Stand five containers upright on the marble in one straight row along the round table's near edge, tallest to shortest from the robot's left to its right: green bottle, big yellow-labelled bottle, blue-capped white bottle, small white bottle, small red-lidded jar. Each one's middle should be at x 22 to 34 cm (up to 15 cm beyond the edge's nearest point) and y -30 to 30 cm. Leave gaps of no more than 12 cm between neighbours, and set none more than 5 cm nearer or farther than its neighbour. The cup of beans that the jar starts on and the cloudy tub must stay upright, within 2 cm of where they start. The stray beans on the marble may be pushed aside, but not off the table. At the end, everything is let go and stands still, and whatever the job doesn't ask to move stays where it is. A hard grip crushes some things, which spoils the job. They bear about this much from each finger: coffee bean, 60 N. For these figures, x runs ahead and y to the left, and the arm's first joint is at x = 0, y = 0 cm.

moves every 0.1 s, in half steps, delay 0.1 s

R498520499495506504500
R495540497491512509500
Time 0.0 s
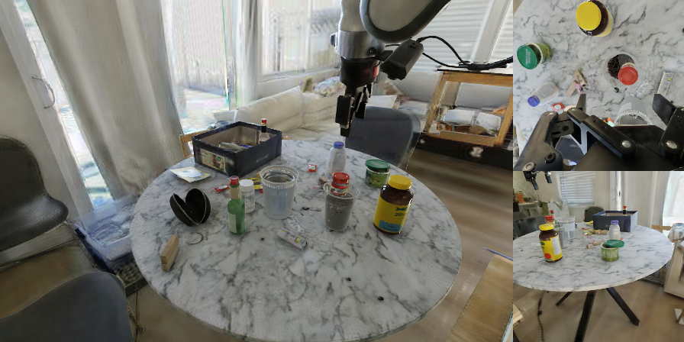C528 R553550402514597520440524424088e619455300

R491560496484522516500
R490570497479528519500
R492554501484524516500
R492548504487524515500
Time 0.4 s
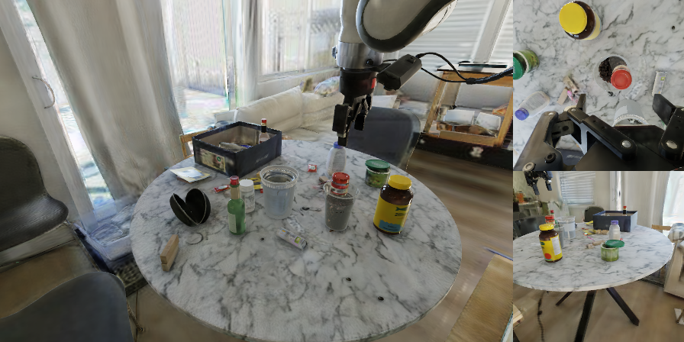C528 R553558401510599511433515427088e617455303

R490542503488522513500
R490538500488522513500
R493532500490520510500
R493528503494516508500
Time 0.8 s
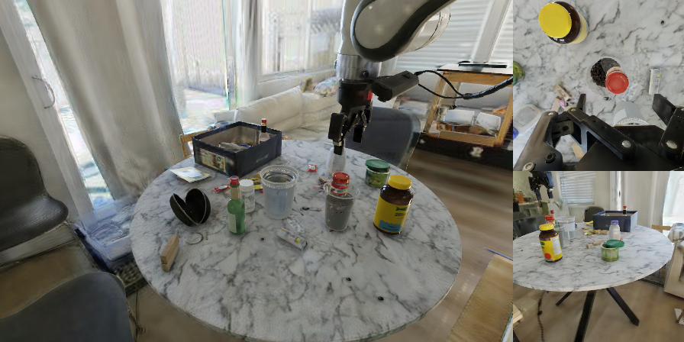C528 R552564401505600504426506433088e615455308

R493524503497512508500
R494522501497510508500
R497522500498510506500
R497520500497510505500
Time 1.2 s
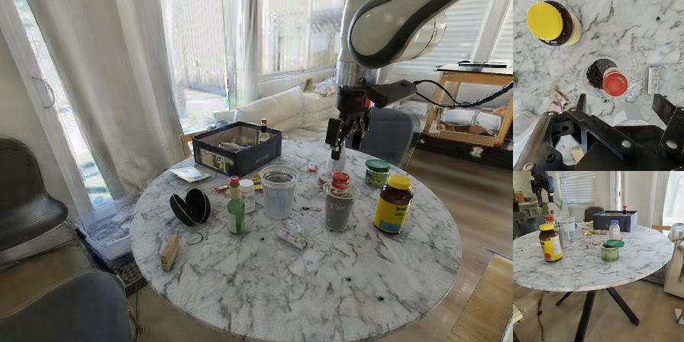C528 R551568400503600501424503436088e614455310

R498520503497508505500
R498514503499508504500
R498510503499506504500
R498504503499506504500
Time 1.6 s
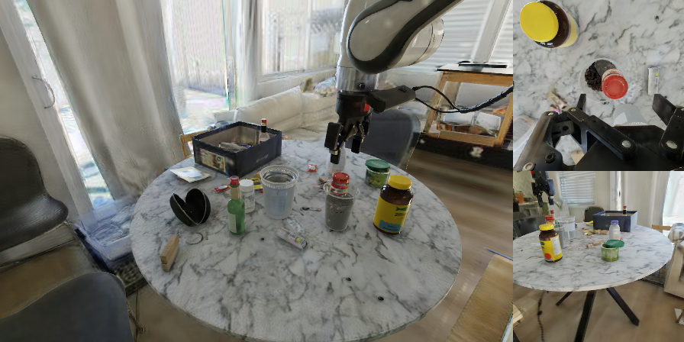C528 R551570400502600500422502437088e613455311

R499502502500506503500
hold
hold
hold
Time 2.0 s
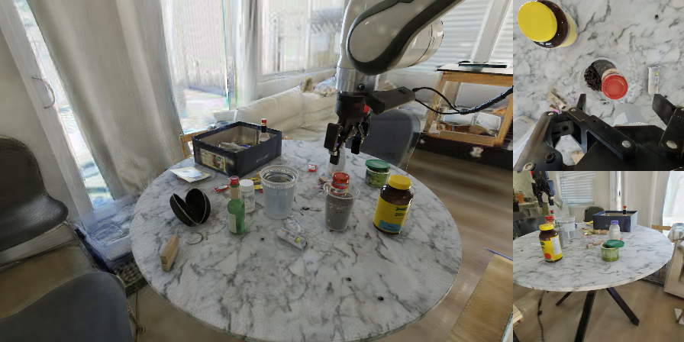C528 R551571400501600500422501438088e613455311

hold
hold
hold
hold
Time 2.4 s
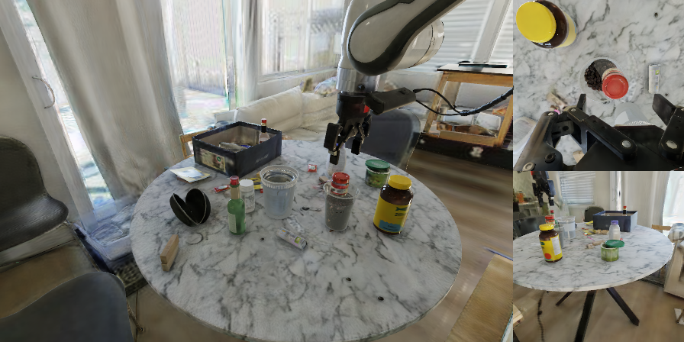C528 R551571401501600500421501439088e613455311

hold
R500524500500500500487
R500546500500500500487
R500548500500500500489
R499556502
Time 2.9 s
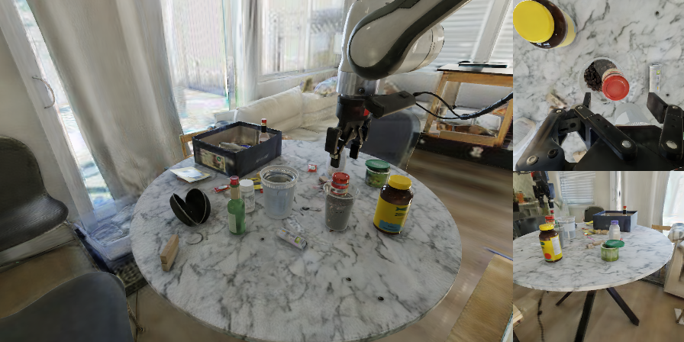C528 R551574400500600501421501439076e612455312

R498552503
R498546503
R498540503
R498534503
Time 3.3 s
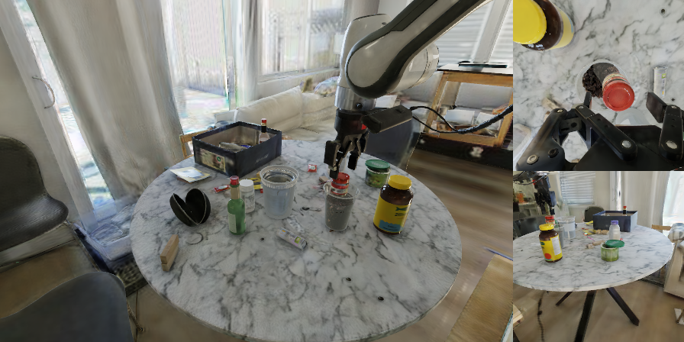C528 R551581400500600501421501439076e610456315

R498528503
R498524503
R499522502
R499522502
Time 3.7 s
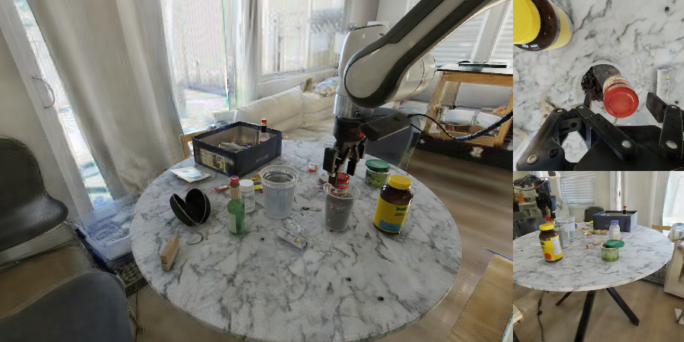C528 R551585401500600501421501439076e608456317

R499522502
R499516502498498499488
R499510502498498499488
R498506503500498500490
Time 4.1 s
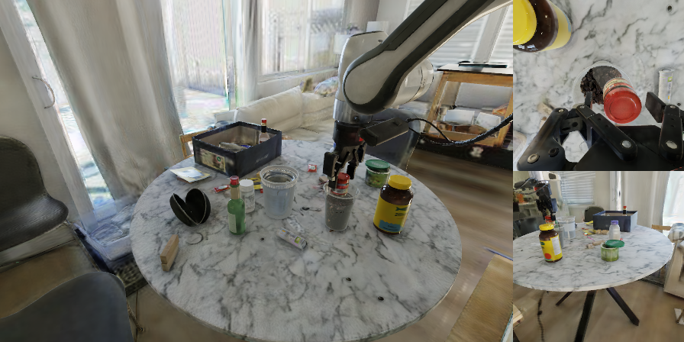C528 R551588400500600500421501439069e608457319

R498502503
R498502503
hold
hold
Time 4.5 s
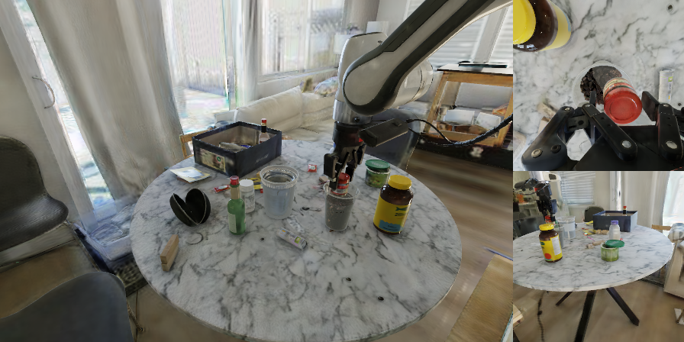C528 R551588401500600501421501439064e607457319

hold
hold
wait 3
R499498502500498500460
R499498502500498500460
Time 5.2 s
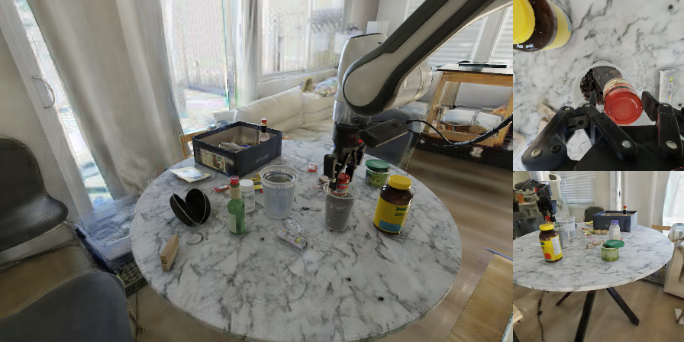C528 R551588401500600501421501439063e607457319

R499498502498500499460
R499498502498500499460
R500500500498500499460
R501500498498500499460
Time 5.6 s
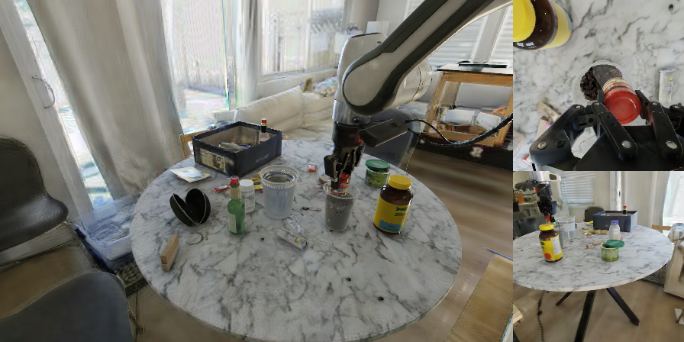C528 R550588401500600501421501439046e607457319

R501500498498500499460
hold
hold
hold
hold
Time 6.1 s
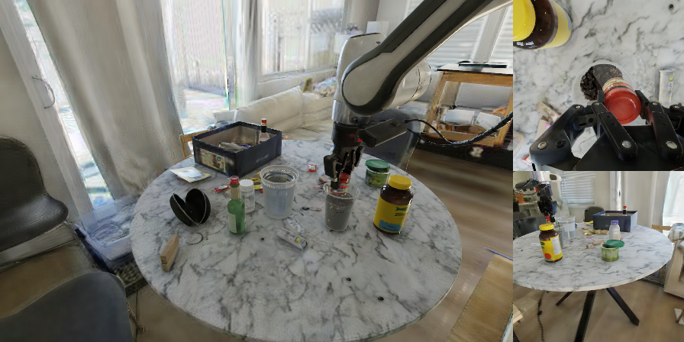C528 R550588401500600500421501439046e607457319

hold
hold
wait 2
R503474500
R507448500
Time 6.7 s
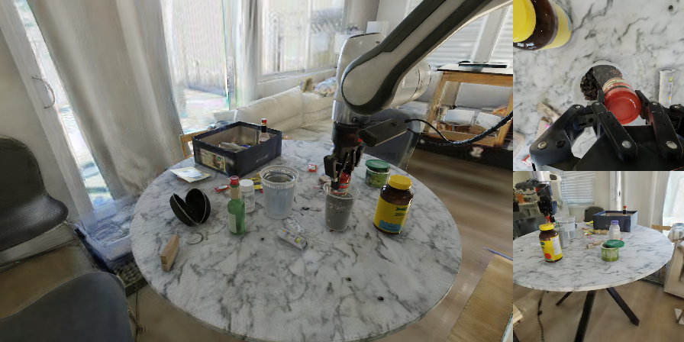C528 R551588401501600500421501439045e607457319

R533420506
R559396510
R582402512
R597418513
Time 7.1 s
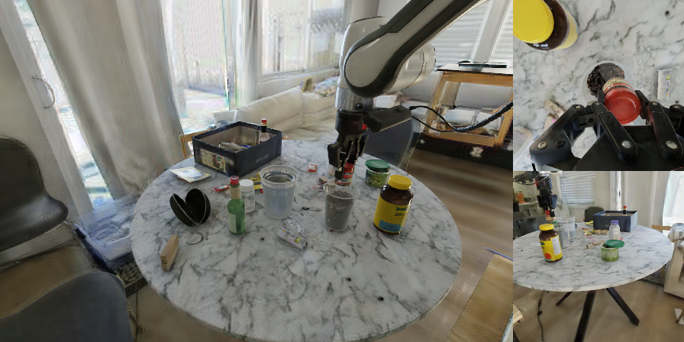C528 R554579403501600499421500439045e610456316

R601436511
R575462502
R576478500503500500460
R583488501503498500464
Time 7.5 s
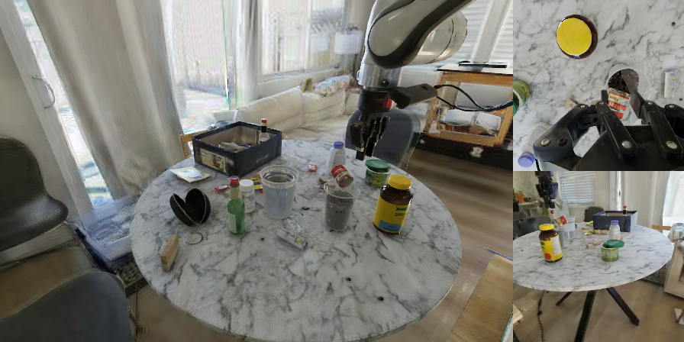C528 R566570406500600499420499439033e616455309

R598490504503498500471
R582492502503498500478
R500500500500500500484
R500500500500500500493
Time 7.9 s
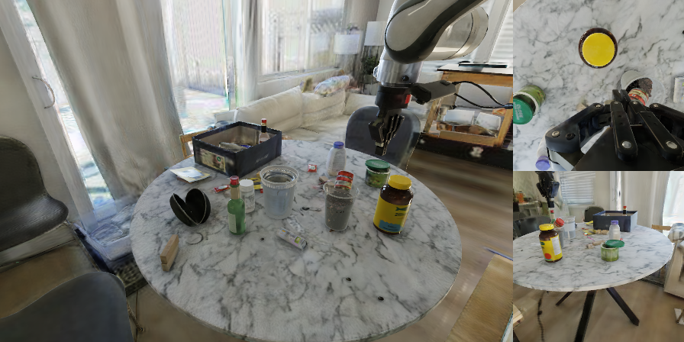C528 R577568408500600498421499439004e619455307

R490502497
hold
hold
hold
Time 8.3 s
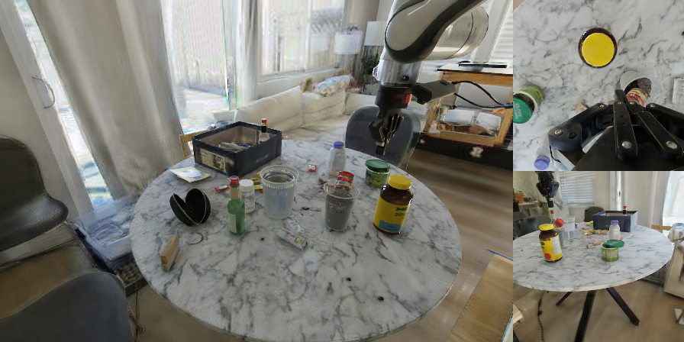C528 R576568408500600498421499438000e619455307

R495504511491514499540
R486508520482526497540
R479510526474538496540
R474514533469542495540
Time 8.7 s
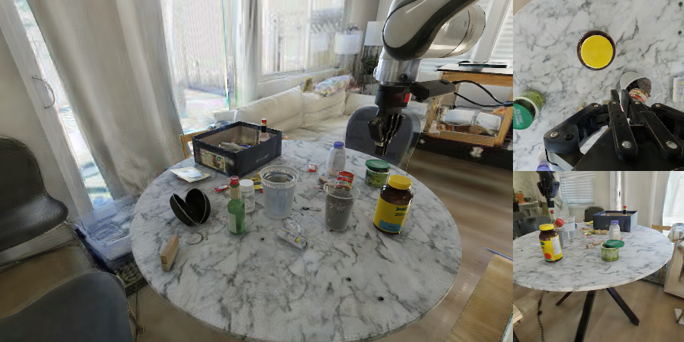C528 R576568408500600494418496444016e618455310

R473516535467544494540
R474518533467544494540
R477518533467546494540
R479516529467546494540
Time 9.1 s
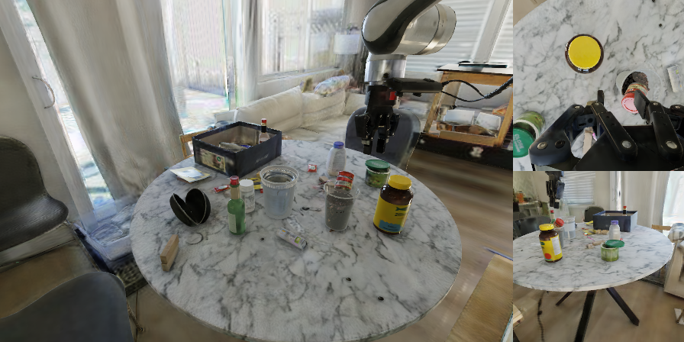C528 R573570411498597478408490462051e612457321

R480514528467546494533
R482514529467546494524
R483514527467546494516
R483514527467546494507
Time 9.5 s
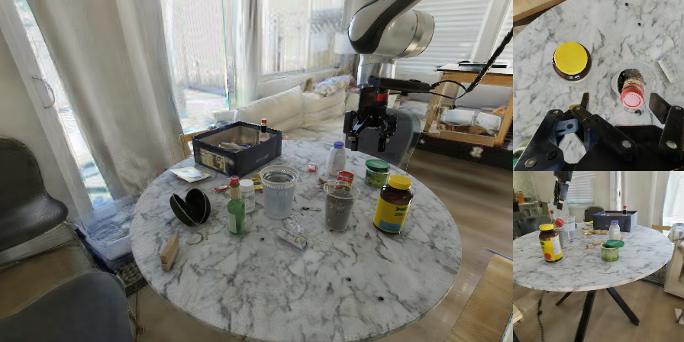C528 R570572413494593463402487484085e606461332

R481516526467546491500
R481516526467546491500
R480518525467546491500
R480518525466546493500
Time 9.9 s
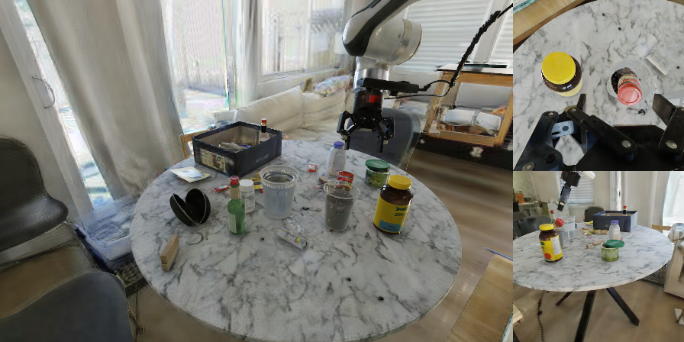C528 R568573415486585450401488507089e603466342

R481520523467546491500
R483520524469544492500
R485516521476536493500
R487514518480528493500
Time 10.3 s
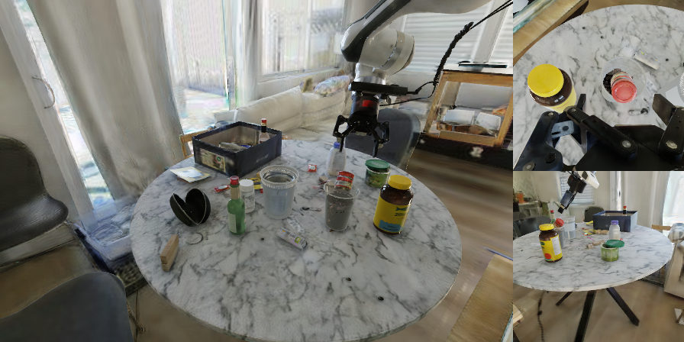C528 R565576417476577441404493529089e601472351

R487512515485522494500
R486512512486520492500
R486512512487520493500
R489512512487518493500
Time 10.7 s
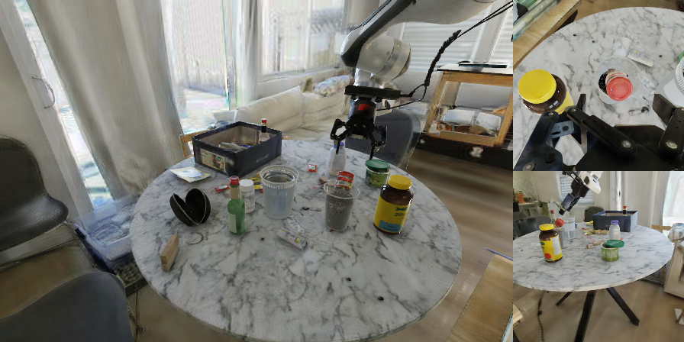C528 R563578418472573438407496538089e600475355

R495508511491514496500
R499504509493512495500
R500502507496510495500
R501500506496508495500
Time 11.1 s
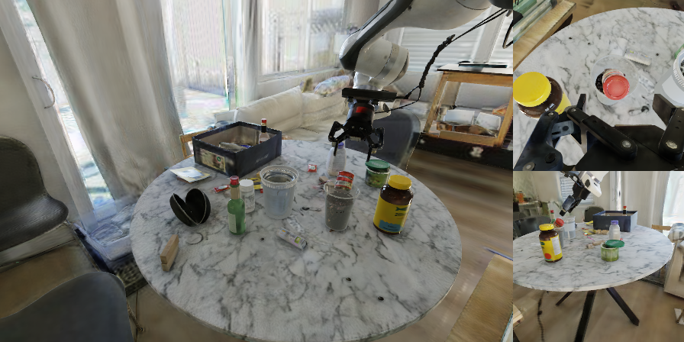C528 R562580419470571436409498542089e600477357

R499498504498508496500
R500500503498506496500
hold
hold
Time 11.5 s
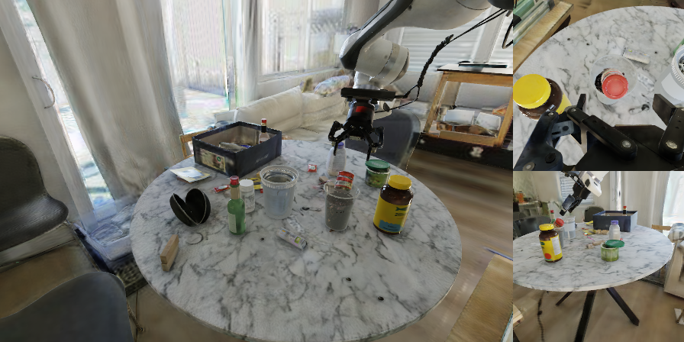C528 R562579419469571437410500544089e600477357

hold
hold
hold
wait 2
R491512489500498503487
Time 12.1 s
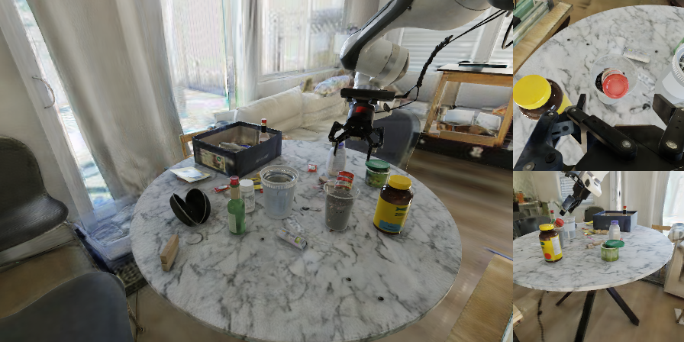C528 R562580420469571437411501545089e600477357

R483524476499498502487
R484526474499498502489
R483532468
R484534471
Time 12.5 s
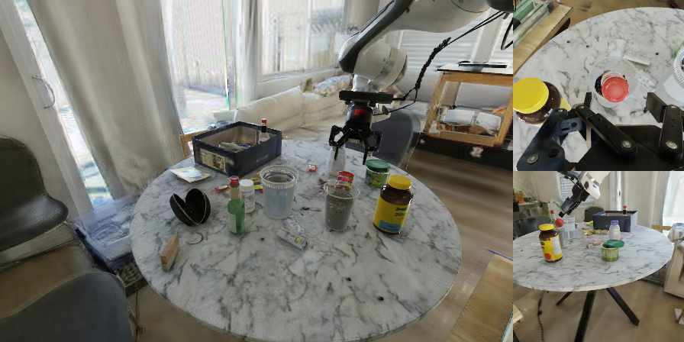C528 R561581418469569435410501544075e600478358

R484532471504498501500
R487530473506498502500
R489526475506498502500
R492522477506498502500
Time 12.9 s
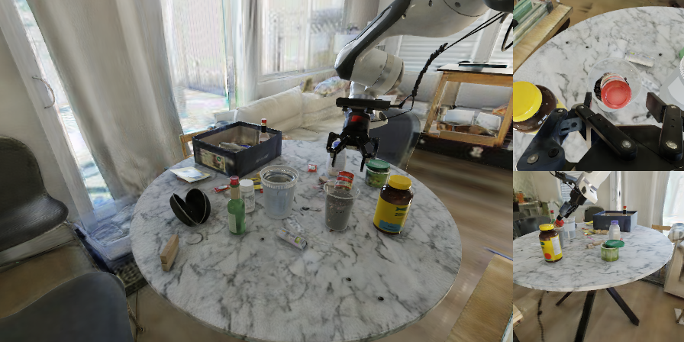C528 R558585415469569434410502544075e599478357

R494518478506498502500
R494518478506498502500
R492516477506498502500
R494514481508498503500
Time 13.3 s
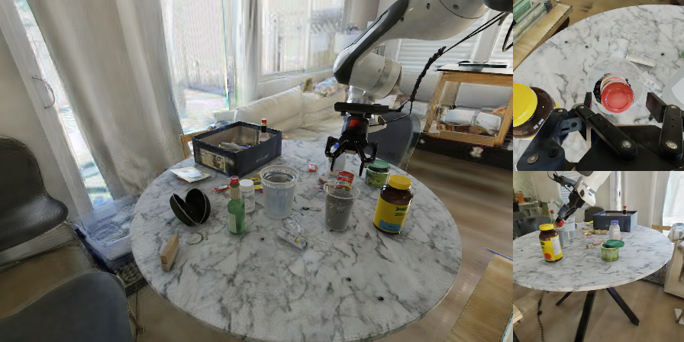C528 R558588413470569434410503544075e598478357

R497508483508498503488
R498504486508498503488
R499500487507498505490
R499500487507498505500
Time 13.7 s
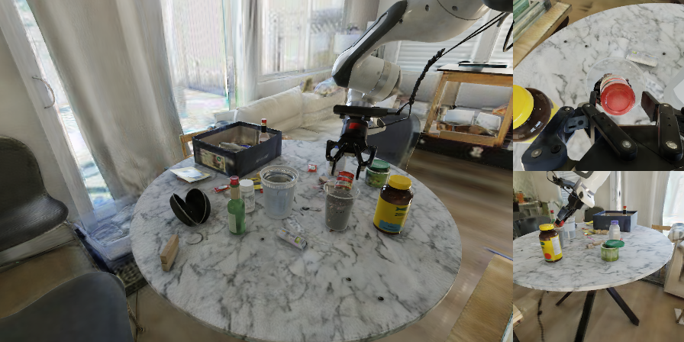C528 R557589412470569434410503544064e598478357

R499500487507498505500
R501498488506498502500
R501498488
R500498493
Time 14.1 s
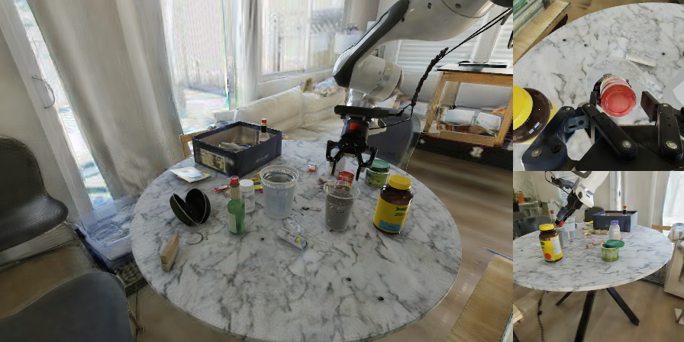C528 R557589412469570436410501544063e598477356

R502500497
hold
R503504502
R502504504
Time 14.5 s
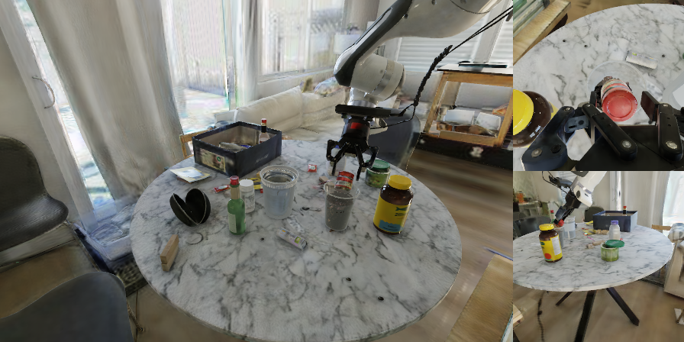C528 R557589410469571437410500544063e598475354

R502502504498498499460
R502502504498498499460
R502502504498498499460
R502502504498498499460
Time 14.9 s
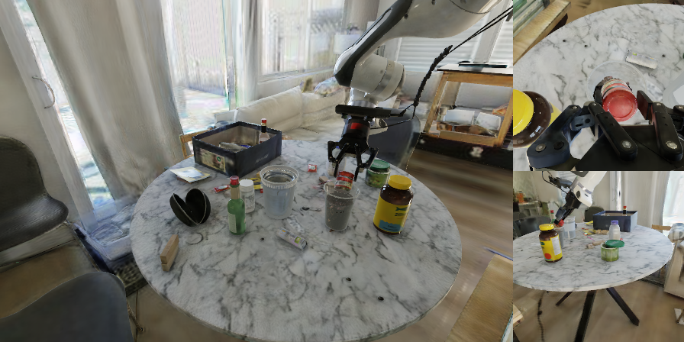C528 R557589410469571437410500544052e598475354

R502502504498498499460
R502502504498498499460
R502502504498498499460
R502502504
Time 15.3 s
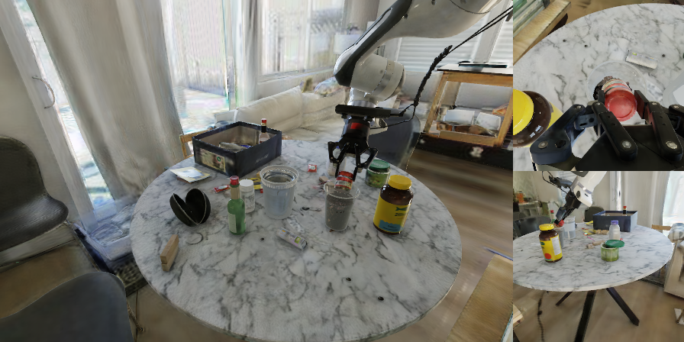C528 R557589410469571437410500544044e598475354

R502502504
R502502501
hold
hold
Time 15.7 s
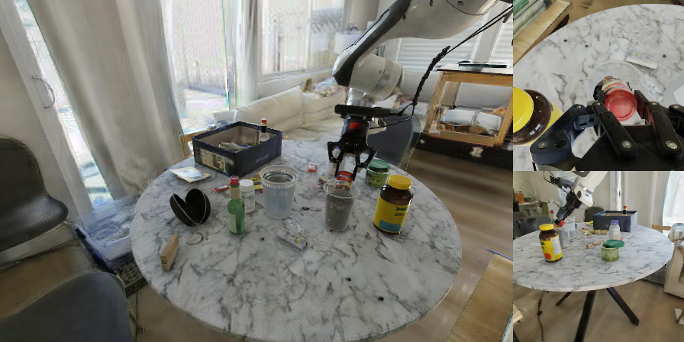C528 R557589410470570436410501543044e598476355

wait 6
R503490502
R504476505
R506462509
R505450511
R506422512502500501490
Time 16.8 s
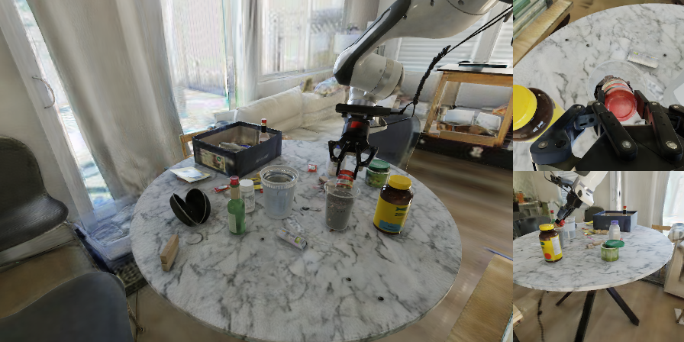C528 R558588411470571436410501543044e599476355

R510402510504498501490
R533386506513494499490
R556380504518488498490
R576398498524484497490
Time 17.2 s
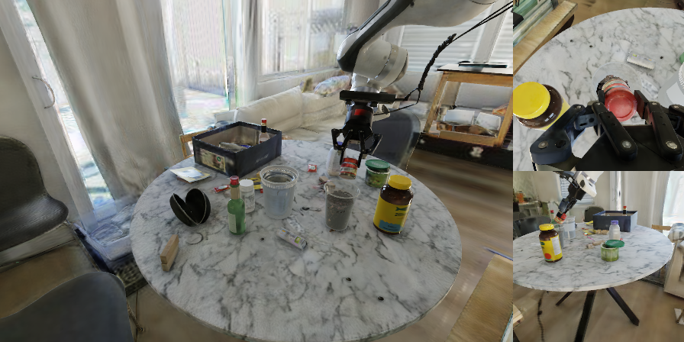C528 R561578415473573437408500540044e600474353

R586418493526482499490
R585440487526482501490
R586466483528480503490
R588484484530476502490
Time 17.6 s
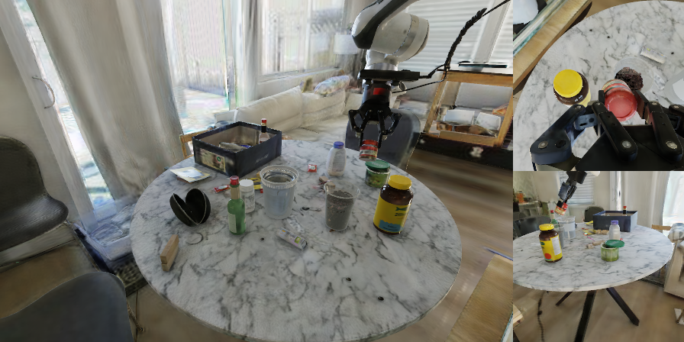C528 R575568417481581444405499531044e605468346

R573492481528478503490
R571500480529478504490
R574506479532476503490
R564506479529480504490
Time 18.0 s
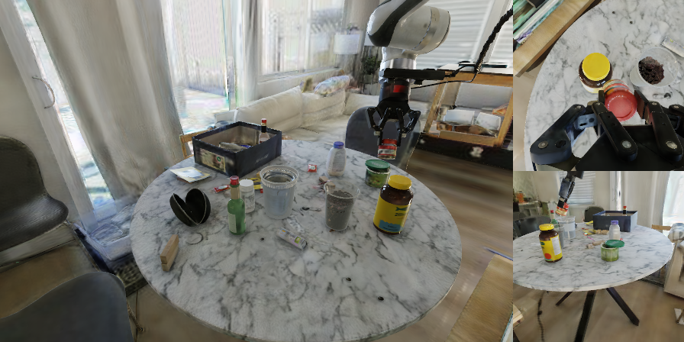C528 R588568418488588454402497520044e609463339

R565512475530478502490
R567518475532476503490
R556516474529478504490
R556526466529478504490
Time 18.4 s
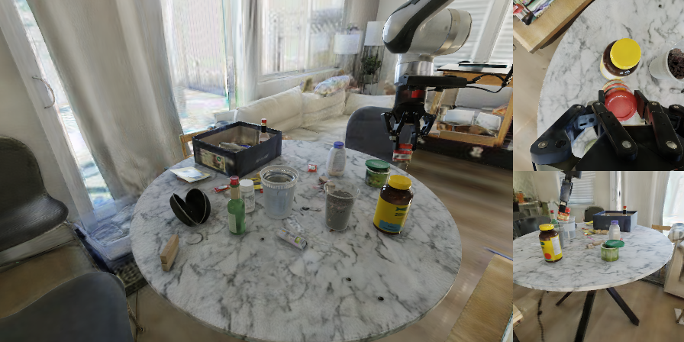C528 R600572419494593465400497508044e612460332

R557534465532476503490
R548534463529478504490
R546542457529478504490
R544550455529478504490
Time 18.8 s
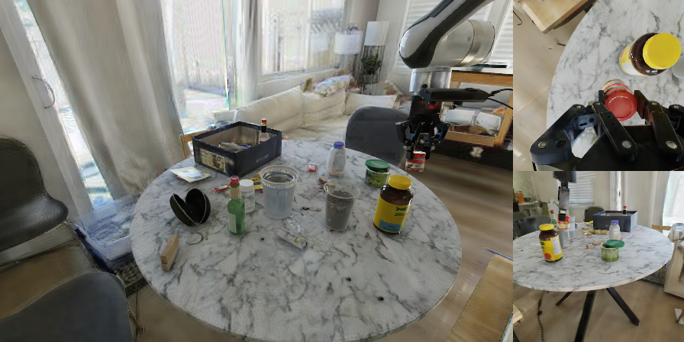C528 R610578417499597477400498497044e616458326

R544554455531478505490
R542560451529478504490
R541564453526480504490
R538566454525480503490
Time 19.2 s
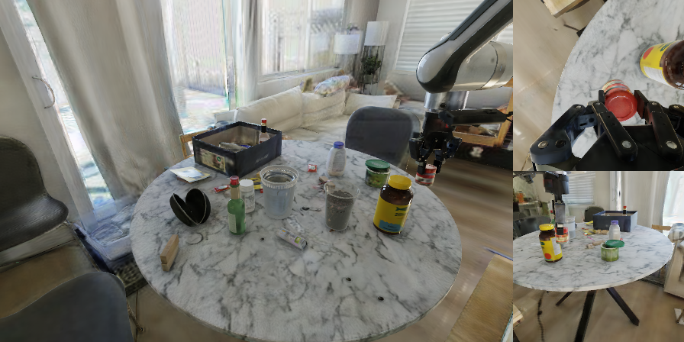C528 R618589413502599489401500487044e619457321

R524544463519486504490
R519548467514490505490
R514552473509494504490
R516560477507496505490
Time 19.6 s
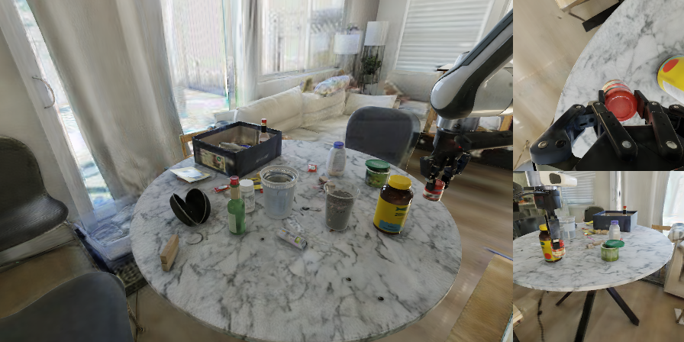C528 R623597409502600496402501481044e620456320

R513556482507498505490
R508552489505500503490
R503546492
R499538494
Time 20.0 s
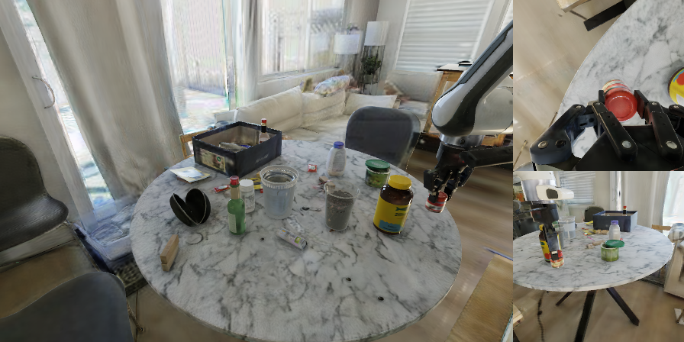C528 R626606406502600498402502479044e619458325

R495532497504500505490
R494520498504500505490
R491508499504500505490
R490500500
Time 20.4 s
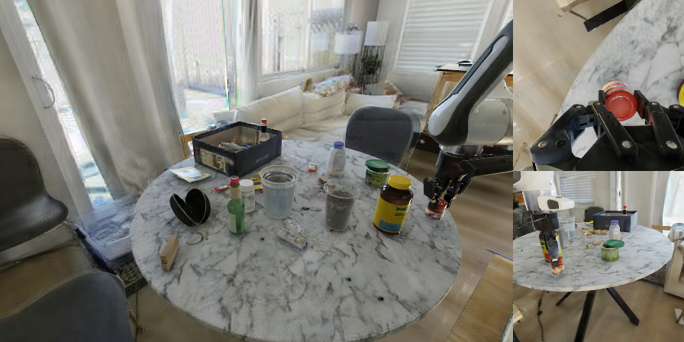C528 R627612406502600498402501479044e617459331

R489494502505500503490
R489494502505500503490
R489494502505500503490
R488494499
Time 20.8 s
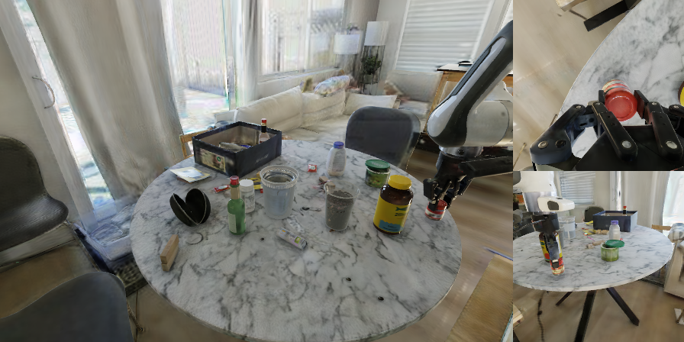C528 R627612406502600498402501479044e617460332

R491500496
R493506495
R495508494
R498512496
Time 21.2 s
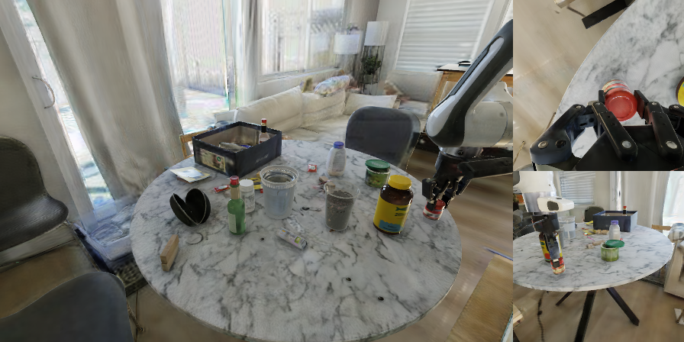C528 R626612406501600499402501479044e616460332

R500514497
R501514498
R501514498
R501514498
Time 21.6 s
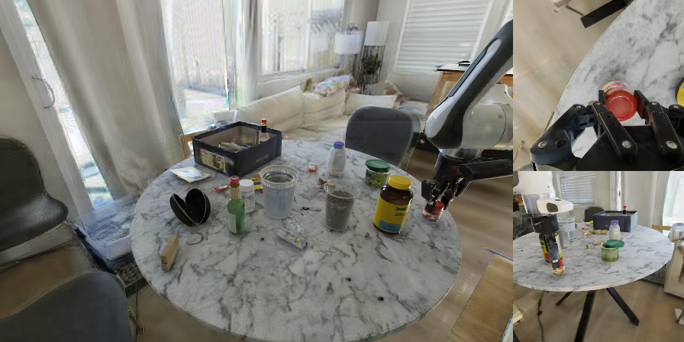C528 R625613406500600500402500479044e616460332

R503512500
R503512500
R503508500
R503506500
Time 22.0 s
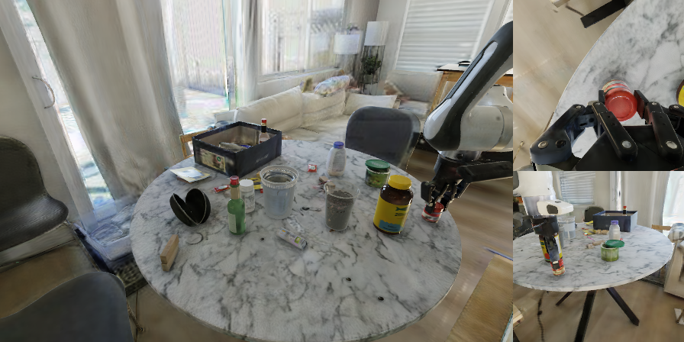C528 R625614406500600500402500479044e616460333

R503506500
R503504500
R503504500
R502504501
hold
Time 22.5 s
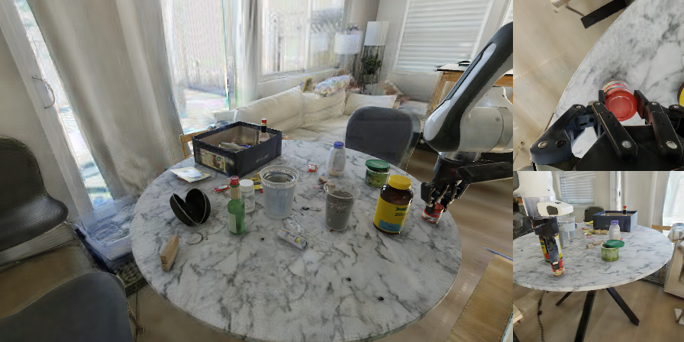C528 R625615406500600500402500479044e615460334

hold
hold
hold
hold
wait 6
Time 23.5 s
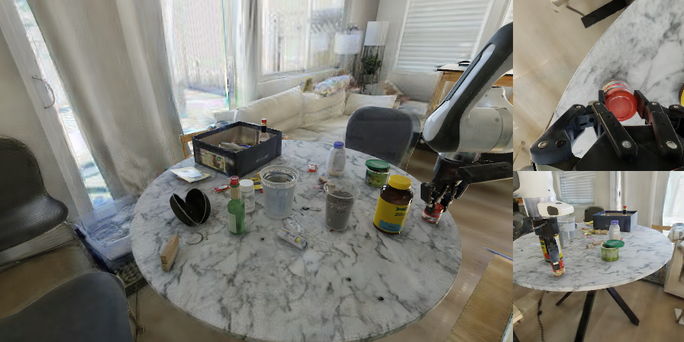C528 R626615406500600500402500479044e615461334

hold
R501500498500500500524
R501500498500500500524
R501500498500500500524
R501500498500500500517
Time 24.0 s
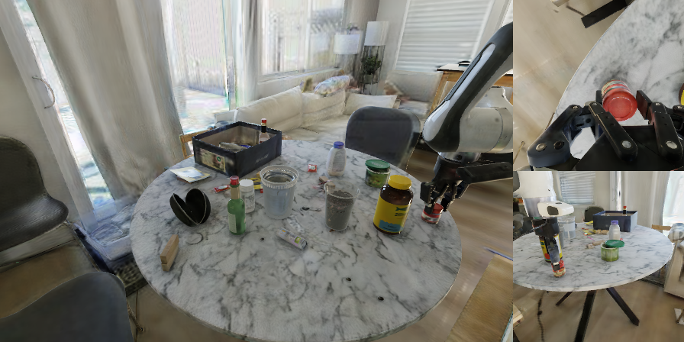C528 R626615406500600500402500479055e615461334

R500500500500500500508
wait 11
R498476499
R498450499
R495408497500496500500
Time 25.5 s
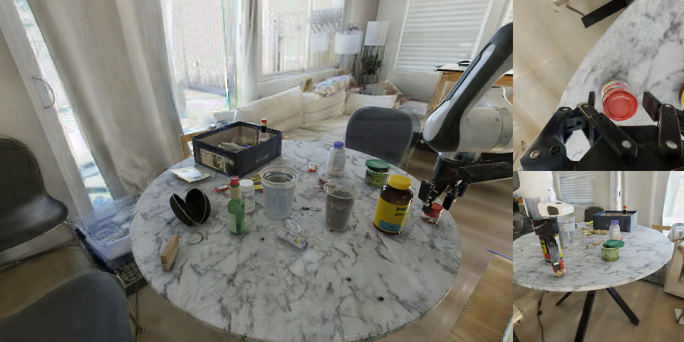C528 R626615406501600500402501479067e616460333

R491370491499496502500
R478344482499488502521
R467332474500480503521
R447342467502470501519
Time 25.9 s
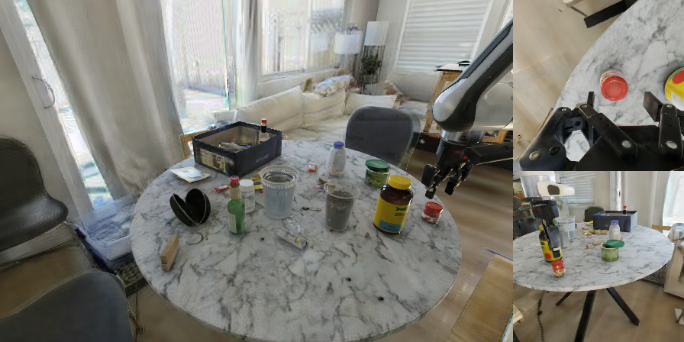C528 R625600407501600499404500472074e620457321

R431358463502464501510
R415392464501462498500
R410424468501462498500
R415448471500466497500
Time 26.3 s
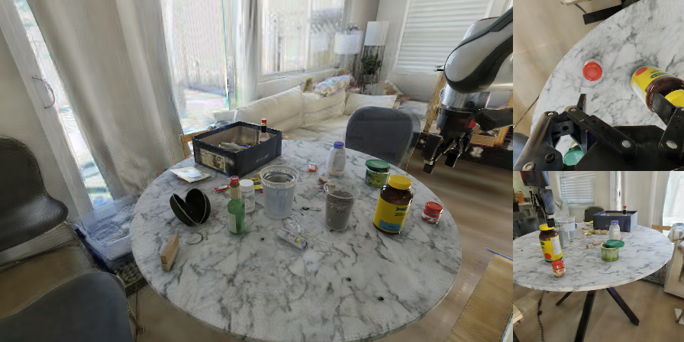C528 R614580405499600500410499457089e625455302

R421470476498470496500
R429482479498476496500
R439488486498482496500
R449490488498486499500
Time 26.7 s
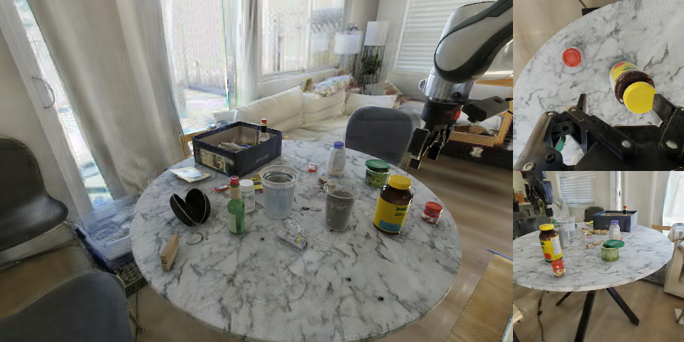C528 R601576402499600501417500444089e626455298

R460492491498490499500
R467492491498494499500
R471494492
R473496493
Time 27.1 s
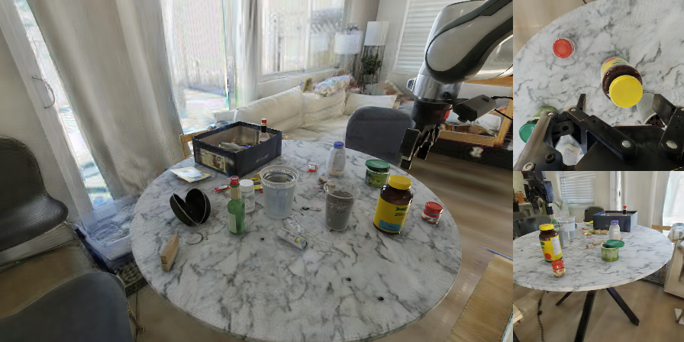C528 R595575401500600501421501439089e626455298

R475496494
R476496495
R476498495
R478498496497504498500
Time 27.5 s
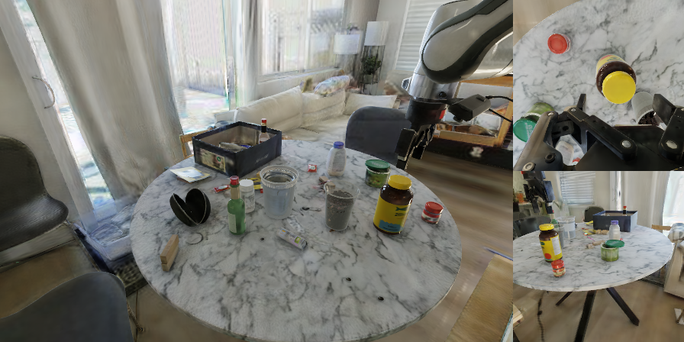C528 R592575401499600501422500437089e625455299

R485500497497506498500
R490500497497506498500
R494500498497508498500
R494498498497508498500
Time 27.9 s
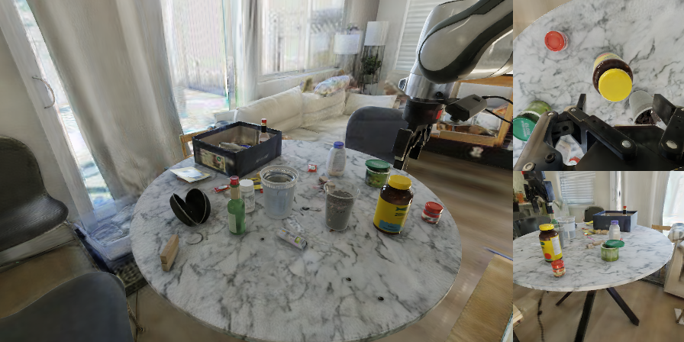C528 R590575401499600501423500436089e625455299

R494498498497508498500
R495498497497506498500
R497498498
hold
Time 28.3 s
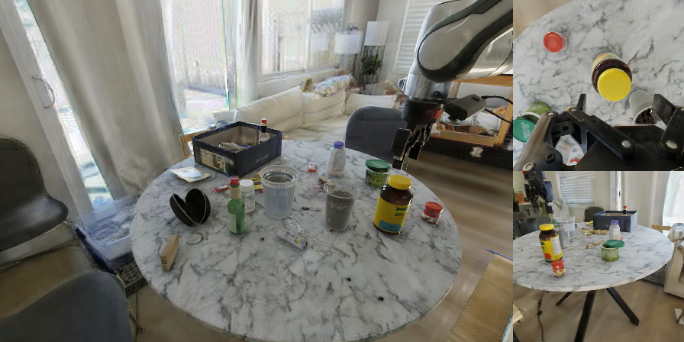C528 R590575400500600500422500438088e625455299

hold
hold
hold
hold
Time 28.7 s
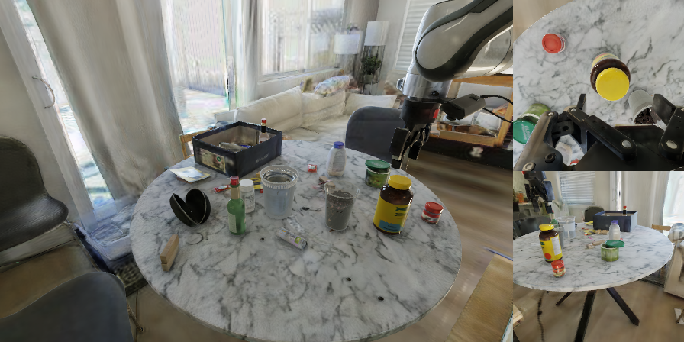C528 R589575400500600499421500439088e625455300

hold
hold
hold
hold
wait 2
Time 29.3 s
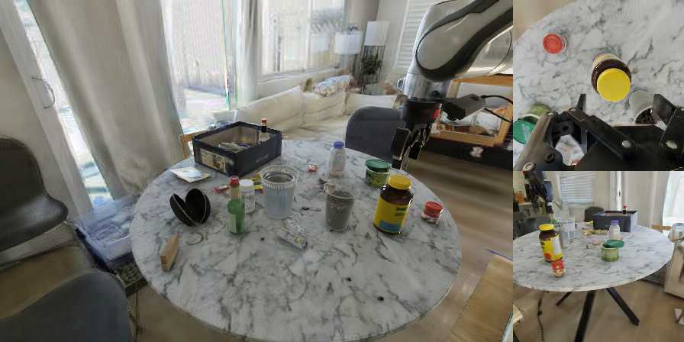C528 R590575400500600500421500439088e625455300

hold
R501522498
R504542498
R504544498
R503552500
R502550501
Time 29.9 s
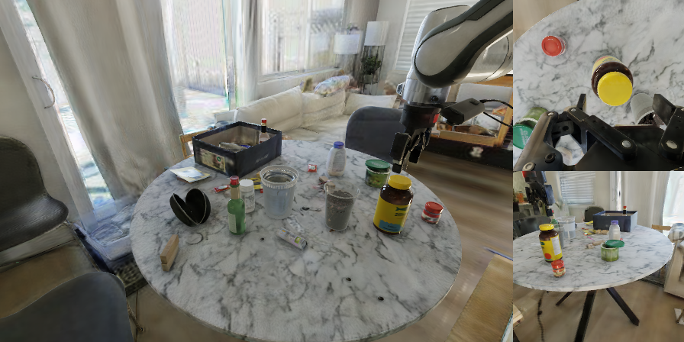C528 R590578400501600498421500439088e624455302

R500548503
R499542502
R499534502
R499528502
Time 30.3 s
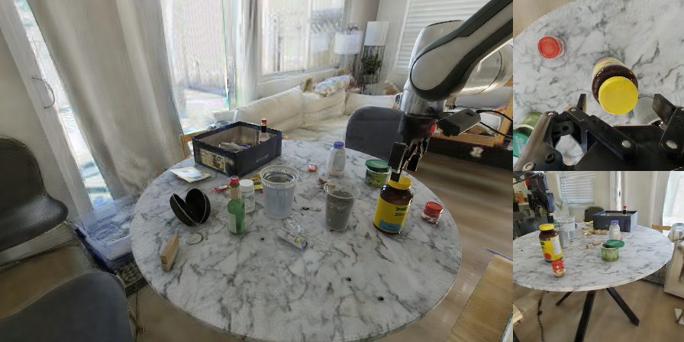C528 R591584400501600498421500439088e622455305

R499526502
R499526502
R498528499
R498524499
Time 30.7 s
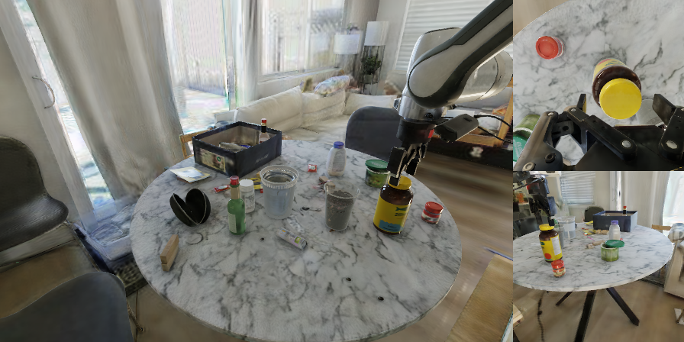C528 R591587400502600498421500439088e621455308

R498518499502498504485
R497512500504498505485
R497508500504498505487
R496506499
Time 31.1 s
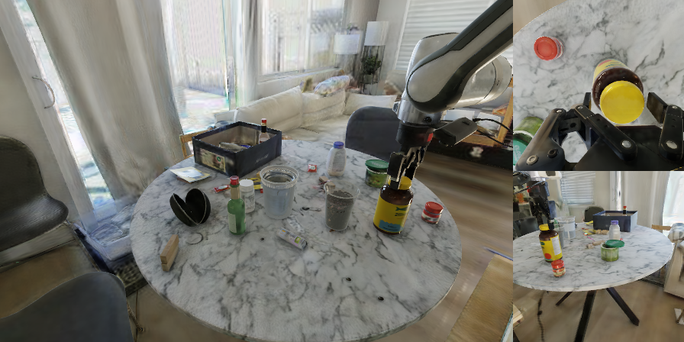C528 R591589400502600498421501439077e620455309

R496506499
R497506498
R497504498
hold
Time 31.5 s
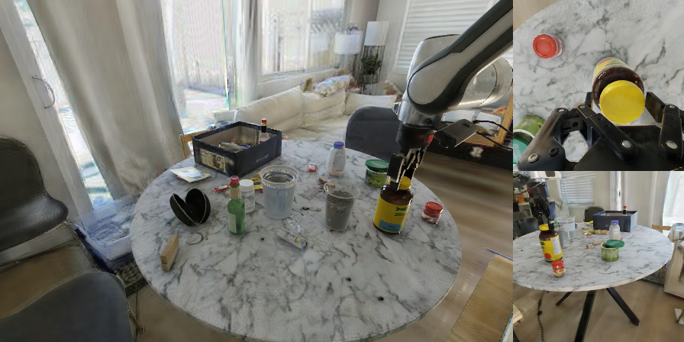C528 R591590400501600500421500439073e620455309

hold
hold
hold
hold
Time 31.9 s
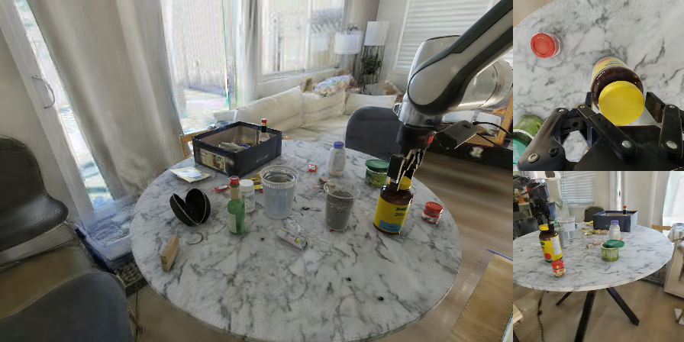C528 R590590400500600500421500438073e620455309

hold
R500498500500500500460
R500498500500500500460
R500498500500500500460
R500498500500500500460
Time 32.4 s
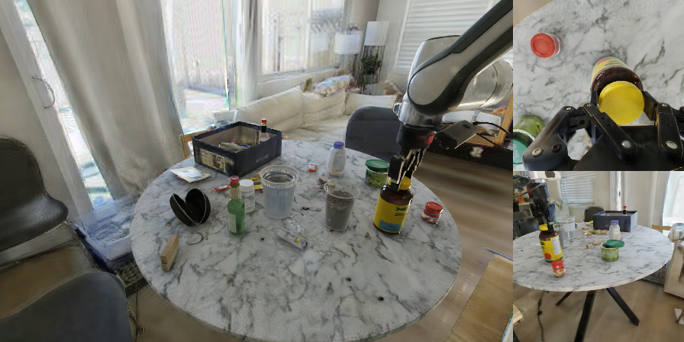C528 R590590400500600500421500439059e620455309

R503498500501500498460
R503498500501500498460
R502498501501500498460
R503498500
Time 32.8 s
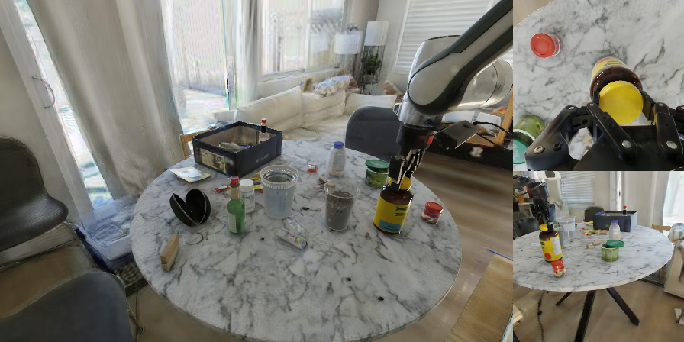C528 R590590400500600500421500438057e620455309

R502498501
R502498501
R502498501
R503498500
R502498501
R500498500
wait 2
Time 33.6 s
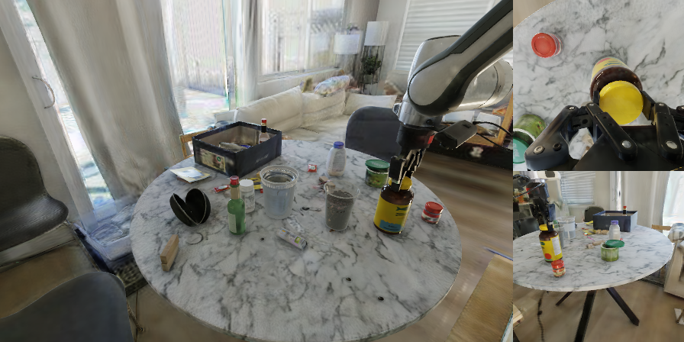C528 R591590400500600500422500438057e620455309

R498470499
R498442496
R487410476
R479382458
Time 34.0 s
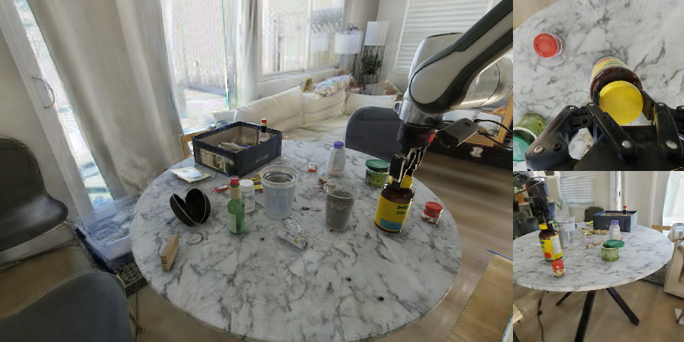C528 R591588400501600500421501438057e621455306

R465388438
R458404428
R455426419
R466456434
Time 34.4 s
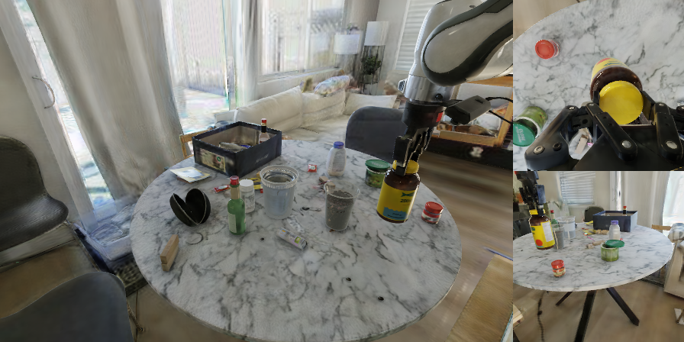C528 R587574393501600501421501438057e627456293

R460474429
R453486425
R444490413
R449490427495502504490
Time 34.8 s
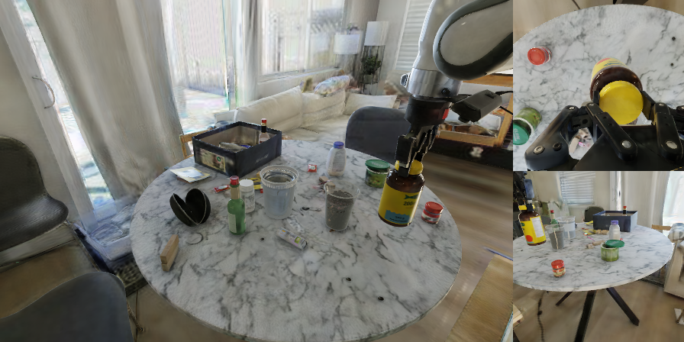C528 R582570383502600502421503438057e632458284

R448498426495502507490
R447506423495502507490
R443514415495500507490
R450510429497500505490
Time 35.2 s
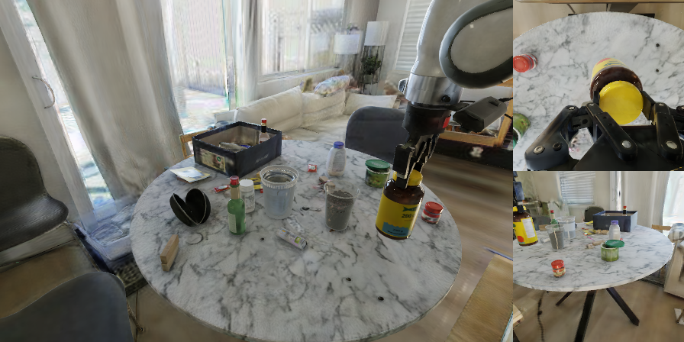C528 R577572373503600501421503439057e635460279

R451524438497500505490
R454536445498502506490
R453546449497502508490
R457540457497500508490
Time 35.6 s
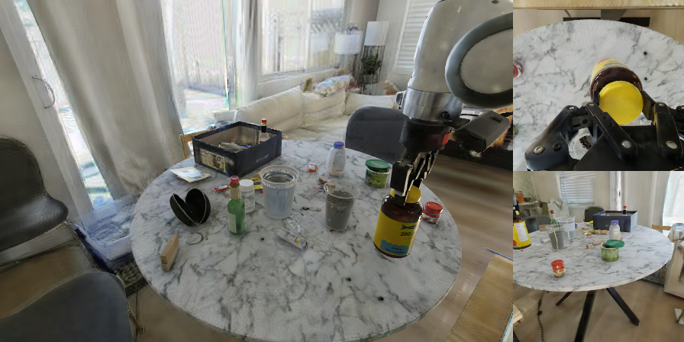C528 R572577365503600501421503439057e637461277

R463538469497500505490
R467534481497500505490
R469532488497502505490
R470530491495502507490
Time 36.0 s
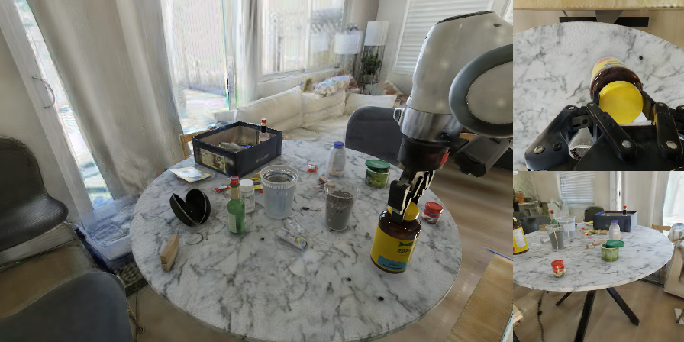C528 R571583360502600502421503438057e636461278

R471522492494502505490
R473512493495500504490
R472504495495500504490
R472498495497500505490
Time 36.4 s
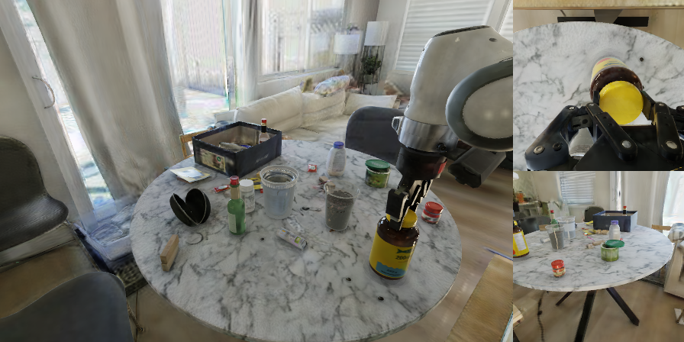C528 R570587360502600501421503439057e635460280

R471496496497500505490
R474496496497500505490
R477496498
R483500500
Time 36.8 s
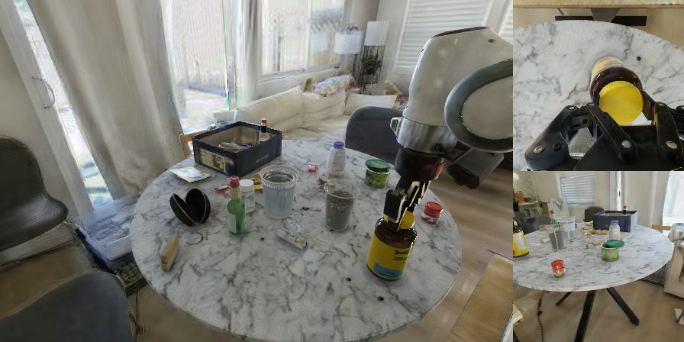C528 R569587359501600501421501439057e634460281

R489506502
R495512504
R499514502
R500514503
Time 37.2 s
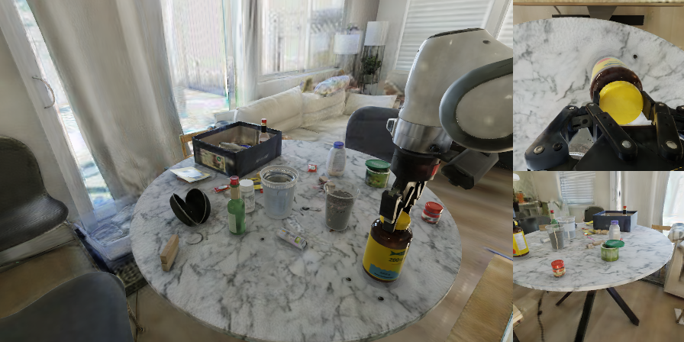C528 R567588359500600500421500438057e633459283

R502512501
R502510501
R502508501
R502506501
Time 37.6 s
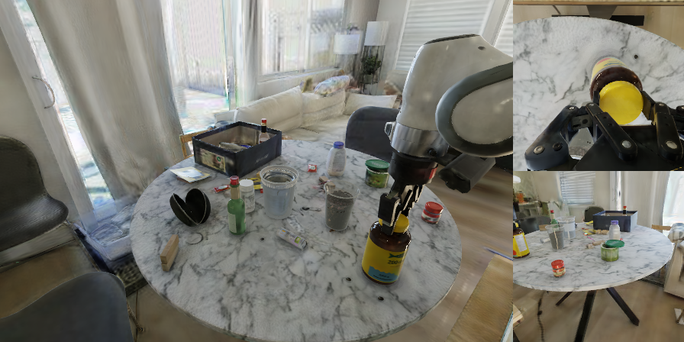C528 R567589359500600500421500438057e632458285

R503506500
R503504500
R503502500
R503502500500502500521
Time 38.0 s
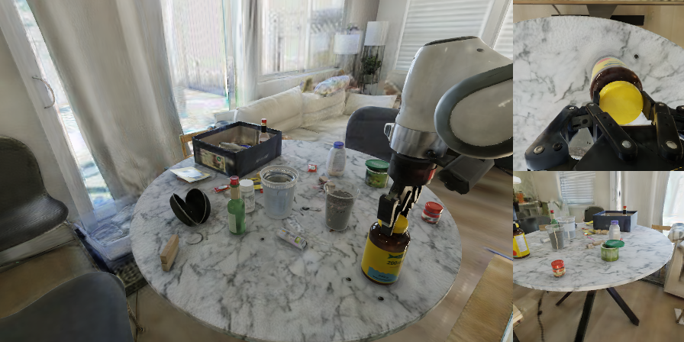C528 R566590359500600500421500438057e631458285

R503502500500502500521
R503502500500500500521
R504504498500500500515
R506506495498500499506
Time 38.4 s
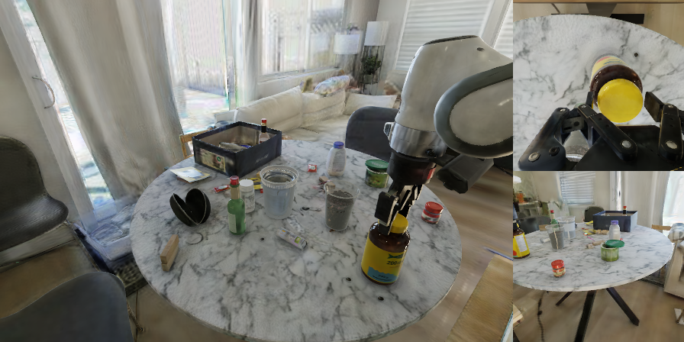C528 R566590360500600501421500439075e631458285

R506506495
R506506495
R506506495
R506504495
R505504496
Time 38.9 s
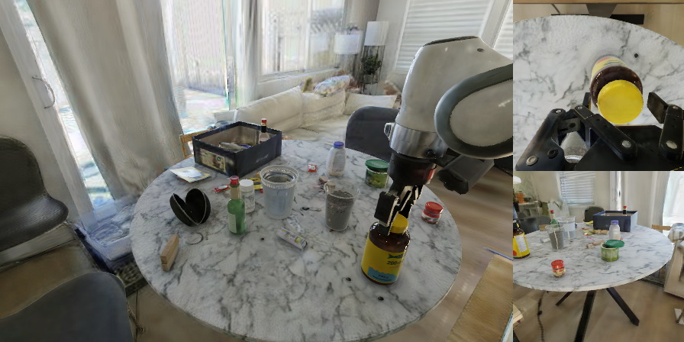C528 R566590360500600500421500439078e631458285

hold
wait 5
R498472503
R494444505
R473414517500500500511
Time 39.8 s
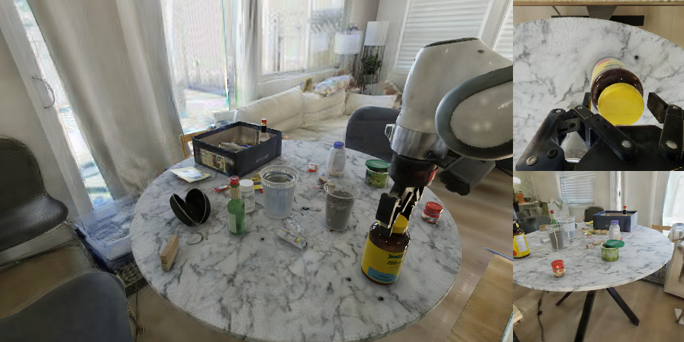C528 R567590359501600500421500439078e632458285

R453390531502500501511
R433400538502500501510
R422420540
R414442537
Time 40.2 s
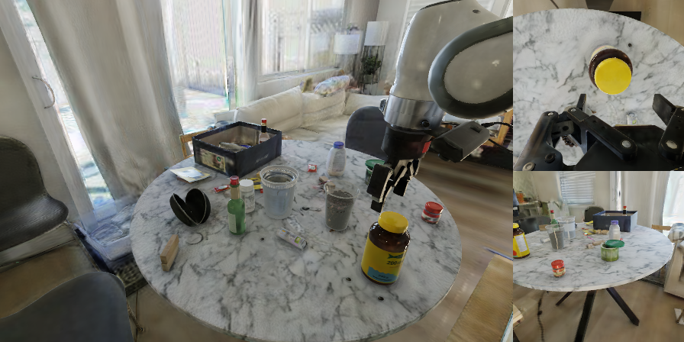C528 R561577364499600501421500439089e633459283

R431468527
R426482528496500495500
R419488531496500495500
R407488537496500495500
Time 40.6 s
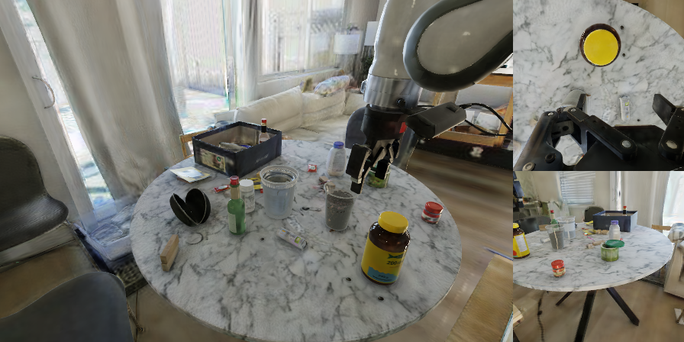C528 R552570368498600502421500439089e629457288

R422490530495500497500
R418494532495500497500
R414498534496502495500
R404496537
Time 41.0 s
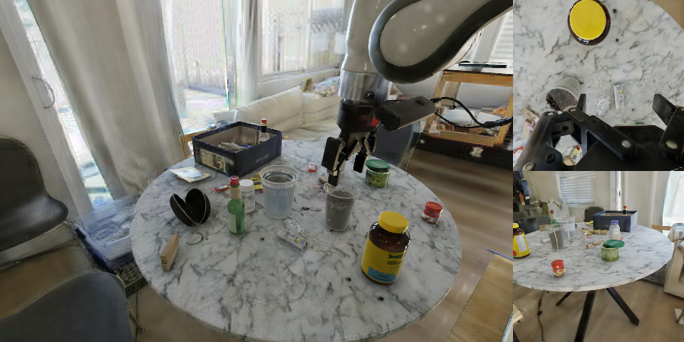C528 R541569373498600501421499438089e621455296

R417498529
R416500531
R416502535
R406502541
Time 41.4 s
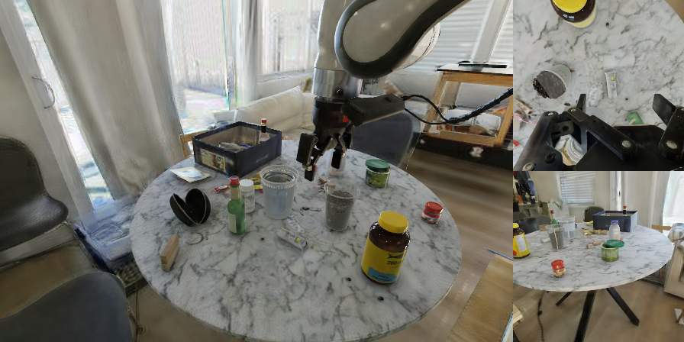C528 R530569378498600500421499439089e613455304

R424502534
R420504536499498494500
R416506538
R408504542
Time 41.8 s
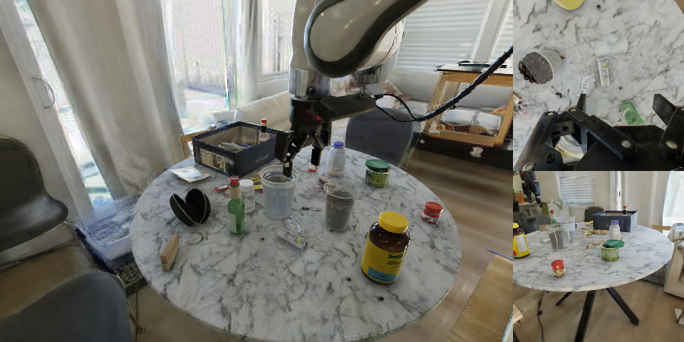C528 R519569382498600500421498439089e606456312

R424504534499500494500
R420506536499500494500
R416506538500500493500
R405506543502500494500
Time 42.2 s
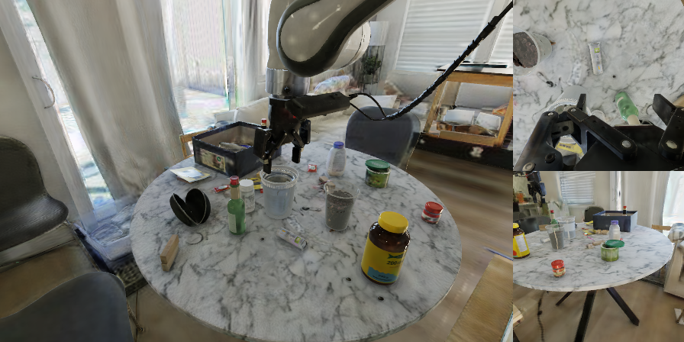C528 R508569387498600499421498439089e598459320

R421506535
R418508535
R424508534
R424504534
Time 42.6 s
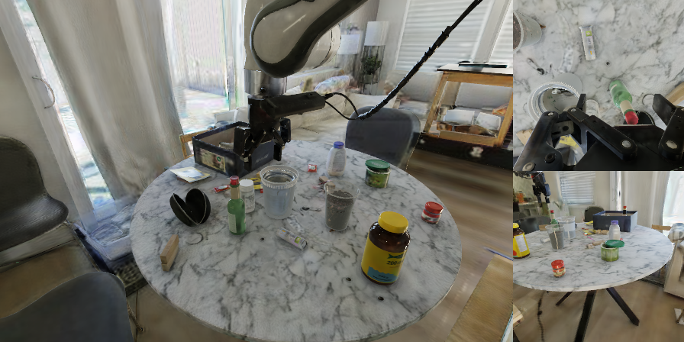C528 R498570392498600500421498439089e591463326

R431504532
R441504527
R450504521
R457504519
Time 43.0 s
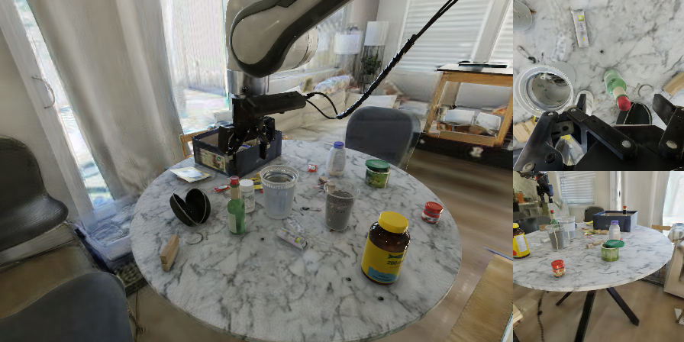C528 R489570396498600499421498439089e585467331

R464502516
R469500512
R472500512
R473500510
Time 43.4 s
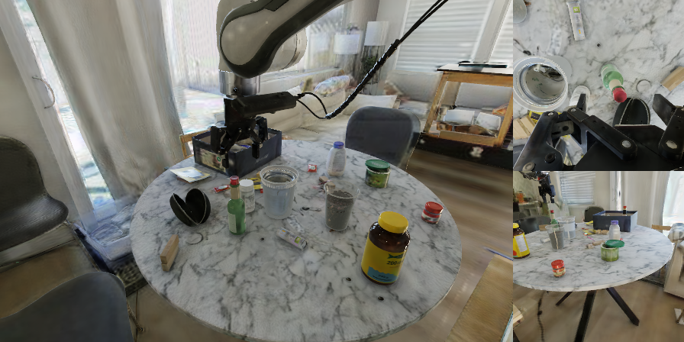C528 R485571398498600499421498439089e582469334

R473502510
R479502509
R484502506
R489502505
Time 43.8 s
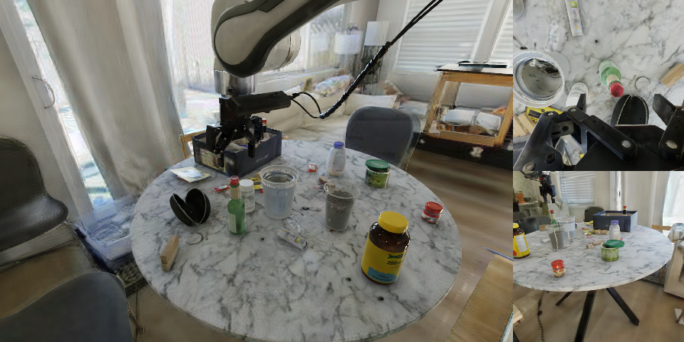C528 R482571399498600499421498439089e580471335

R490500503
R493500503
R494500501
R493500500
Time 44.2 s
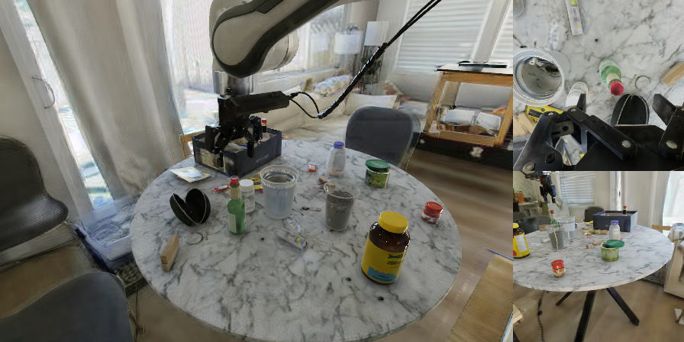C528 R482571399499600499421499439089e580472336

R496500499
hold
hold
hold
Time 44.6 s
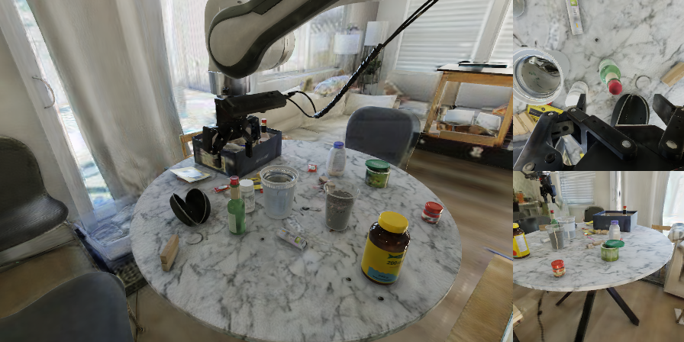C528 R481571399500600500421500439089e579472336

hold
hold
R500526500500500500469
R500550500500500500469
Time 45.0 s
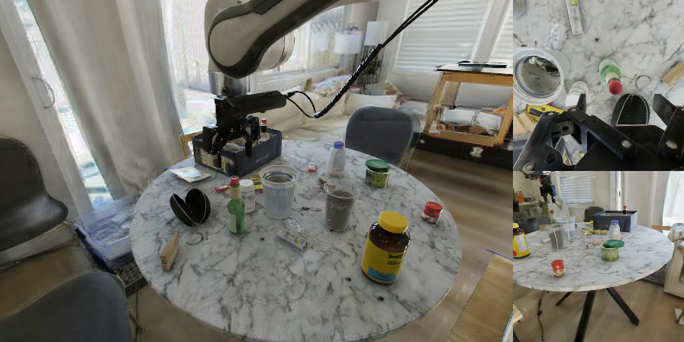C528 R481571399500600500421500439088e578473336

R499552502500500500471
R496558502500500503481
R496556502500500503490
R497550500
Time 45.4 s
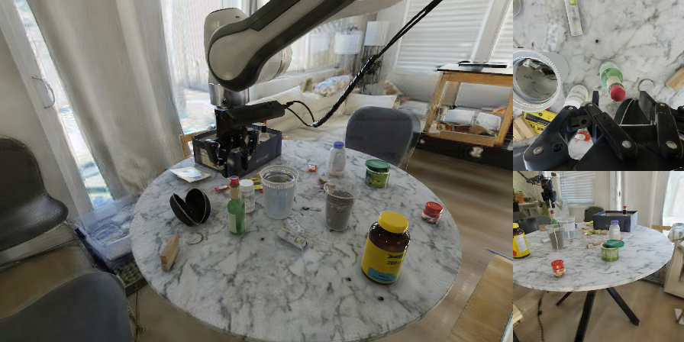C528 R481578399502600499421501439058e577475338

R499542502
R499536502
R502528501
R502526501
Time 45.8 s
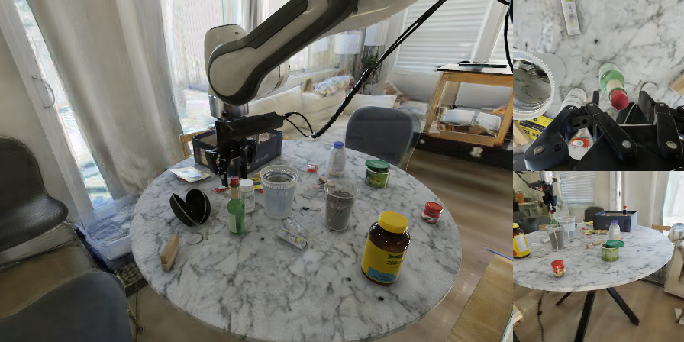C528 R480584399502600498421500439057e575477340

R502524501
R502524501
R502524501
R503518502505500503488
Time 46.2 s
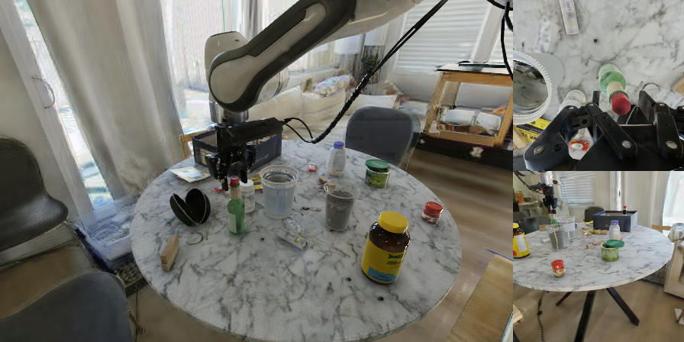C528 R480587399502600498421500439057e574478340

R503512502505500503488
R503506502505500503490
R503504500
R503504500
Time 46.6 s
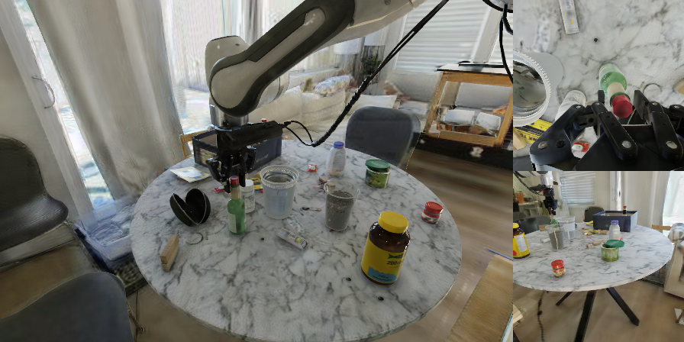C528 R480588399502600499421501439045e574478341

R506502499
R507500497
R507494497
R507492497
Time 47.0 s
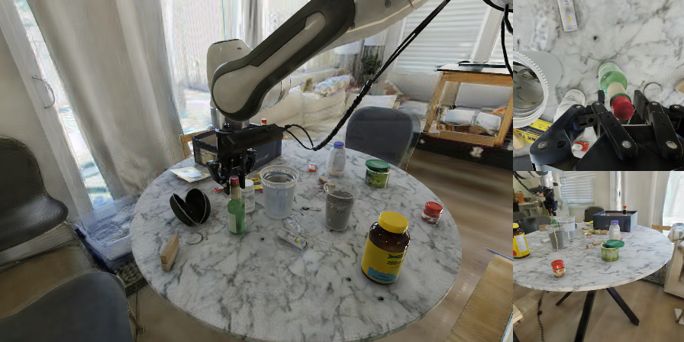C528 R480590399500600500421500439045e574478340

R504492498
R503494500
hold
R500502500498500499460
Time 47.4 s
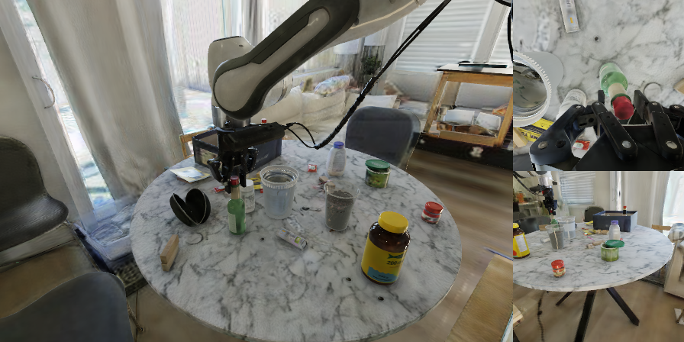C528 R481588399500600501421501439045e575477340

R500504500497500500460
R498504499497500500460
R497504500497500500467
R497502500497500500474
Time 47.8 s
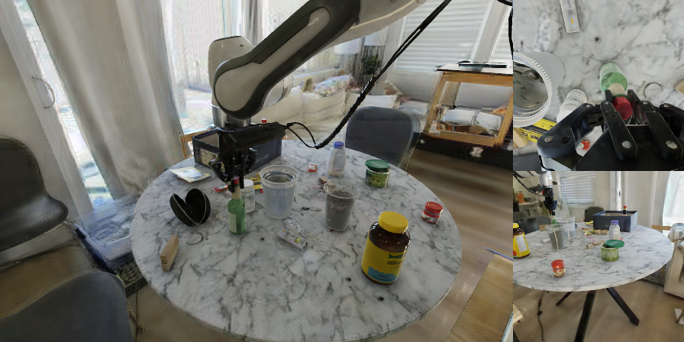C528 R481588399500600501421501439027e575477340

R497502500497500500474
R497502500497500500474
hold
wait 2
R497502500
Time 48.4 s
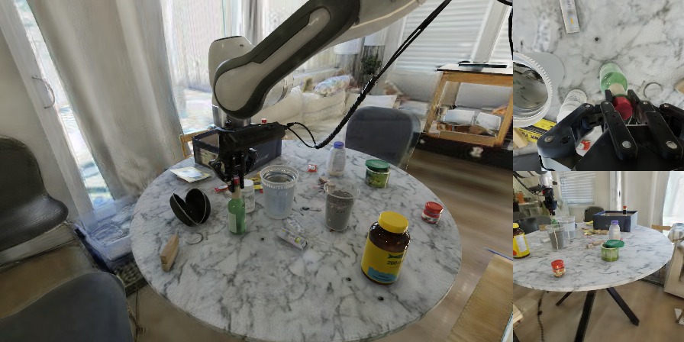C528 R481588399500600500421500439027e575477340

R496502499
R496502499
R497502498
R497502498
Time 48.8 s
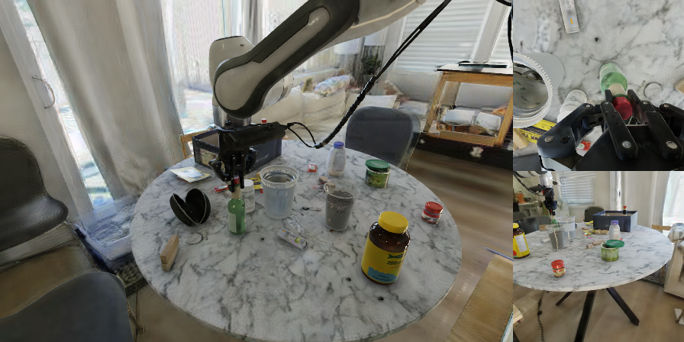C528 R481588399500600500420500440027e575477340

R497502498
R497502498
R497502498
R498502499
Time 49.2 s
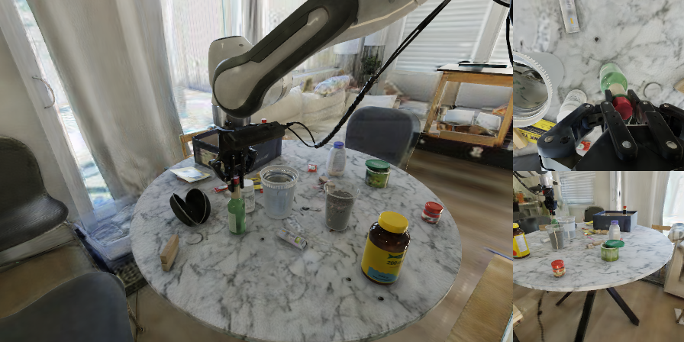C528 R481588399500600500421500439027e575477340

R498502499
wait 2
R500474500
R500446500
R506400495
R511356495
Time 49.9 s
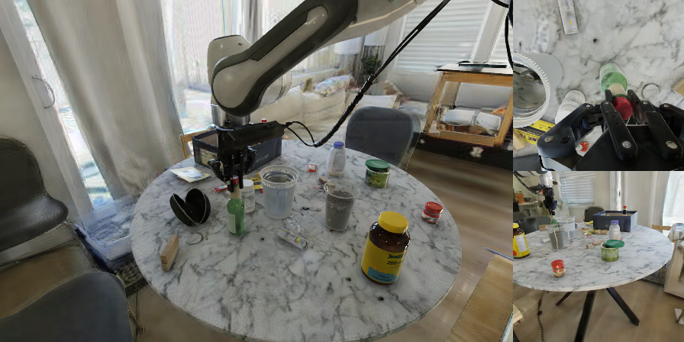C528 R480587398501600498421499439027e575477340

R537338480
R538366481
R560378464
R574410452
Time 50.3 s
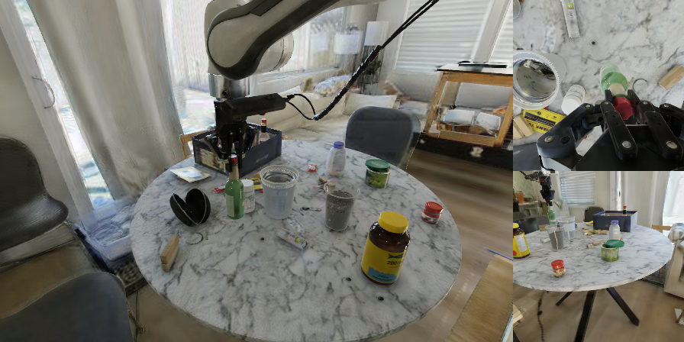C528 R481571397500600498421499439027e579472336

R589430441
R599438433
R587448444
R590458444507502500490
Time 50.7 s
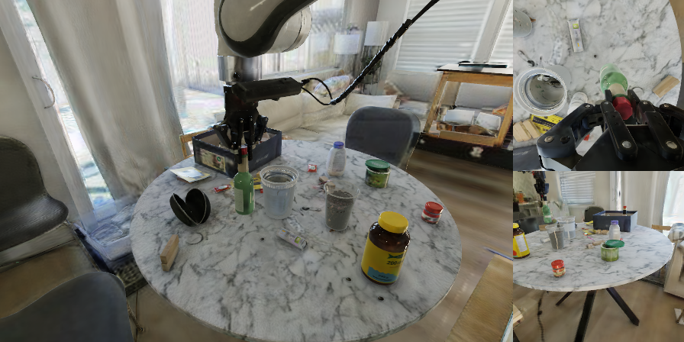C528 R488563390501600497421499438027e586466329

R594466442506502502490
R599472438508502503490
R585474450508502503490
R585478450509502504490
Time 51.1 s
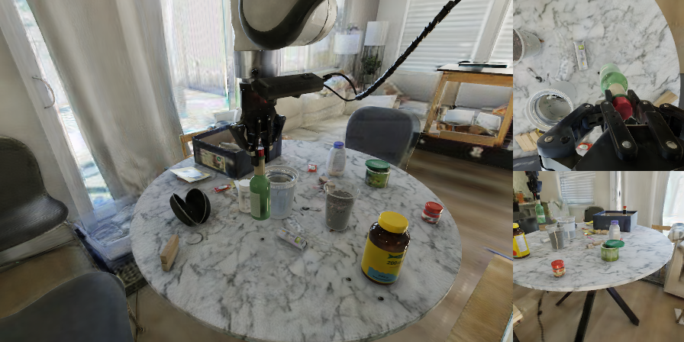C528 R497561382502600496421499438027e593461322

R586482446508502506490
R591486442508502506490
R578486453508502506490
R582488451510502507490
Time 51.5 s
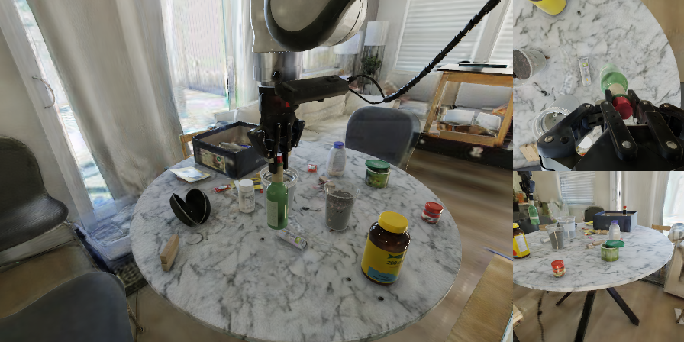C528 R508562373503600496421500438027e601457314

R583490449510502507490
R591494442510502507490
R575492453510502507490
R577496452510502507490
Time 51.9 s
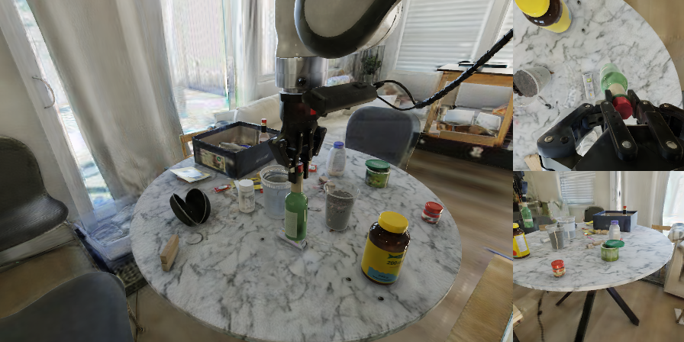C528 R517563365504600496421500438027e609455306

R576500449509502509490
R582508443509502509490
R570504454509502509490
R570510454510502507490
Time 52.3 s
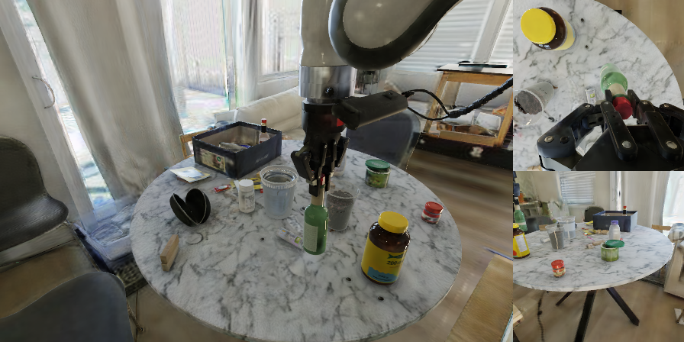C528 R526566358504600496421500438027e617455298

R570516454509502509490
R573526449509502509490
R561520460509502509490
R560528462509502509490
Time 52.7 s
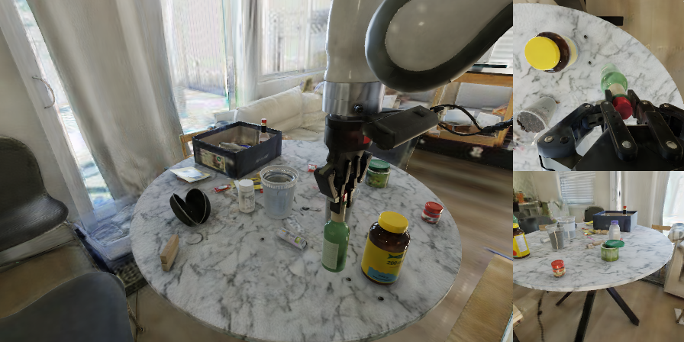C528 R535571350504600496421501438027e623456292

R554534465509502509490
R552540468509502509490
R543532474509502509490
R530530485509502509490
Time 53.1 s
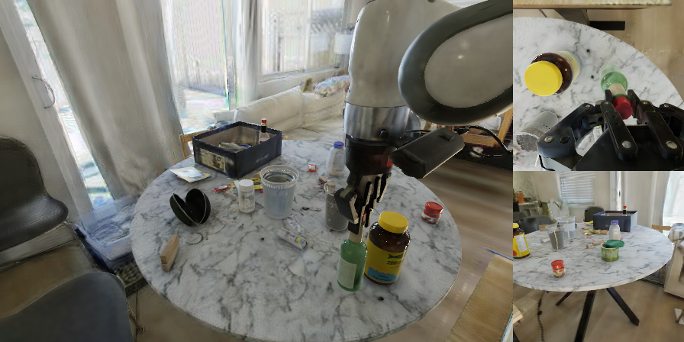C528 R542578345504600496421501438027e628457288

R520526492509502509490
R512524497509502509490
R508522499507502507490
R504514501507502507490
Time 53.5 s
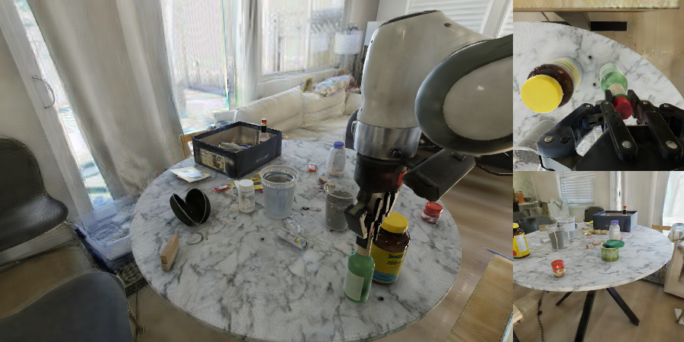C528 R545583343503600497421501438027e629457287

R502506501505502506490
R498498503505502506490
R498494503505502506490
R498492503505502506490
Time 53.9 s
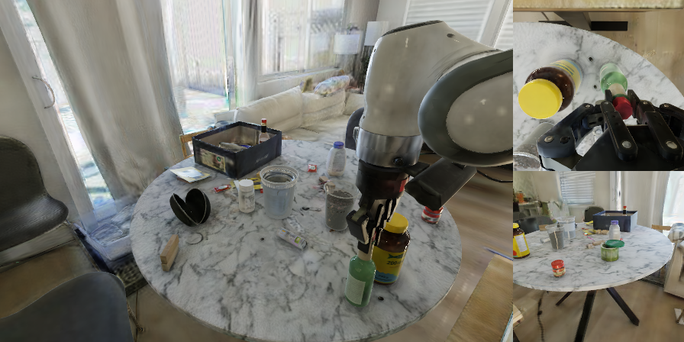C528 R546586342503600498421501438027e629457288

R498492503505502506490
R500494503505502506490
R502498501504502505490
R504504501
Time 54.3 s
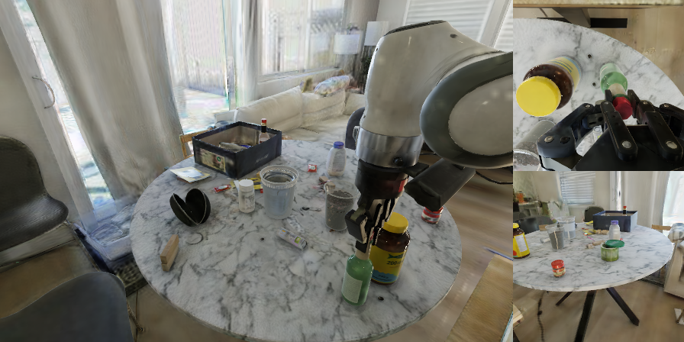C528 R545586343501600499421500438027e629457288

R504508501
R503510500
R502510501
R500510500
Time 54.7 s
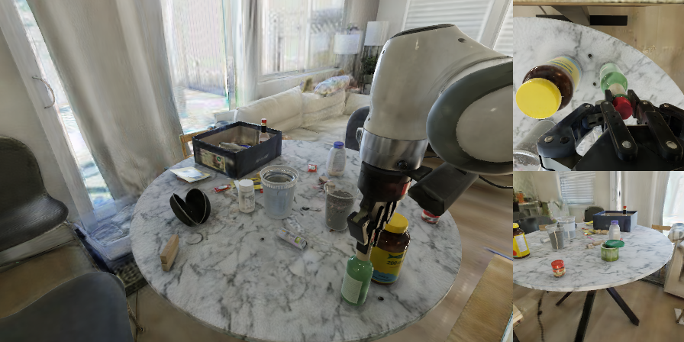C528 R546586343500600500421500438027e630457287

R500510500
R497510500
R497510500
R497510500
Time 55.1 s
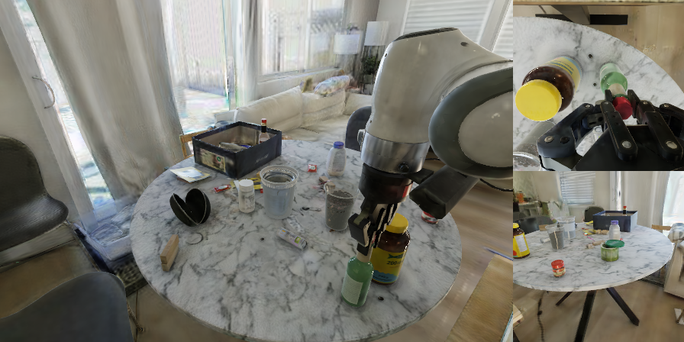C528 R546587343500600501421500438027e630457287

R497508500
R497508500
R496506499498502499523
R496506499498502499523
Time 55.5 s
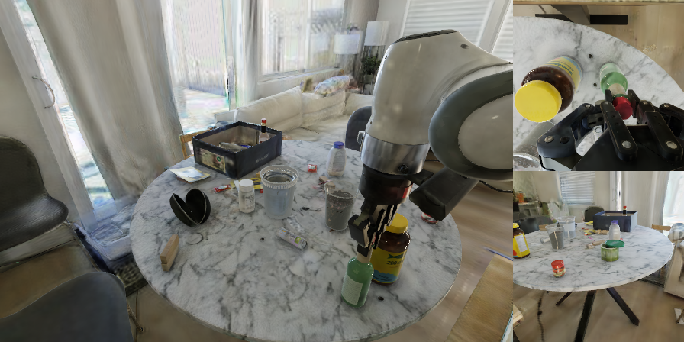C528 R546588343500600501421500438027e629457287

R496504499498502499523
R497504500498502499516
R498504499498502499507
hold
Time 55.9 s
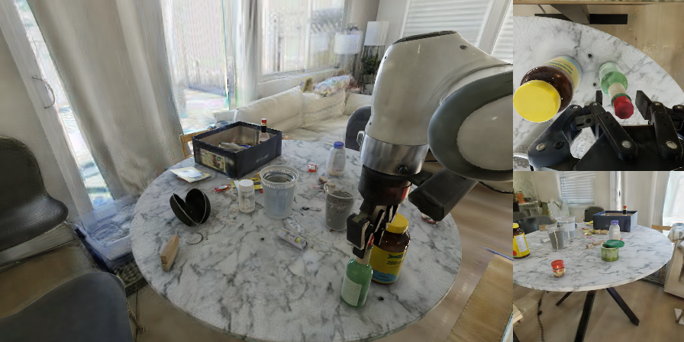C528 R546588343500600501421500439050e629457288

hold
hold
hold
hold
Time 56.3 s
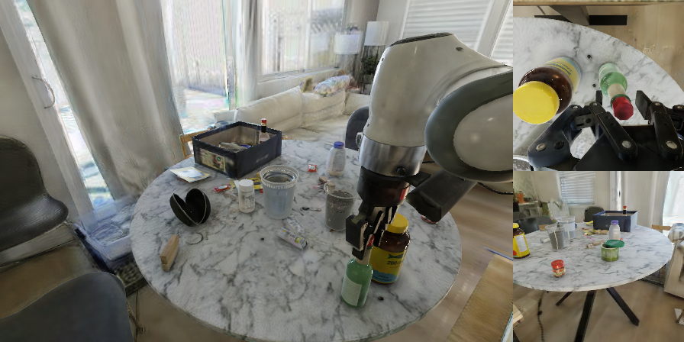C528 R546589342500600500421500439050e628457288

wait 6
R500472503
R498446506
R483418524
R470400542
R461410561501496498538
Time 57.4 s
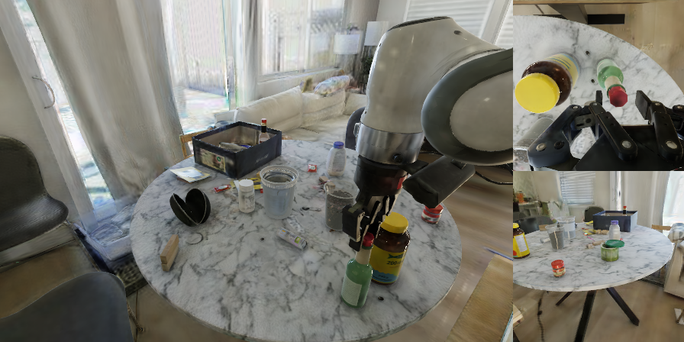C528 R543582344499600499420499440050e630457288

R458430573501494496538
R457450580499492494537
R469474564499492492528
R464488568496488492519
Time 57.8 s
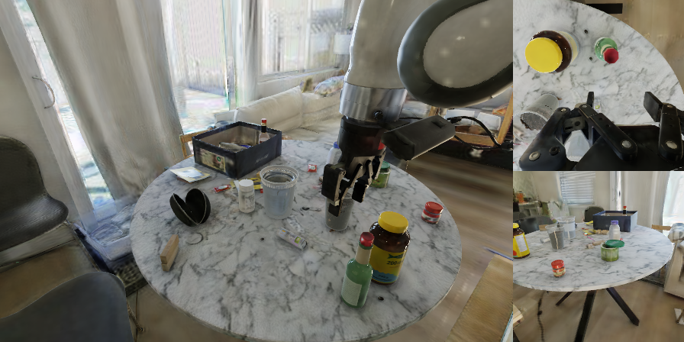C528 R535570353497600502420498440074e628457289

R459496571496482492510
R450496580496478492500
R461498568496482492500
R457504570497480493500
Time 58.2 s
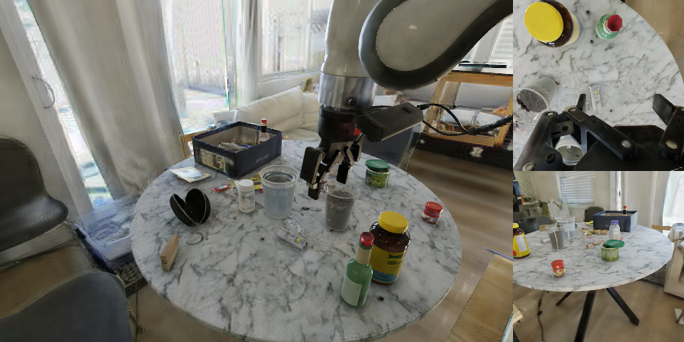C528 R529569362497600501423498436089e620455297

R455508573497476493500
R448508579497472493500
R459508567497476493500
R457512570497476493500
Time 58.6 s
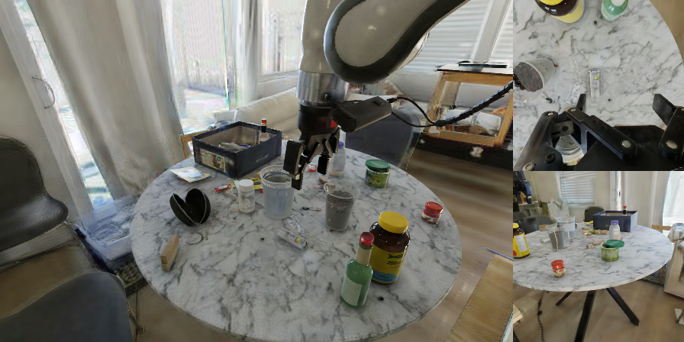C528 R521569371497600501429499430089e612455305

R455514573497474493500
R449514582499470494500
R459512567499474494500
R457516570497474493500
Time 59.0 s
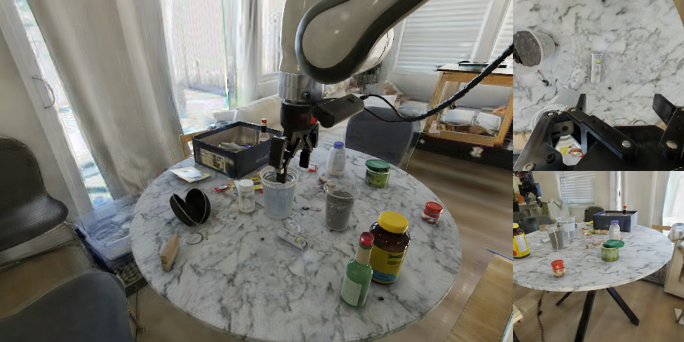C528 R514570380498600501436499423089e604457313

R455518573497472493500
R449518582497468493500
R460516570496474495500
R459520571496474495500
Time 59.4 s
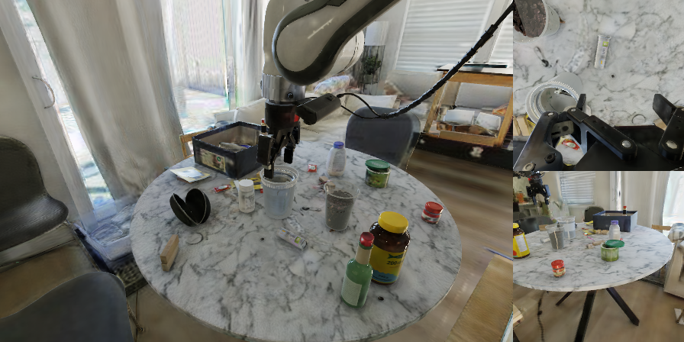C528 R507572389498600501444500417089e596460321

R456522575498474496500
R449522582498470496500
R459518567498476496500
R459524571498476496500
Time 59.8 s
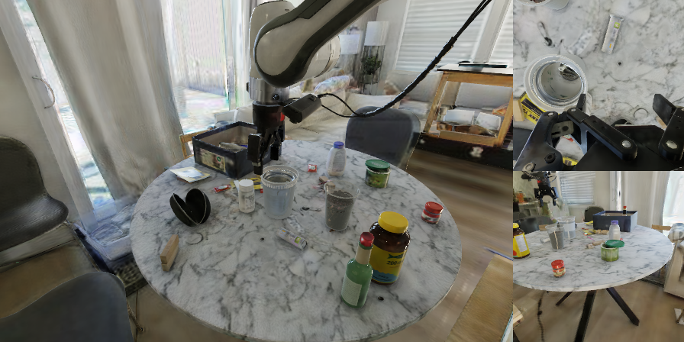C528 R500575399498600501453500412089e589464329

R458528576499476494500
R453532582499474494500
R463526569498478496500
R467534570498482496500
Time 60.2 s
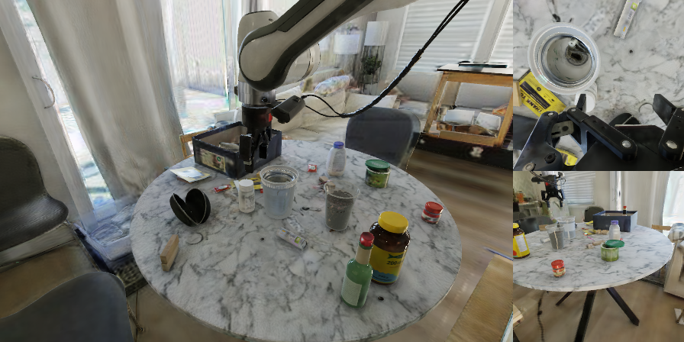C528 R494578408499600501460501408089e583470337

R473538569498484496500
R475538566498486496500
R480536559498486496500
R484530550498488496500
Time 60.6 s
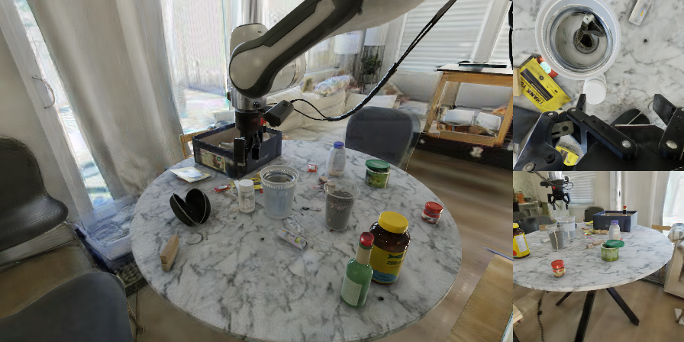C528 R490583416499600501464501407089e578476343

R490526542498488496500
R494520535498490496500
R498518530498492496500
R500516527497492498500
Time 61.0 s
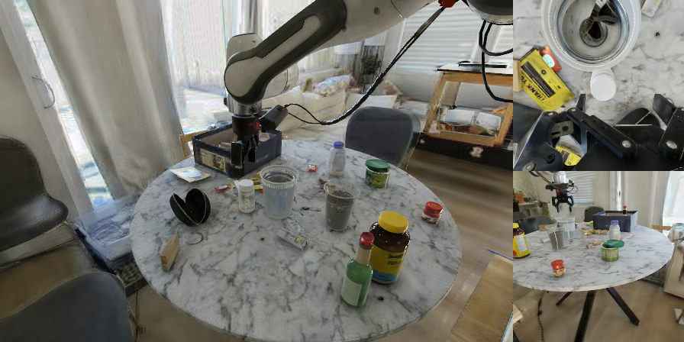C528 R487587421499600501466501406089e575482347

R503514524497492498500
R504514522498492499500
R502514521500492497500
R503510517500494497500
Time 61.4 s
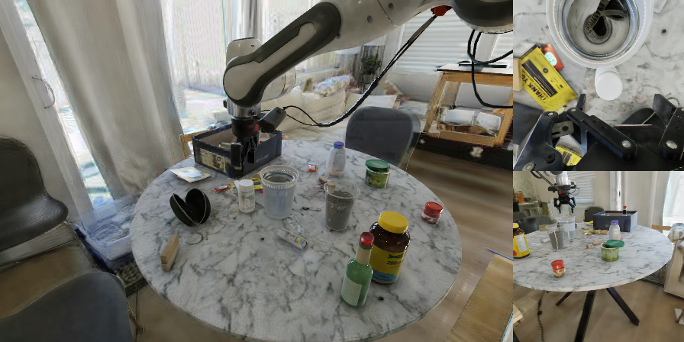C528 R487590424499600501466500406089e574485349

R502506514500494497500
R503504512500494497500
R505502511500494497500
R506502509500494497500
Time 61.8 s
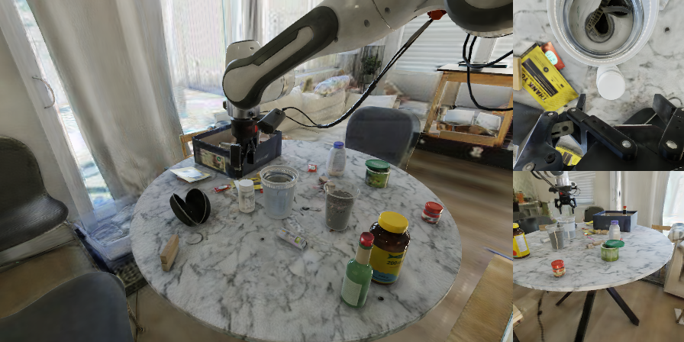C528 R486591425499600501466500406089e573486350

R507500507498492496500
R507500507497494498500
R504500505
R502502504
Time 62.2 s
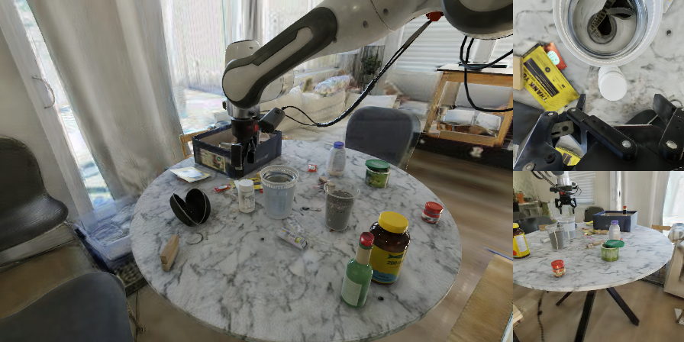C528 R487591426500600500468500405089e573487350

hold
R498500496
R496500495
R496498495
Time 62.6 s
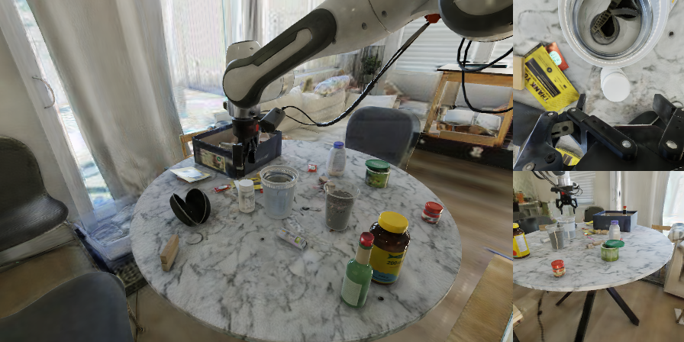C528 R487591427501600500469500405089e573487351

R498498496
hold
hold
hold
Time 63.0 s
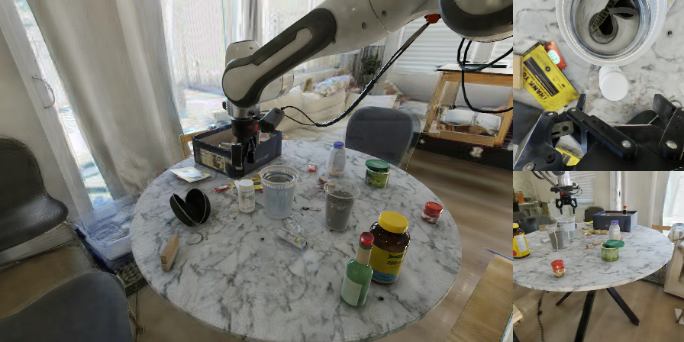C528 R487591426500600500469500405089e573488351

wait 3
R500522497500500500487
R500540497500500500487
R498544499500500500489
R497550500
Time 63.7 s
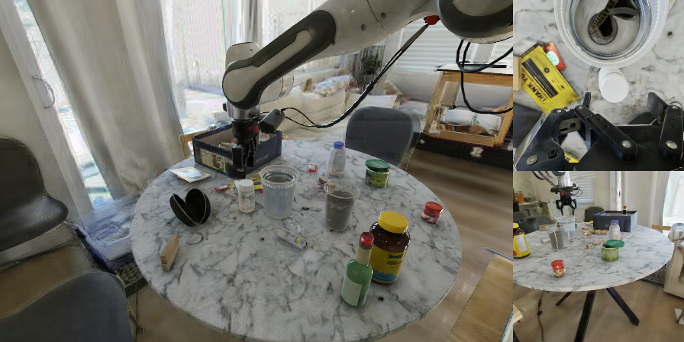C528 R487593426501600499469499405076e572488351

R495548504
R494542505
R495536507
R495528507
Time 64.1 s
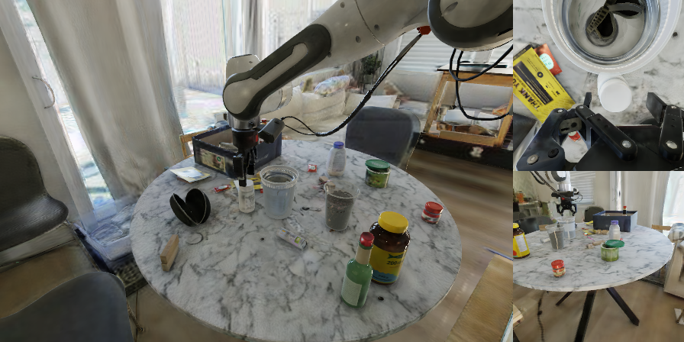C528 R487599425501600498469498405076e571491353

R495524507506500502500
R497522508506500502500
R498524506506500502500
R498526506
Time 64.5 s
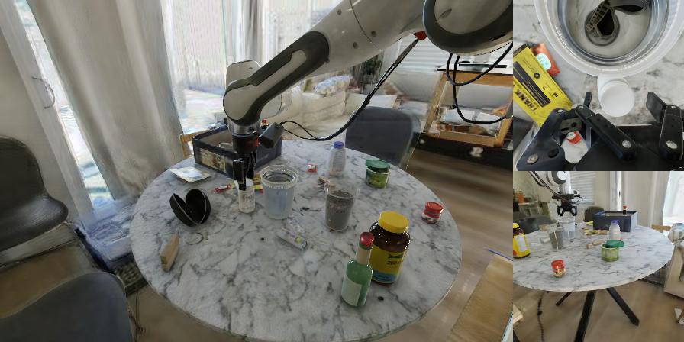C528 R487602425501600498469498405076e571492354

R499522504
R501516506506500502489
R501510506506500502489
R501506506506500502490
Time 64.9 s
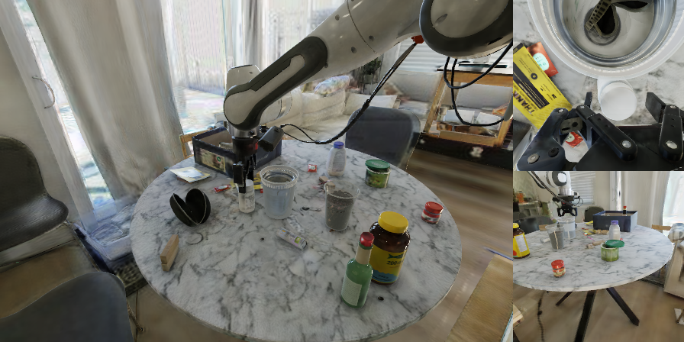C528 R486604425501600498469498405069e570493354

R501506506
R502506504
R503506502
R504502501
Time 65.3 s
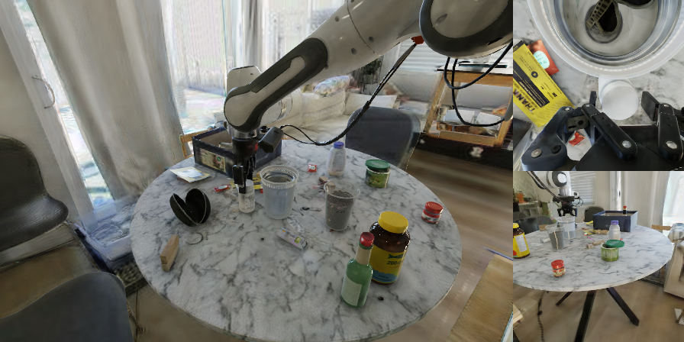C528 R486605426500600499470499405064e570493354

R504498501
R504496501
R503494500
R503494500
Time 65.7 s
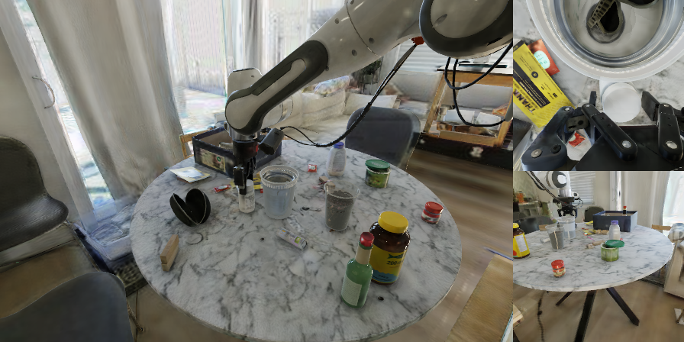C528 R486606426500600500470500405064e570493354

R501494498
R502496497500502497460
R501498496500500497460
R501500496498500499460
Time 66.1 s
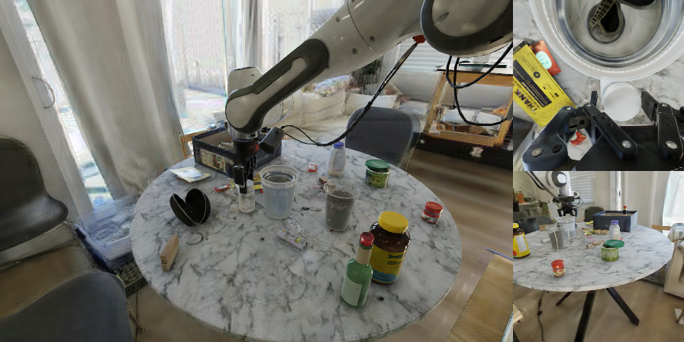C528 R486605426500600500469500405057e570493354

R502500497498500499460
R503502500498500499460
R503502500498500499460
R503502500498500499460
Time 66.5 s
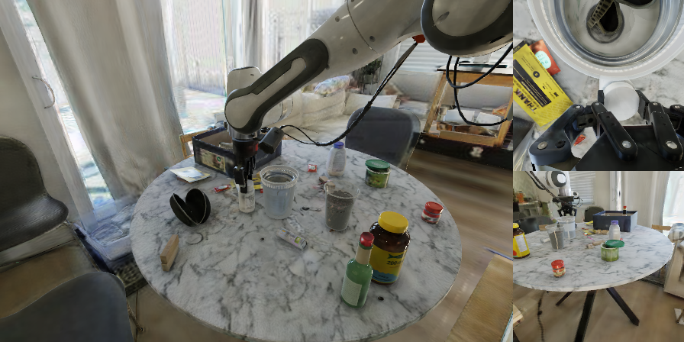C528 R486605426500600501469500405046e570493353

hold
hold
hold
hold
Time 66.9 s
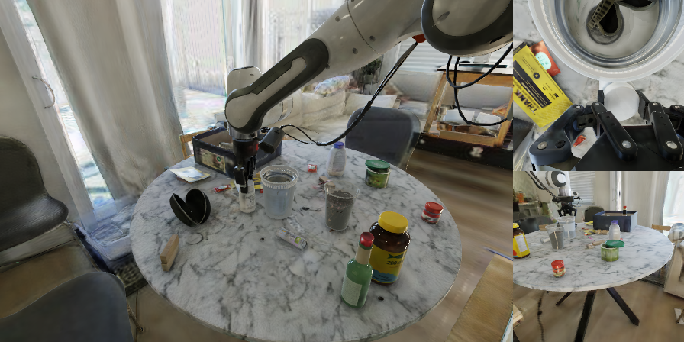C528 R487605426500600500469500405046e570492353

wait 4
R499474502
R499448502
R493402503
R489364505
R486336502500502503490
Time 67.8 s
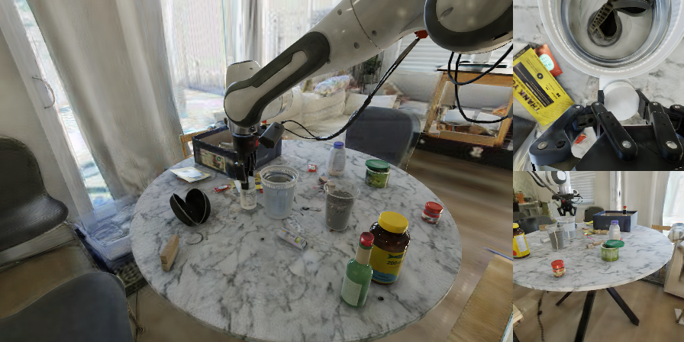C528 R487600426502600500469500405046e571491353

R484326498500504503490
R499336492499508504490
R512350487499510504490
R542380479498514506490
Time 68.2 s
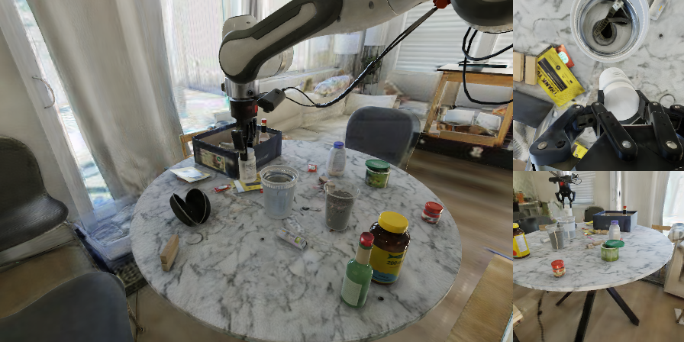C528 R488575427503600500467501406046e575484349

R570402474498516506490
R590434471499516504490
R602456465499516504490
R602472460499516504490
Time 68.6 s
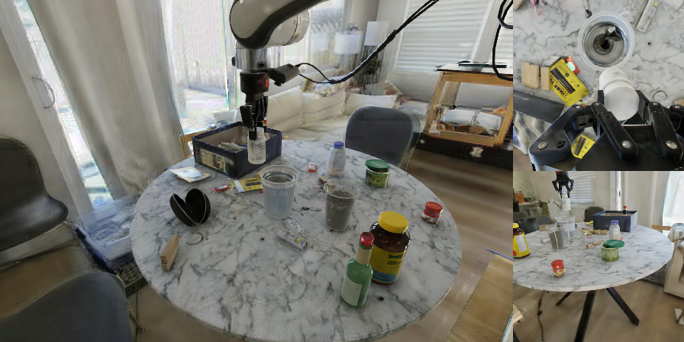C528 R497561425502600500461501408046e581475343

R572482465501512506490
R570488467503512507490
R572492468504512508490
R582494468504514508490
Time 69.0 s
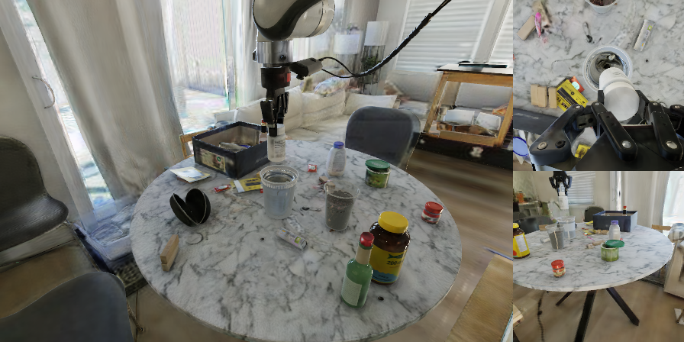C528 R510558422504600499455500410046e589468337

R563494474504512508490
R567494475503512510490
R569496473503514510490
R579498473504514508490
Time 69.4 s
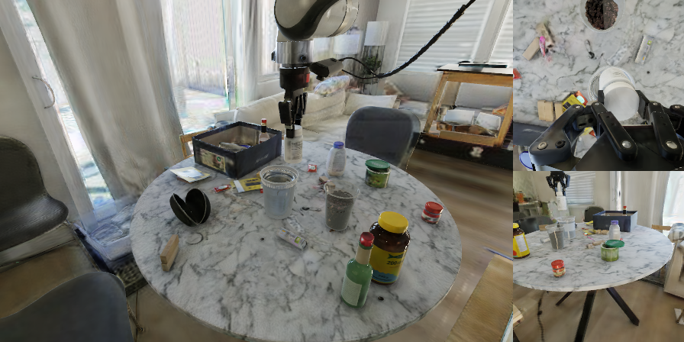C528 R521558418504600498450500413046e595463331

R561496477504512508490
R564498477506512509490
R567498475506514509490
R577502474506516509490
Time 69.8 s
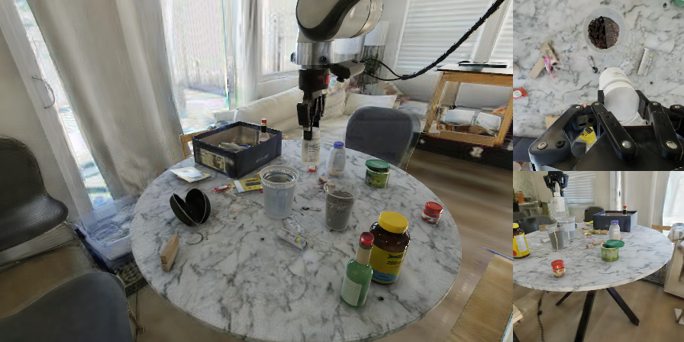C528 R533559416504600497445500416046e601460326

R560500479506512509490
R562500478507512507490
R564502477507514507490
R575506475507516507490
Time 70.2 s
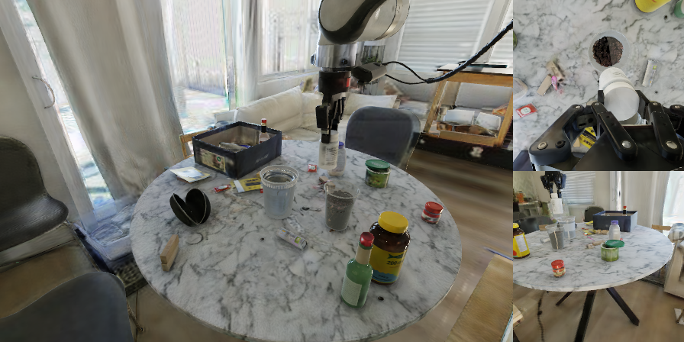C528 R544561413504600497440500420046e607457320

R557502482507512507490
R561504480507512507490
R564506479509512509490
R575510478509514509490
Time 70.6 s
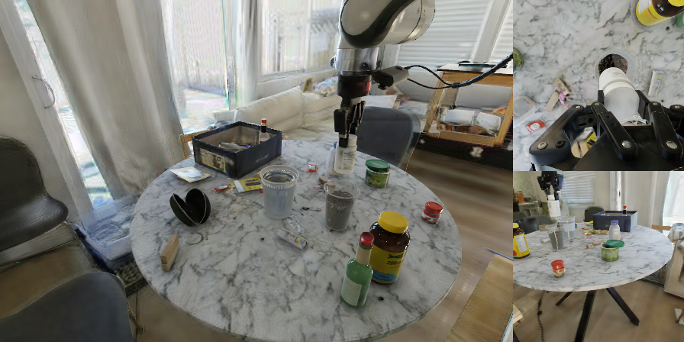C528 R554562410504600496436500423046e611456315

R559508483507510507490
R562510483508510506490
R563512484508510506490
R572518482508510506490
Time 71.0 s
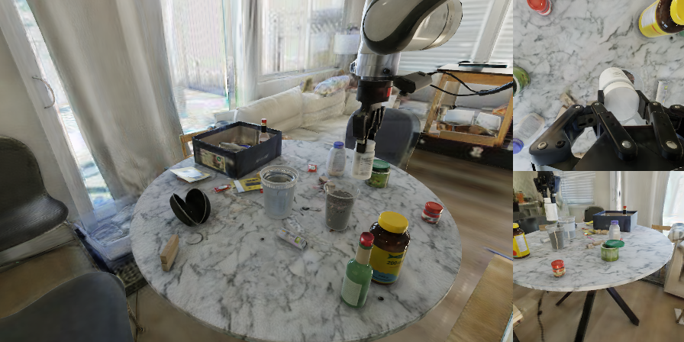C528 R566565406503600496430499428046e616455309

R558512488508508506490
R561518487511506505490
R565522488511506505490
R575528485510506503490
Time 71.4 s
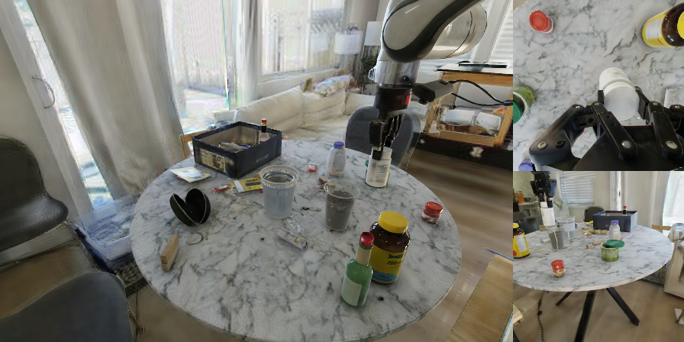C528 R576569403502600495425498433046e619455305

R560520491510502503490
R560524491510502503490
R560530491510502503490
R570540488510502503490
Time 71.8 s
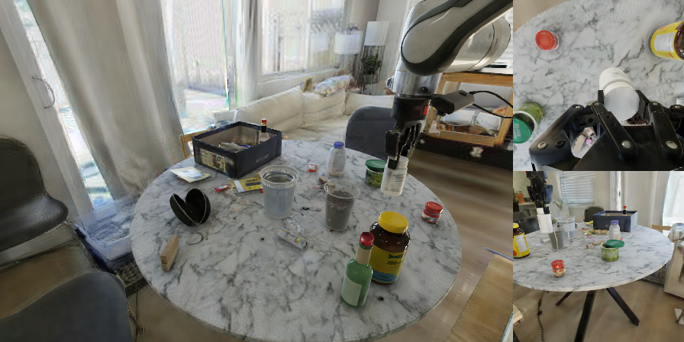C528 R585574399502600495422498437046e621455302

R555530492510500503490
R555536492509498504490
R555540492510496503490
R563548491510496503490
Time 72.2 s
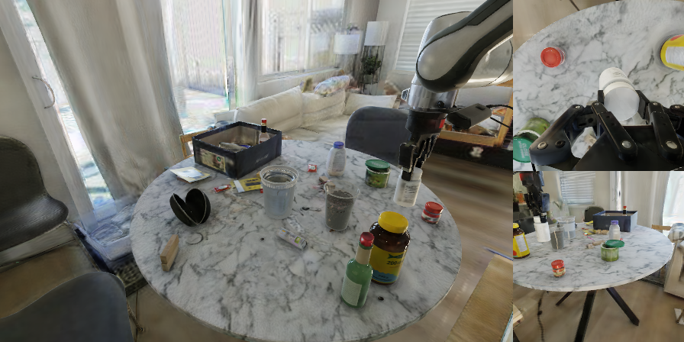C528 R594581396501600495420498440046e622455300

R550536496510496503490
R547544497510496503490
R542550500509494501490
R543558501509494501490
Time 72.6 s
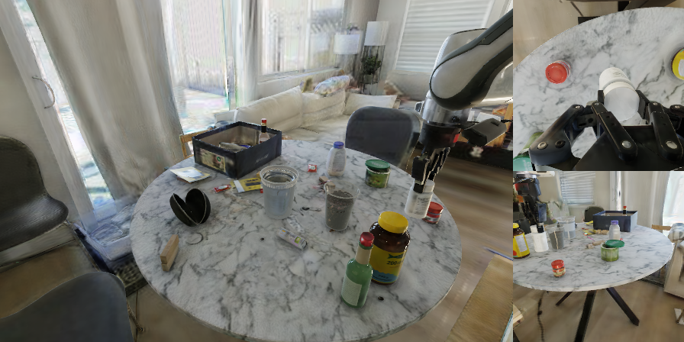C528 R602588393501600496419498441046e623455301

R538554505507494500490
R527550510507494500490
R518544516507492500490
R512538518507492500490
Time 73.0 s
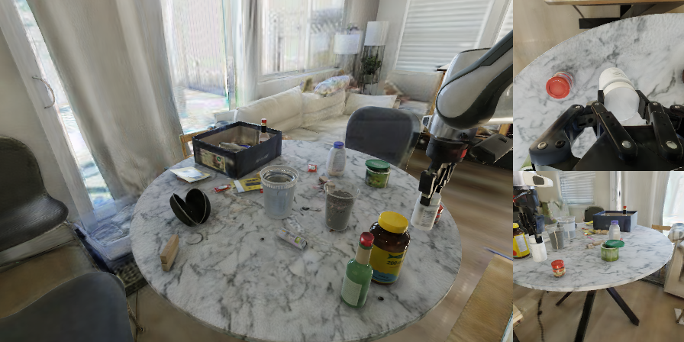C528 R606596391500600497419498441046e622455305

R510534517507494500490
R507522517507494500490
R504512518509494501490
R503504520508494503490
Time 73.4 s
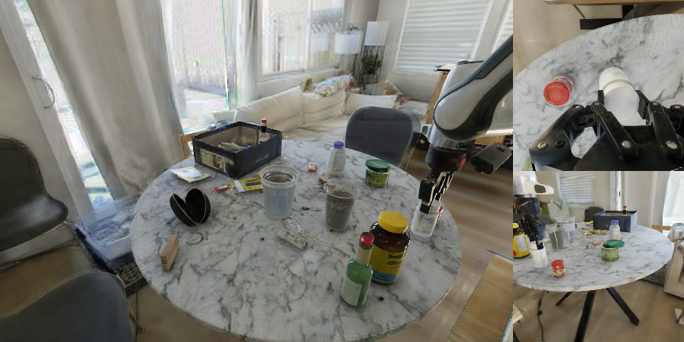C528 R608601391501600496419499441046e621455309

R503498520508494503490
R502496518508494503490
R502496518508494503490
R500498514506496502490
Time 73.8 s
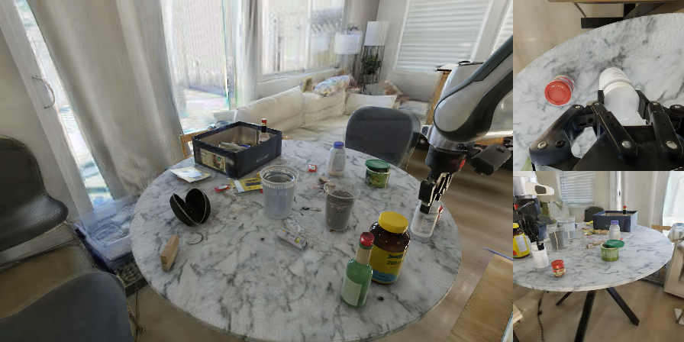C528 R608602391501600497420499440046e621455310

R501504508
R500510503
R500514500
R501516498
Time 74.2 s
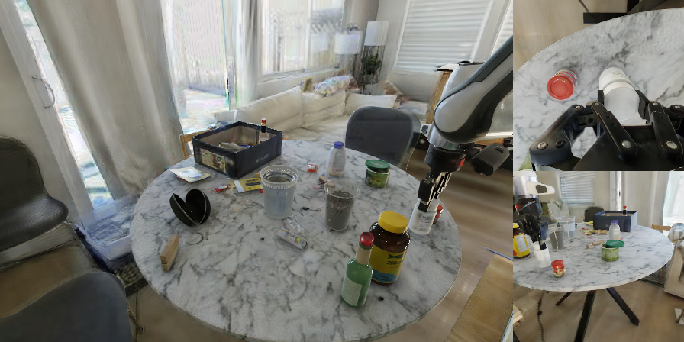C528 R608602393500600500421500439046e620455311

R500516500
R500514500
R500512500
R500510500
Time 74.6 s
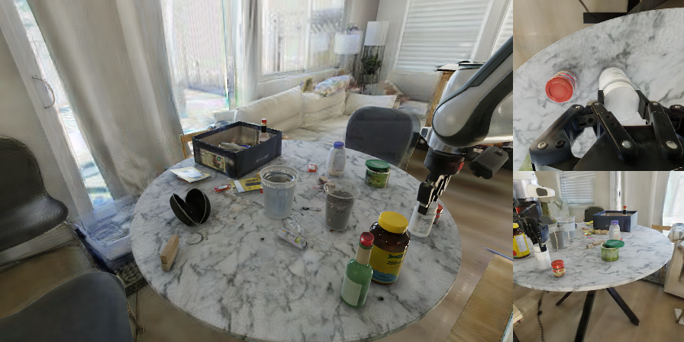C528 R608604393500600500421500439046e620455313

R500508500
R497506500
R497504500
hold
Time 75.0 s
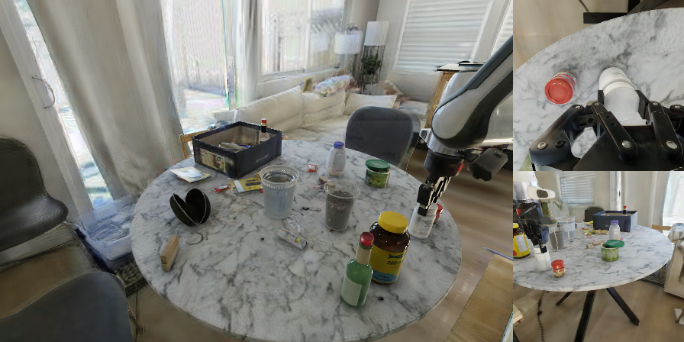C528 R608605393500600500421500439046e619455314

R497502500500500500522
R497502500500500500522
R497502500500500500522
R498502499500500500516
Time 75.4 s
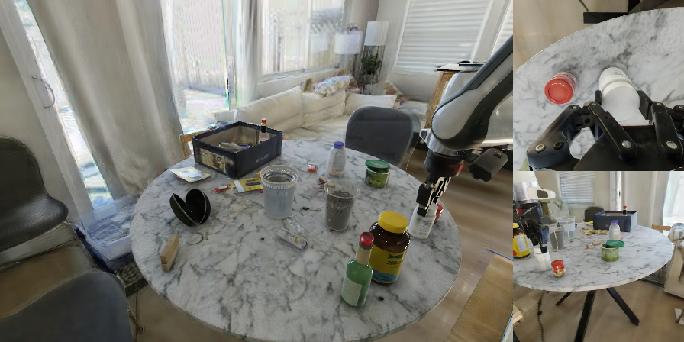C528 R608605393500600500421500439056e619455314

R498502499500500500507
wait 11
R498472503
R497446508
R486414534500500500521
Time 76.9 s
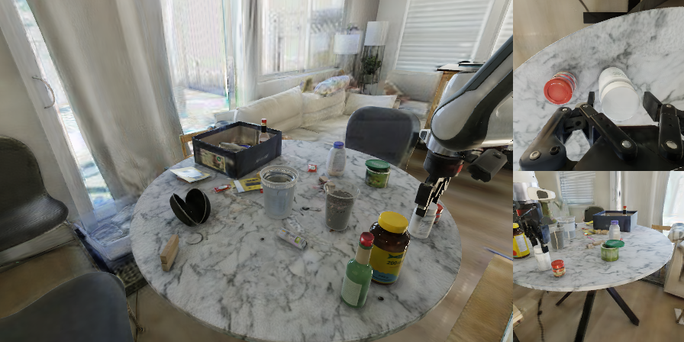C528 R608605393500600500421500439068e619455314

R476390557498500499521
R469394574498500499519
R466412582498502499510
R466434582
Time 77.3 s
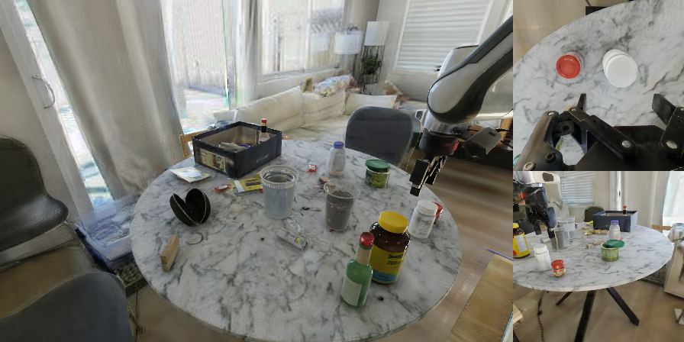C528 R605592401499600502422501437088e621455309

R474460560495504497500
R475476566493504495500
R474486575493506495500
R470486587492506497500
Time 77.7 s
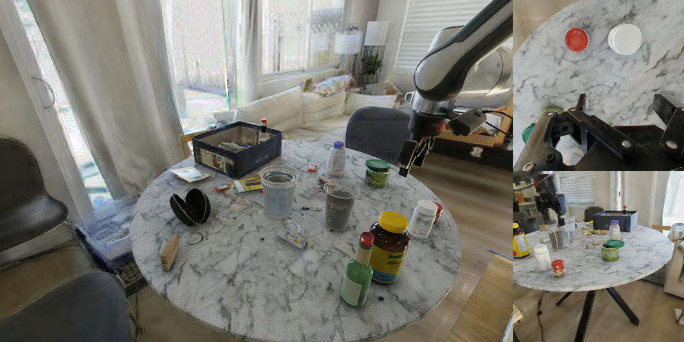C528 R600585411499600503422501437089e619455312

R476490571492506497500
R474492577493504495500
R473494582493504495500
R469492591493504495500
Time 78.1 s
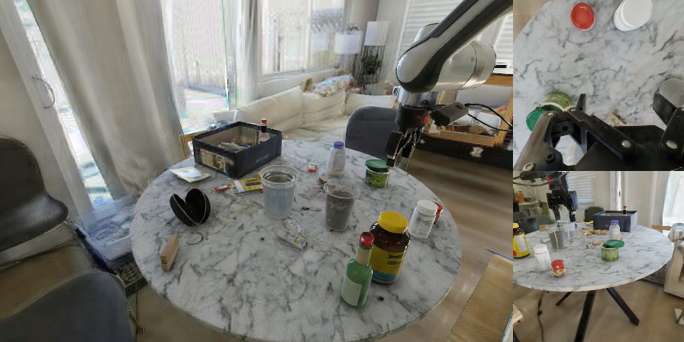C528 R596583422499600503422501438089e616456320

R474496575492504497500
R473498579492502497500
R472500583492502497500
R471498592495502497500
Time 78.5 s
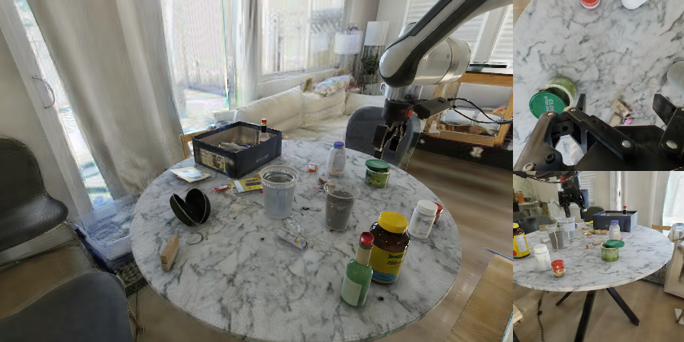C528 R593582431499600502421501438089e612458328

R475498576495502497500
R476500579495502497500
R473500582494502498500
R468498593494502498500
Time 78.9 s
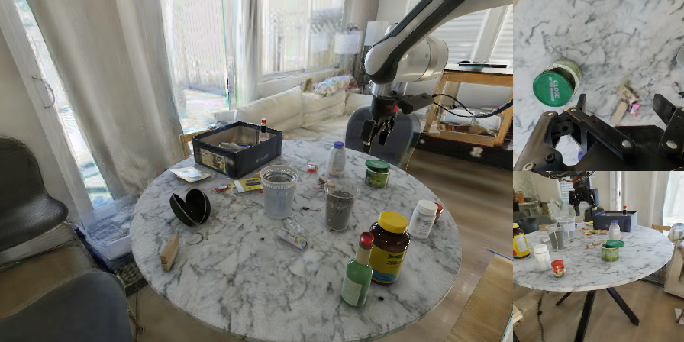C528 R588582444499600503421501438089e608463337

R475498576494502498500
R475502580492500497500
R474502585492500497500
R470500597494502498500
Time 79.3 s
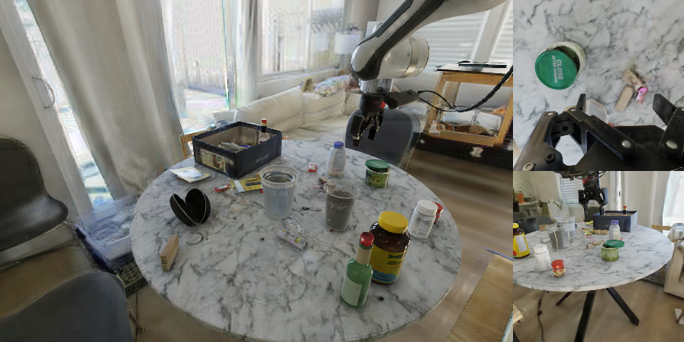C528 R584582454499600502421501438089e604467345

R477502580
R479504581
R481504578494502498500
R482500576494502498500
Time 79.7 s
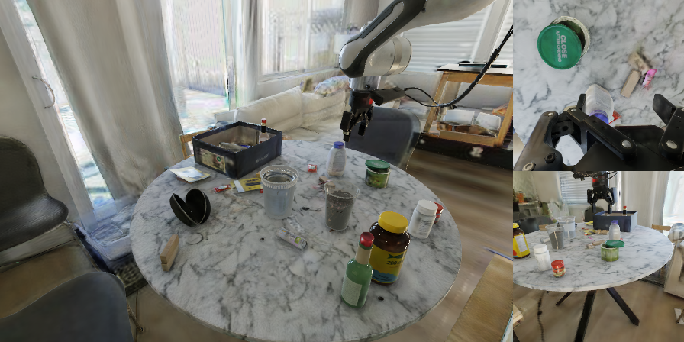C528 R579582465500600502422501438089e601474353

R483500572494502498500
R487502559496502499500
R491502550496504499500
R494502540496504499500
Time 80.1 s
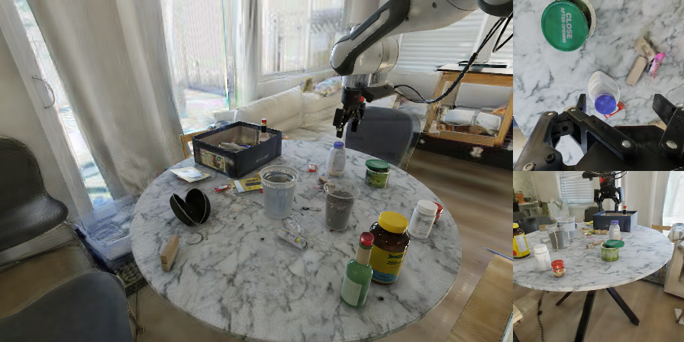C528 R576581473500600502422501437089e599479359

R496500534494504498500
R498498530494504498500
R497498528496504499500
R499498526496506499500
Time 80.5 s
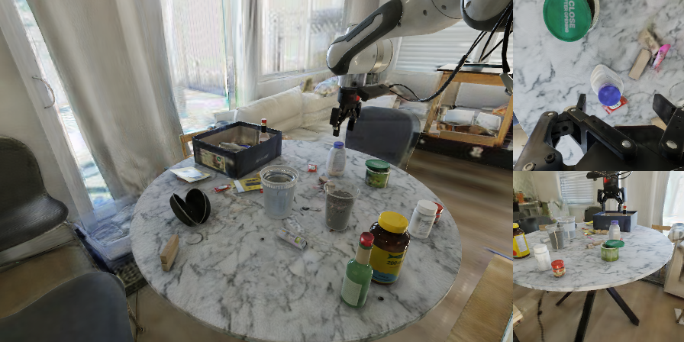C528 R574582478500600502422501437089e598484363

R500500524496506499500
R502500518496506499500
R502500514496506499500
R506500509496506499500
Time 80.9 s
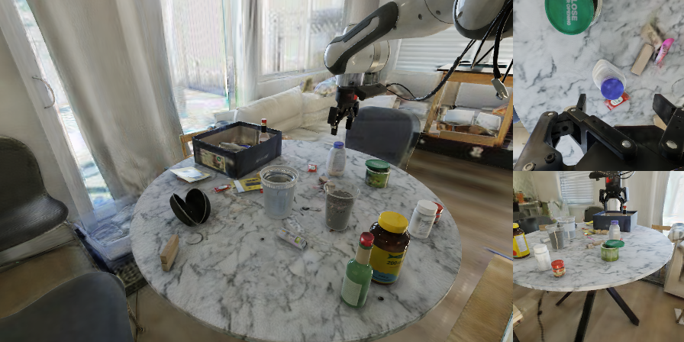C528 R573582481500600502422501437089e597486365

R507498505496506499500
R508498503496506499500
R506498502494506501500
R505498503496506499500
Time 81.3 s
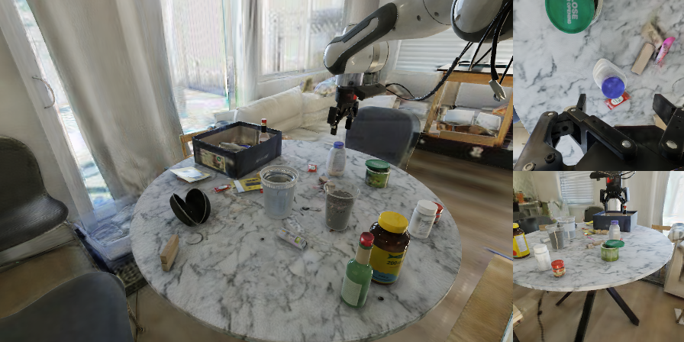C528 R573582481500600501422501437089e597487366

R505500503
R502502504
hold
hold
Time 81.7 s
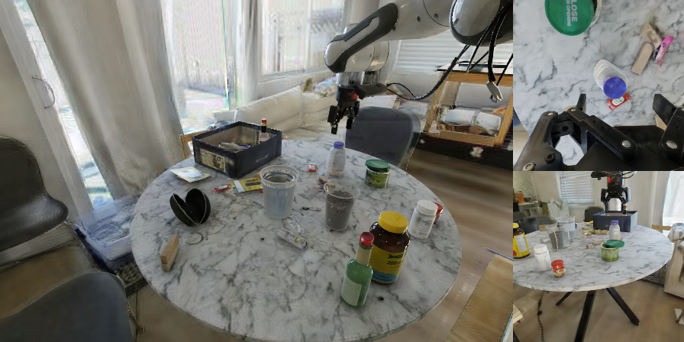C528 R574582482500600500421499439089e598488367

hold
R504498498
R504498498
R504498498
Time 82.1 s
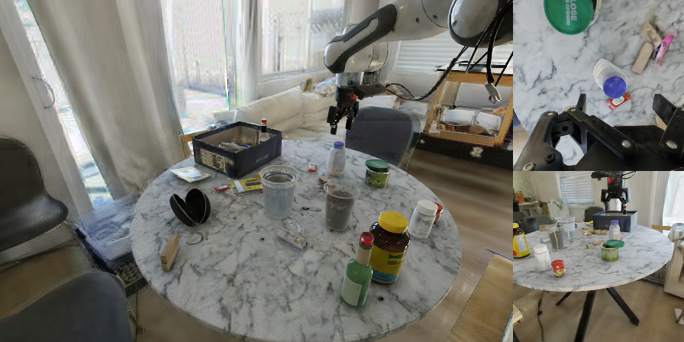C528 R574582482500600500421499439089e598489367

R502498497
hold
hold
hold
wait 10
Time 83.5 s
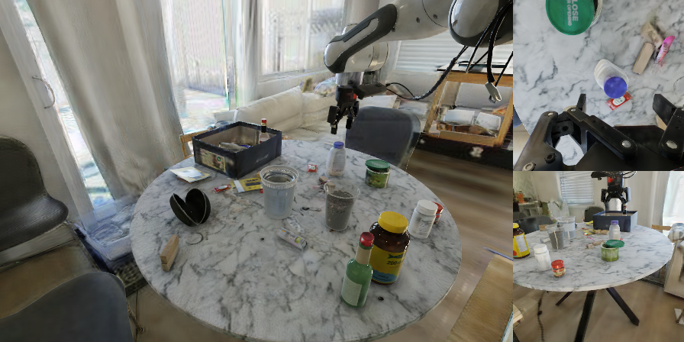C528 R574582482500600500421500439089e598489367

hold
hold
hold
hold
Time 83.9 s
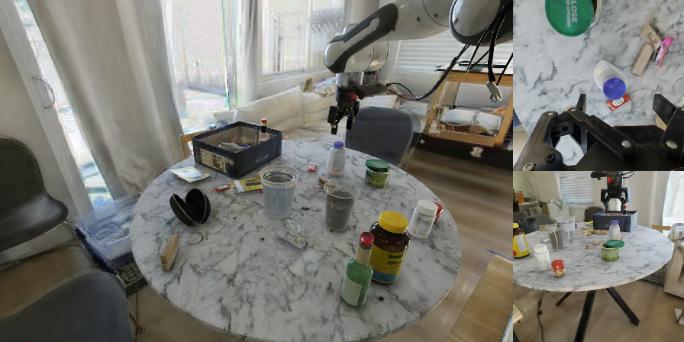C528 R574582481500600499421500439089e598488367

hold
R499520504500500500482
R498538503500500500482
R498540506500500500484
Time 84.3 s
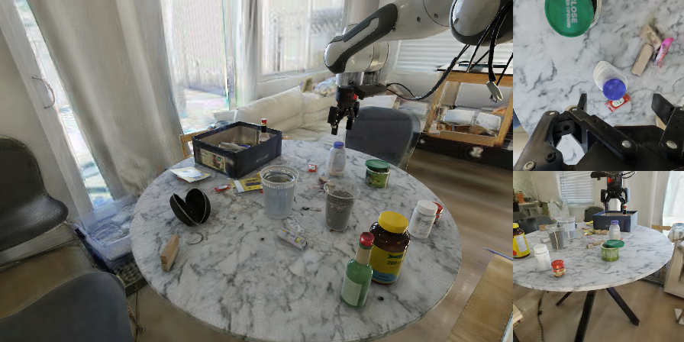C528 R574582481500600499421500439082e598488367

R496546509502500501493
R495546514
R494546515
R494542515
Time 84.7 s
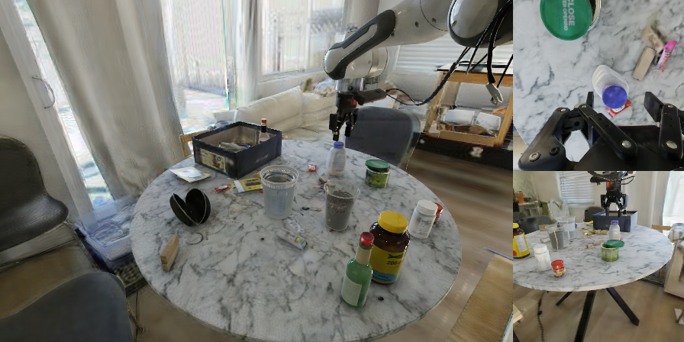C528 R575587480501600498421500439070e598489367

R494534515
R492530514
R491528516
R491530516
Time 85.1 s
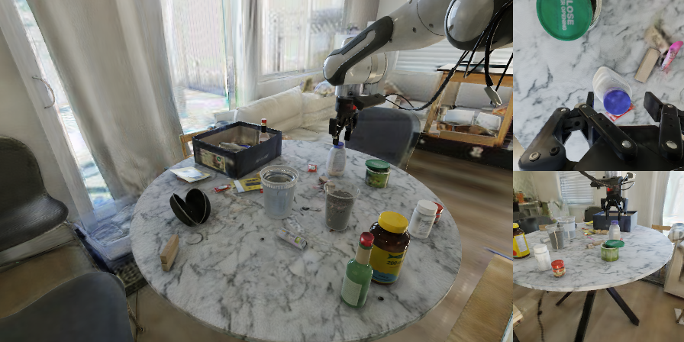C528 R575591480501600498421500439070e597490368

R491532516
R492528514
R492522514503500502488
R492516514503500502488
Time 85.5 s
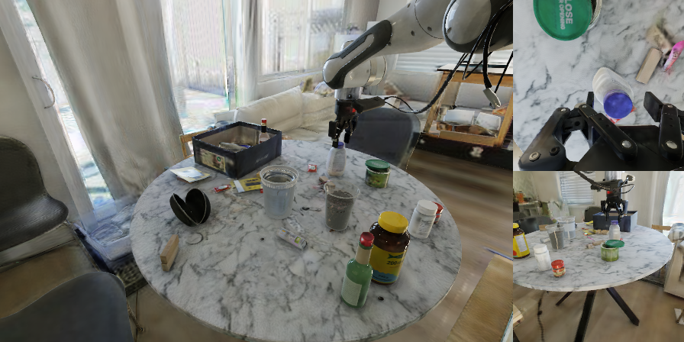C528 R575593480501600498421500439069e597491368

R492512514503500502490
R492512514
R492512514
R493512513
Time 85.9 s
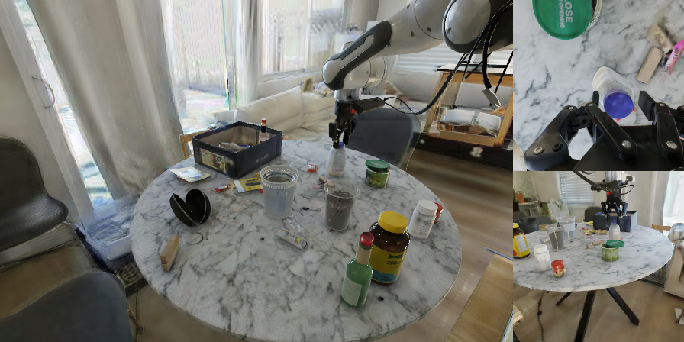C528 R575594480501600499421500439058e597491368

R495510511
R496506509
R497500508
R497496508
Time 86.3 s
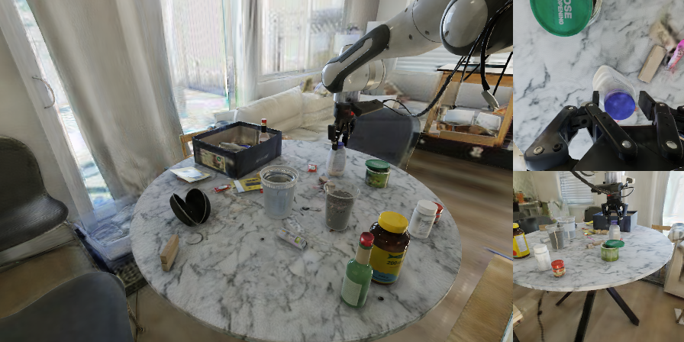C528 R574595481501600500421501439058e597492369

R498496506
hold
R501500498499500502460
R501500496497500500460
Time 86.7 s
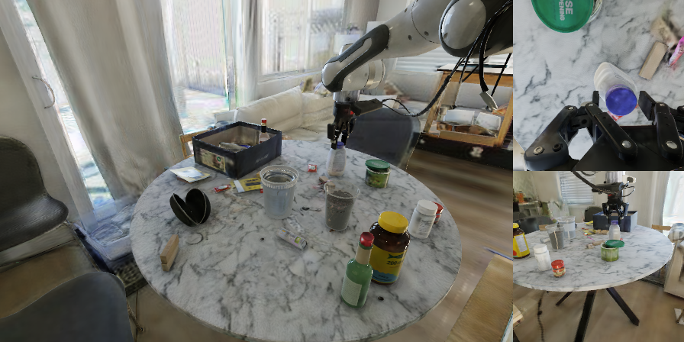C528 R574595482501600501421501439057e597493369

R501500496497498500460
R499500494497498500460
R501500496498498499460
R501500496498498499460
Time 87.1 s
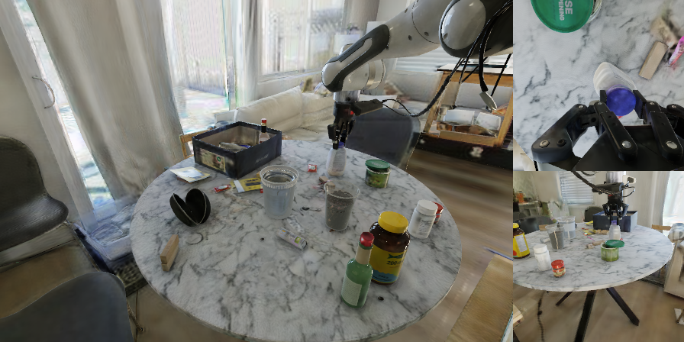C528 R574595482500600500421500439040e597493370

R501500496498498499460
R501500496
hold
hold
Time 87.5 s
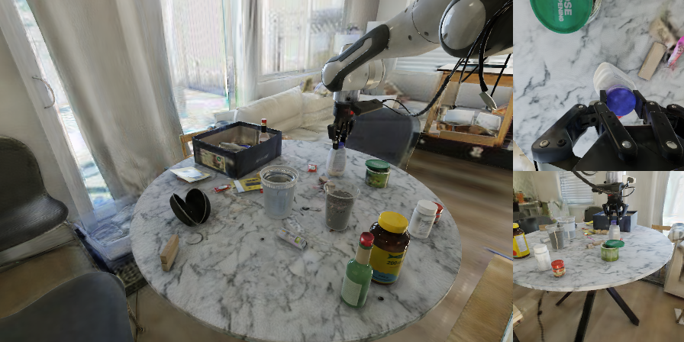C528 R574595482500600500421500439040e597493370

hold
hold
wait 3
R500472500
R500444500
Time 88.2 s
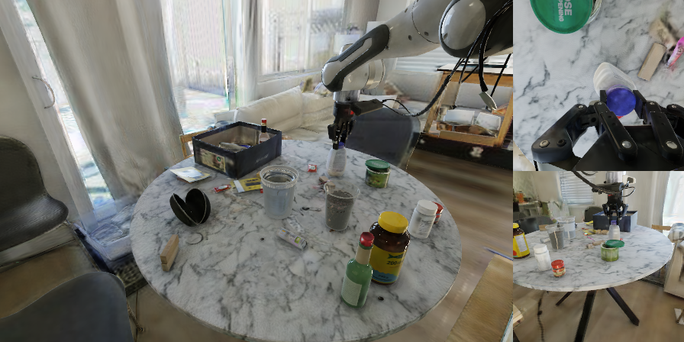C528 R574595482500600499421500439040e597493369

R502400494
R503362490
R511348461
R515350434
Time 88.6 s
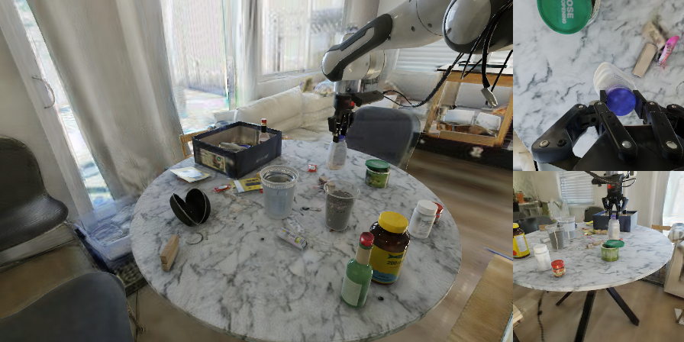C528 R573588482500600498421499438040e597491369

R520382411
R522416393
R524440384
R522464405
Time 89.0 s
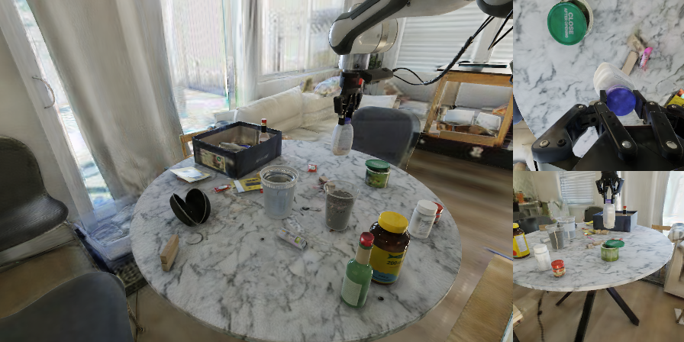C528 R574568473500600498422499437040e600479359

R522472405504506498490
R522478405506506499490
R523480396507508500490
R520480414507508500490
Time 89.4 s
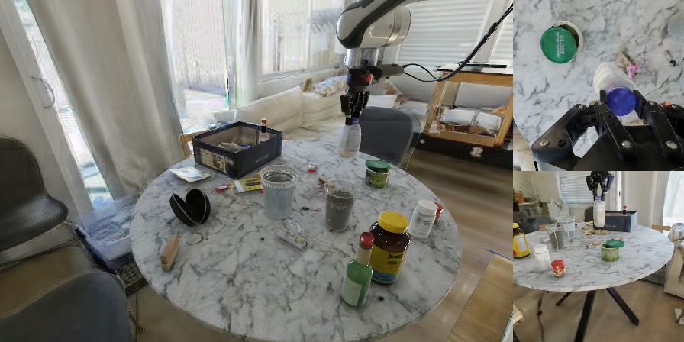C528 R575565461500600496423498436040e602470349

R521482409508508499490
R522486405508508499490
R520492396508508499490
R517492414509506501490
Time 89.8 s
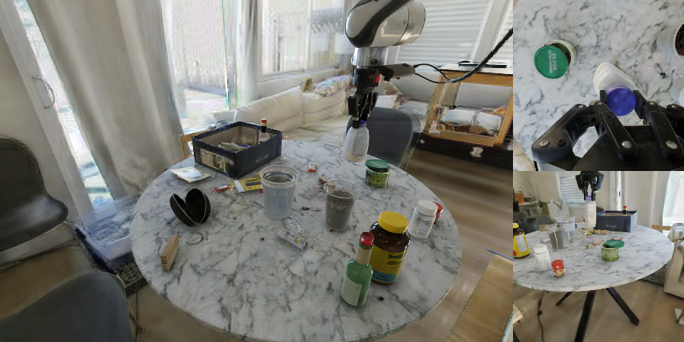C528 R577564449501600496423498437040e606464340

R517494411509506501490
R518494407509506501490
R519498398510508500490
R516496416510508500490
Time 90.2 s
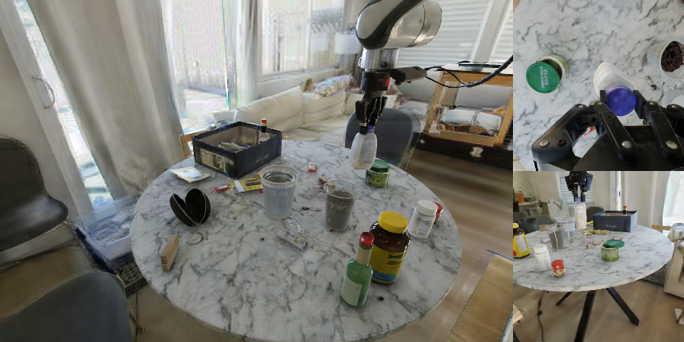C528 R579565437501600496423498436040e609460330

R514496412510508500490
R515496407509506501490
R515500400509506501490
R512498418509506501490
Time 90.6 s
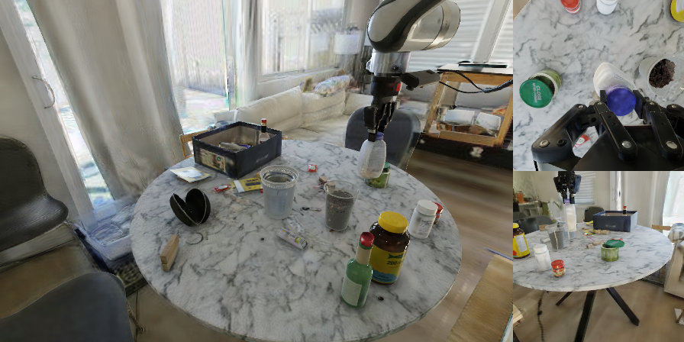C528 R581566425501600495423498437040e613457321

R512500415510506503490
R511504412512506501490
R514508402512506501490
R511504419512506501490
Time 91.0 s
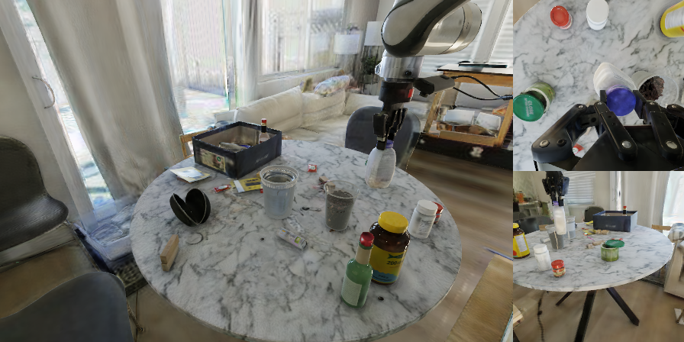C528 R582568414501600495423498437040e617455312

R512508418510506503490
R513514416510508503490
R514520409510508503490
R511516427510506503490
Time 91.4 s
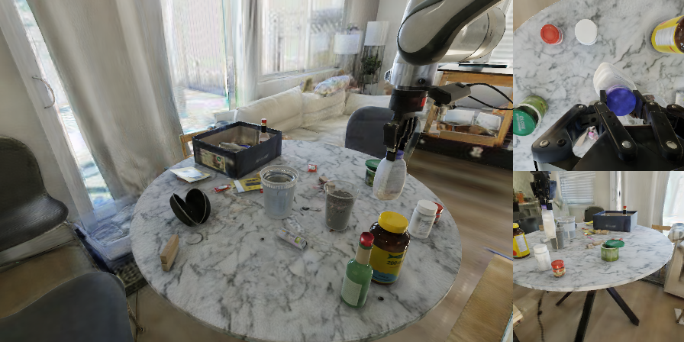C528 R584570402501600495423498437040e621455303

R511522427512506501490
R512526425512506501490
R512536418512506501490
R509528433510506503490
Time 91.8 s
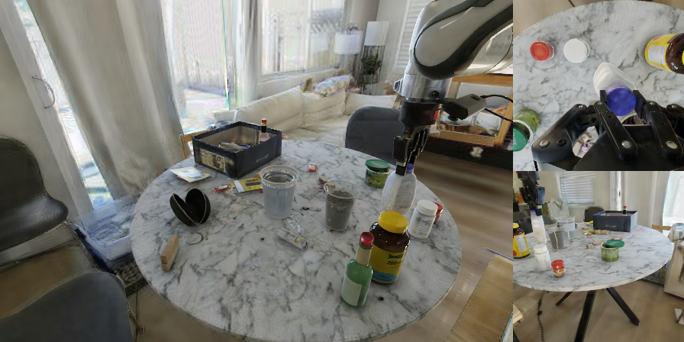C528 R586575391501600495423498437040e624455295

R509536435510506503490
R509542443510506503490
R507548446510506503490
R504538456510506503490
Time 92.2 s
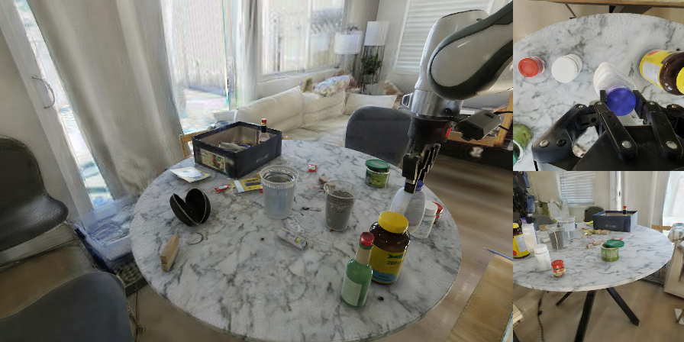C528 R588582382501600495423498437040e627456289

R501536471510506503490
R499532484510506503490
R497530490512506501490
R497530493509506501490
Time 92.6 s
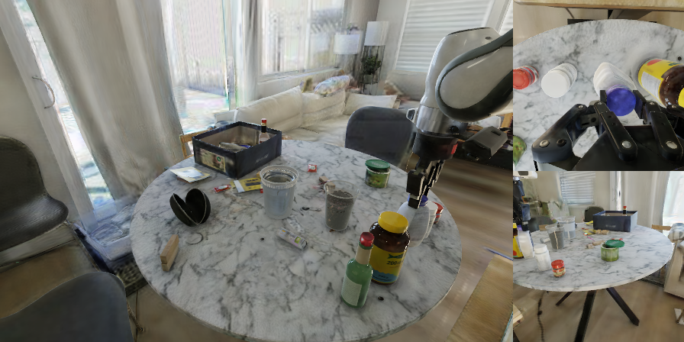C528 R589588377501600496422498437040e627457288

R497522498509506501490
R496514499507506500490
R496508502507506500490
R495502504507506500490
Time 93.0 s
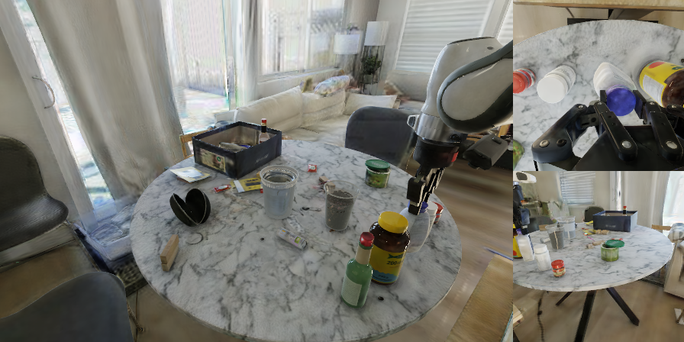C528 R589591376501600497422498437040e627456289

R495502504507506500490
R495500504507506500490
R494502501506504502490
R496506499
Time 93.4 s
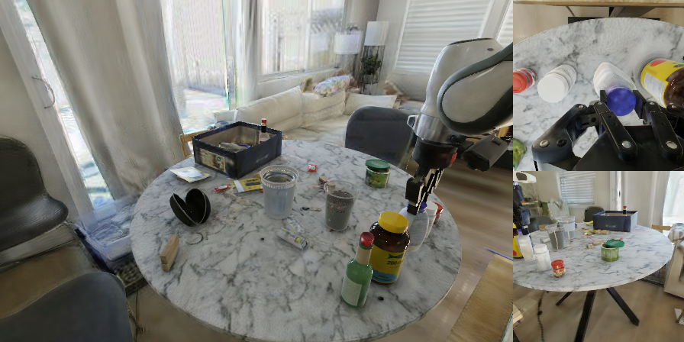C528 R589591377501600498421499438040e626456289

R498508499
R501510498
R503512500
R502512501
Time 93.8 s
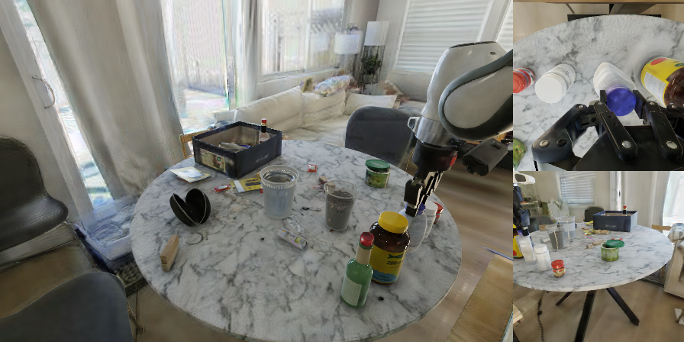C528 R588592376500600500421500439040e626456290

R502512501
R502512501
R500510503
R500510503
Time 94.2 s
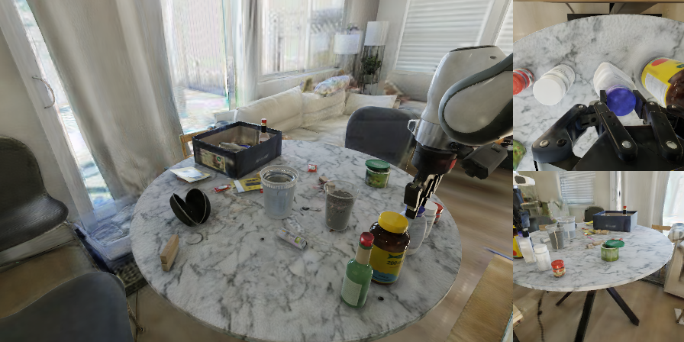C528 R588594376500600500421500439040e626456291

R500508503
R502506501
R502504501
R502502501498500499522
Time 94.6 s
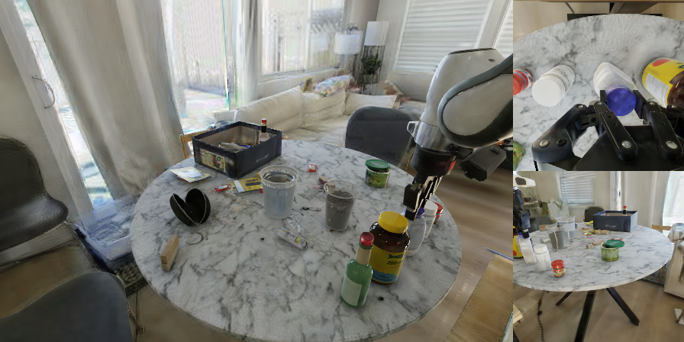C528 R588595376500600500421500439040e626456292

R500502503498500499522
R500500503500500500522
R500500503500500500516
R502502501498500499507
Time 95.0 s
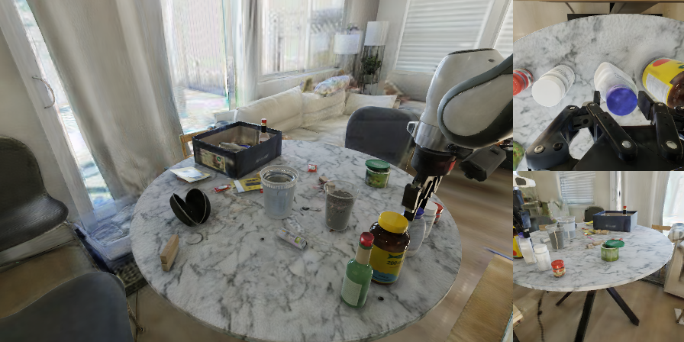C528 R588595376500600500421500439059e625456292

hold
hold
hold
hold
hold
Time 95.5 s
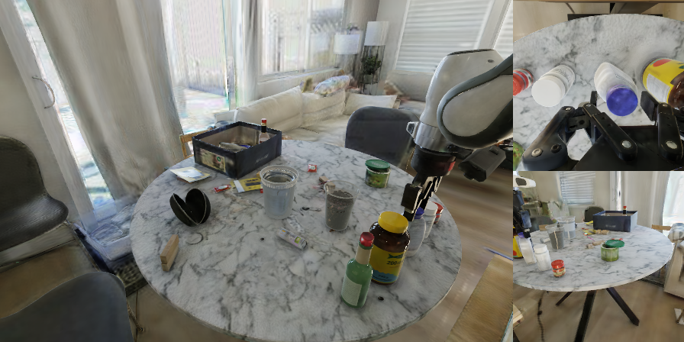C528 R588595376500600500421500439062e625456292

hold
hold
hold
hold
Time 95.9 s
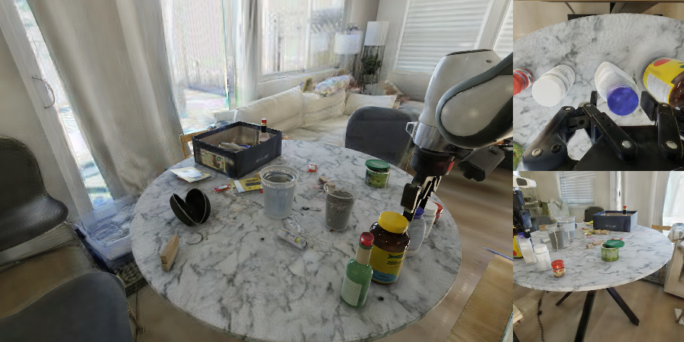C528 R588595377500600500421500439062e625456292

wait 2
R501472498
R500448500
R499410502
R499380502
R500380497
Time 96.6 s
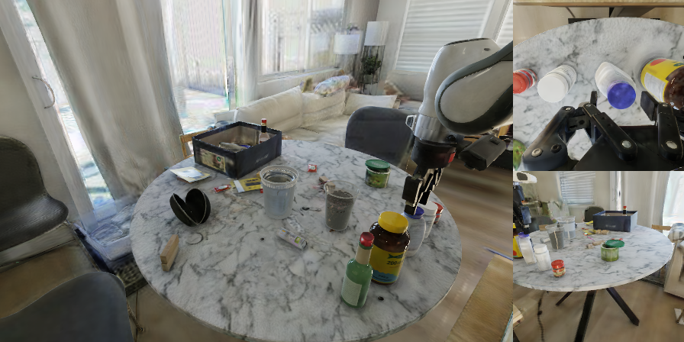C528 R588591377502600498421500439062e626456290

R499394494505500503500
R500432490505500503500
R500466490
R499488492
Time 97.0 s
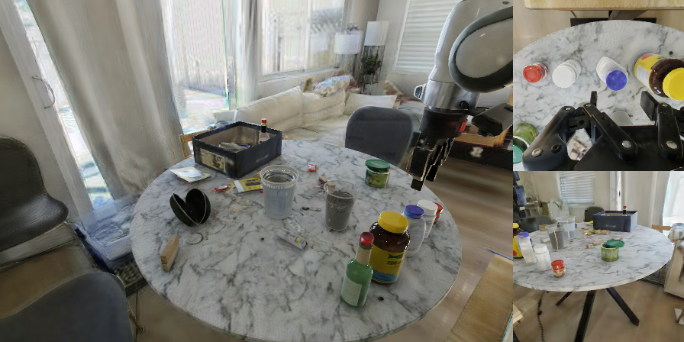C528 R589574378501600499421500439062e632460278

R497500493
R497502493
R497502493
R497502493
R497502493
R496500495
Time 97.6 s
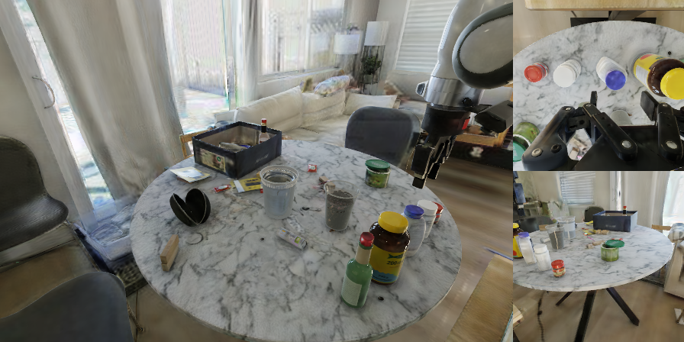C528 R589574377501600499421500439062e633461277

R498500496
hold
hold
hold
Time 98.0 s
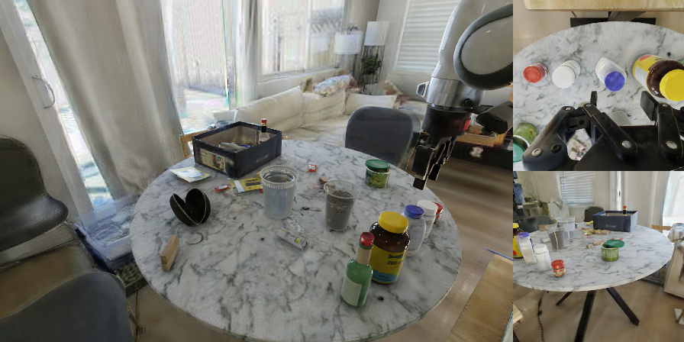C528 R589574377500600499421500439062e633461276

hold
hold
hold
hold
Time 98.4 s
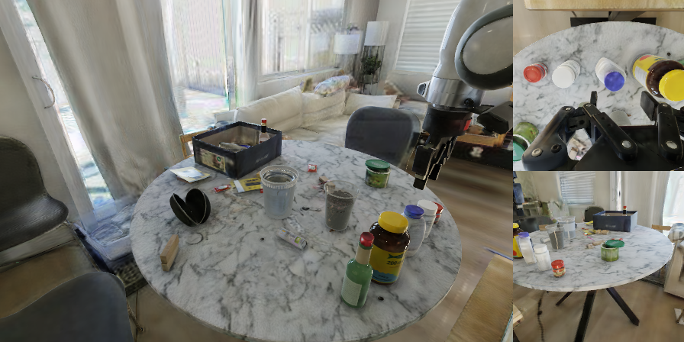C528 R589574376500600500421500439062e634461275

hold
hold
hold
hold
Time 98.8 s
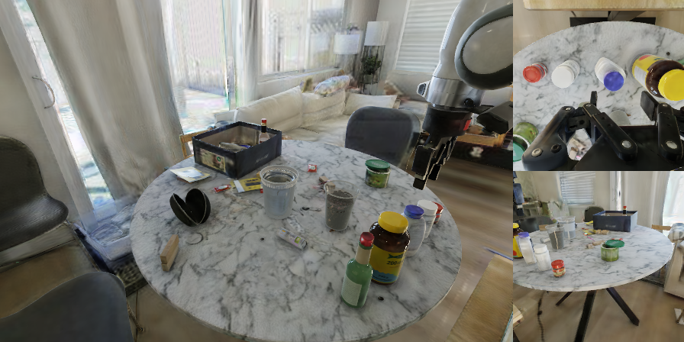C528 R588574376500600500421500439062e633461275

hold
hold
hold
hold
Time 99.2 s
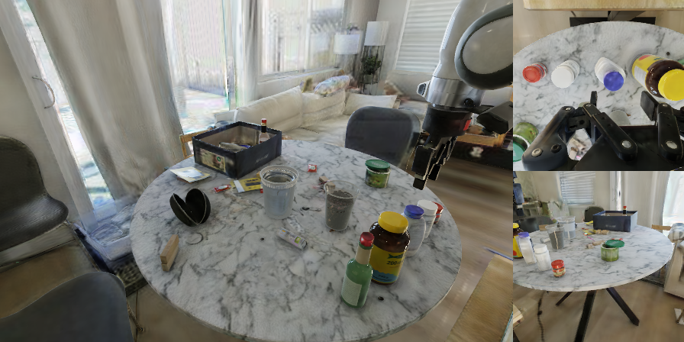C528 R588574376500600499421500439062e633461275

hold
hold
hold
hold
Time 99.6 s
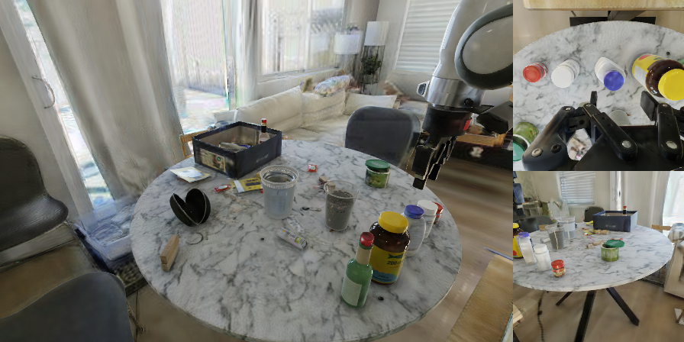C528 R588574376500600500421500439062e633461275

done
